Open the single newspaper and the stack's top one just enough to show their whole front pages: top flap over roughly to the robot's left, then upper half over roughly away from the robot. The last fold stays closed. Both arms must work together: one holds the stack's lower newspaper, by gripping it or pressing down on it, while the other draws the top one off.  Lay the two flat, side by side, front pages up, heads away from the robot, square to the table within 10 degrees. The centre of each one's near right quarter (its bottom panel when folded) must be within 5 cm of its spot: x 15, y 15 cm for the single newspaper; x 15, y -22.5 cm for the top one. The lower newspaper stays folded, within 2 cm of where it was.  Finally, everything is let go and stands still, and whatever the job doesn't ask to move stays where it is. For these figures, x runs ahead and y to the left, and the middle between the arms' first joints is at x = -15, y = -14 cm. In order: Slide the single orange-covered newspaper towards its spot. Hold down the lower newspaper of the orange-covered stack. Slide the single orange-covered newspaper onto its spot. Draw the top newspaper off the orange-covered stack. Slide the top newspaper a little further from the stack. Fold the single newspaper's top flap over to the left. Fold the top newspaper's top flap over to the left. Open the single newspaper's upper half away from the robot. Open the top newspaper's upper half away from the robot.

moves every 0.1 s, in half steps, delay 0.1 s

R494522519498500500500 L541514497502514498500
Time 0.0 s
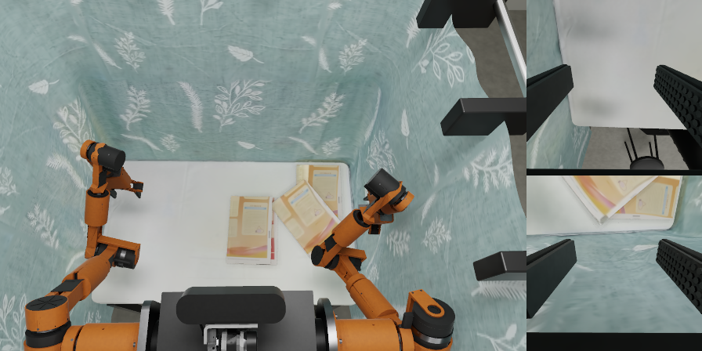C566 R584794349501597524502476597073e546778309 L389808367498600499600502501073e386781315

R491546539494502499500 L585526493503530496500
R487562550490502498500 L614536490503540494500
R486570556490502498500e516524478 L626542488503544494500
R483572558490502498500e525524484 L630542487503544494500
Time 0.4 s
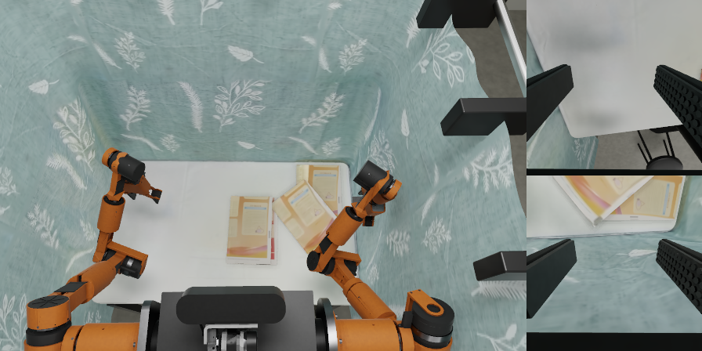C566 R580805359502598519503480598073e544779306 L411816366502600502596499473073e392785311

R488572557490502498500 L628540488503544494500
R488570557490502498500 L626542488505544495500
R488568557490502498500 L628542488505544495500
R487568559492502499500 L626540488503544496495
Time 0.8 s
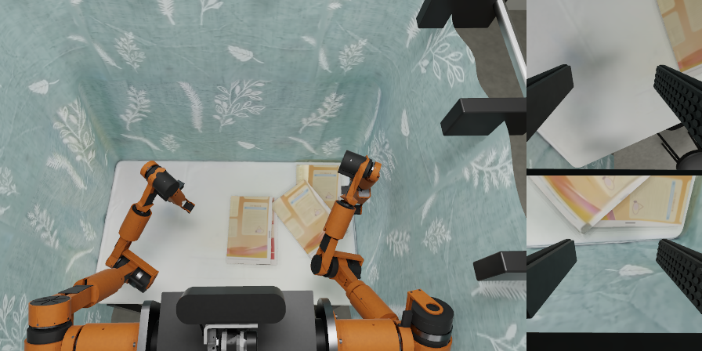C566 R577821372504599512504488599073e547781306 L438825363507600504581497442073e400788308

R487570559492502499500 L626540488503544494495
R487570561490502498500 L630540491505544495495e526490515
R487568561490502498500 L628540488505544495500e524482523
R487568561490502498500 L628538490505544495500
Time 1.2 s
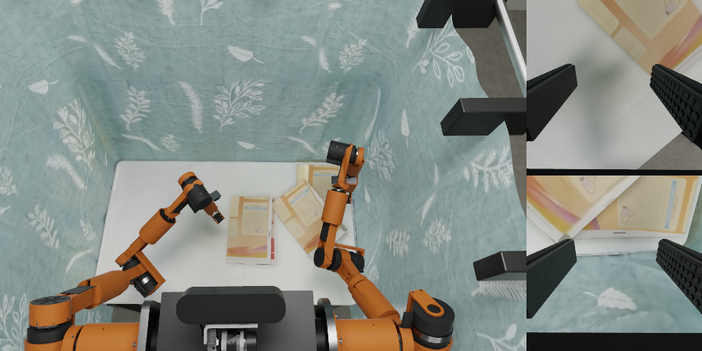C566 R574836385506600505505494600073e550777312 L466835360513599504557496418067e408787309

R487570561492502499500 L628538490503544494500
R491554549494502499500 L628536490505544495500
R493544539494500499500 L626540490505544497500
R498522520e502474525 L627538492505544495500
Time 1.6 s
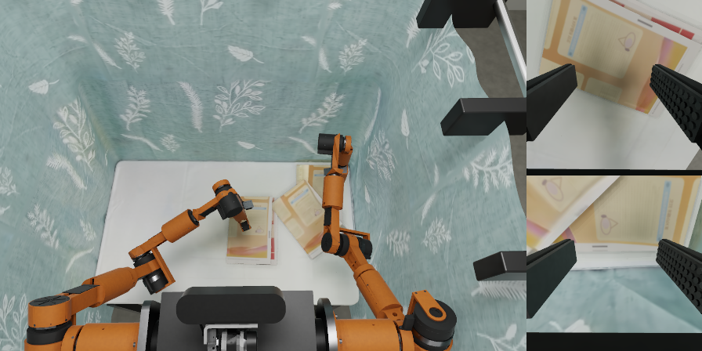C566 R572849396507600500505499600073e554772319 L493844358517598501525497403067e419782312

R501504504e490486508 L632536491505544495500
L609528491503536496495
L589520494503528496495
L547506498502514498500
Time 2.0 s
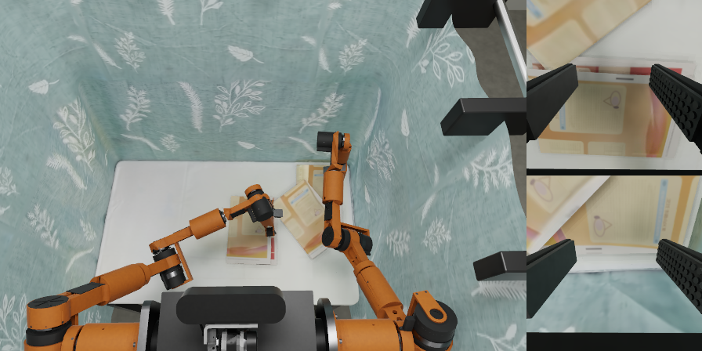C566 R572849396507600500506500600073e554770322 L516852355521598498497499400062e432775315

L509496504
L501494504
L502496500
L502496500
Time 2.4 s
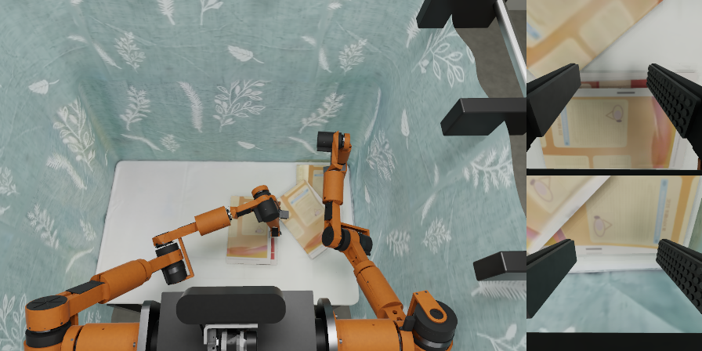C566 R572849396507600500506500600073e555770322 L518852356521598499495500400062e434772317

R498534500 L495548505500498500500
R496566499 L486598510500496500500
R496580497 L483590505
R498580498 L485564503500498500500
R498562500 L465532500500492500500
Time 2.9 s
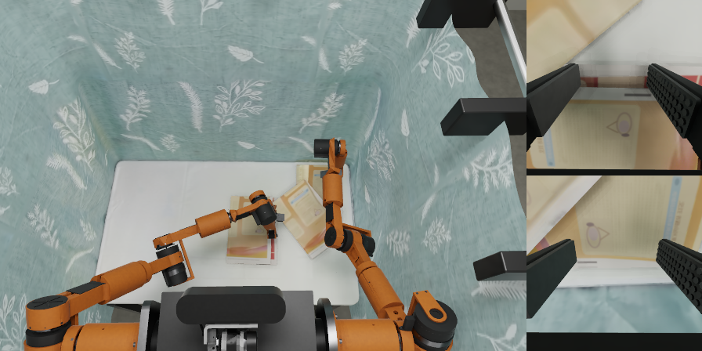C566 R571864397507600500506499600073e557771322 L515869358521598499498500400062e432775316

R500542500 L447506499500488500500
R500528500 L420504494500486502500e429562463
R502522500 L402502489500486500500e420570449
R500516500 L400502482500490500500
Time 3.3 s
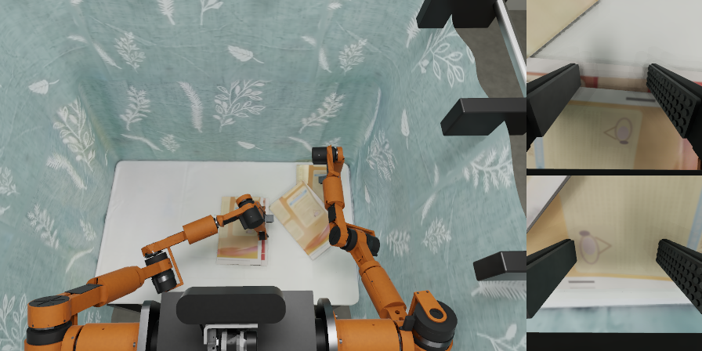C566 R571872396507600500506500600073e559771323 L500870357522598502507500400062e420783311

R500510500e497492506 L400504480500494502500
R500508500e495492505 L402504480
R500504500 L402502480500496500500e430538447
L403502476e438538438
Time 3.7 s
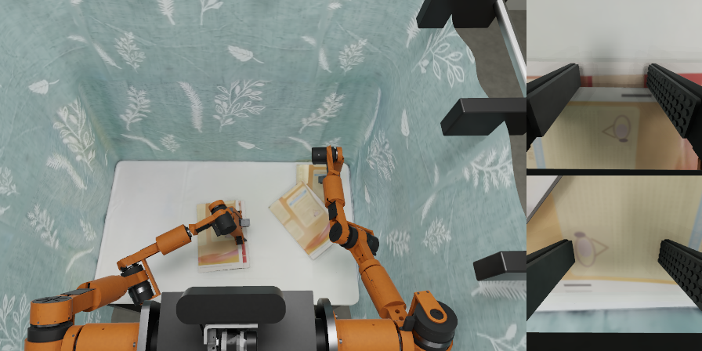C566 R571873397507600500506500600075e559770324 L479870353521598503510501401062e401792302

L403504472
L403504472500504502500
L402502470500508502500
L406500471500510500500e424506458
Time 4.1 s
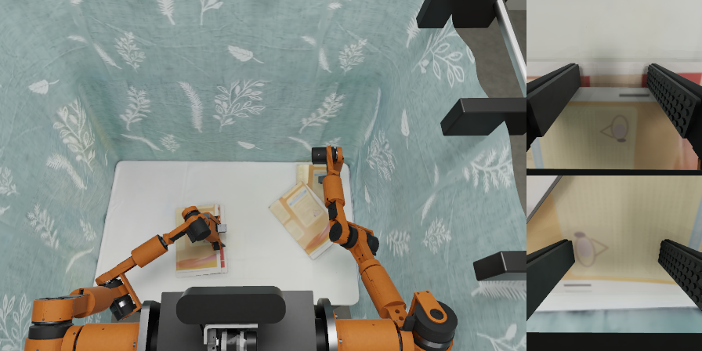C566 R571873397507600500506500600075e559770324 L456870346521598502507501400062e384796291

L404502471500510500500e427504456
L421502474
L436502480500504502500
L475470490
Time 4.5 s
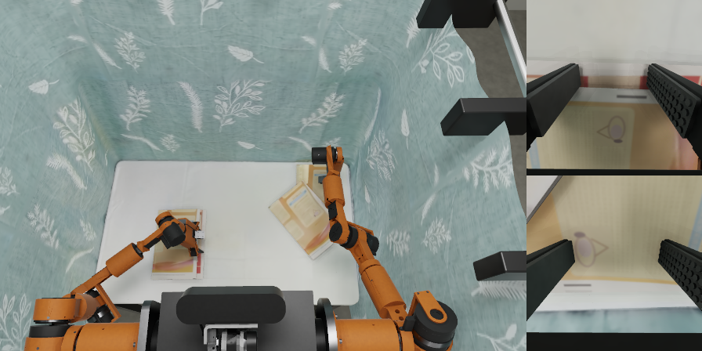C566 R571873397507600500506500600075e559770324 L441870342521598501502501400062e373796287

L507438497
L534440504501496496500
L550452505501490492500
L581466513502484488500
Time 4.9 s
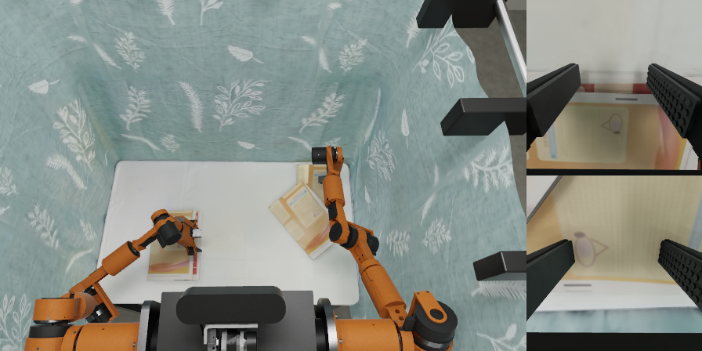C566 R571873397507600500506500600075e559770324 L447858342523597502507501400062e376796288

L608476521503480484500
L631482528503480484496
L643484532503480484500
L645486532503480482494
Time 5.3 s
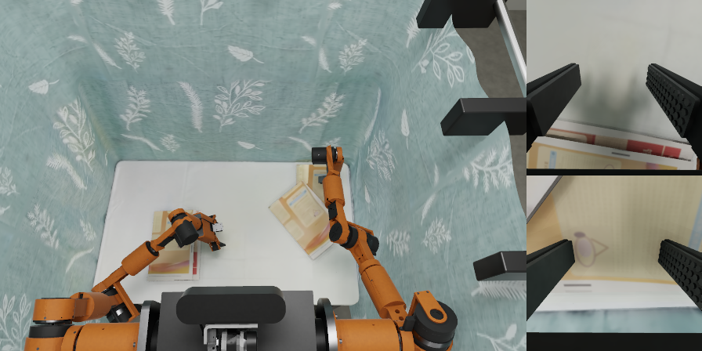C566 R571873397507600500506500600075e559770324 L473854347533594508522501403058e392799288

L639492531503478482500
L635496528505478483500
L630498525507480485500
L626504525509480485500
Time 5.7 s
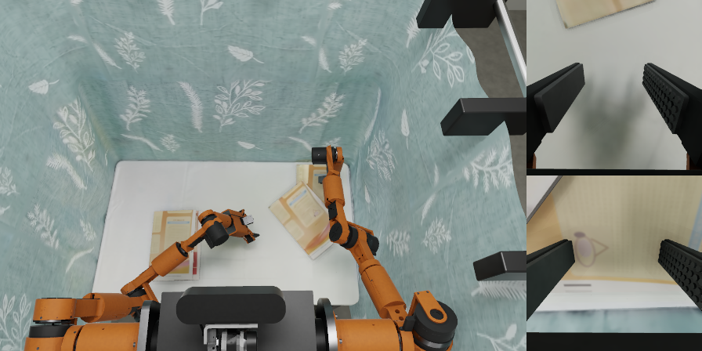C566 R571873397507600500506500600075e559770324 L501854354542589518539501408056e412798287

L628504525509480483500e568488494
L628510523507480483500e565482499
L624512524509480485500
L604510519508484487495
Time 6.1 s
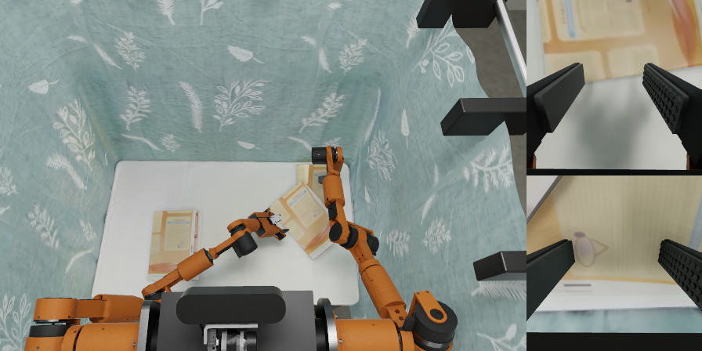C566 R571873397507600500506500600075e559770324 L528856360549582531553501415056e426796286

L583508513506488489495e537478523
L545502508503494494500e509486528
L511498506
hold
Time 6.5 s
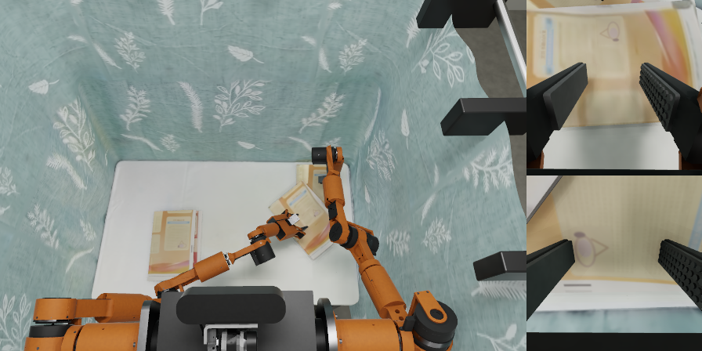C566 R571873397507600500506500600075e559770324 L539858361551578535557500418050e433793286

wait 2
L495526493500496500500
L492554486500492500500
L494554489500492500500
L495544493500494500500
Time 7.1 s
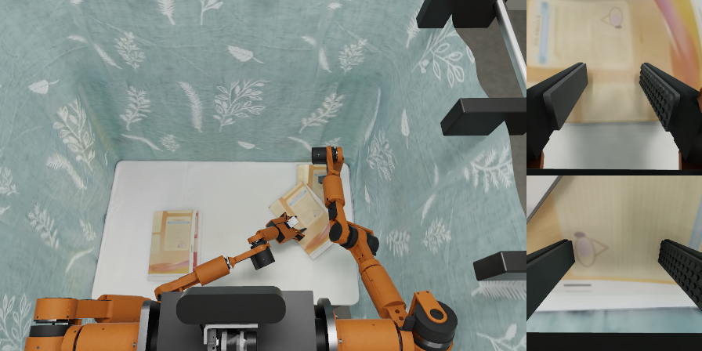C566 R571873397507600500505500600075e559770324 L538866359549579538561500421050e434793285

L499530496
L500520500
L500512500
L500506500
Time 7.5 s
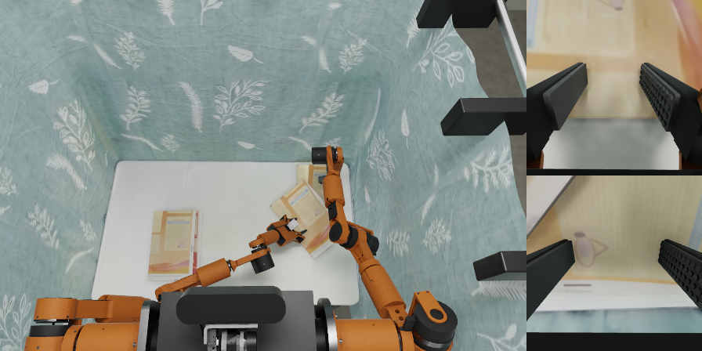C566 R571873397507600500505500600075e559770324 L539867360550577540562500421051e434794284

L500500500500500500500
L500500500
L500502502
hold
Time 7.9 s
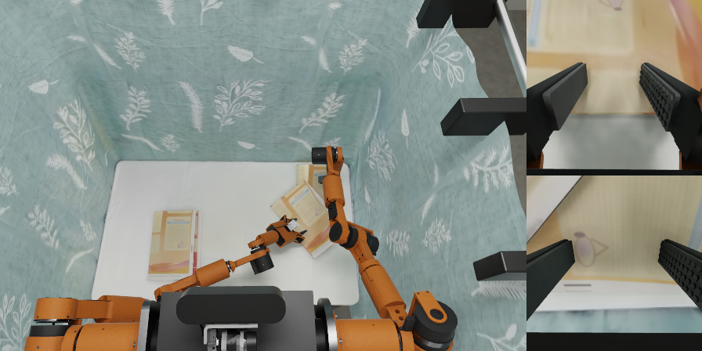C566 R571873397507600500505500600075e559770324 L539868360550577539562500421051e433794284

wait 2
L502506500
L502508502500502500500
L502508502
L502506500
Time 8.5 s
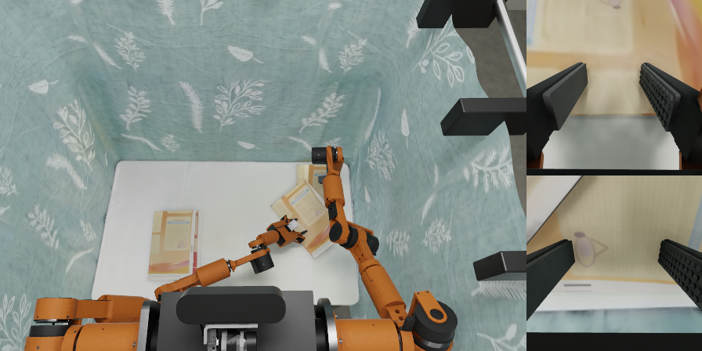C566 R571873397507600500505500600075e559770324 L540868360551577539561500421051e434793284

L500506500
L500506500
L500504500
L498504500
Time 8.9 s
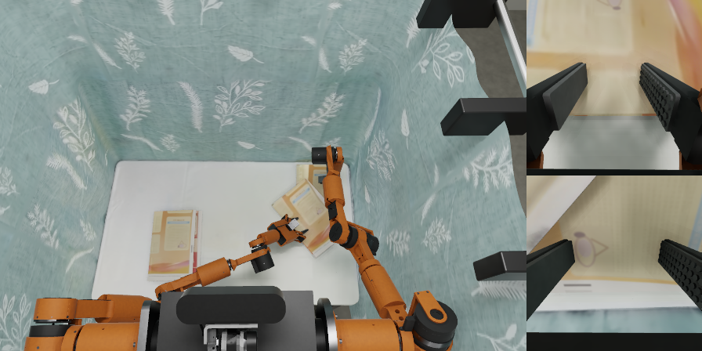C566 R571873397507600500505500600075e559770324 L540868361551576539561500420051e434793285

L492504501500502502500
L487504502
L481506505500504500500
L475506506500508500500
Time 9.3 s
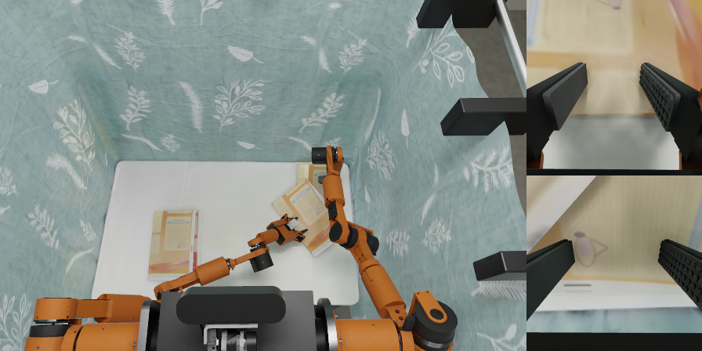C566 R571873397507600500505500600075e559770324 L539868361553576538559500419051e431794287

L468506508500508502500
L464506508500508502500
L462506509500510502500
L462506509500508502500
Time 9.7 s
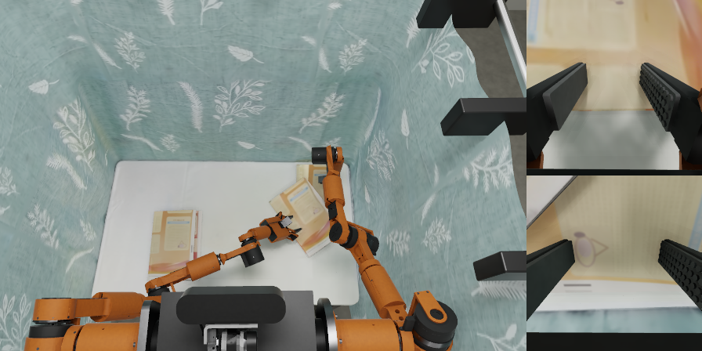C566 R571873397507600500505500600075e559770324 L533869363555576534553500415051e424795289

L464504510500508502500e475506502
L468504508498508502500e482506499
L483504503
L494504501
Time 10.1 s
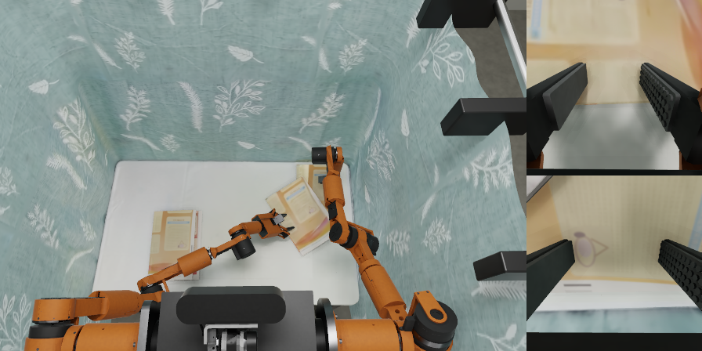C566 R571873397507600500505500600075e559770324 L528869364556577531548500413051e420795291

L496502499
L496502499
L498504500
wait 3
L498504500
L498506500
L498504500
L494504501
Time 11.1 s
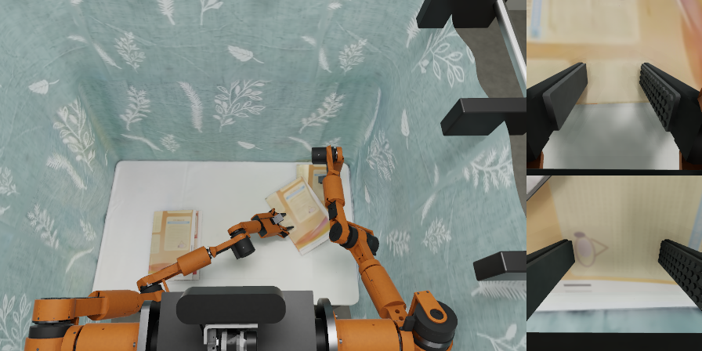C566 R571873397507600500505500600075e559770324 L528869365556576531549500413051e419796291

L487504502500502500500e493504495
L479504504500506500500
L472504507500506500500
L464504510500508502500
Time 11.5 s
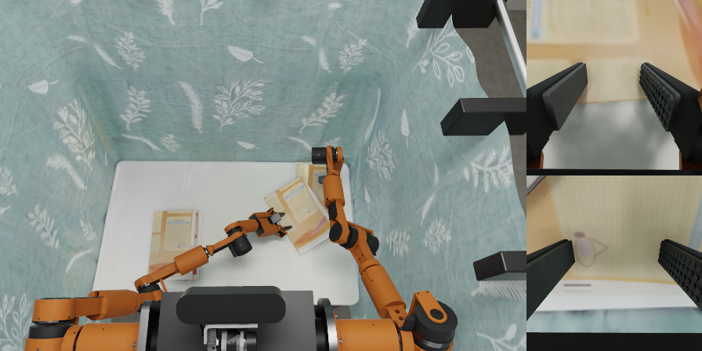C566 R571873397507600500505500600075e559770324 L525869365558576530545500411051e416796293

L459502511500510502500
L455504512498510500500
L455506512498510500500e469498513
L461502515500508502500e479500504
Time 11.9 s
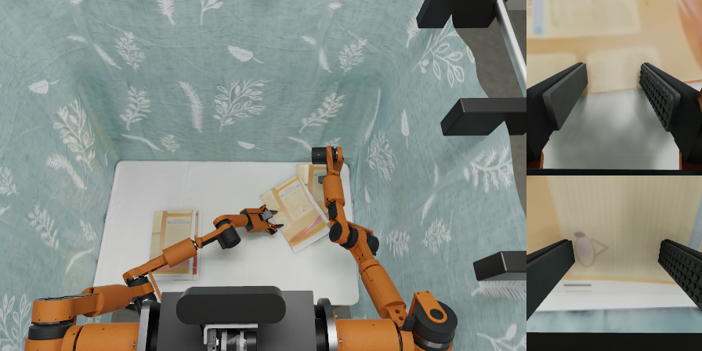C566 R571873397507600500505500600075e559770324 L516869368560576525537501407051e408795297

L466504510498506502500
L479502504
L493502503
hold
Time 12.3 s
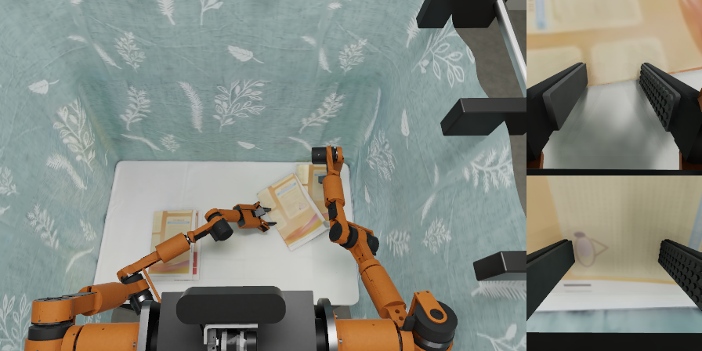C566 R571873397507600500505500600075e559770324 L512870369560576523534501406051e405794298

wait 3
L498480498
L498456500
L528472505502494498505
L565488512503488496505e567504477
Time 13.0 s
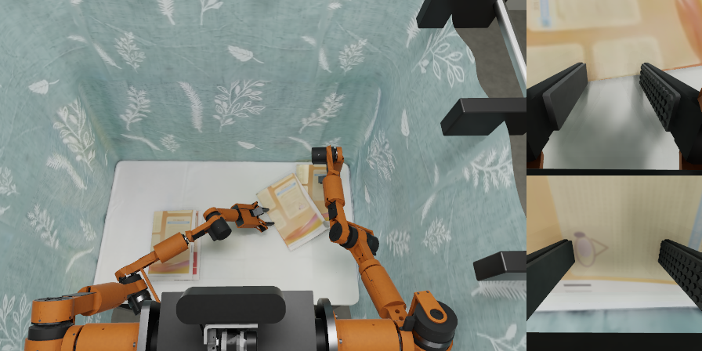C566 R571873397507600500505500600075e559770324 L512865370559577524538500407051e409794298

L609492516503486494511e611490483
L638492523503482492509
L599500514503488494509
L545510500503494496505
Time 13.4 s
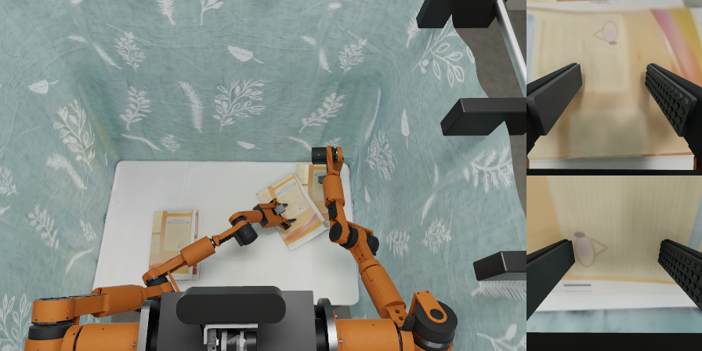C566 R571873397507600500505500600075e559770324 L535865373559574532547500412061e425791296

L512514502e500494512
L504510501e488494522
L499508504
L502506502
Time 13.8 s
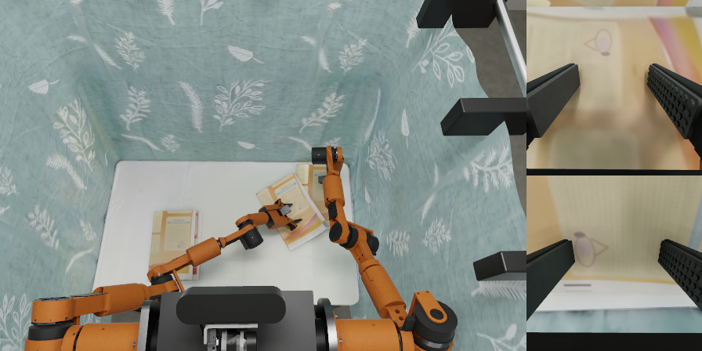C566 R571873397507600500505500600075e559770324 L536868373559573533549500413063e428790297

L502506500
L500506500
L500506500
L500504500
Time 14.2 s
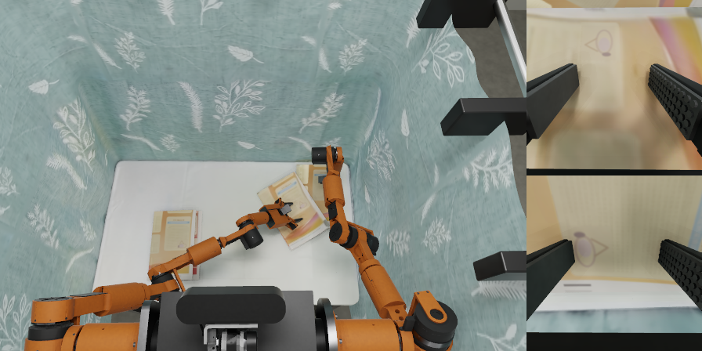C566 R571873397507600500505500600075e559770324 L536868374559573534549500413065e428790298

L490504498500504500500
L480502496500508500500
L458504497500512502500
L442504496500516502500
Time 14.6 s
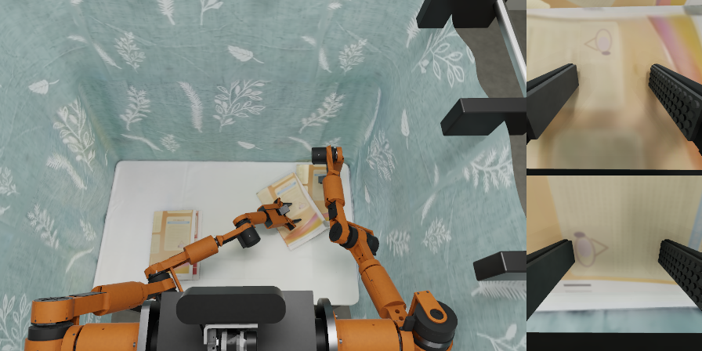C566 R571873397507600500505500600075e559770324 L533868373562573530544500410065e422790300

L431504498500518500500
L426506495500518502500
L423504496500518502500e433504508
L423504496500520500500e440504504
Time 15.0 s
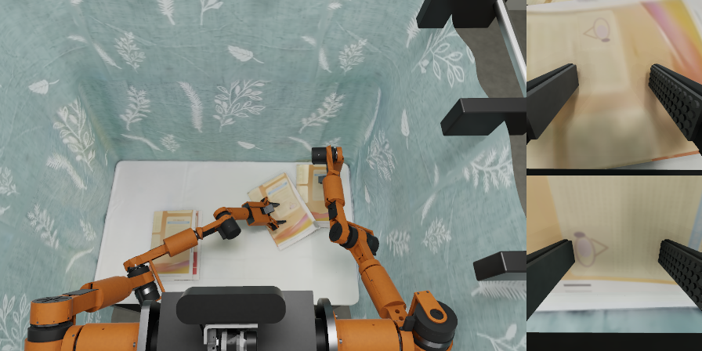C566 R571873397507600500505500600075e559770324 L518869372564573522530502405065e407790305

L426506493496518499500
L421506496498518502500
L425504499498516500500e452496506
L434502496498516500500e466498498
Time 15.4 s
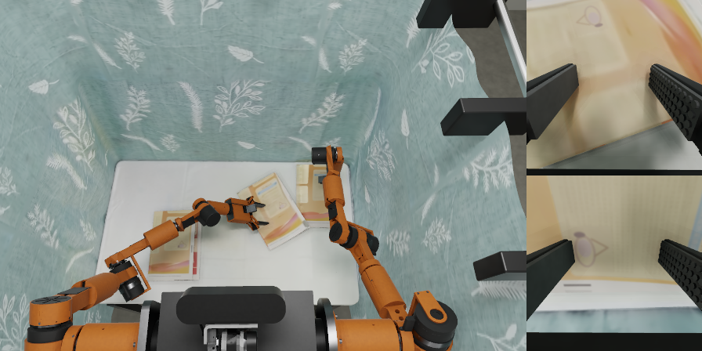C566 R571873397507600500505500600075e559770324 L501870371567573511513502401065e394789308

L446502494498512500500
L456502498498510500500
L474502499
L494500501
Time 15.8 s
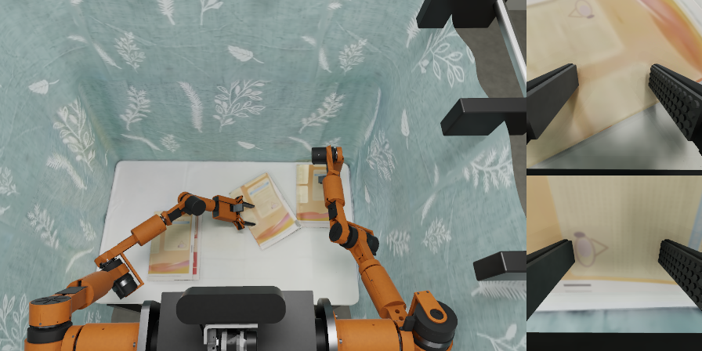C566 R571873397507600500505500600075e559770324 L493870371568573506507501400065e389788308

hold
hold
L488502498
L478502496
L467502494
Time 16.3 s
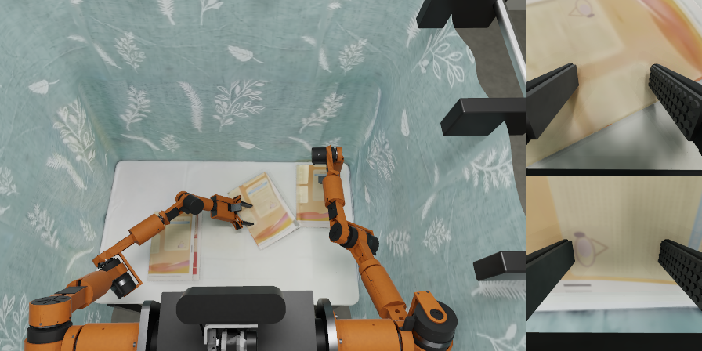C566 R571873397507600500505500600075e559770324 L491870370568573506507501400065e387788308

L457502492
L453502492
L454502494
R500488498 L468494496
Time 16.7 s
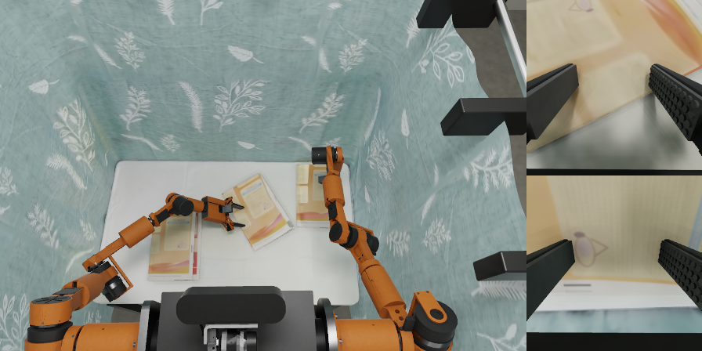C566 R571873397507600500505500600075e559770323 L482870369568573506507501400065e380789305

R500474498 L484484497e486504487
R488452488 L473458491e467502482
R473432479 L462434485
R451456467498486502500 L434418474498482532485
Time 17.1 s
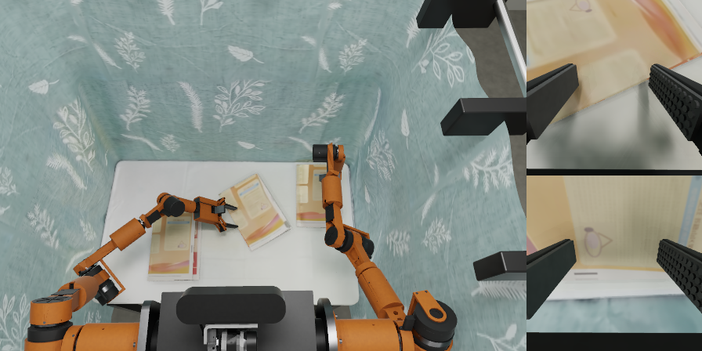C566 R569863395507600500506499600073e554772319 L475863367567574505508500400065e374788303

R438484460497472506500 L413408462493462564485
R425498454498464510500 L409410461496460566481
R411500452498458510500 L413414466499464561492e554508514
R390504444498456510500 L458456484501486529495e553518497
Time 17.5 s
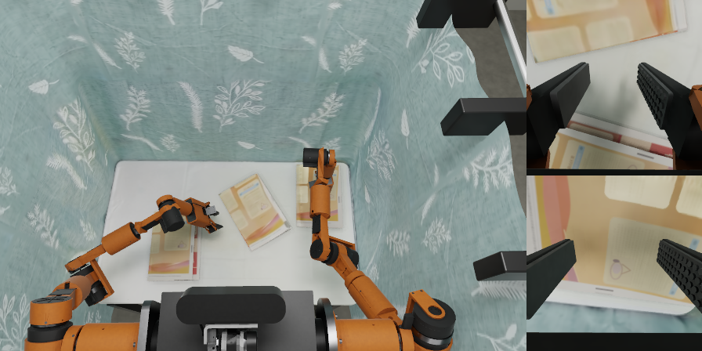C566 R554861386502600500479500598073e543774311 L457845358527595513535503406041e372787304

R380504442498456510500 L501488496
R391504448497464508500e463510455
R406502457497472506500e478510466
R450502475499484504500 Le518512489
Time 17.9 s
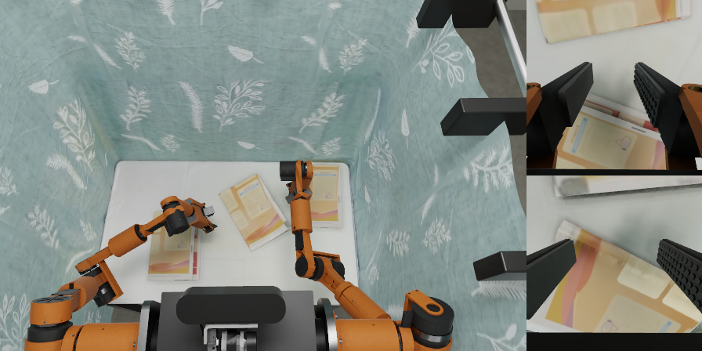C566 R531862375496600498453500588073e535776302 L456844357525596513535504407040e377789303

R487502492 Le518512489
L504500499
hold
hold
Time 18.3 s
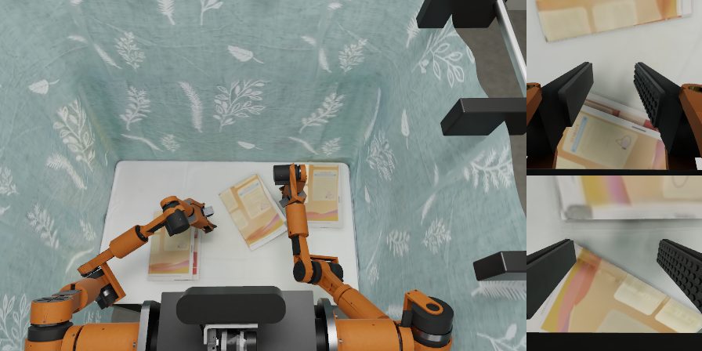C566 R528862374495600498451499587073e534777300 L456845357525596513536504407040e378790302

hold
hold
hold
hold
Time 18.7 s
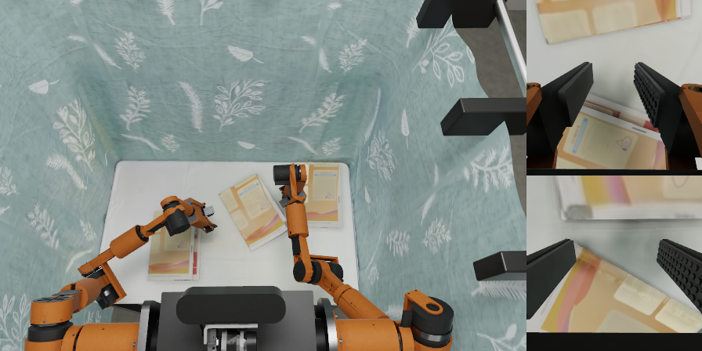C566 R528862374495600498451499587073e534777300 L456844358525596513535504406040e378790302

hold
R494528501
R486558499497500504500
R487552496
R491536494 Le516510491
R477518480500514500500 Le519512487
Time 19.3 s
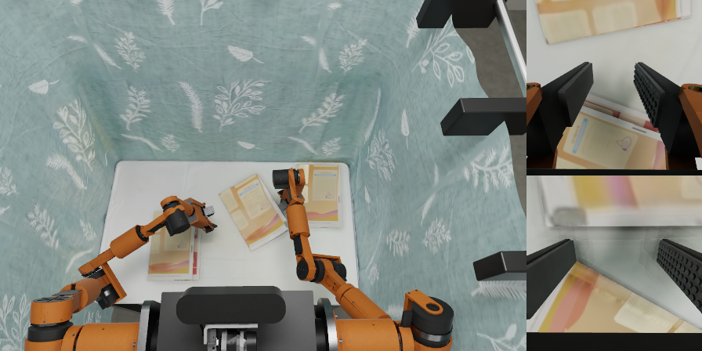C566 R527872374494600497451500587073e535778299 L456844358525596514535504406040e379791301

R462504465500526500500
R449502454500532502500
R448502452500538502500
R445502456500540502500
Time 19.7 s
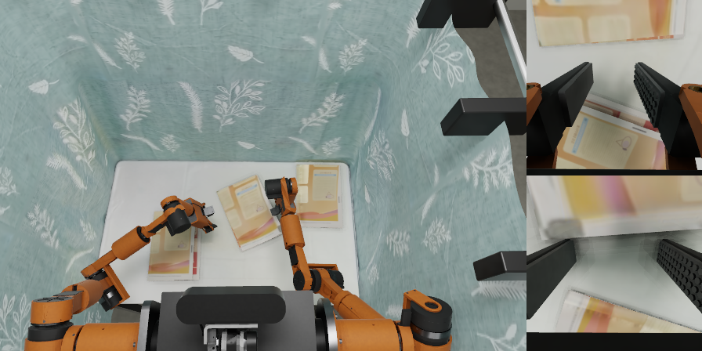C566 R517872366492600499475499597073e533782292 L456845358525596513535504406040e380792300

R444500463500538500500
R452500471500530500500 Le516508491
R461500481500524502500 Le516508491
R495474495500514502500
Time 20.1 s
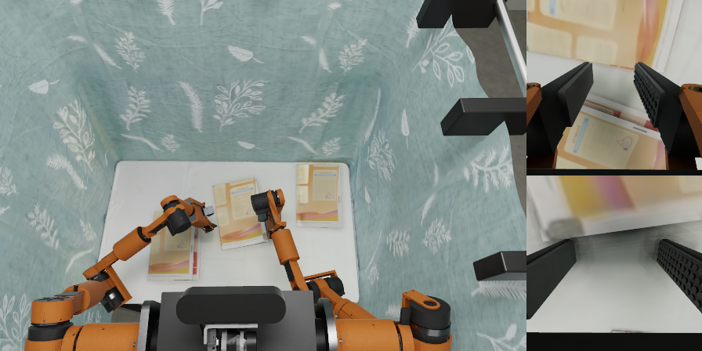C566 R507872359491600501500499600073e533785286 L456844358525596513535504406040e382793299

R529446507
R552438530500500500494 L485510493503474515500
R562442550500500500494 L472518487507450530500
R570448584500502502490e511468575 L469522478507438538500
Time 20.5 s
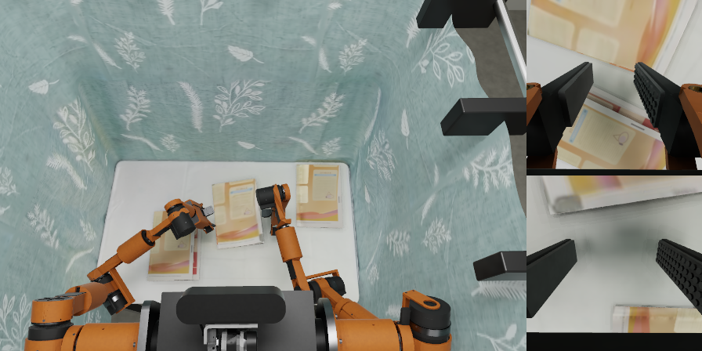C566 R516861364491600500501500600068e535783291 L453846357511597520552511415040e390795296

R574456607500502502494e517452599 L461524477508430544500e627522458
R566466609502502502494 L461524477510428546500e635512459
R557478600 L464524473510424545500
R533490557 L462524473510426546500
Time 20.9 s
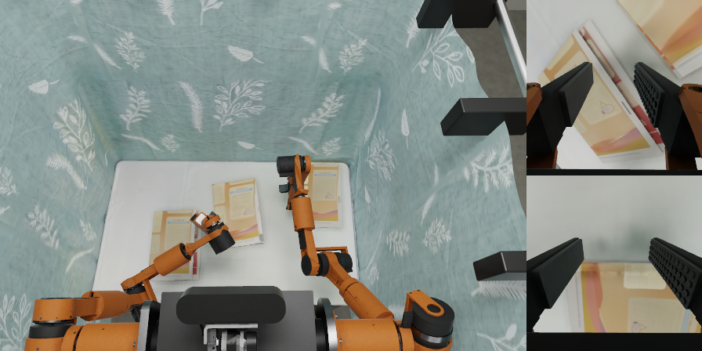C566 R530854385490599500502500600061e539776306 L444852352466592521581539457040e413796291

R509494518e485476514 L464524473508428546500
Re472480499 L470518476505440538500
L479512480505452529500
L490504490501476514500e522470538
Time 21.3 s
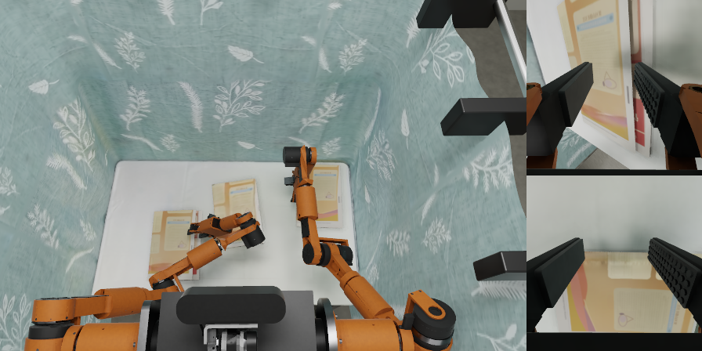C566 R531854388489599500502500600060e540773311 L437858347436577501577564500040e430790294

hold
hold
L501500496
L503500496
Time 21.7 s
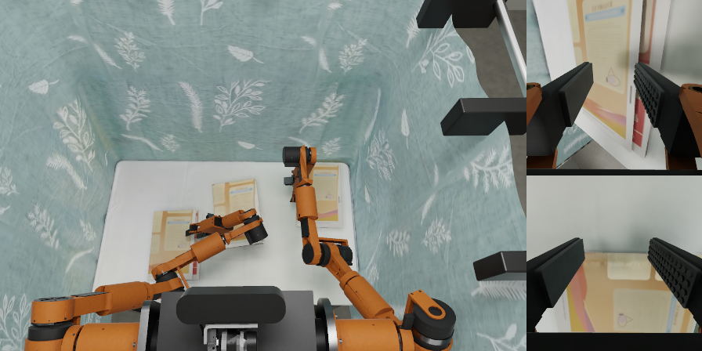C566 R531854388489599501502500600060e540772311 L436857348435576500576565500040e432788298

hold
hold
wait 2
L492522499501496504500
L484542499501492508500
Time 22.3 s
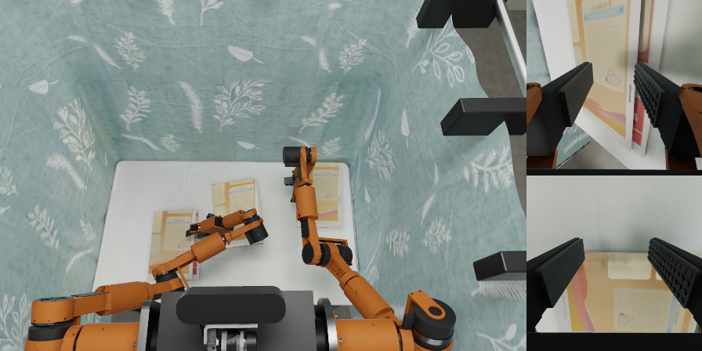C566 R531854388489599500502500600060e540772311 L436858348434575500575566501040e432786300

L489538502501494508500
L496530501499498508500
L497518504
L495510503
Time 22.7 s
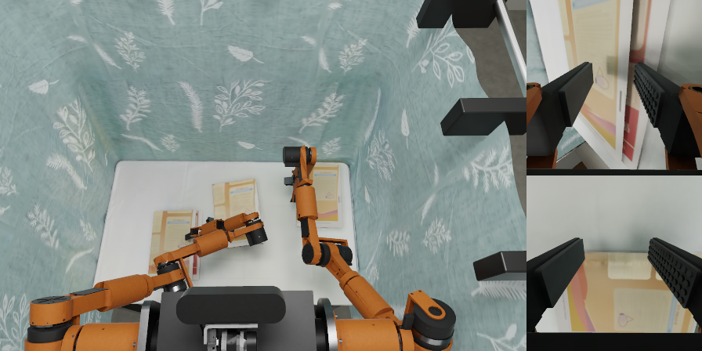C566 R531854388489599500502500600060e540772311 L434866347430571497571570502040e433783305

L490506500
L482502499
L478502500
L480502498
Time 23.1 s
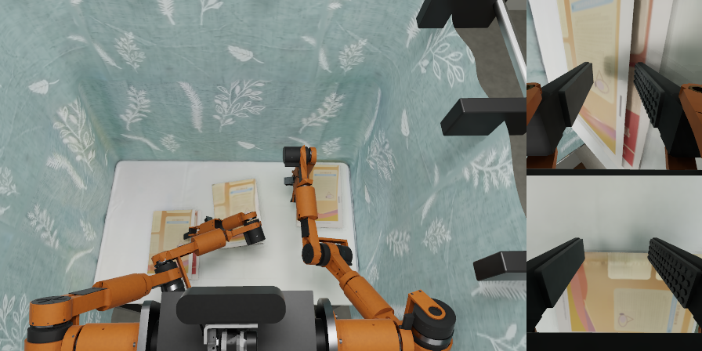C566 R531854388489599500502500600060e540772311 L431866348430572497572570503040e431784305

L482480499e483520483
L482458499e479522480
L476452496
L474446499
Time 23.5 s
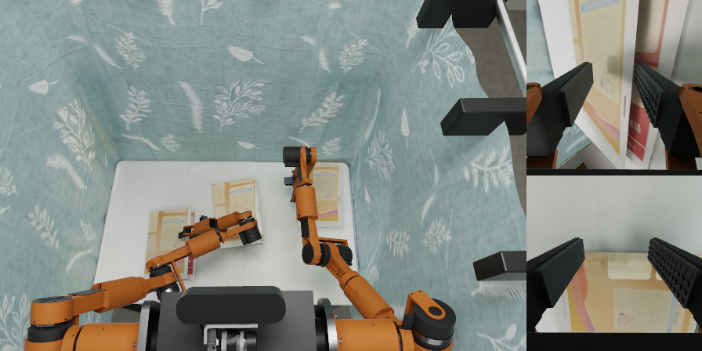C566 R531854388489599500502500600060e540772311 L427859347430571498571570502040e425787303

L466446498
L460448499
L452456497
L446458496
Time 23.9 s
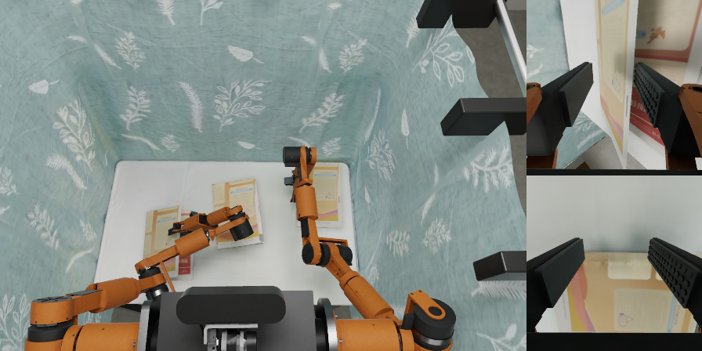C566 R531854388489599500502500600060e540772311 L419848347430571497571570502040e416790302

L441466498e456516486
L437472499e456516484
L482496499500500498495
L526518501501500494495
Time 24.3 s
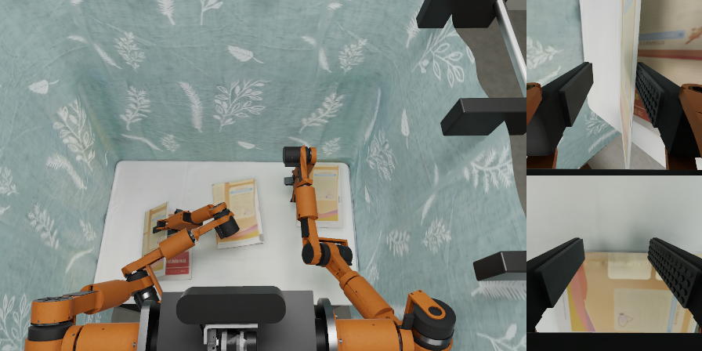C566 R531854388489599500502500600060e540772311 L409843347430572497572570503039e409793301

L526514501501500494495
L506502499500500498495
L500500500500500500495
L500500500500500500495
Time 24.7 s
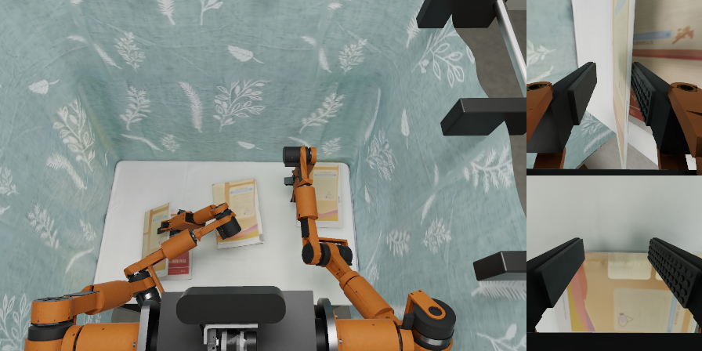C566 R531854388489599500502500600060e540772311 L412845347432573498573568502030e410793300

L500500500500500500495
L500500500500500500495
L500500500500500500495
L500500500500500500495
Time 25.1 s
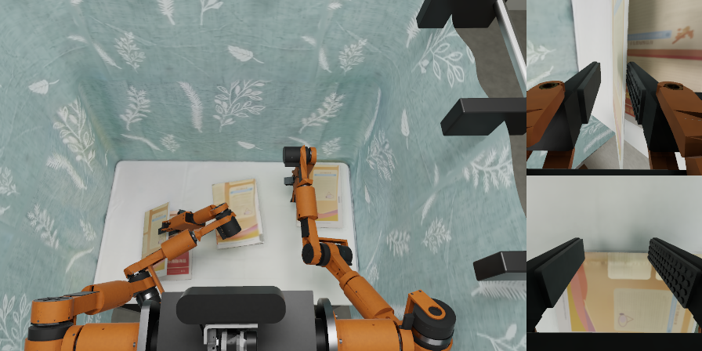C566 R531854388489599500502500600060e540772311 L412845347432573498573568502024e410793300

L500500500500500500495
L500500500500500500495
L500500500500500500495
L500500500500500500495
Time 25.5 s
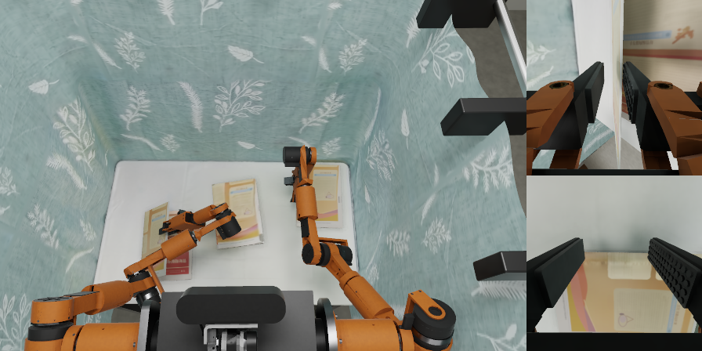C566 R531854388489599500502500600060e540772311 L412845347432573498573568502016e410793300

L500500500500500500495
L500500500500500500495
L500500500500500500495
L500500500500500500495
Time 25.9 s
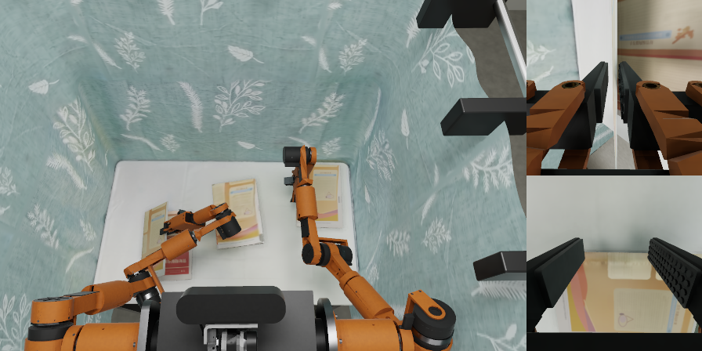C566 R531854388489599500502500600060e540772311 L412845347432573498573568502005e410793300

L500502500500500500495
hold
hold
hold
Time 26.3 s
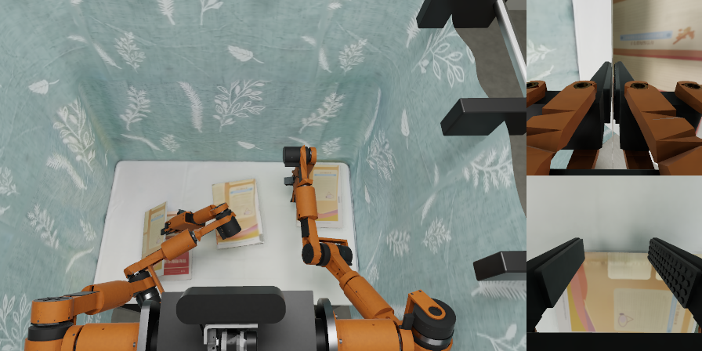C566 R531854388489599500502500600060e540772311 L412844347432573498573568503002e410793301

hold
L500500500500500500508
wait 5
L503486507499498494500
L504472513500496490500
L504468523502500480500
Re487490502 L503470531501506470500
Re486488501 L479468527502506458500
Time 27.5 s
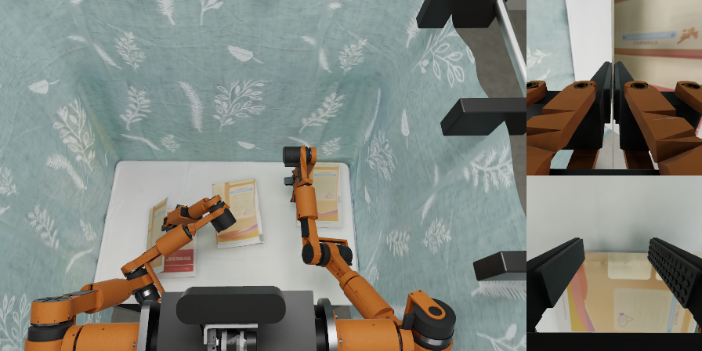C566 R532854388490599501502500600060e539772311 L414839351444583498583556501002e405792301

L458466521503502448500
L445474510503498452500
L447482501502498458500
L443488498501500460500
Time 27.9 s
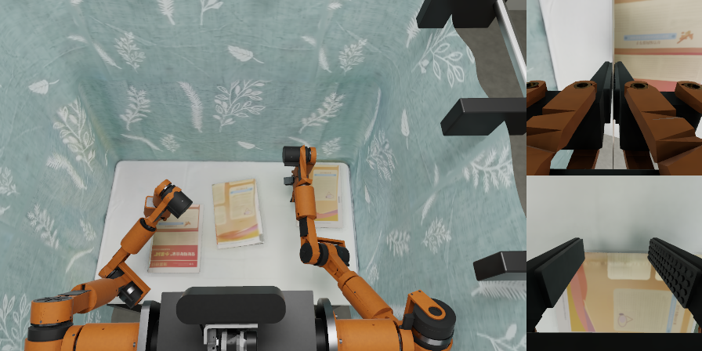C566 R531853388489599501502500600060e538771311 L404833354477597500597523500002e389793299

L441494498499498459500
L435502499500498455500
L433508498501498449500
R513496531521486494479 L445512498500496478519
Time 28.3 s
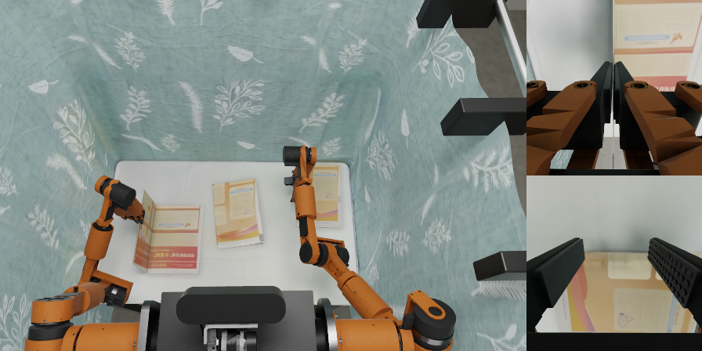C566 R531854388489599500502500600060e537772309 L391833354512599501599488498002e376794292

R524494561543472489479 L466514498500496502519e492502488
R517486562547468486487 L464514500500498512534e497502495
R512480557546466484500 L451514499499498518523
R501470553546464482500 L447514499498500520523
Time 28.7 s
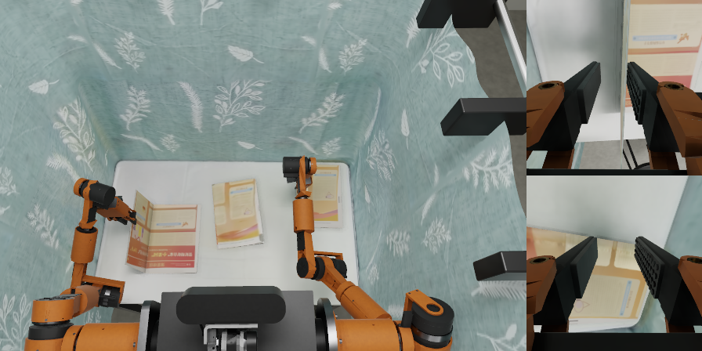C566 R535850402495595532476467592038e536779299 L382836354505600501600495501037e371794289

R495464548548464480500 L449512499501500518511
R483456538546464480500 L456512498501498518509
R475450528544464480500 L460514499499498518500
R464438518547464478500 L487482518500498510500
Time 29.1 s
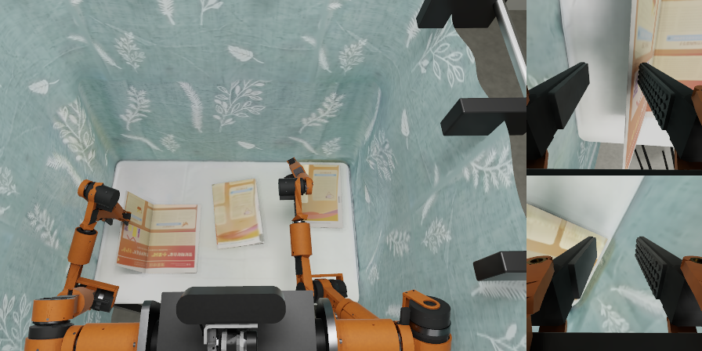C566 R532839411495578563446445564038e538788283 L372839354491600501600509500049e368792290

R455428510549466476500e544550425 L512450535
R448416497547468476500e559548429 L537474568501500496511e537480568
R446406486547468476500 L552510593500500490511e544476571
R438392473551470477500 L561546602501498486520
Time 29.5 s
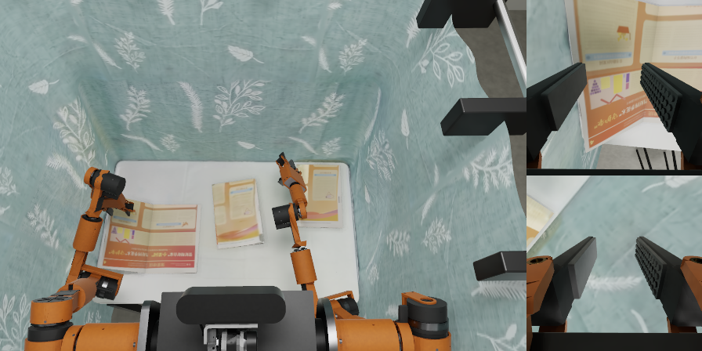C566 R520820412488551585424440525038e546796269 L379835366493600500600507500057e372789299

R434384462551472477500e563532442 L562570605501500486515
R435370446551476479500e564528450 L550594570499500492510
R434352435553478477500 L541606542
R464416461529488487500 L527602519
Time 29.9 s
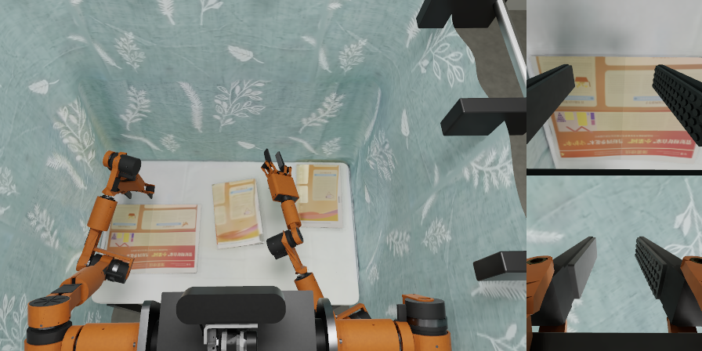C566 R506791401477518596413451488038e556801258 L389854383500600501600500501071e379786307

R492482488507496497500e524506504 L517594509
Re520506512 L508550503
L504510501
hold
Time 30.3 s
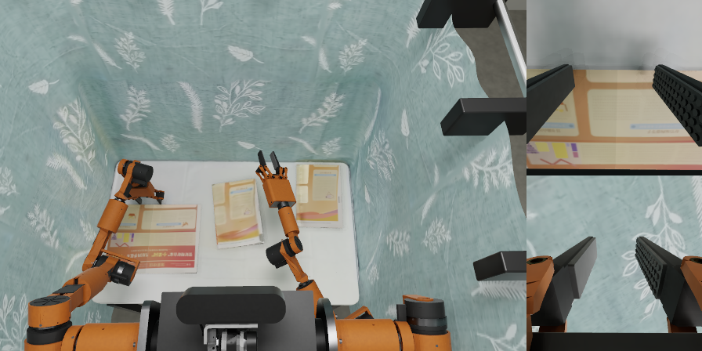C566 R505789399475515596413453485038e559802256 L392867383500600500600500501071e382787307

hold
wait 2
R502498502e496500497
R505490505507500497500e495498495
R512484510514500492500e494498491
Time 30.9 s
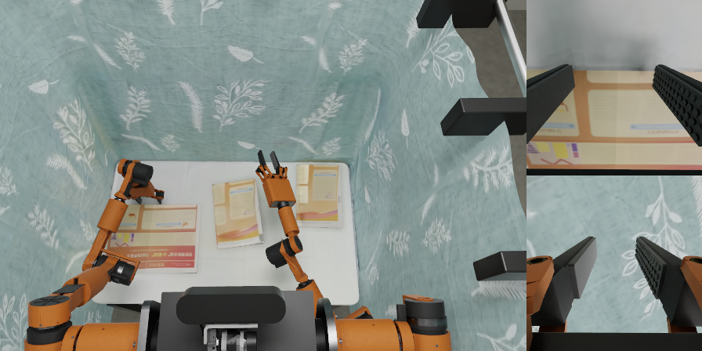C566 R505787400475513596413454483038e558802255 L391867383500600500600500501071e382787307

R518480513519500485500e490496488
R520474512522498482500e487496483
R519476509524496478500e485494481
R517478505527496476500e485494479
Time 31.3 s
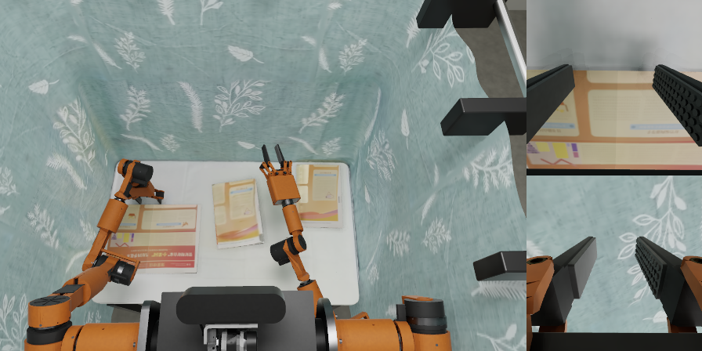C566 R509782403475500597408470476038e556801252 L391867383500600500600500501071e382787307

R515484497527496472500e484492477
R510492490528494468500e484492477
R503500482528492468500e482492476
R494512475526492466500e482490476
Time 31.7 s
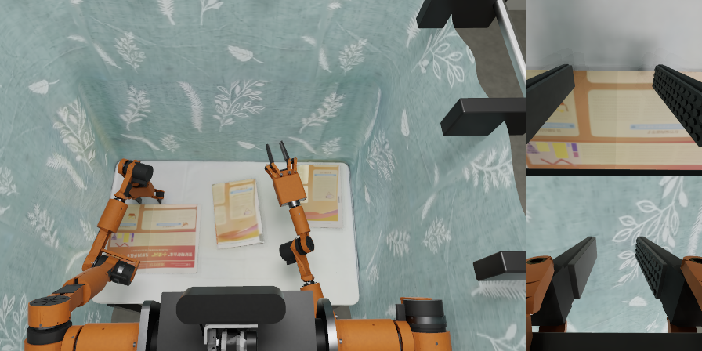C566 R511779400468484593405503468038e552799247 L391867383500600500600500501071e382787307

R491516470523492472500e483490479
R486520467519490473500e485492481
R484524463517488475500e487492481
R484528463516490478500e489492484
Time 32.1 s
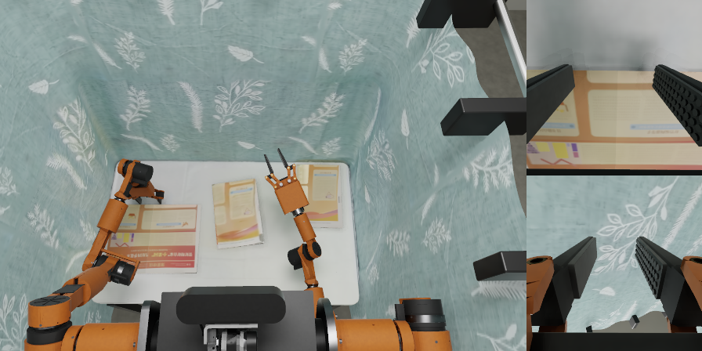C566 R509783394458479588410524463039e549798244 L391867383500600500600500501071e382787307

R484526467513492484500e492494486
R487518473508492489500e494496491
R493510484503496492500e497498493
R499504496e498500498
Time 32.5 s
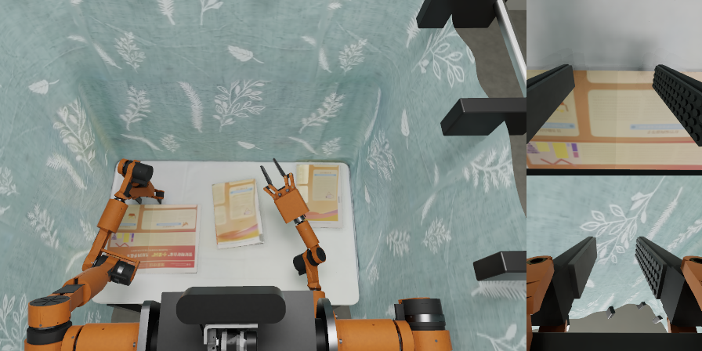C566 R506787388452477585415535461039e548797242 L391867383500600500600500501071e382787307

hold
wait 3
R498502500e500500502
R495504503503498494500e499500508
R492506509507498485500e499502516
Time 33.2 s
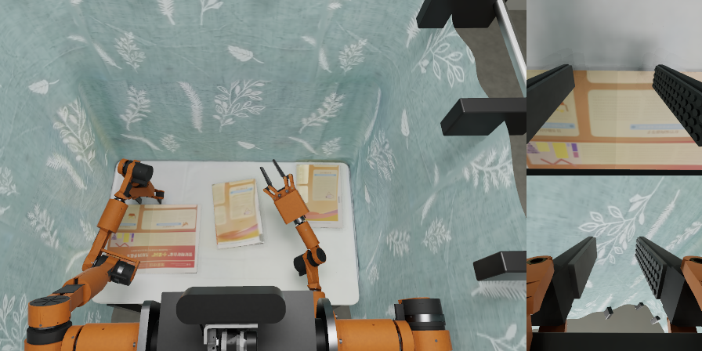C566 R505788388451478584417539461039e548797243 L391867383500600500600500501071e382787307

R486514512508498477500e500502520
R481518515511494474500e501504529
R478522518512492468500e500504535
R476528520513492462500e501502539
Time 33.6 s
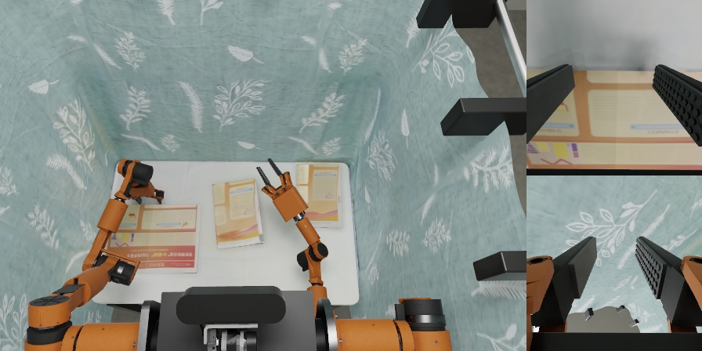C566 R502791391444482581427557462039e548797248 L391867383500600500600500501071e382787307

R474538522516492458500e500502543
R472546521516488456500e499500549
R472554521514484454500e500498555
R474562522515484452500e502498555
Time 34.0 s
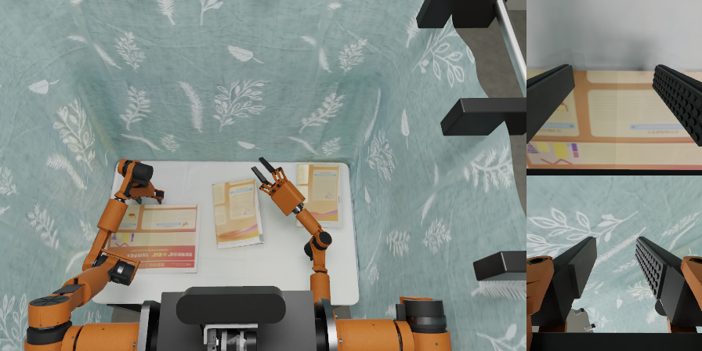C566 R495803396431496573458584465039e548797259 L391867383500600500600500501071e382787307

R474568518513482451500e502496557
R477574514511478451500e501492561
R482578511511474451500e501490565
R485582505510472453500e502488565
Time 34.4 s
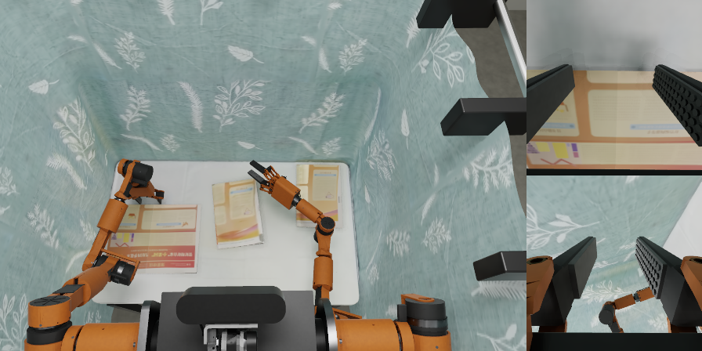C566 R491818398423515562493595469039e548796270 L391867383500600500600500501071e382787307

R488580498508470457500e503486563
R496580491505468458500e501482563
R500574488505468460500e501480561
R504572480502466464500e504478560
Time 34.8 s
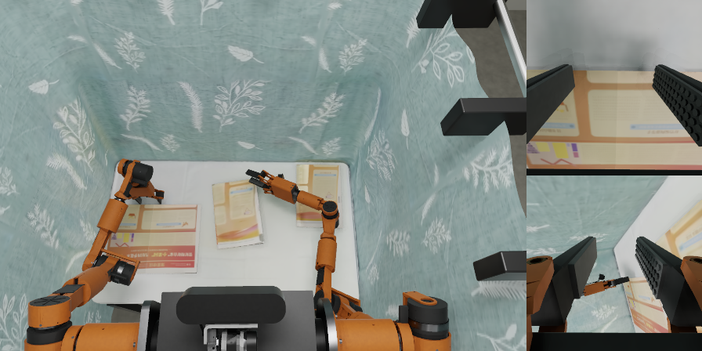C566 R490836397419538545530592477039e548792283 L391867383500600500600500501071e382787307

R509564473500466467500e504478558
R512556470499466469500e502476555
R514546468499464473500e503474553
R516538466498466477500e503474549
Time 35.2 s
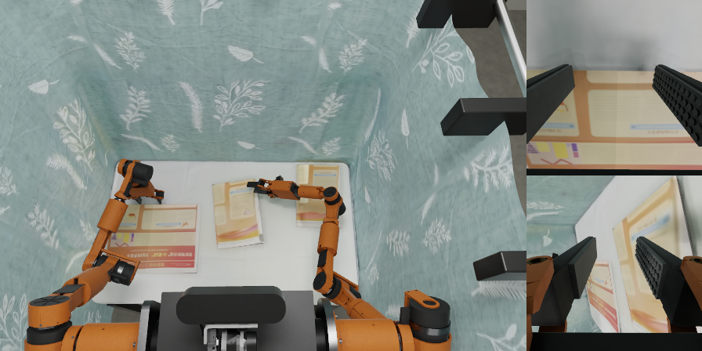C566 R492849390421557523556582488039e549788295 L391867383500600500600500501071e382787307

R519530465497468481500e502476543
R519524465495470483500e503476539
R518516469497474485500e502478535
R517510471498476489500e501480529
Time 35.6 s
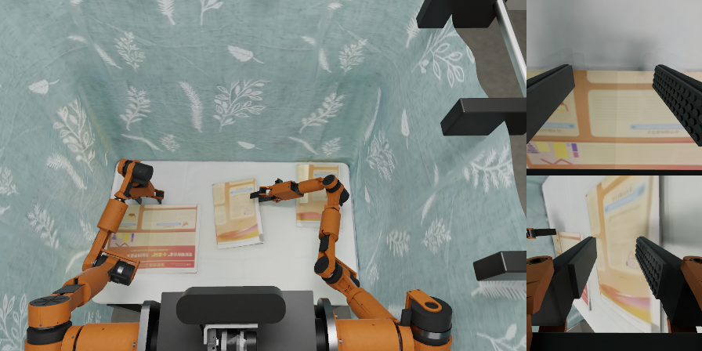C566 R496855382427568504568573500039e549783303 L391867383500600500600500501071e382787307

R515508474496480491500e504484525
R512504480497484493500e502486521
R510500488499488496500e499490514
R505500493498494498500e501494508
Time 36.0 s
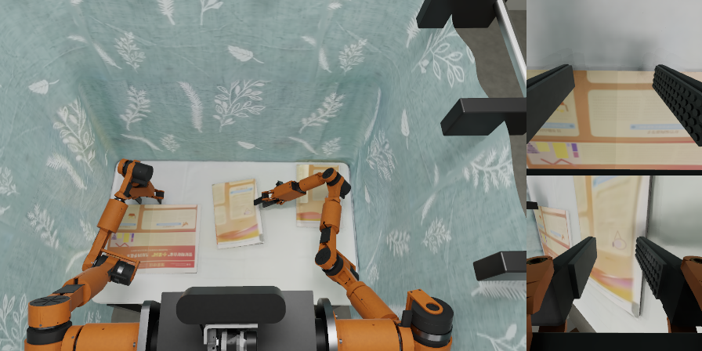C566 R499856377430572493571570507039e550780307 L391867383500600500600500501071e382787307

Re500498502
hold
hold
hold
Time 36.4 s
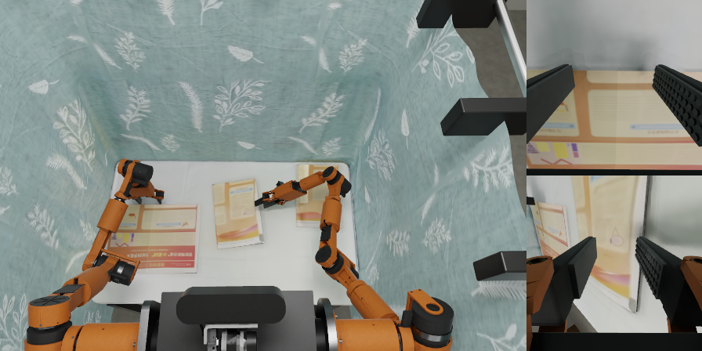C566 R499856377431572493571570508039e551779309 L391867383500600500600500501071e382787307

hold
R494524497499498504500
R489550494499496508500
R492546497499498508500
R498534502501500508500
R498520500
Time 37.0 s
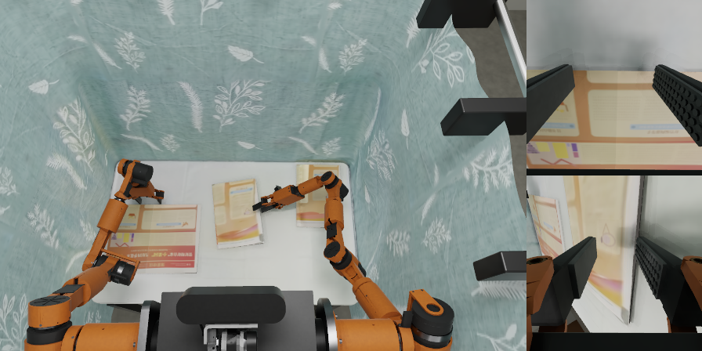C566 R497866376427567490567574509039e557779312 L391867383500600500600500501071e382787307

R500514500
R490506500
R482502499
R482502499
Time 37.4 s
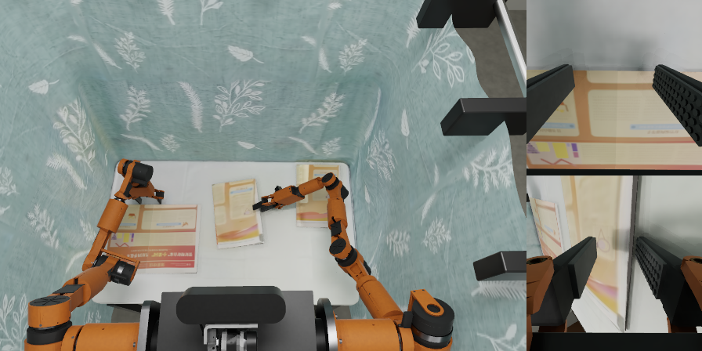C566 R497866377426567491566574509039e560779313 L391867383500600500600500501071e382787307

R500500500
R500500500
R491506496
R494502497
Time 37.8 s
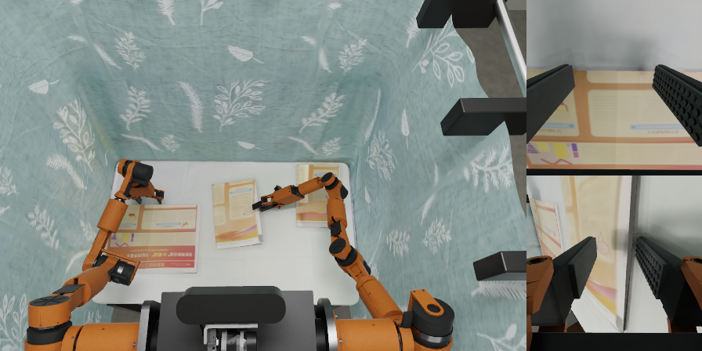C566 R495866377426567491566574509039e559779313 L391867383500600500600500501071e382787307

hold
hold
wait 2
R498498500500502500500
R496496501
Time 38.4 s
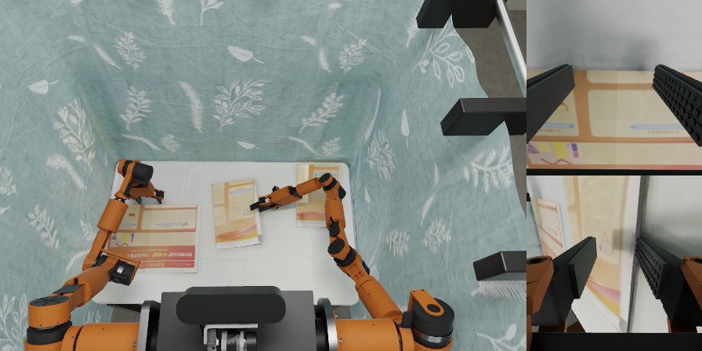C566 R495866377426567492567574509039e558779313 L391867383500600500600500501071e382787307

R494496499
R492494499
R486476498
R482458497
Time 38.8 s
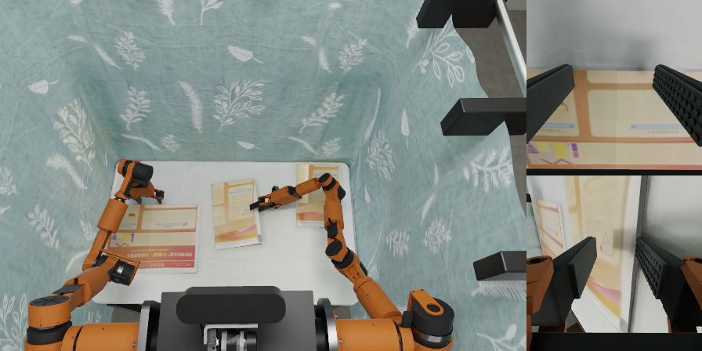C566 R494864377427567492567574509039e555779311 L391867383500600500600500501071e382787307

R474446495
R470442497
R462442495e469502480
R458444495e473504479
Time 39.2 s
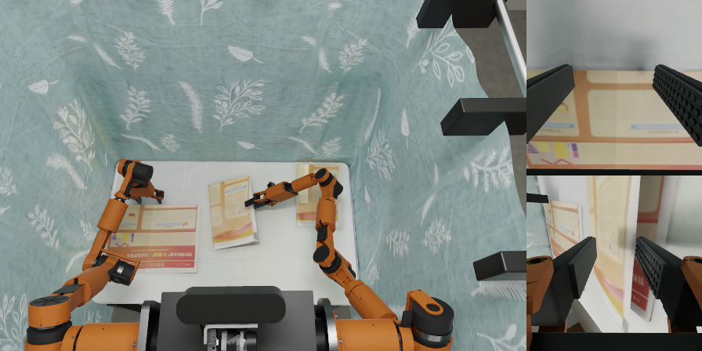C566 R488852376426567492567574508039e546778307 L391867383500600500600500501071e382787307

R450448493
R442452494
R438460493
R437466491e480498488
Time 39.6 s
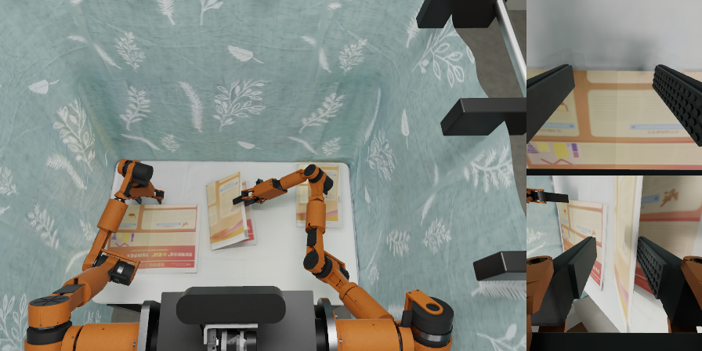C566 R476842374426567491566574508039e541778304 L391867383500600500600500501071e382787307

R480492496500502490495e501510492
R524518502502500480495
R522516504502500488495
R506504503501500496495
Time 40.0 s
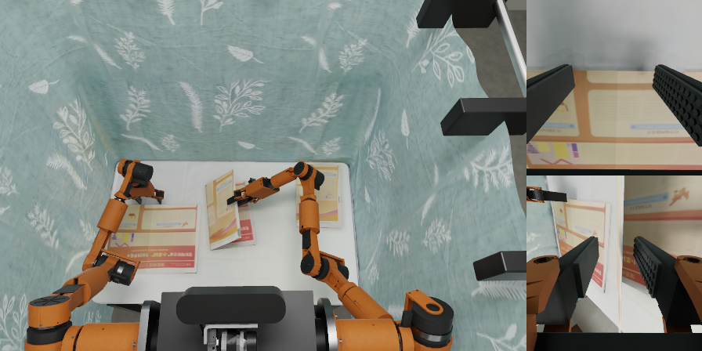C566 R475842374432573492572568509034e539778303 L391867383500600500600500501071e382787307

R500500500500500500495
R500498500500500500495
R500500500500500500495
R500500502500500500495
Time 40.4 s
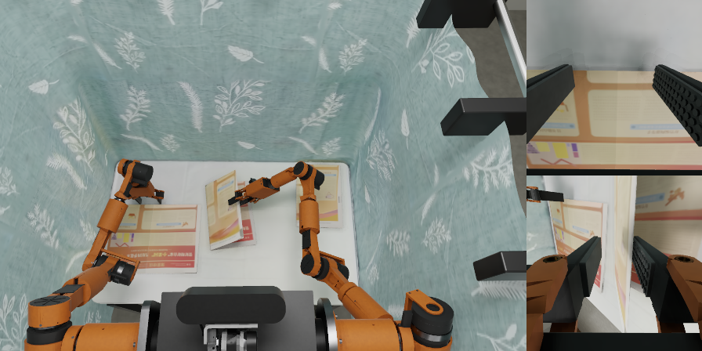C566 R475842374432573492573568509027e539778303 L391867383500600500600500501071e382787307

R500500500500500500495
R500500498500500500495
R500500500500500500495
R500500500500500500495
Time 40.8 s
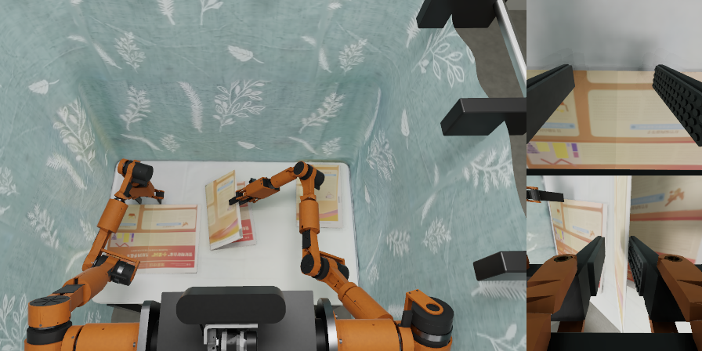C566 R475842374432573492573568509020e539778303 L391867383500600500600500501071e382787307

R500500500500500500495
R500500500500500500495
R500500500500500500495
R500500500500500500495
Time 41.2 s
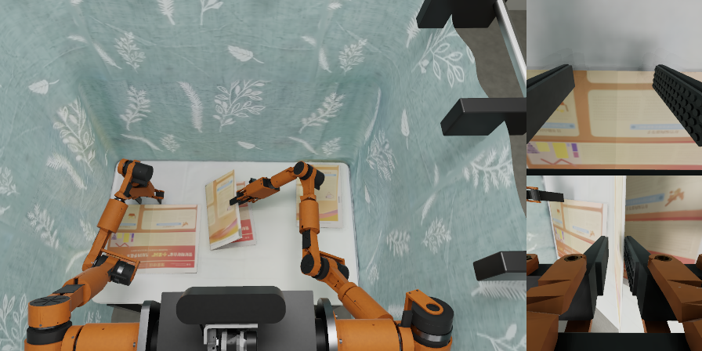C566 R475842374432573492573568509014e539778303 L391867383500600500600500501071e382787307

R500500500500500500495
R500500500500500500495
R500500500500500500495
R500500500500500500495
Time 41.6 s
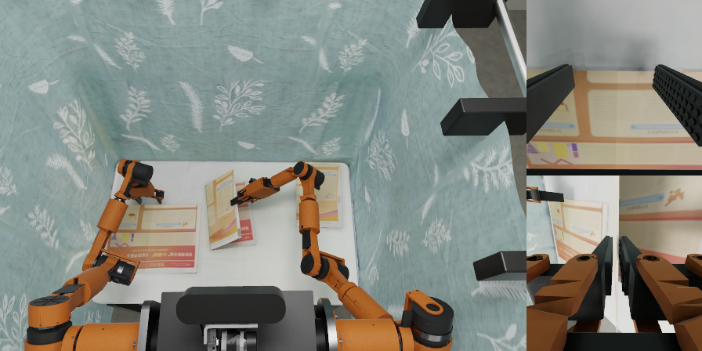C566 R475842374432573492572568509002e539778303 L391867383500600500600500501071e382787307

hold
hold
hold
R500500500500500500508
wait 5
R516488503
R530478503500500498500
R548482507501502494500
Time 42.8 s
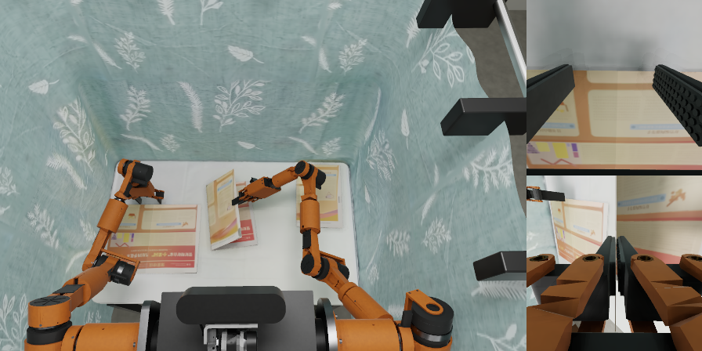C566 R479839375433574493573568509002e541779303 L391867383500600500600500501071e382787307

R558490506501504492500e533524496
R570492508502506488500e541528495
R576492509502506486500
R573486513501508484500
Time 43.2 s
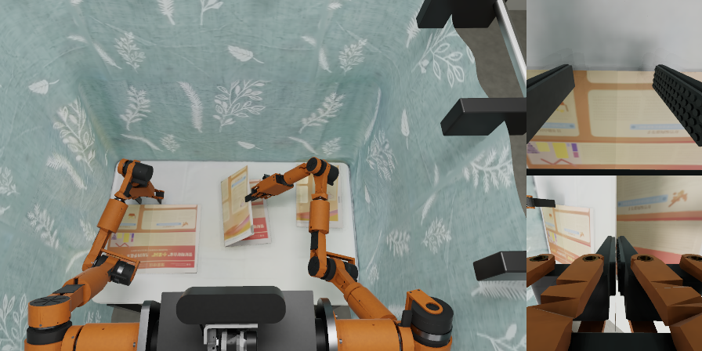C566 R492837376438578496578562506002e546782303 L391867383500600500600500501071e382787307

R569484510501508482500
R555482510502506478500e526508511
R541482507500504476500e525502517
R519482507501502472500
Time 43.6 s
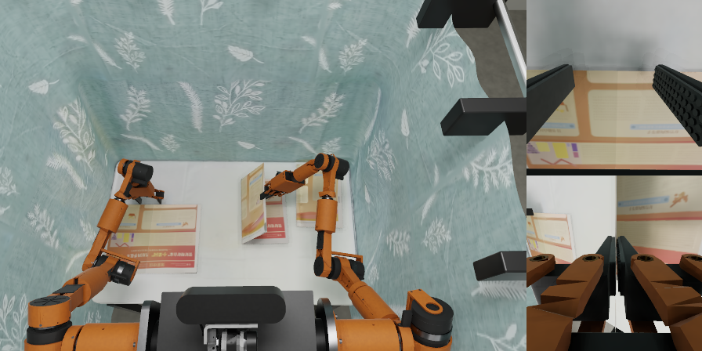C566 R504834378451587499587549502002e548782305 L391867383500600500600500501071e382787307

R495482505502502468500
R465480504502500464500
R447480501501498462500e461454536
R439484499501498460500e460442542
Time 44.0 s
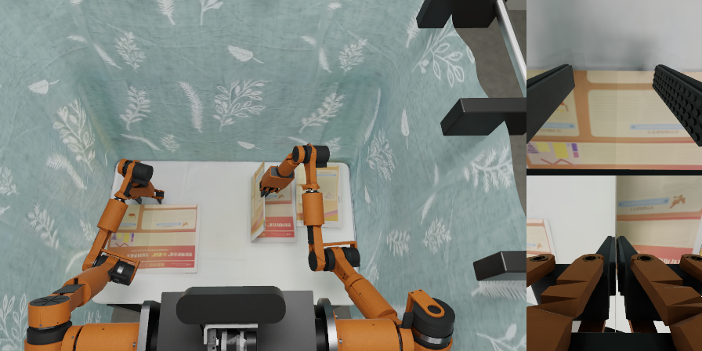C566 R498830378477597500597523500002e542775310 L391867383500600500600500501071e382787307

R442490504502498458500
R447496503502498464500
R449500503502496466500
R457506502501496486518
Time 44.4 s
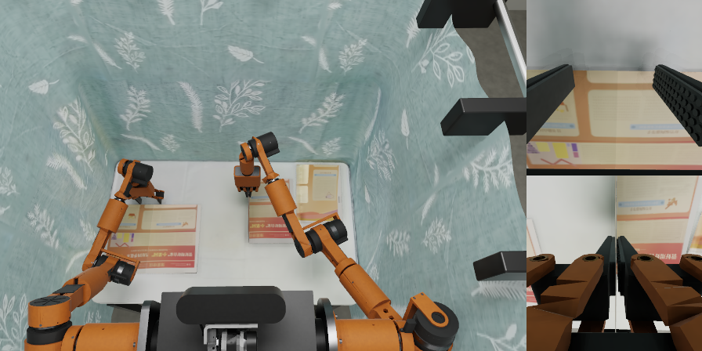C566 R485831377504600499600496501002e534761318 L391867383500600500600500501071e382787307

R476508512502498502518
R459512503500500512534
R443512500499500516524
R435512499500500522531
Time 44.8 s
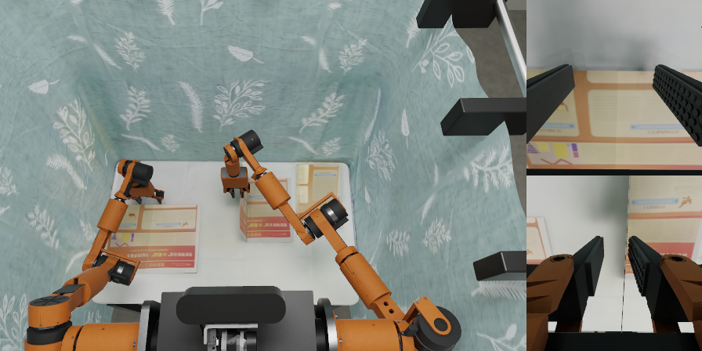C566 R475833378495600500600505502040e534756323 L391867383500600500600500501071e382787307

R431512498499500528519e501520486
R439516499499500528516
R443518498501500527507
R473488483499500516500
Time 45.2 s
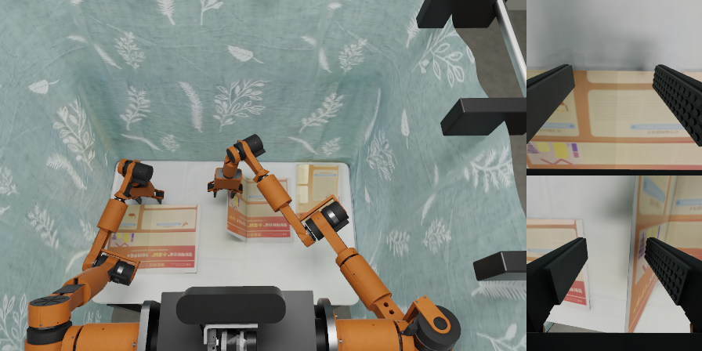C566 R463836379478597501597522501058e535759322 L391867383500600500600500501071e382787307

R503456470
R503466450501500508495
R496484434501502516495
R477498411499502526495
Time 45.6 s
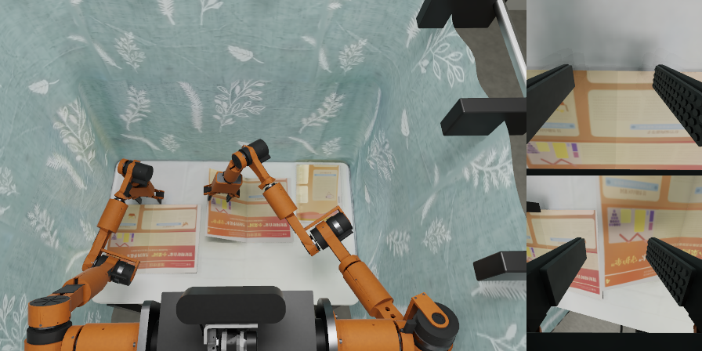C566 R461828366467594501594533501054e540773312 L391867383500600500600500501071e382787307

R460502395498504532495
R455504398499504526495
R457504411500502520495e524554433
R476504451498500512495e519526473
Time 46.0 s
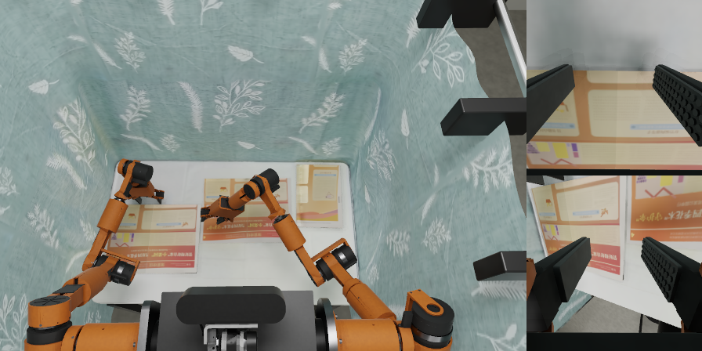C566 R453828348451587502587549498048e544785300 L391867383500600500600500501071e382787307

R496504489500498502495
R502500500500500500495
R500500500500500500495
R500500500500500500495
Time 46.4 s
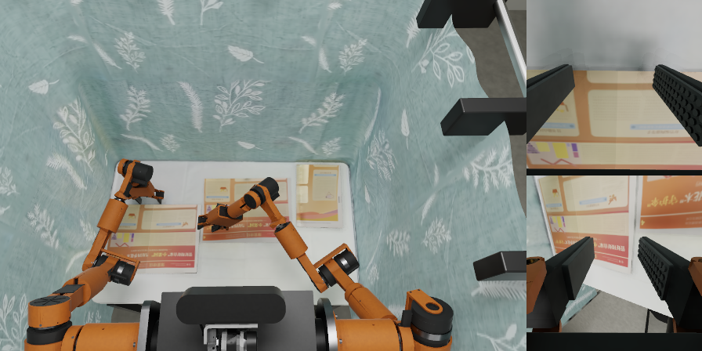C566 R452829346450586501586550498042e546787297 L391867383500600500600500501071e382787307

R500500500500500500495
R500500500500500500495
R500500500500500500495
R500500500500500500495
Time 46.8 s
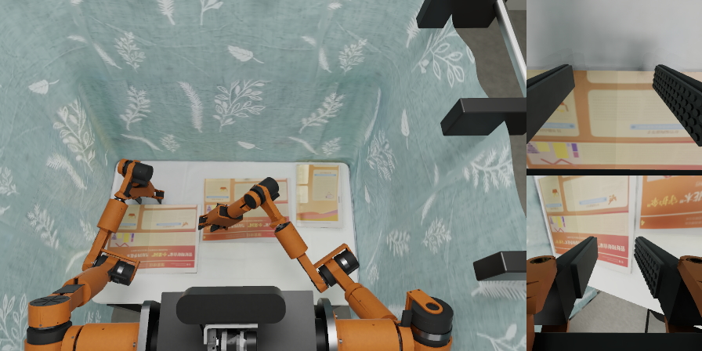C566 R452829346450586501586550498034e546787297 L391867383500600500600500501071e382787307

hold
hold
hold
hold
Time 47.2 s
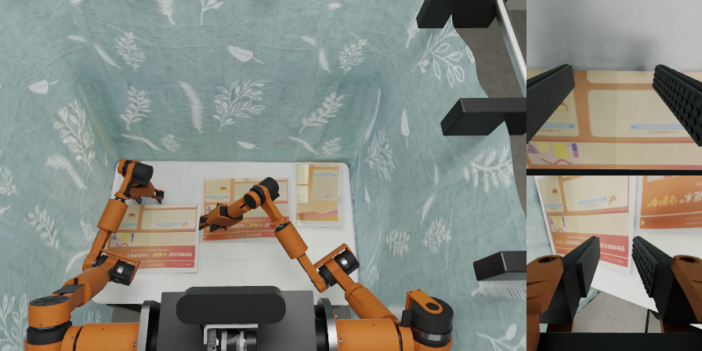C566 R452829346450586501586550498032e546788295 L391867383500600500600500501071e382787307

R496510491500498502500e502506490
R485534471499492508500e502518466
R475562447497488516500e503532436
R469584423494488519500e506540412
R468594409496488522500e507538396
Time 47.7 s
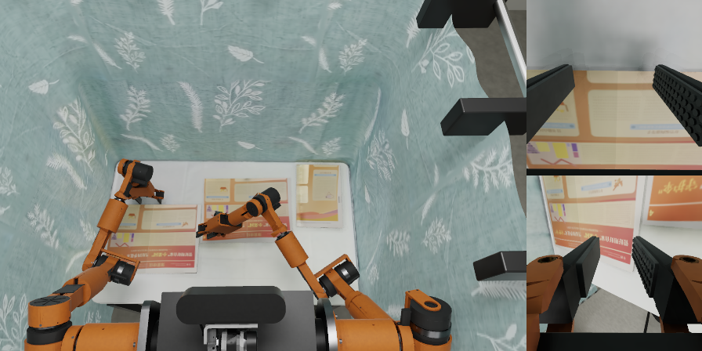C566 R448840337442581496581558505032e547793285 L391867383500600500600500501071e382787307

R473594402496490520500e508532390
R482584409497494518500e506524399
R489564427499498514500e507516418
R494540452499500506500e505508448
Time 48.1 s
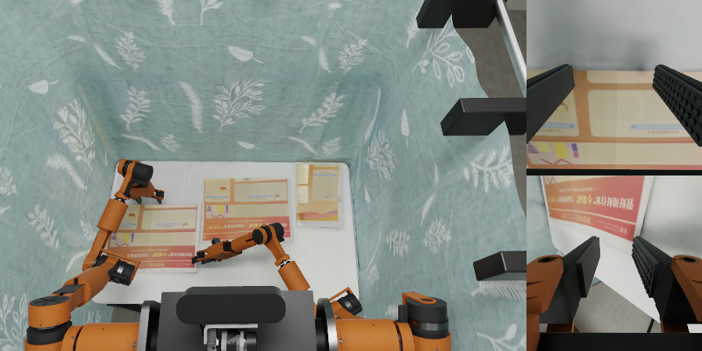C566 R443857319432572492572569509032e548798267 L391867383500600500600500501071e382787307

R498516477e500502480
R501502496
hold
hold
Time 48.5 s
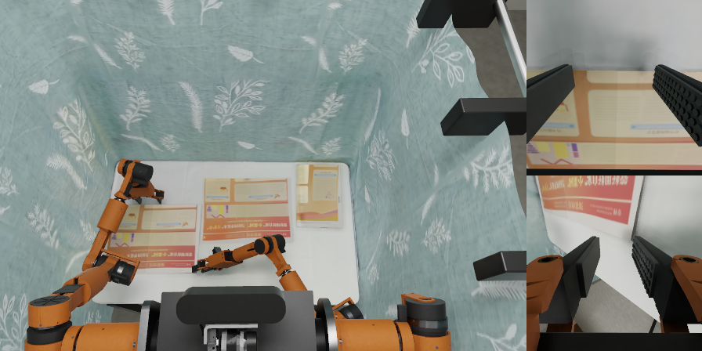C566 R443859316431572492572569508032e547798262 L391867383500600500600500501071e382787307

hold
R486518498501500496500 L494518501
R472534495501500492500 L488538500
R481530494501500492500 L492534501
R490522498501500492500e506500525 L496526499
R494516501e515504527 L498516500
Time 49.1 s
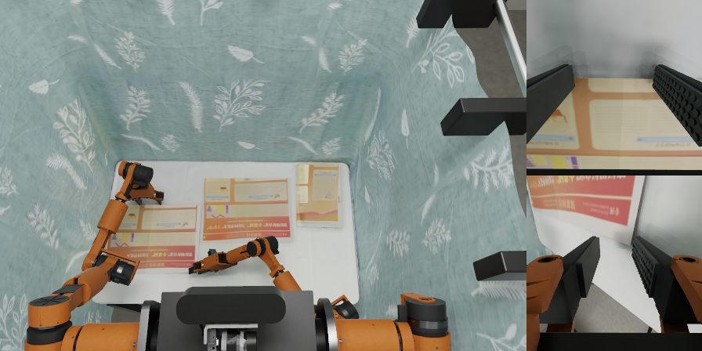C566 R439865315435576492575565508032e545797264 L390873384500600501600500501071e382787307

R498512502 L500512500
R500506500 L500506500
R498500500 L500502500
R494500501e513502519
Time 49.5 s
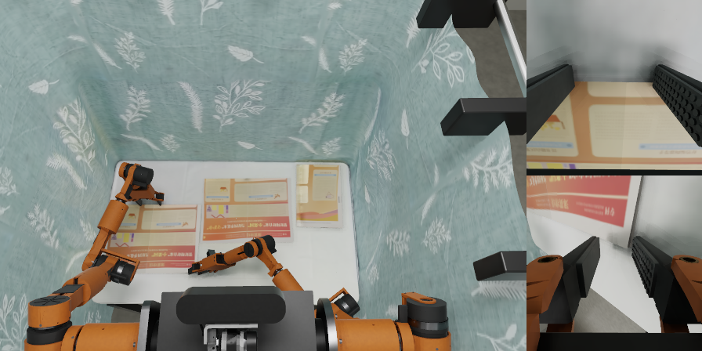C566 R439867316436576493576565509032e547798267 L390874384500600500600500501071e382787307

R492500501e514504523
R494500501
R494500501
R492498501
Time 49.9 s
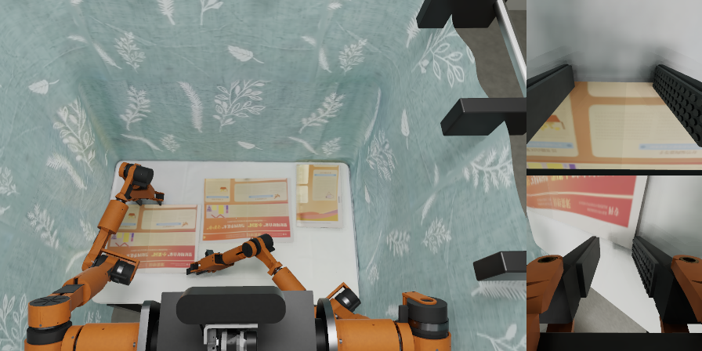C566 R437867315435576492575565508032e548798270 L390874384500600501600500500071e382787307

R494498501
R494496501e511502518
R492492501e512502523
R492488499501498506500
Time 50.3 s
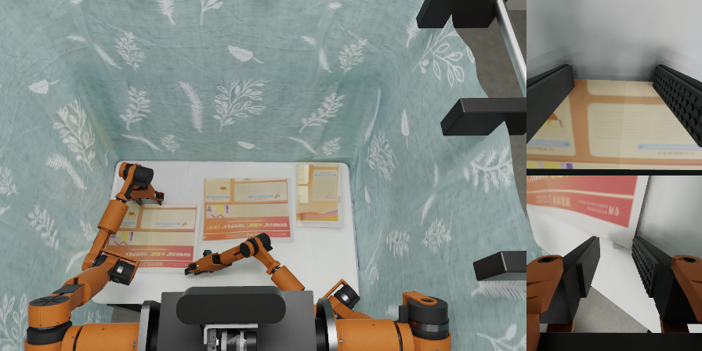C566 R435866315436576492576565509032e549798271 L390874385500600501600500500071e382787307

R494484501500500512500
R494480501498502520500
R490476498495500530500
R490474500494500533500e535512496
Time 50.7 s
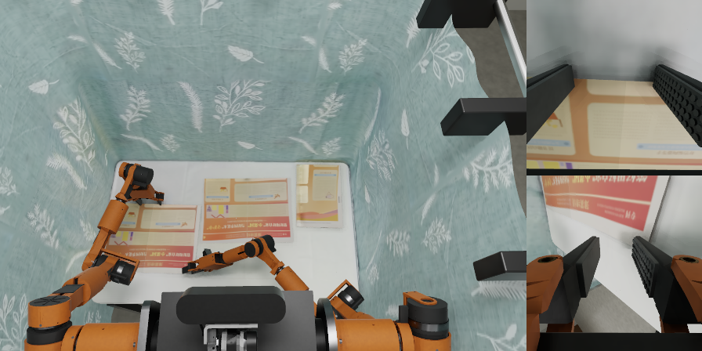C566 R433861315425565491565576509032e552799271 L390874385500600501600500501071e382787307

R489470502494502535500e531510495
R492466501494502533500
R492458501494502531500
R496476499497502518500
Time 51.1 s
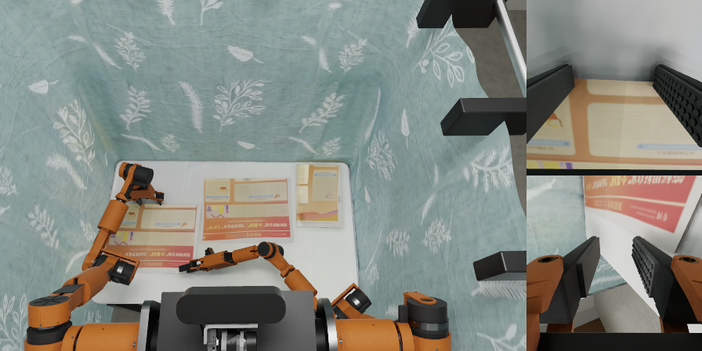C566 R430852316411544490543590507032e556801269 L390874385500600501600500501071e382787307

R500496500
hold
hold
hold
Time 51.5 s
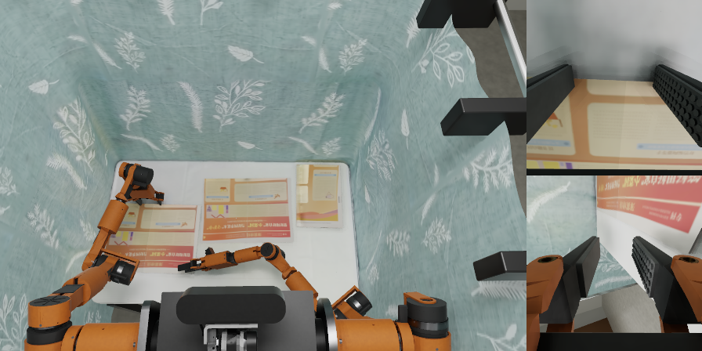C566 R430852316410542490541591505032e557801268 L390874385500600501600500501071e382787307

R517516497501502482500
R531532495504504466500
R529542497507502459500
R525548498507502452500
R516542501505500460500
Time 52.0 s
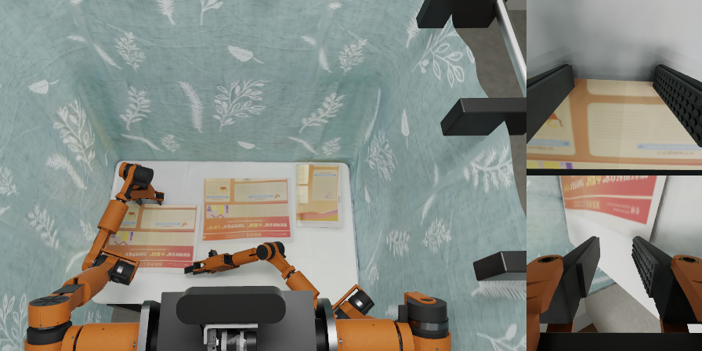C566 R437861315426567494567574504032e558801270 L390874385500600501600500501071e382787307

R504530501505498472500e475488536
R502516500503498484500e489492526
hold
hold
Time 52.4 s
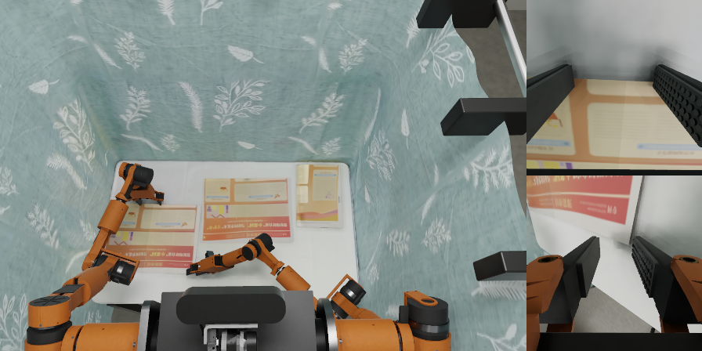C566 R437865314435576495576565507032e554799274 L390874385500600501600500501071e382787307

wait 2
R498504502
R498510502
R498510502
R496508501
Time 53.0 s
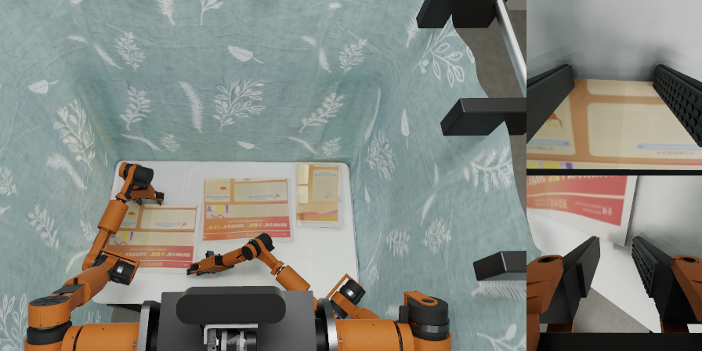C566 R437867315436577495576564506032e554799275 L390874385500600501600500501071e382787307

R498506502
R498504500e510500514
Re510500514
hold
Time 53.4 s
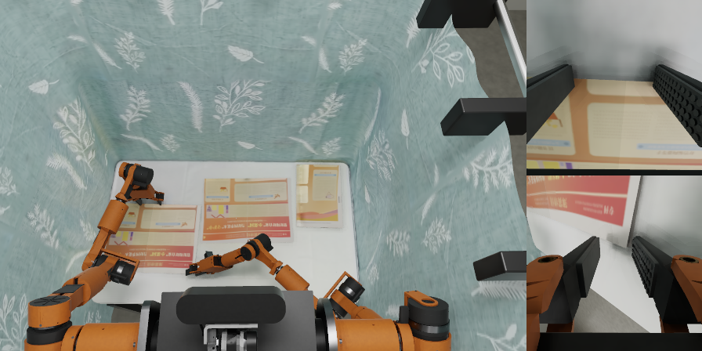C566 R436867315435576494576565507032e554799276 L390874385500600501600500501071e382787307

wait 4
R498500500
R496500501
R494500501
R494500501
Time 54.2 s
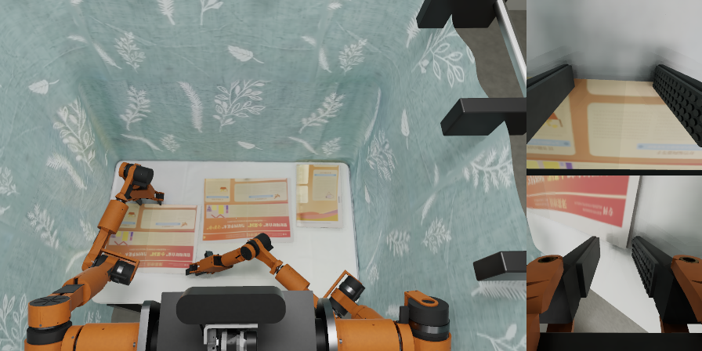C566 R436867315436576494576565506032e554799277 L390874385500600501600500501071e382787307

R494500501
R494500499e505498515
R494498499e507498518
R496500501
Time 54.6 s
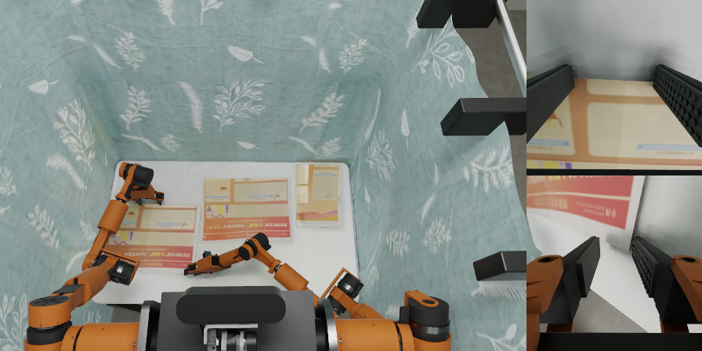C566 R434867315436576494576565507032e554798278 L390874385500600501600500500071e382787307

hold
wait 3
R496498499 L500502500
R494496501
R494496501499500504500
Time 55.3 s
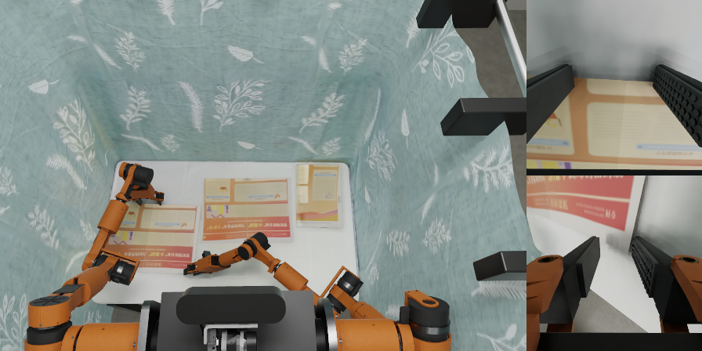C566 R434867315436577494576564507032e554798279 L390874385500600501600500500071e382787307

R494494499499500508500
R494492499500500512500
R494490501499502514500
R494488501498502514500e522506504
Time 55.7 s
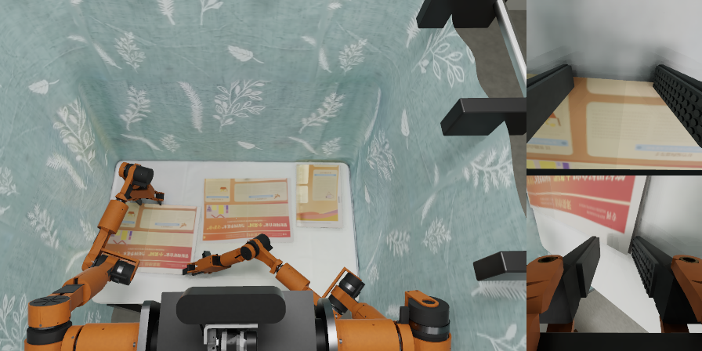C566 R433866315430571494571570506032e556799278 L390874385500600501600500500072e382787307

R494484501498500514500e523504508
R493480503499500518500
R491478503498500522500
R489476502498500524500
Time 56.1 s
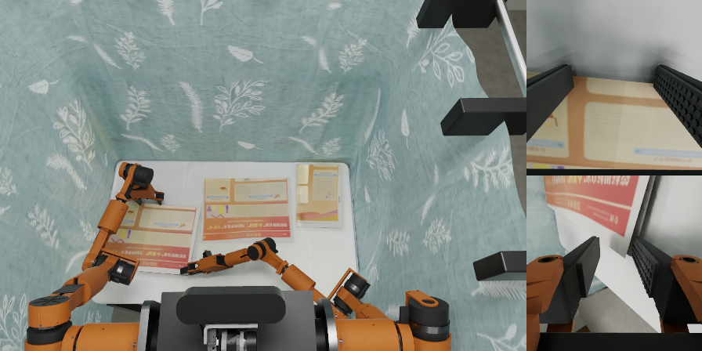C566 R431861315421561493561579506032e560800277 L390874385500600501600500500072e382787307

R488470500497502526500
R488464500497502526500
R490458500495500528500
R496476501497500516500
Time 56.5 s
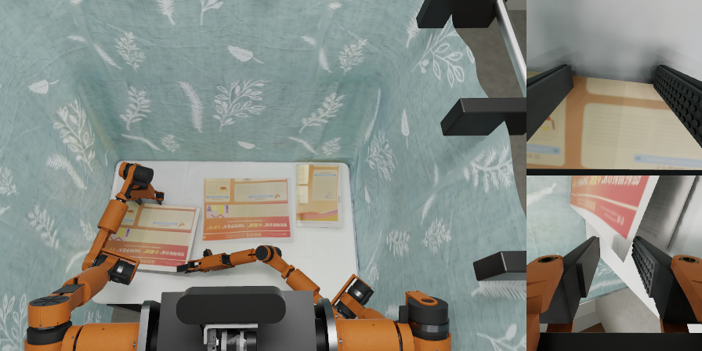C566 R428854316410544493544590505032e561801274 L390874385500600501600500501073e382787307

R498494500
hold
hold
hold
R497494508486510522500
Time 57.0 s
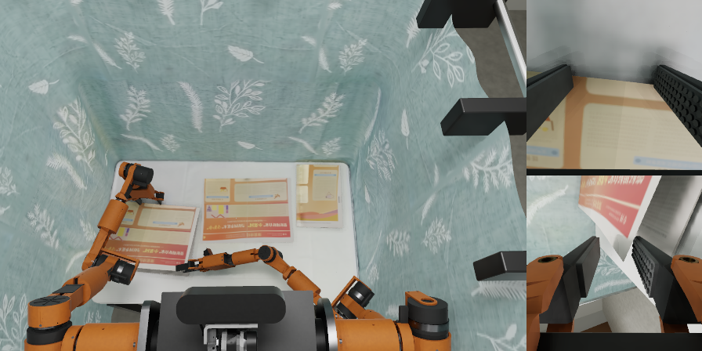C566 R428853316410542492542591504032e559801272 L390874385500600501600500501073e382787307

R495492515472520542500
R493490515465526547500
R495492517465526547500
R495476515460516529495
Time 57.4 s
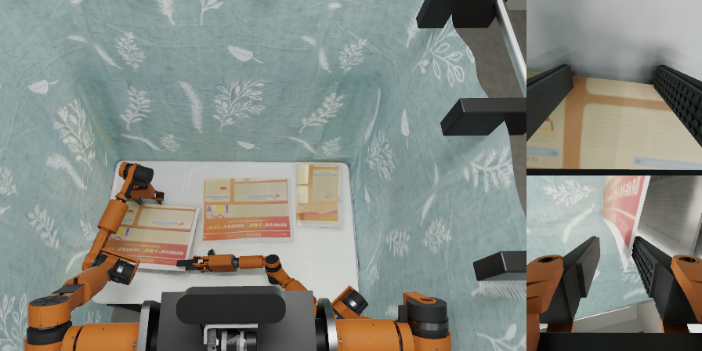C566 R428852319401510503509597480032e553800268 L390874385500600501600500501073e382787307

R498466512455504510495
R501464514469500503495
R502470513477500502495
R503484509489500502495
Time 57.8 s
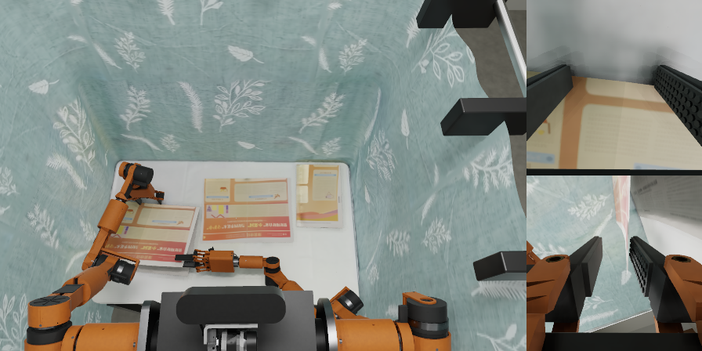C566 R427844322400505503503589455025e550799268 L390874385500600501600500501074e382787307

R502498502500500500495
R500500500500500500495
R500500500500500500495
R500500500500500500495
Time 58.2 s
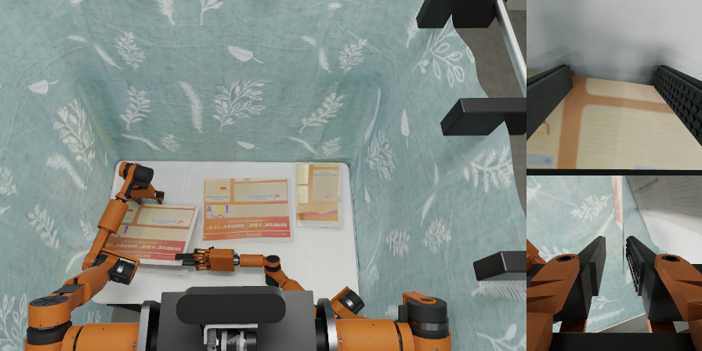C566 R427843322400505503503589454018e551799268 L390874385500600501600500501074e382787307

R500500500500500500495
R500500500500500500495
R500500500500500500495
R500500500500500500495
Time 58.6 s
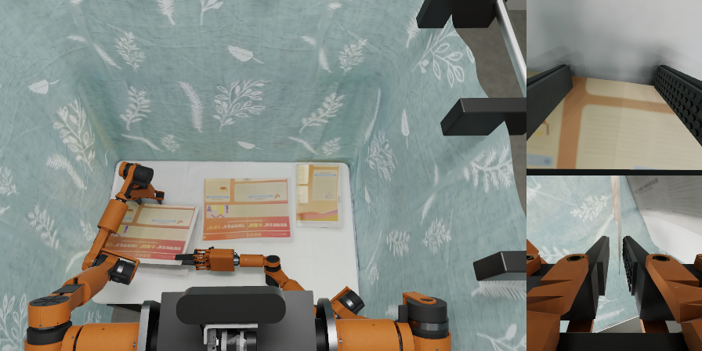C566 R427843322400505503503589454012e551799268 L390874385500600501600500501074e382787307

R500500500500500500495
R500500500500500500495
R500500500500500500495
hold
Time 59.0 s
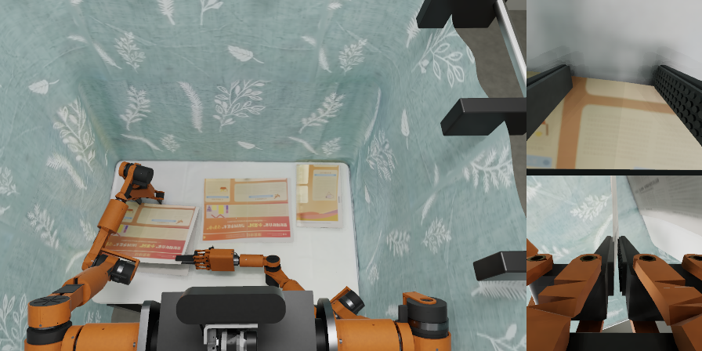C566 R427843322400505503503589455002e551799268 L390874385500600501600500501074e382787307

hold
hold
hold
R500500500500500500508
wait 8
L500456500
L500410500
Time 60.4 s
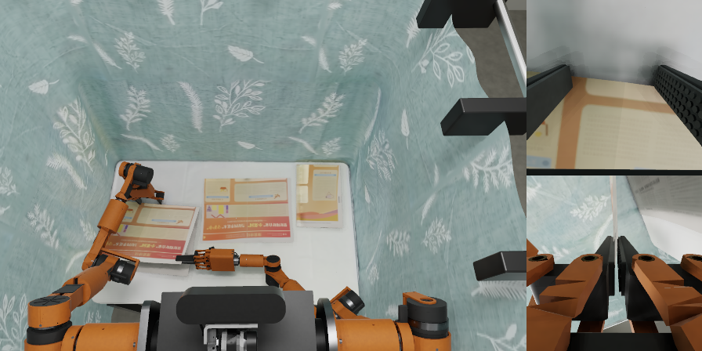C566 R427843322400505503503589454002e551799268 L390872384500600500600500501074e382786309

R503464509484498501500 L498380512500502500495
R505428519467498504500 L498354532500502500495
R511424518465498504500 L500348535500502500495
R515432519463496502500 L502344535504502501495
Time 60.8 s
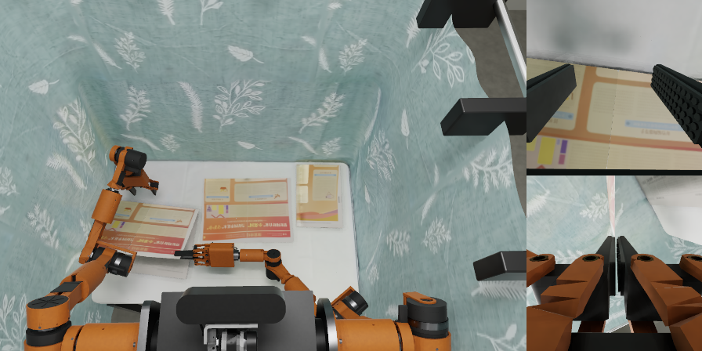C566 R428831326400502501501577436002e555800269 L390842388500600500600500500068e380781314

R515438517465494502500 L507346519518512501495
R517438517465494502500 L509346508530524501495
R517444519465494502500 L515350495534526502495
R515452521463494502500 L524350490536526502495
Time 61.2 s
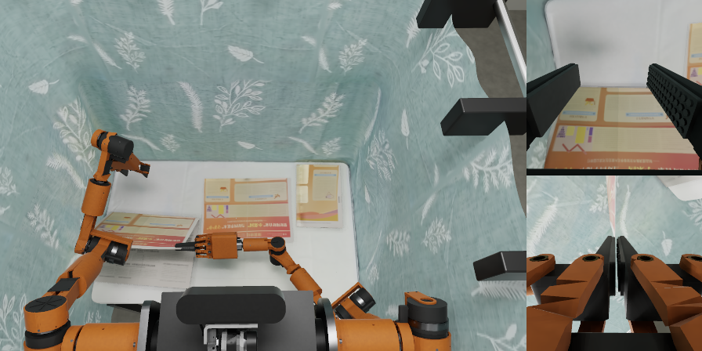C566 R431818329400501496504555417002e560801273 L392809391500598519599502488061e379776319

R512454526463494502500e517496542 L523374486528522501495
R511460530465494502500e514492545 L519404483520516502495
R507466542464496500500 L510448492512510502495
R505470552464496500500 L502488498504504501495
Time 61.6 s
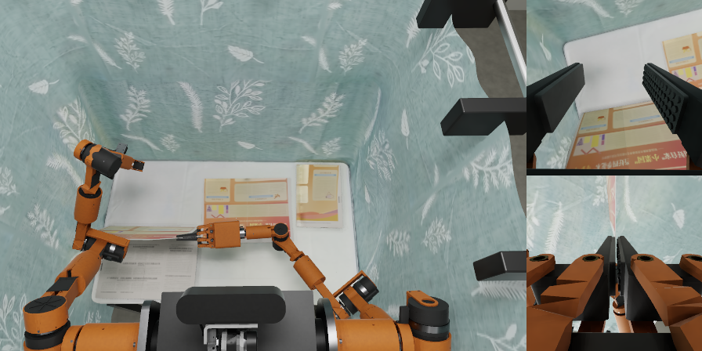C566 R433810336400499492507528404002e561799282 L396788388503594535597506476053e378774321

R502478565464498500500 L500498500500500500495e514504501
R500484577464500500500 L500500500500500500495e516504501
R499488585461500501500 L500500500500500500495
R499494587463500502500 L500500500500502500495
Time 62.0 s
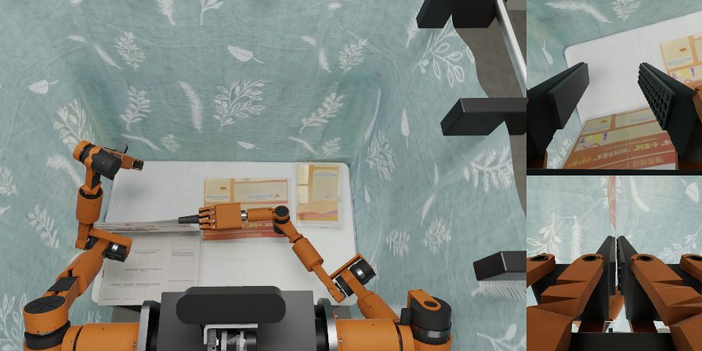C566 R434807351400496492508499400002e556792296 L397788388503594535597506476046e380774321

R496504589464498500500 L500500500500500500495
R497510587462500499500
R497512587465512494522
R495510586472522487522e500490512
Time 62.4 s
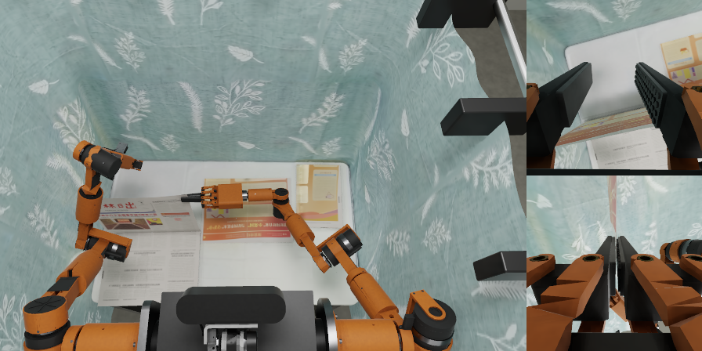C566 R434809371400496496505471404007e548780310 L397788388503594535597506476042e380774321

R499528583467526482536 Le516504501
R502534580465524481524 Le518504501
R501536563470522488521
R499538553471522493510
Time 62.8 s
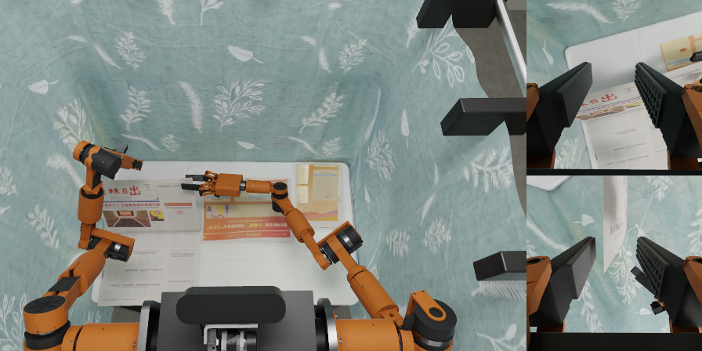C566 R434816387401510514483449416044e547777312 L397788388503594535597506476042e382775321

R504536545472518497505
R512534537478514500500
R535514522488506498523
R558502506495496495523e565544489
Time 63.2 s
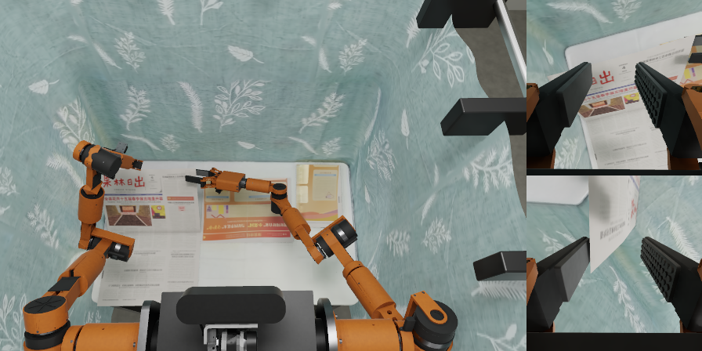C566 R436820395403513521475435428054e545775315 L397788389503594535597506476042e382775321

R540502501501496496517e541524495 Le512502500
R514504501500500498505 Le512502500
hold
hold
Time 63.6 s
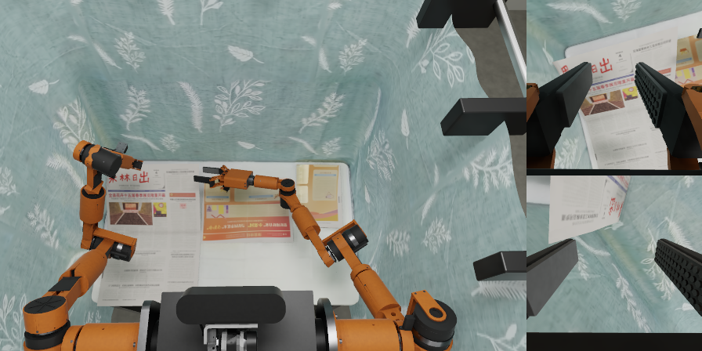C566 R442822395403516520474436428071e551779313 L397788389503594535597506476042e383775321

hold
hold
hold
hold
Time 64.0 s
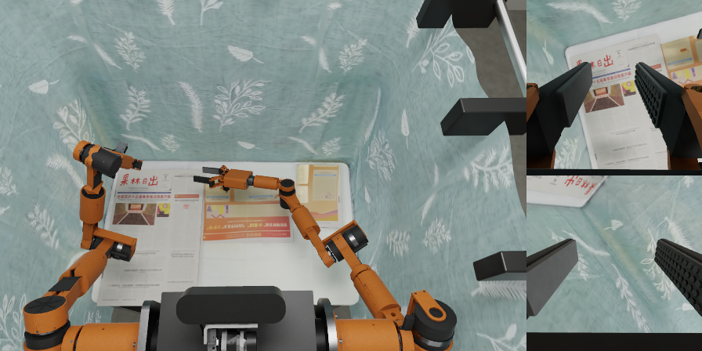C566 R442822395403516520474436428071e551779313 L397788389503594535597506476042e383775321

hold
hold
R498502498502498498500e497496504
R496506491507494495500e497496504
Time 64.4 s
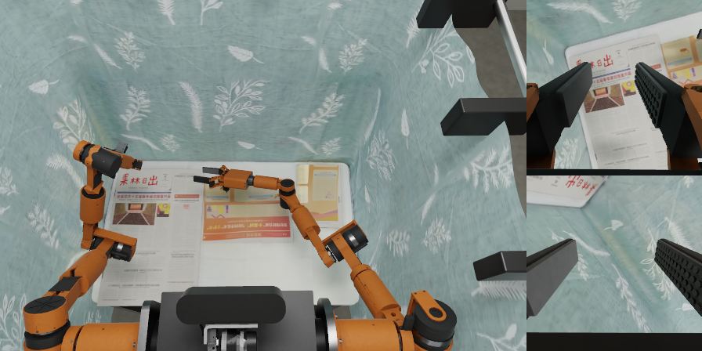C566 R442822395403516520474436428071e551779313 L397788389503594535597506476042e383775321

R493508484514490492500e500498502
R492514476521488487500e500500500
R491520470526484482500e500502498
R492526466530478479500e502498502
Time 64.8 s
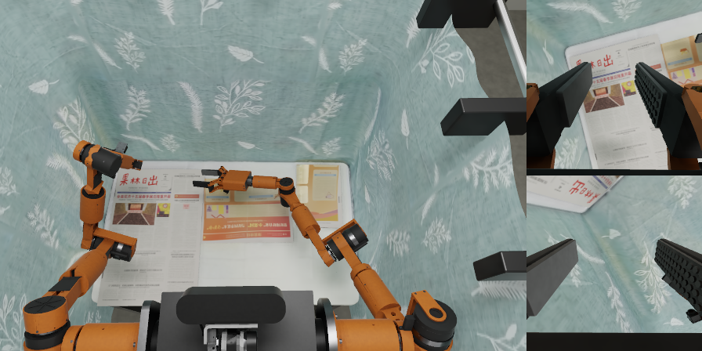C566 R440825390404523514476450417071e551778314 L397788389503594535597506476042e384775321

R493532462537474476500e501496504
R498538463541472475500e500500500
R505546462544470471500e500500500
R512550466546466468500e502502498
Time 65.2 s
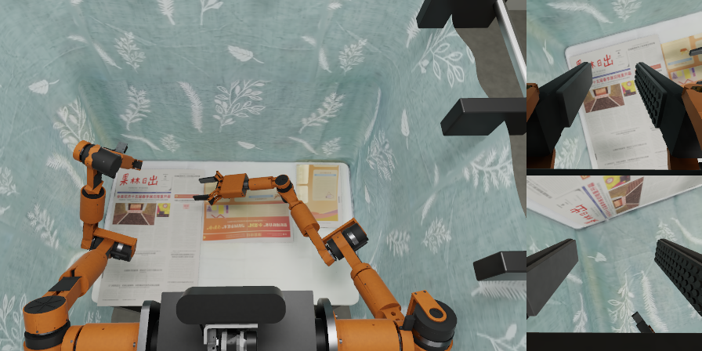C566 R440835381409542502491487401071e551778314 L397788389503594535597506476042e384775321

R521554471551462466500e502500502
R530556479551462466500e502500500
R541560489553460465500e502502498
R549558499553458463500e502500500
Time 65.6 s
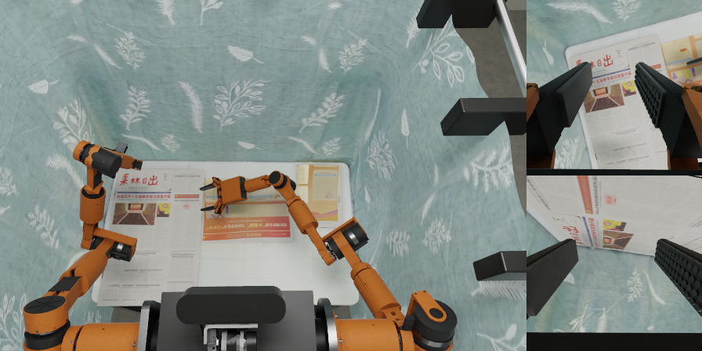C566 R446846377421562498519521404071e552778315 L397788389503594535597506476042e384775321

R557554510552460461500e504500503
R565550522550458460500e504500503
R574544531550456458500e502498502
R578534542548460458500e502500500
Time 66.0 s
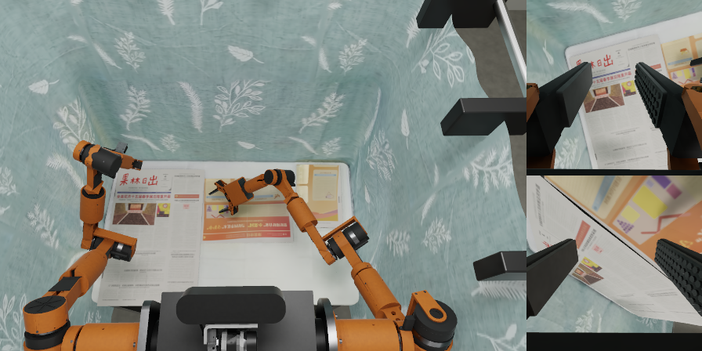C566 R460857381443582505556543429071e552778315 L397788389503594535597506476042e384775321

R582524551546460458500e502500500
R585516558542462459500e502498502
R582504562538466460500e501498504
R580496563536468460500e499498504
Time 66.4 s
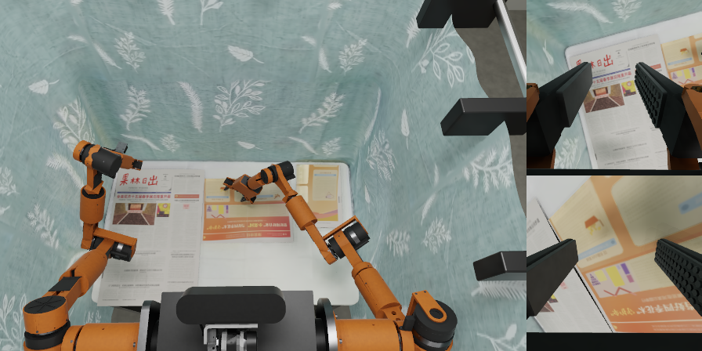C566 R480861395470593523588536468071e553778315 L397788389503594535597506476042e384775321

R576486562532470459500e500498502
R571478559529476463500e499498504
R563472556526478466500e502500500
R557476547520482469500e502500502
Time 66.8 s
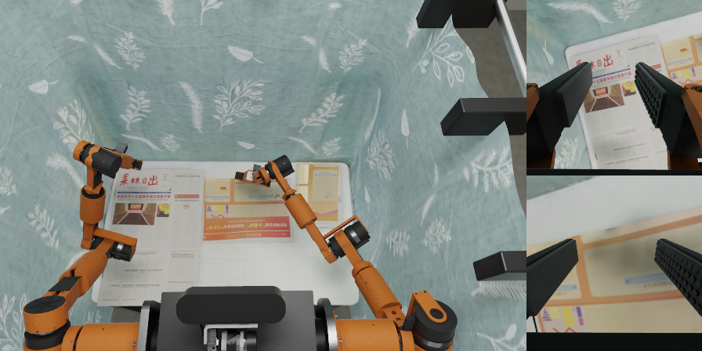C566 R493856406488592537598517490071e553777316 L397788389503594535597506476042e384775321

R547474541517486475500e500498502
R538474535514488480500e502500500
R526484523509492485500e502500500
R514490513506496491500e500500500
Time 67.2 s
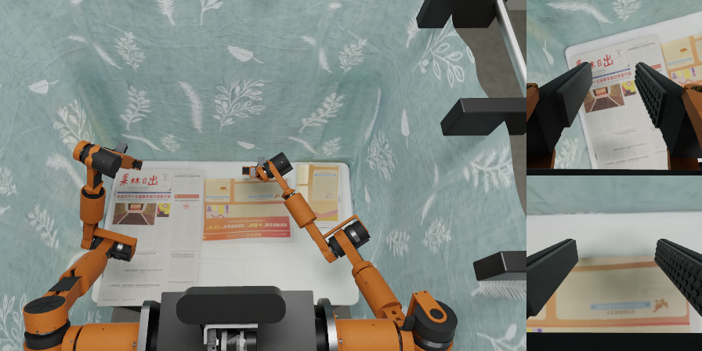C566 R501852413499589546600502499071e553777316 L397788389503594535597506476042e384775321

R505496505e502502498
hold
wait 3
R500516500 L534528482499524504500
R500534500 L568556461499548508500
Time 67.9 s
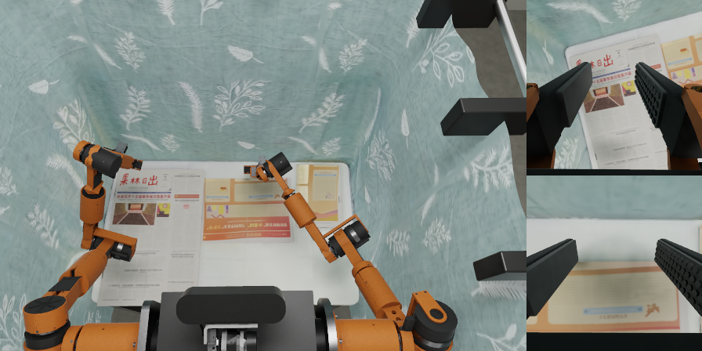C566 R502852414500588547600500500071e552777316 L399790387503594534595508469042e383777319

R500544498 L592574450498562512495
R498550498 L604582443498570514495
R498544500 L610582441498572512495
R498534500 L612580443498572512500
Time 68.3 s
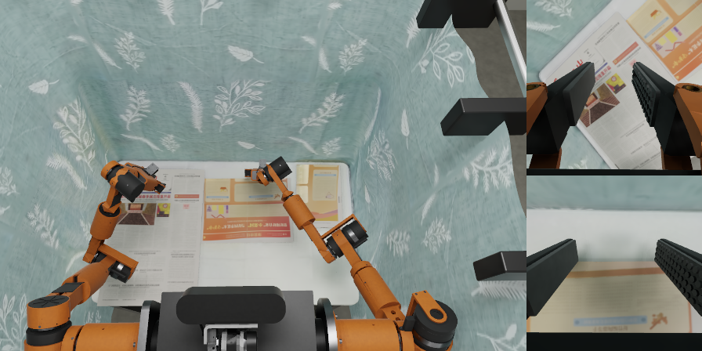C566 R502863414500588547600500500071e551777316 L421807375511595529566515426036e384785311

R498518500 L616576444498572512500e516520478
L616572444498570512500e523514488
L617564448507562507500
L619558448516556503500
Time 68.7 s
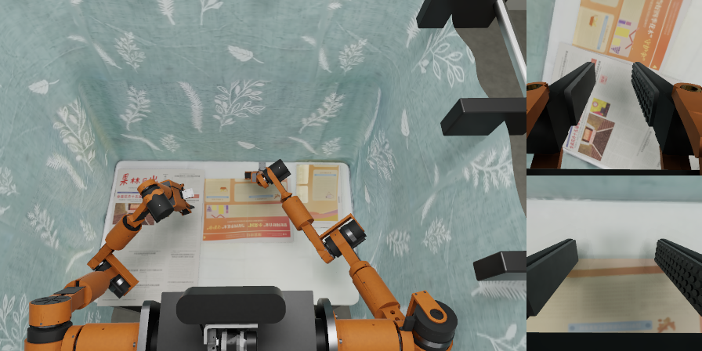C566 R502865414500588547600500500071e550777316 L446821364517596523519520404036e386789306

L622556445516554501500
L626556443516554503500
L627552450516552501500e556528457
L629550452516552501500e563530452
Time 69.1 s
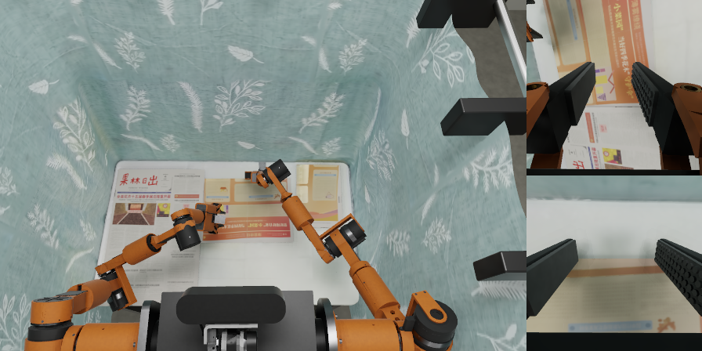C566 R502865414500588547600500500071e550777316 L473834352526593526477532408036e392793300

L633552451516552501500
L629552460516554501500
Re509502504 L632556469521544498500e568518449
Re509502504 L630554477523532494500e585528414
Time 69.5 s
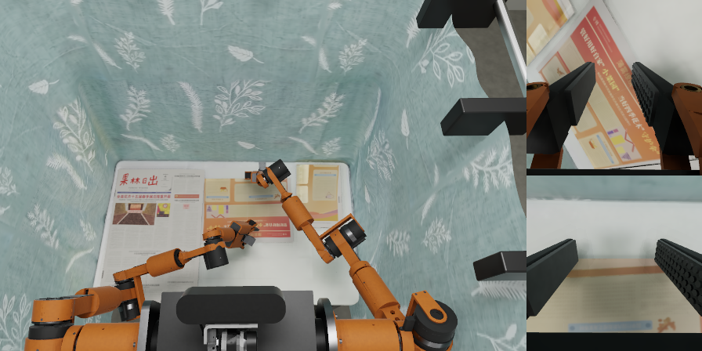C566 R502865414500588547600500500071e550776316 L501845345536589528446544429036e405797292

L633562473522526492500
L635560482524522488500
L612550488522516492500e567504435
L590540488518512493500e560500448
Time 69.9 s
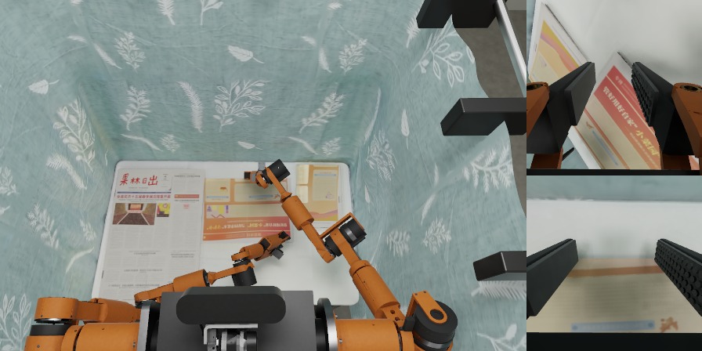C566 R502865414500588547600500500071e550776316 L528858340546581535438558448036e418800279

L546522494509506496500
L511504498
hold
hold
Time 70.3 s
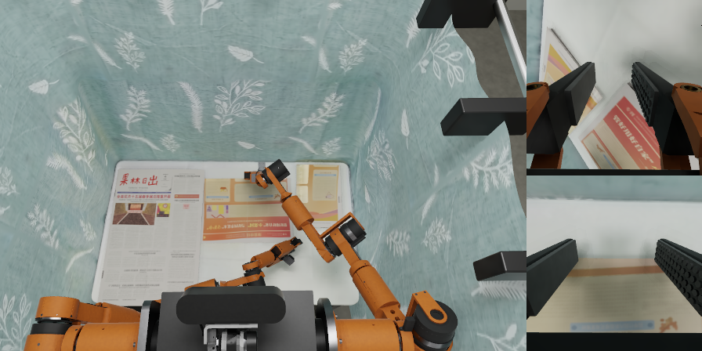C566 R502865414500588547600500501071e550776316 L534861339549579537438562452036e425800274

hold
R500520498 L502512511497500506500
R500542498 L502522521492498511500
R498534500 L503522517492498509500e545484498
R496522499 L503520509495500507500e541488487
R498514502 L502518500493498505500
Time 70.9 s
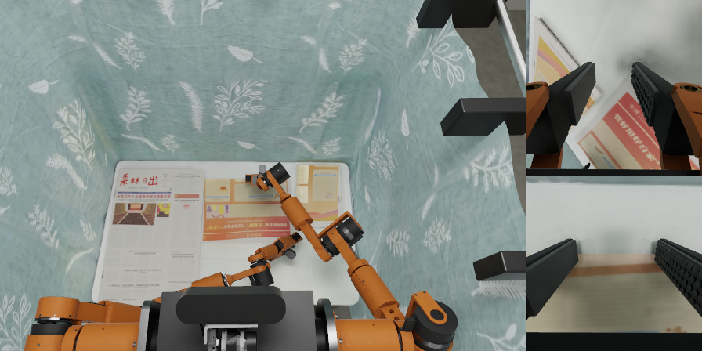C566 R502872414500588547600499500071e548775317 L535865343544583534434556449036e431797276

R498510500 L502510502495498503500
R498504500 L502506502
R500502500 L502504502
L500504502
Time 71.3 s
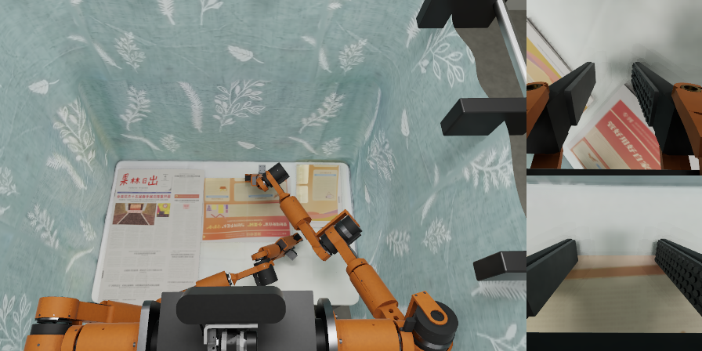C566 R502872415500588547600500500071e547774317 L535867343542585533433553447036e433796276

Le506500491
Le506500491
hold
hold
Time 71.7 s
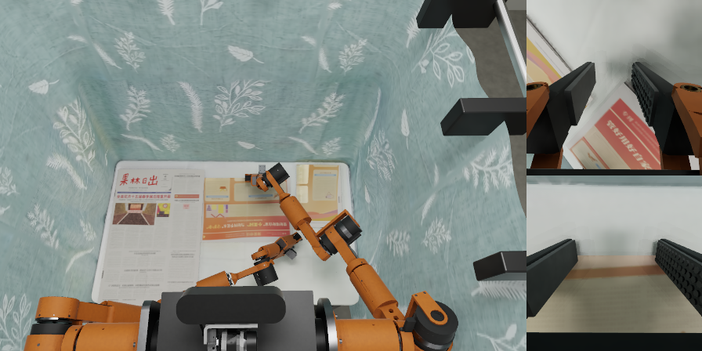C566 R502872415500588547600500500071e547774317 L534867344542585533434553447036e434796275

hold
L500502500
L498504498
L500502500
L500502502
L499502504
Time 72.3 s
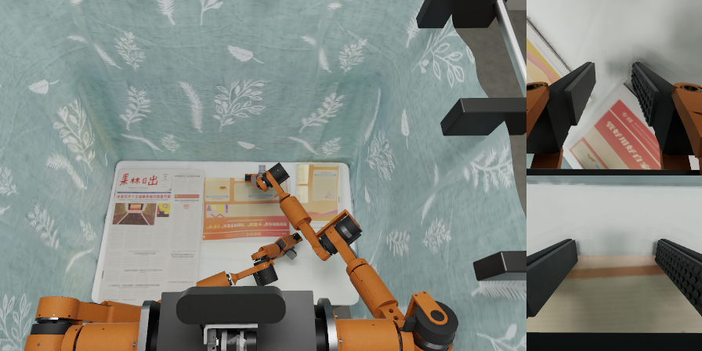C566 R502872415500588548600500500071e547774317 L535868344542585533434553447036e434796275

L501502506
L501500506
L501500508
L499500508
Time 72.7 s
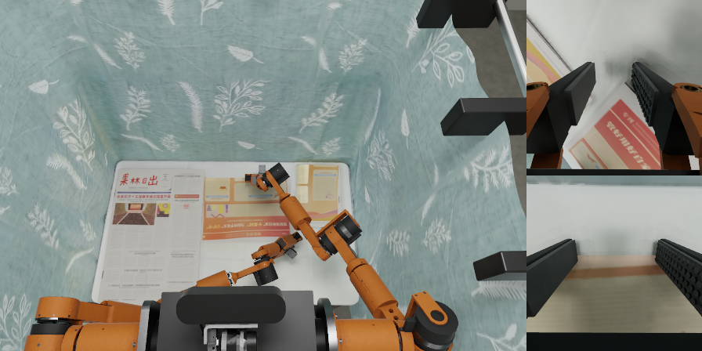C566 R502872415500588548600500500071e547774317 L535868345542585533434553447036e434796276

L499500506
L501500506
L501500506
L499500504
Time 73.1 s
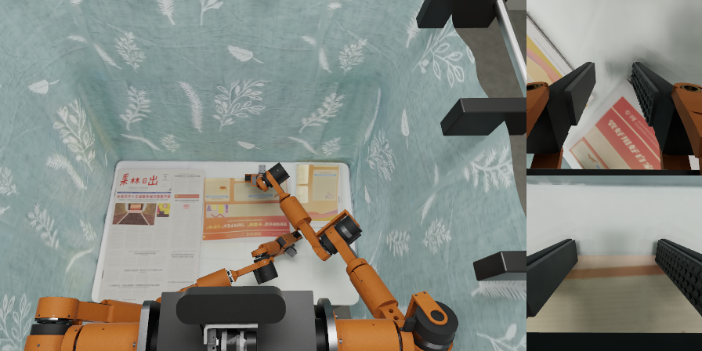C566 R502872415500588548600500500071e547774317 L535868346542585532434553447036e434796277

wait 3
L500502502
L501502504
L501500504
L500500500
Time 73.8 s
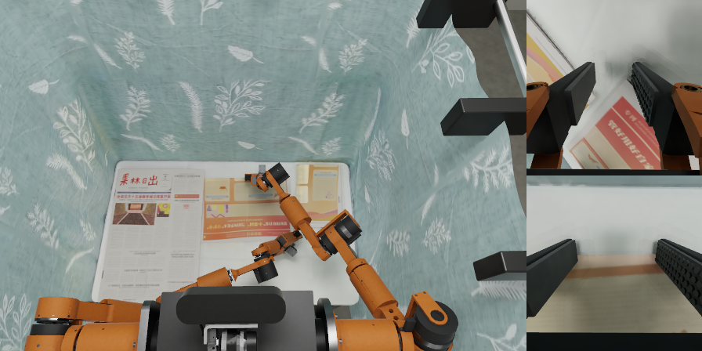C566 R502872415500588548600500500071e547774317 L535868346542585532434553447036e434795278

L500500500
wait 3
L499500496
L497500491
L497502491
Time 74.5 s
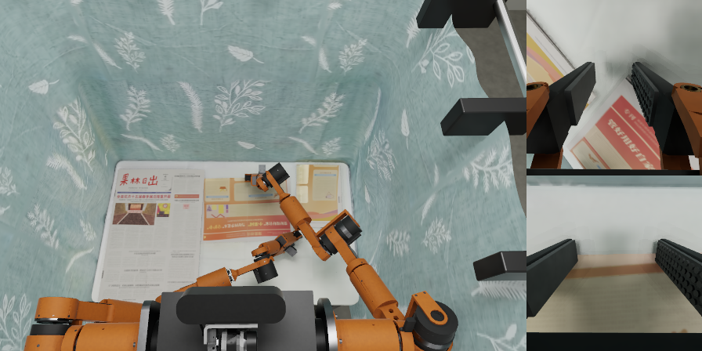C566 R502872415500588548600500500071e547774317 L534868346542585533434553447036e434796278

L500502490
L499502492
L499504496
hold
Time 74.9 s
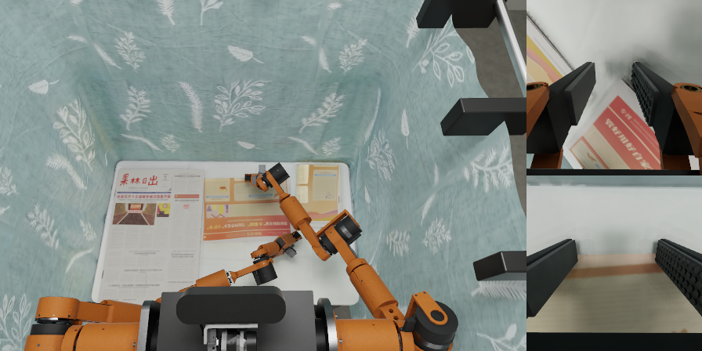C566 R502872415500588548600500500071e547774317 L534868345542584533434554447036e434796276

L502502498
Le506500491
hold
hold
hold
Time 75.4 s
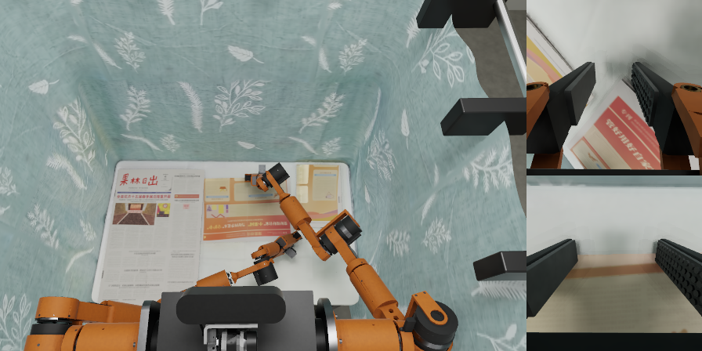C566 R502872415500588548600500500071e547774317 L534868345542584533433554448036e434796277

hold
L500496500497500504500
L502492502495500505500
L501496506492500509500
L501502506492500511500
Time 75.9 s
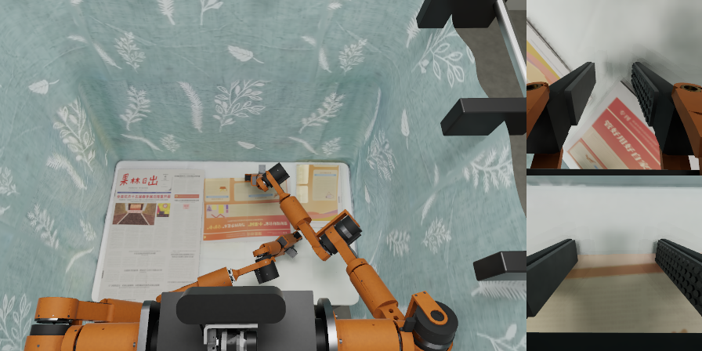C566 R502872415500588548600500500071e547774317 L534868344538587529432548445036e435794281

L501502508497500506500
L501502508
L499502506
L501500504
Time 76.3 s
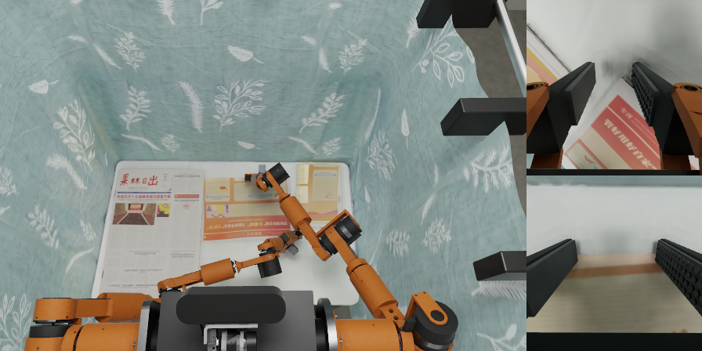C566 R502872415500588548600500500071e547774317 L534868346536589528430546445036e435791289

L501502504
L501500506
L501498504
L499496504
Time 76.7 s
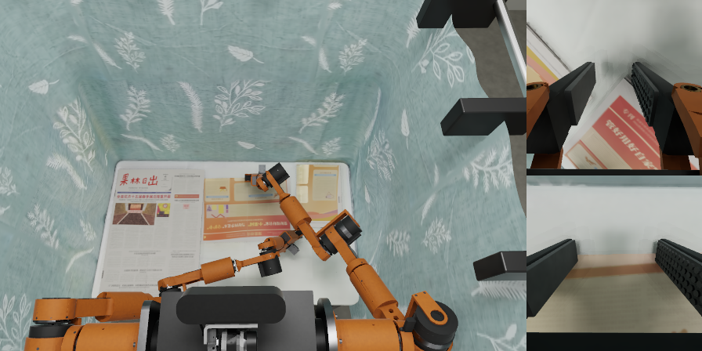C566 R502872415500588548600500500071e547774317 L535868347536589528430546445036e435791289

L499494504
L500494502503500496500
L499492504505500495500e495516469
L497492504505500493500e497518461
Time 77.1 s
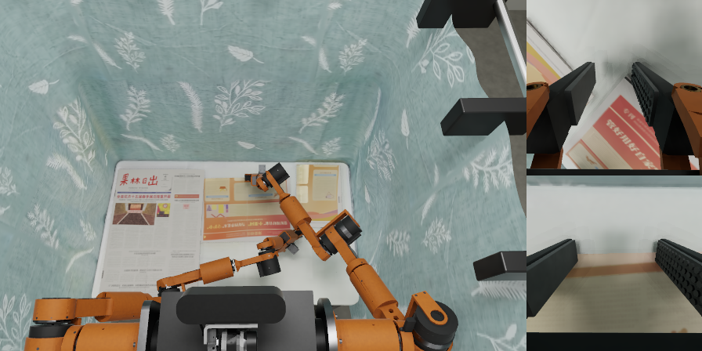C566 R502872415500588548600500500071e547774317 L534868347538588529431548446036e434792288

L500492500503500492500
L500492500505500493500
L500494500e496508479
Le504502487
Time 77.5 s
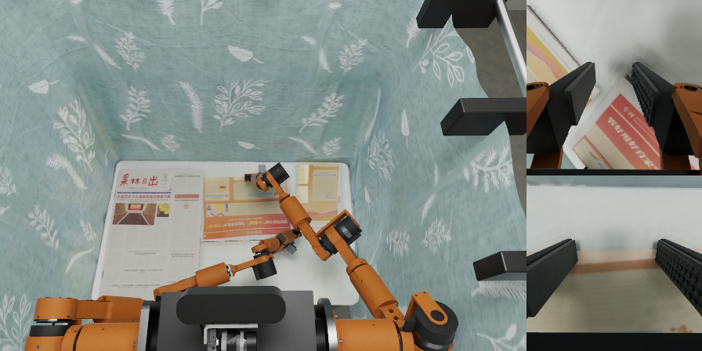C566 R502872415500588548600500500071e547774317 L534866348542585532433553447036e432795283

hold
hold
hold
L499494504505498495500
L497486506508496487500
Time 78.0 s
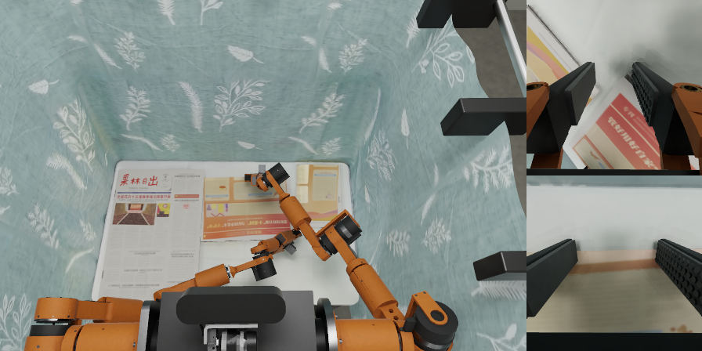C566 R502872415500588548600500501071e547774317 L534865348543584534435555447036e430796280

L493482505513496482500
L491478506518496481500e467528437
L486472510522494478500e465526423
L484466511523490474500
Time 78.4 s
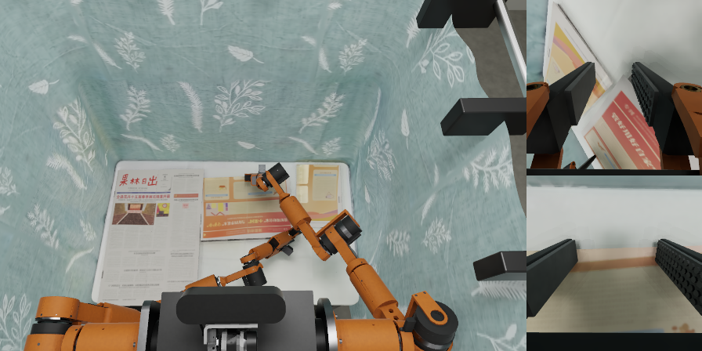C566 R502872415500588548600500501071e547774317 L534859349554571545447571453036e424801269

L477464512525492474500
L471460517527492476500
L480478509514496488500
L494496501
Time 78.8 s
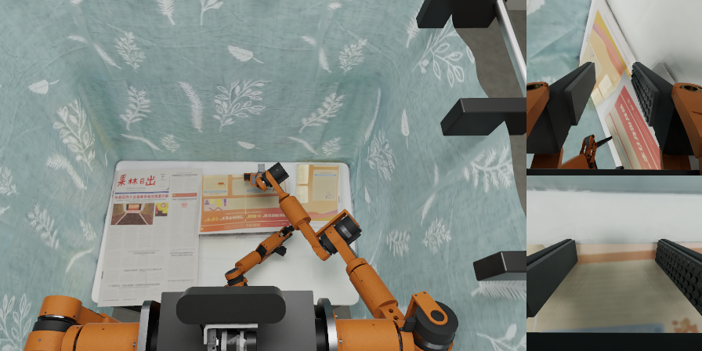C566 R501871416499587549600500501072e547774317 L530852352562553558463585462036e417804257

hold
hold
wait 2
L497500504498498487500
L495498505494494475500
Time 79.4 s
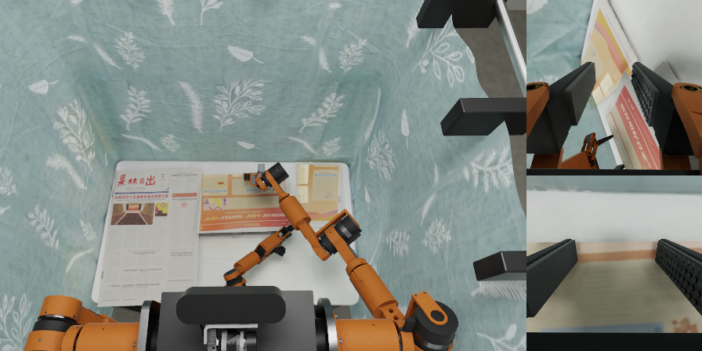C566 R501871416499587549600500502072e547774317 L530851352564551558467586461036e416804255

L493498505492494468500
L493496507490494464500
L491498506492494466500
R498500498 L491498504493494468500
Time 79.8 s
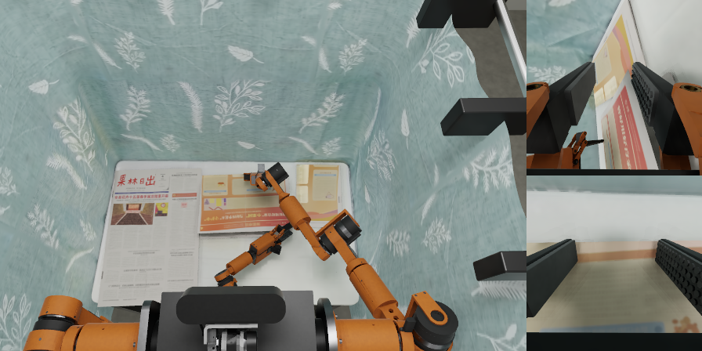C566 R501871416499587549600500502072e547774317 L529850353572537558492588453036e414804252

L491500504492494474500
R500500498 L495498507494496479500
L494502511498498489500
R500500498 L494502513
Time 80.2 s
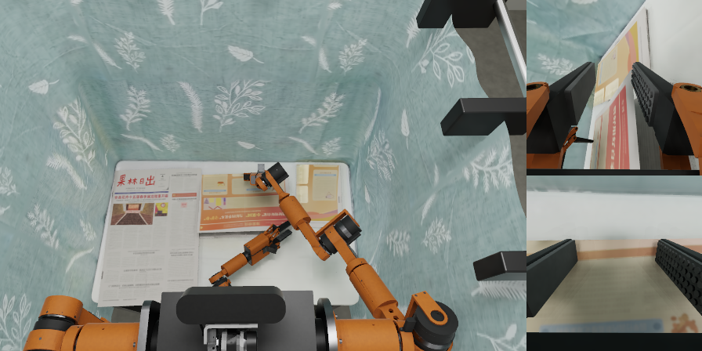C566 R501871416499587549600500501072e547774317 L527851354576529559507586449036e414804250

R500498498 L491498517
R503500496 L489496518
R500498498 L489496516
L491494517
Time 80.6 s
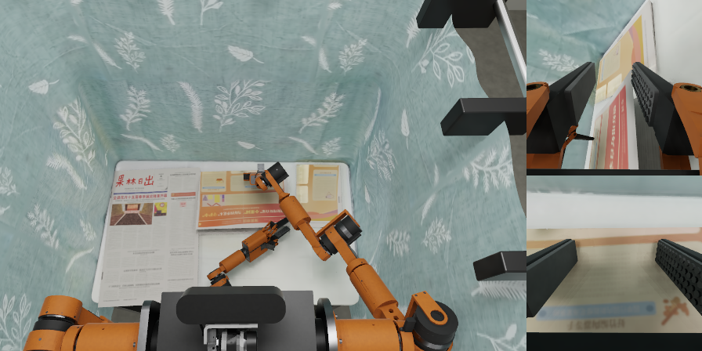C566 R501870416499587549600500502072e547774317 L525850357575529559507586449036e413805252

L494496511
L497500504
hold
hold
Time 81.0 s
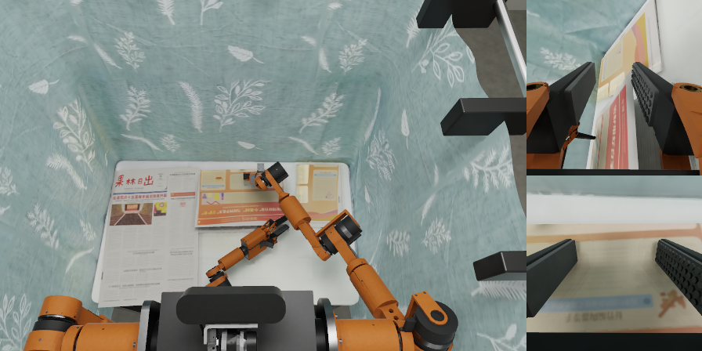C566 R501870416499587549600500502072e547774317 L525850359575528559507586449036e413805253

hold
R502500498 L500494502516502511500
R502498498 L502488502531504520500
L504486501535504522500
R500498498 L506486501534506524500
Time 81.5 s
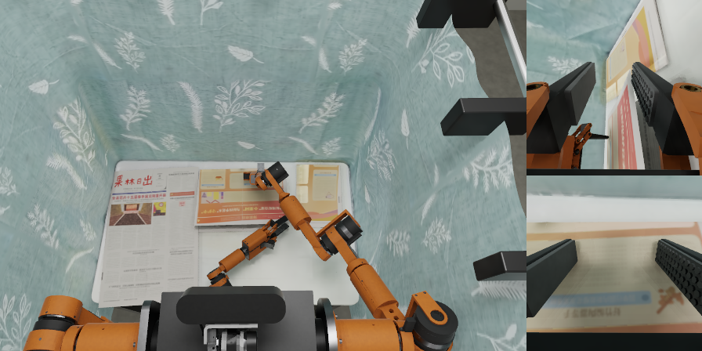C566 R501869416499587549600500502072e548774317 L525848359574526562496594466036e417804249

R502496498 L504486501538506527500
R502496498 L501486504540506527500
R500492500 L502486502538504527500
R500490500 L503482505536504525500
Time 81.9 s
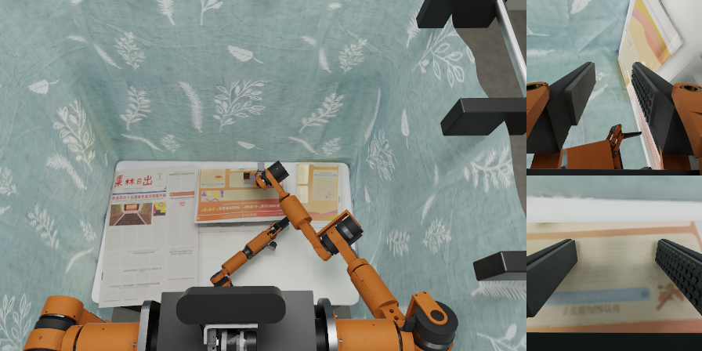C566 R501868416500587548600500501072e548774317 L526844359572522566475597496036e424802244

R502488500 L503478509531504522500
R500484502 L502476513527504519500
R506458503 L500478512518504511500
R510434500 L500478512511502506500
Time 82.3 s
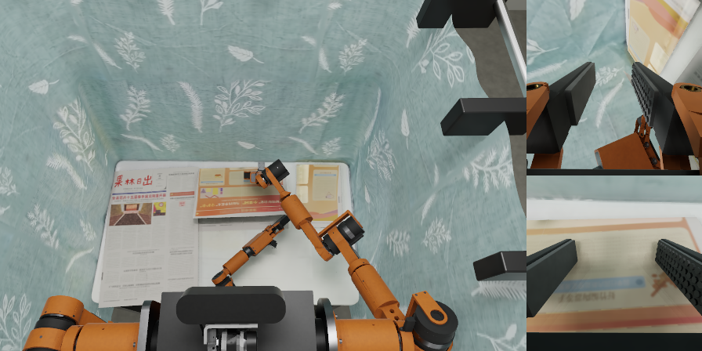C566 R502864414500588547600500500072e550776317 L526840362571518568462591515036e428800242

R518434503506532511495 L500482510506500503500
R528444505510566522495 L501486508e482508511
R539454499512578526495 L501488508e479508513
R543456500513580527495 L499492506
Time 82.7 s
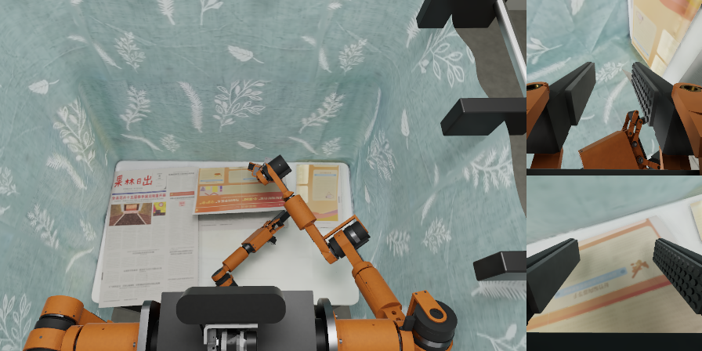C566 R509852415508586550590515460067e553778315 L525837364570517569460590518036e426801244

R553460497512580526495 L499492506
R560462496512582526495 L501492506
R572466497512584526495 L499490508
R578468496512584526495e512494512 L499486508
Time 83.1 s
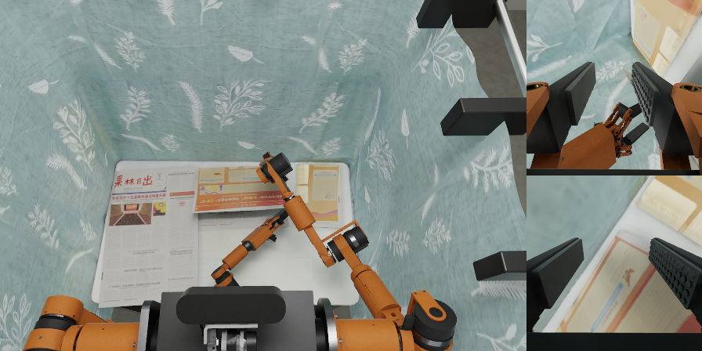C566 R522844414522585548542536417061e552779314 L525835366570517569461590518036e425801246

R586474495512582526495e523496516 L500486510
R598476495512584526495 L500484512
R609482493512584526495 L499480514
R613486492512584526495 L499480516
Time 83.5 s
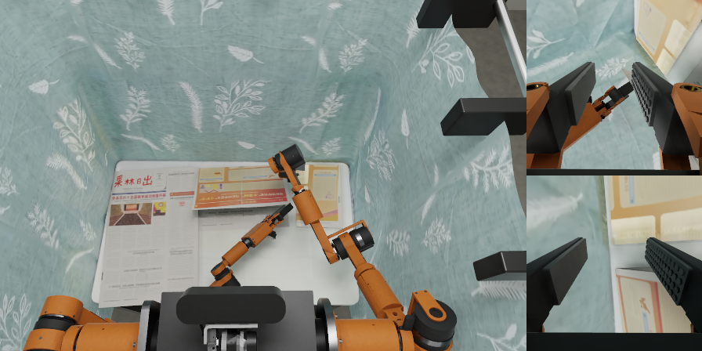C566 R542840411531587537475545414054e556779315 L525831368570517569461590517036e423802248

R601492494510570522495 L500488510
R584494495509554518495 L499496504
R545498498504526509495
R510498502500504502495
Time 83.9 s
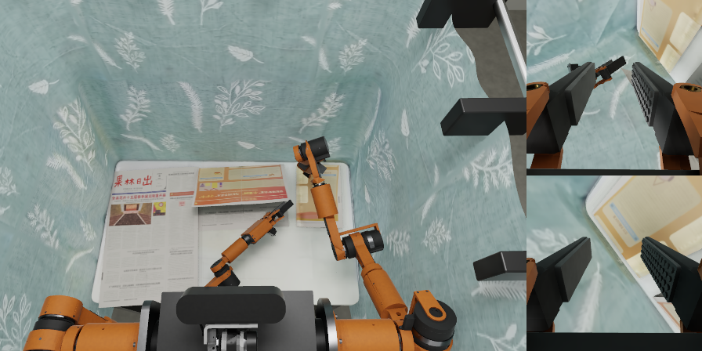C566 R560839410533590529438544436047e561779317 L525830370570517569460590518036e421803250

R500498502500500500495
R500498502500500500495
R500498502500500500495
R500498502502500500495
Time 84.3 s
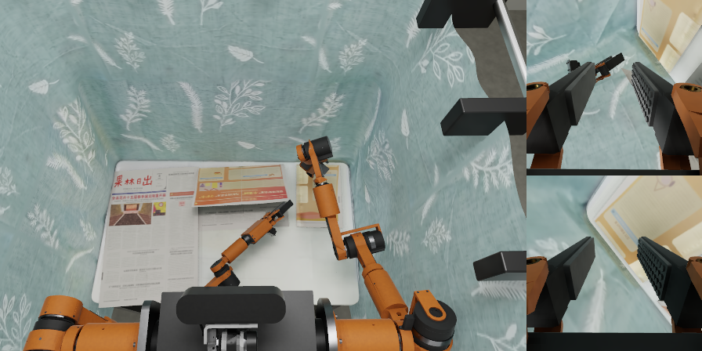C566 R559839410533590528438544435040e562779317 L525830370570517569460590518036e421803250

R500498502500500500495
R500500500500500500495
R500502498500500500495
R500498502500500500495
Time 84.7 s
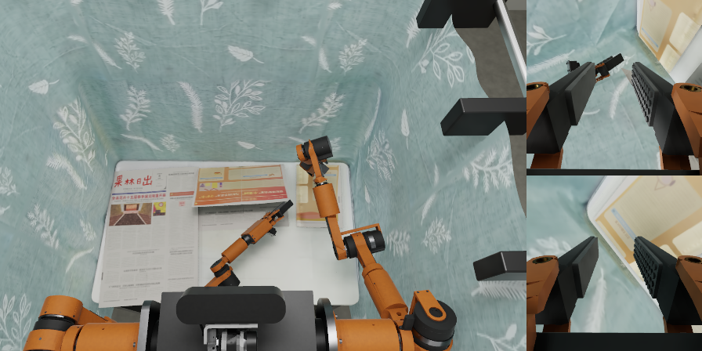C566 R559838410533590529438544435033e562779317 L525830370570517569461590518036e421803250

R500500502
R502500500
hold
hold
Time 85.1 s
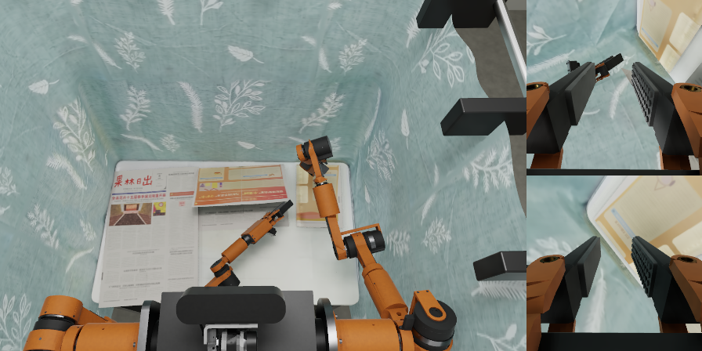C566 R559839410533590529438544435031e562779317 L525830370570517569461590518036e421803251

L501492508
L499484516
L498480524
L497480526
L495480528
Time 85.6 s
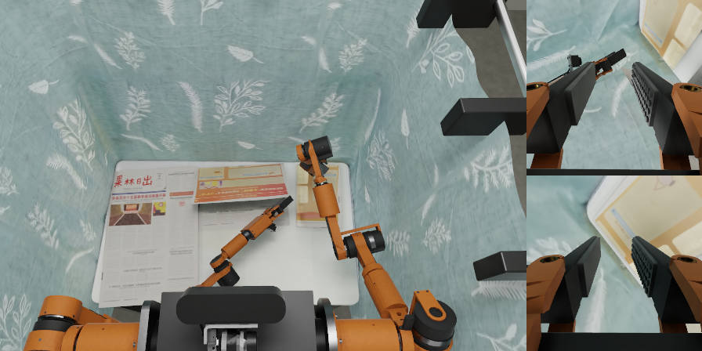C566 R559839410533590529438544435031e562779317 L525826374570517569461590517036e419803255

L493482529
L493488527
L493494525
L494498523
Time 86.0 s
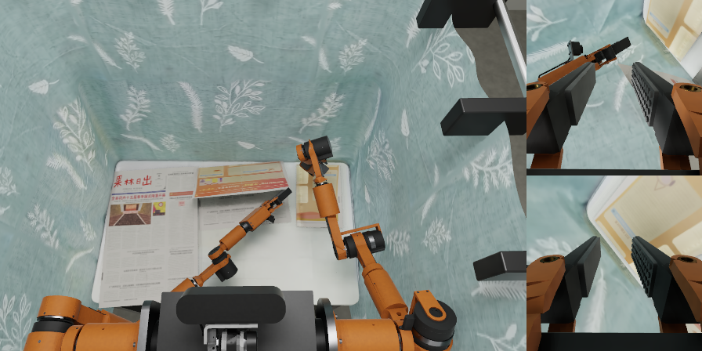C566 R559839410533590529438544435031e562779317 L523822380570517569461590518036e416804261

L494502519
L496502509
hold
hold
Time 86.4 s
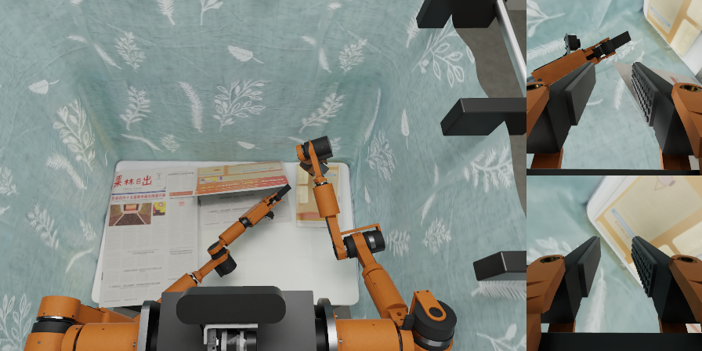C566 R559839410533590529438544435031e562779317 L523823382570517569461590518036e415803265

hold
L500490510483496493500
L499482518464492483500
L493480527451488479500
L493478529442486473500
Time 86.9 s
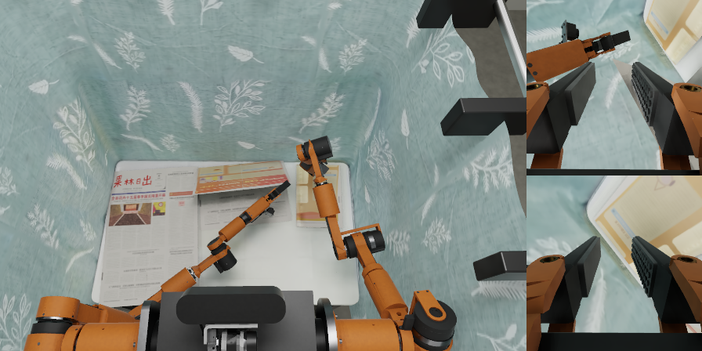C566 R559839410533590529438544435031e562779317 L522821386569527568471595492036e412802274

L492478531438486471500
L494480533434484470500e486472589
L492486535436484470500e489468585
L489488537440486473500
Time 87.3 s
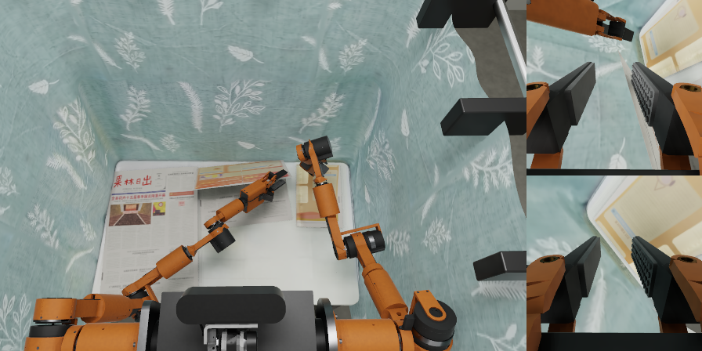C566 R559839410533590529438544435031e562779317 L521817392569542559496584445036e409798290

L490496531447488476500
L491502527459490480500
L494506519474494487500
L496510511485498493500e480484531
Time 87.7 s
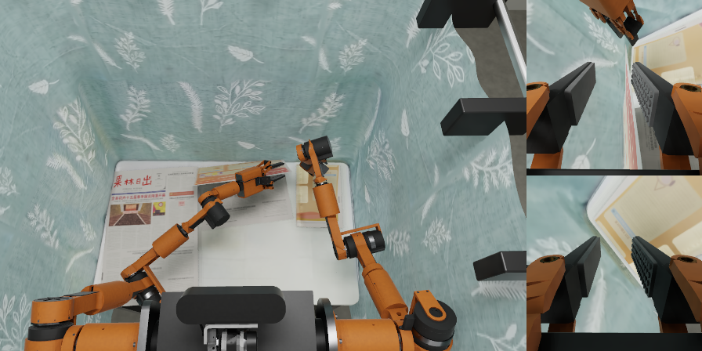C566 R559839410533590529438544435031e562779317 L519817398572549550512562422035e408793301

L497504508487498496495e478482535
L497502506486500498495
L500500500488500500495
L500500500490500500495
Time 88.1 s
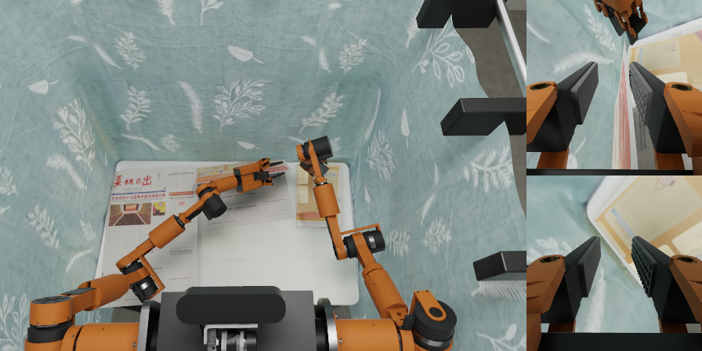C566 R559839410533590529438544435031e562779317 L518818399572552545514553416030e405790306

L500500500494500499495e491490517
L500498500498500500495e490494510
L500500500500500500495
L500500500500500500495
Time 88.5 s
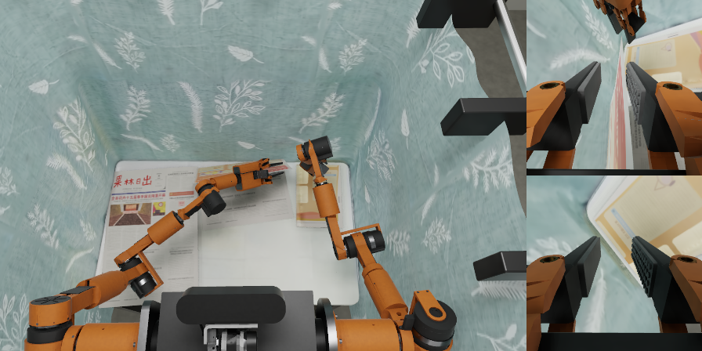C566 R559839410533590529438544435031e562779317 L518818399573553544514551415022e404788308

L500500500500500500495
L500500500500500500495
L500500500500500500495
L500500500500500500495
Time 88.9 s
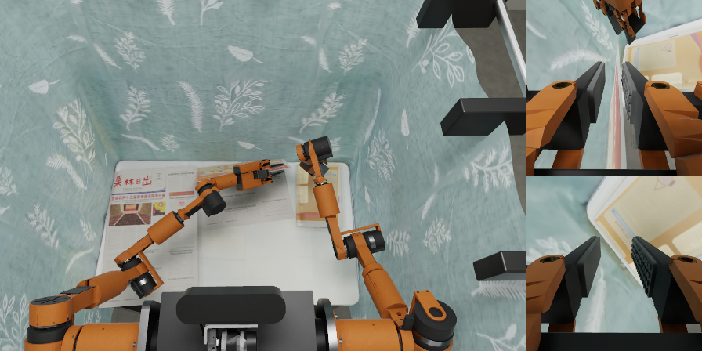C566 R559839410533590529438544435031e562779317 L519818399573553544514551415015e404788308

L500500500500500500495
L500500500500500500495
L500500500500500500495
L500500500500500500495
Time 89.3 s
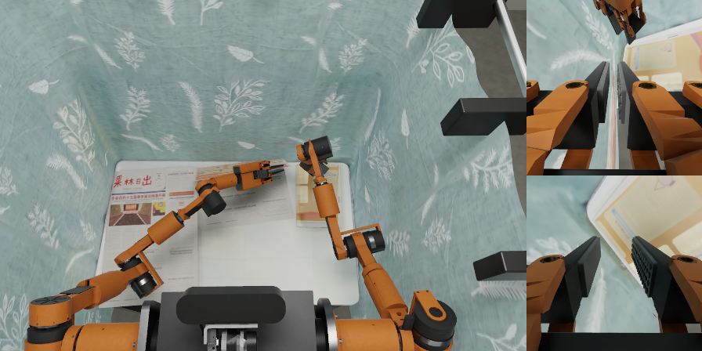C566 R559839410533590529438544435031e562779317 L519818399573553544514551415004e404788308

hold
hold
hold
hold
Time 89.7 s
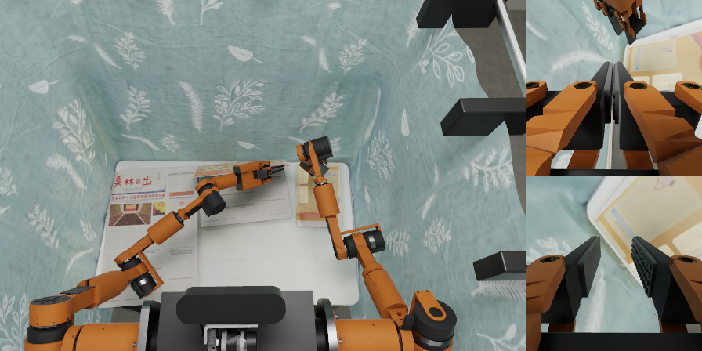C566 R559839410533590529438544435031e562779317 L519817399573553544514551415001e404789307

L505500485506502501500
L510502467512504502500
L516508444512506502500
L519512428510508500500
L519514414508510499500
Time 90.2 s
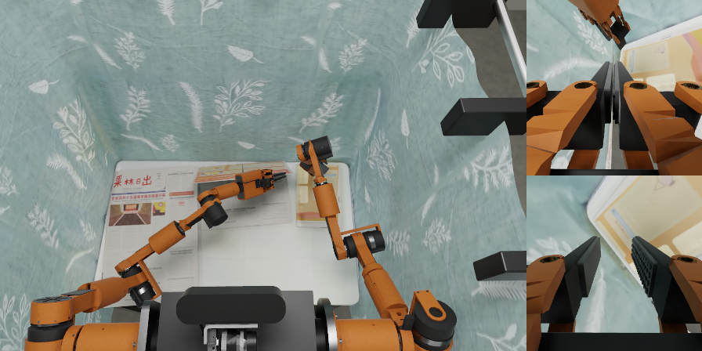C566 R559839410533590529438544435031e562779317 L522819388574550545510557419001e404794299

L520514400510510502500
L514508397504506501500
L508502400
L504502397498502502500e517530404
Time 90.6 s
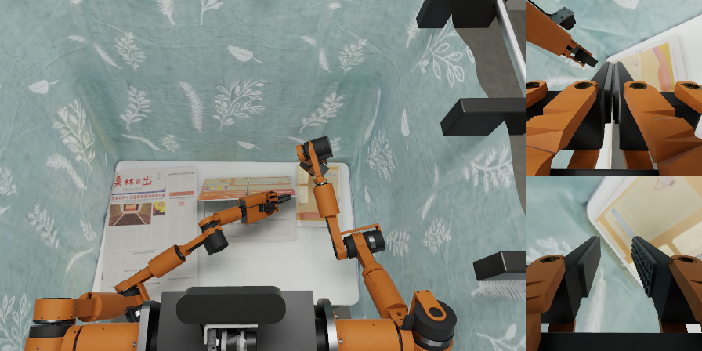C566 R559839410533590529438544435031e562779317 L525820367576549543507560420001e404800284

L503500395
L502492401492500499500
L500484411486500499500
L502484419486502501500
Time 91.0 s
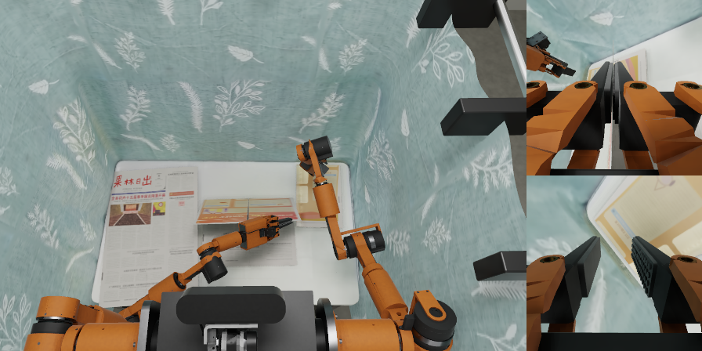C566 R559839410533590529438544435031e562779317 L525818346576551540506555417001e407804267

L501486425486502501500e531504441
L499484435486500499500e535502441
L500482441486500499500
L502484458486500499500
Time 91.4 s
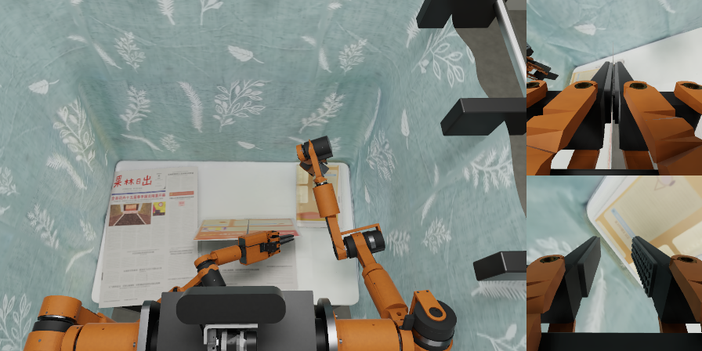C566 R559839410533590529438544435031e562779317 L525814332576555533506546411001e412805258

L501486472486500499500
L500486488486500499500
L499486504486500499500
L501484539484500501500
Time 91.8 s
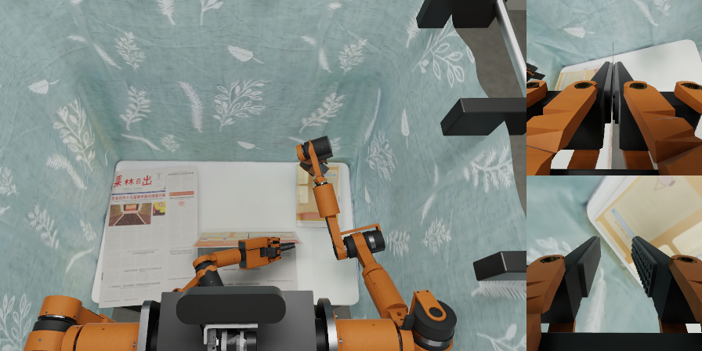C566 R559839410533590529438544435031e562779317 L526811328577558527506535407001e417804260

L502482569484500501500
L502484545492502499500
L500494510e490498523
Le488500510
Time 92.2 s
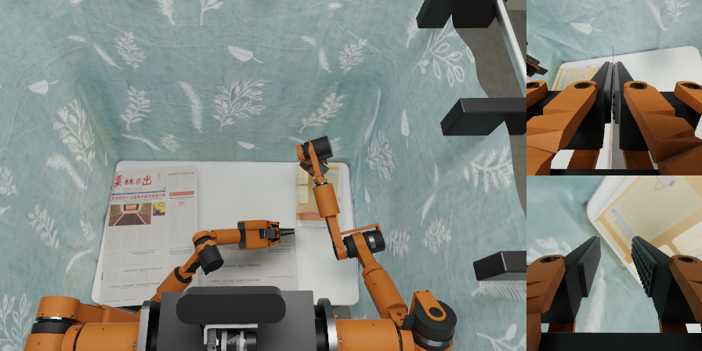C566 R559839410533590529438544435031e562779317 L525809337577560522506527404001e420802270

hold
hold
hold
hold
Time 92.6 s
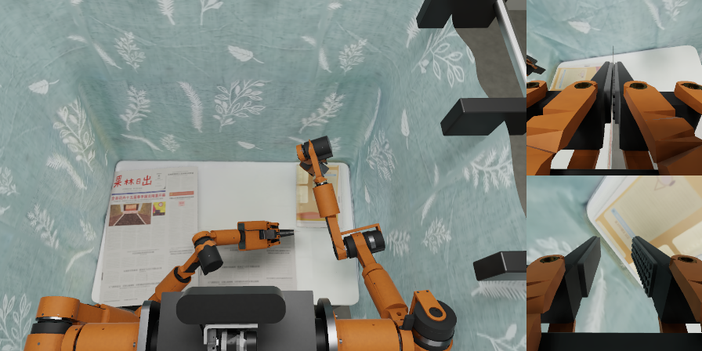C566 R559839410533590529438544435031e562779317 L525809337577560522506527404001e419802272

hold
L501492541484500501500
L500484579465500500500
L502478592460500499500e495444652
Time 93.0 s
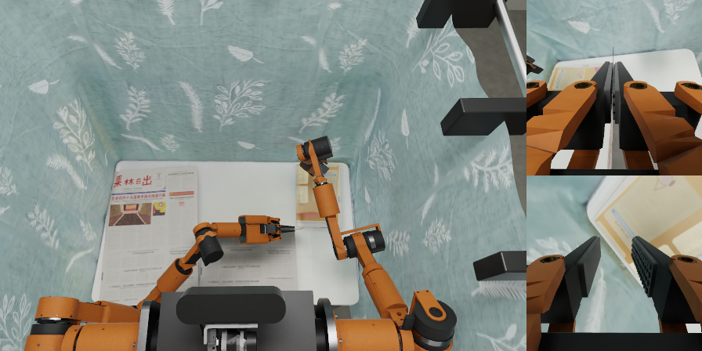C566 R559839410533590529438544435031e562779317 L526807345577562514506515401001e420797283

L499490595459500501500e476434654
L494500599459500501500
L497500597462500499500
L498504589474498499518e488420601
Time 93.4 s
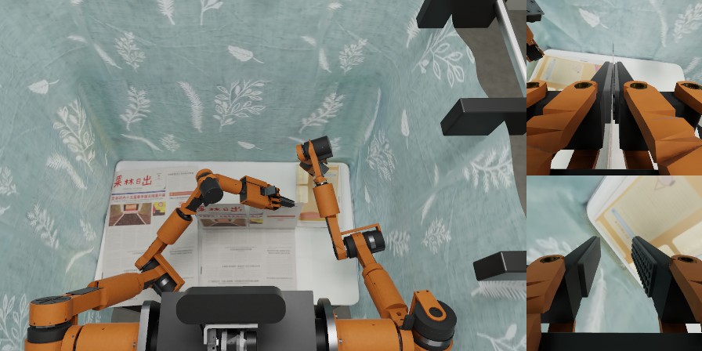C566 R559839410533590529438544435031e562779317 L526807366577563495506484402001e420783310

L498508579486500499518e478424589
L493524574494500501532
L499522573502498500521
L500528569508498501521
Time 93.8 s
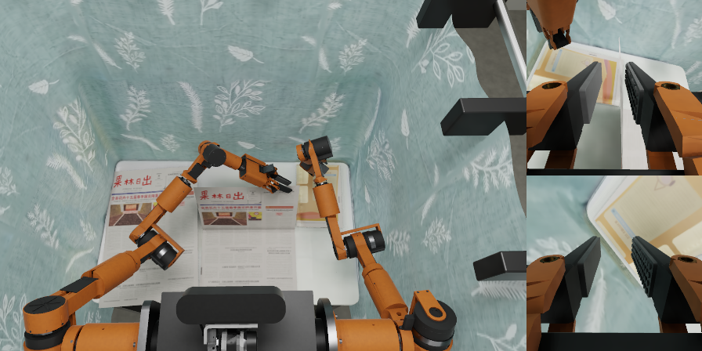C566 R559839410533590529438544435031e562779317 L525813381576564491506479403033e419769325

L500528567512500500511e497448542
L500528567512500500507e498442542
L496532570512498500500
L498494555510498500500
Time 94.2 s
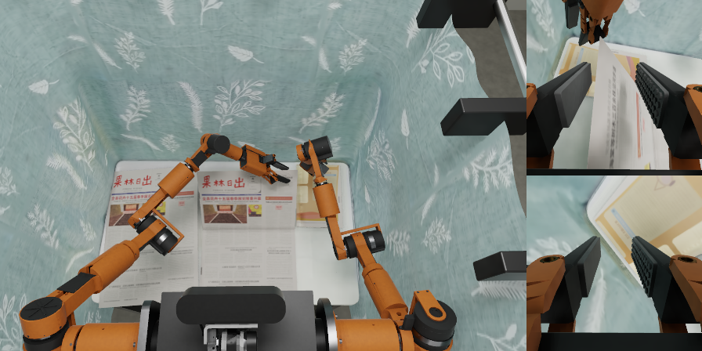C566 R559839410533590529438544435031e562779317 L524820395576565497506488401043e420760332

L502452547510498500500
L494448511506500501500
L483456479e445524502
L483466471e439524501
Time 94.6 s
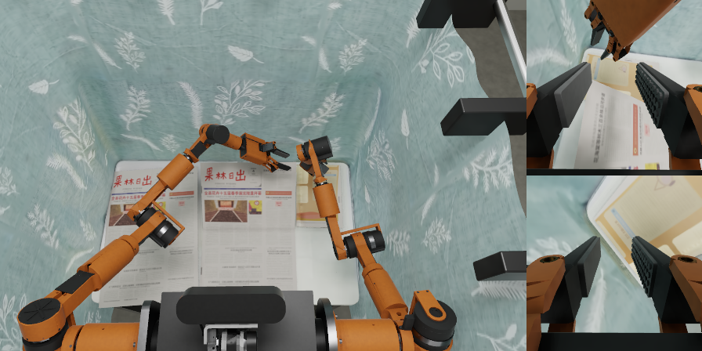C566 R559839410533590529438544435031e562779317 L524809399576564500507492401043e418756334

L478476474
L488486486
L494500497
hold
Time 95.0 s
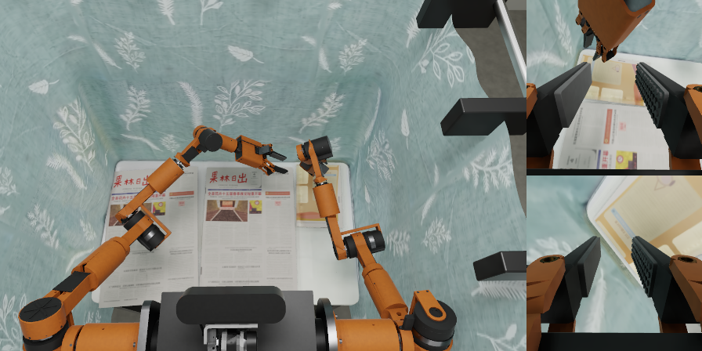C566 R559839410533590529438544435031e562779317 L522805395577564500507492401043e411760334

hold
hold
hold
hold
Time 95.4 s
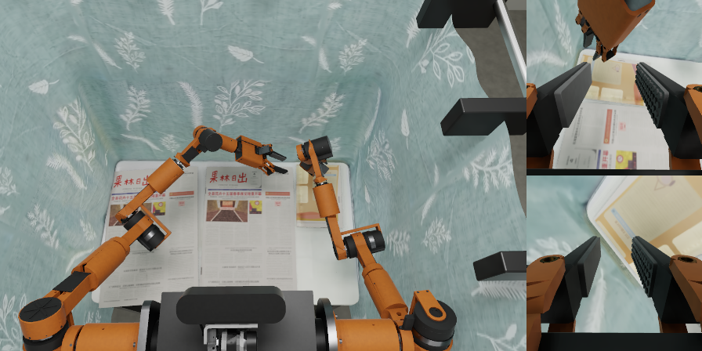C566 R559839410533590529438544435031e562779317 L522806395577564500507492401043e411760334

hold
hold
hold
hold
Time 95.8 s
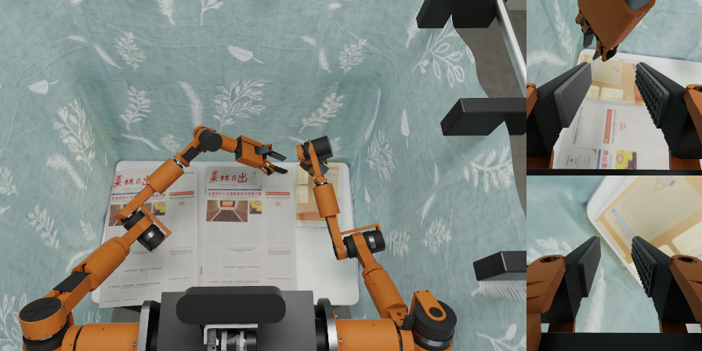C566 R559839410533590529438544435031e562779317 L521806395577564500507492401043e411760334

hold
hold
hold
hold
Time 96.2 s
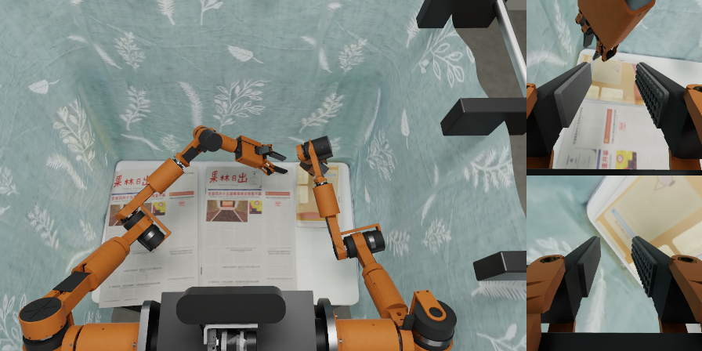C566 R559839410533590529438544435031e562779317 L521806395577564500507492401043e411760334

done
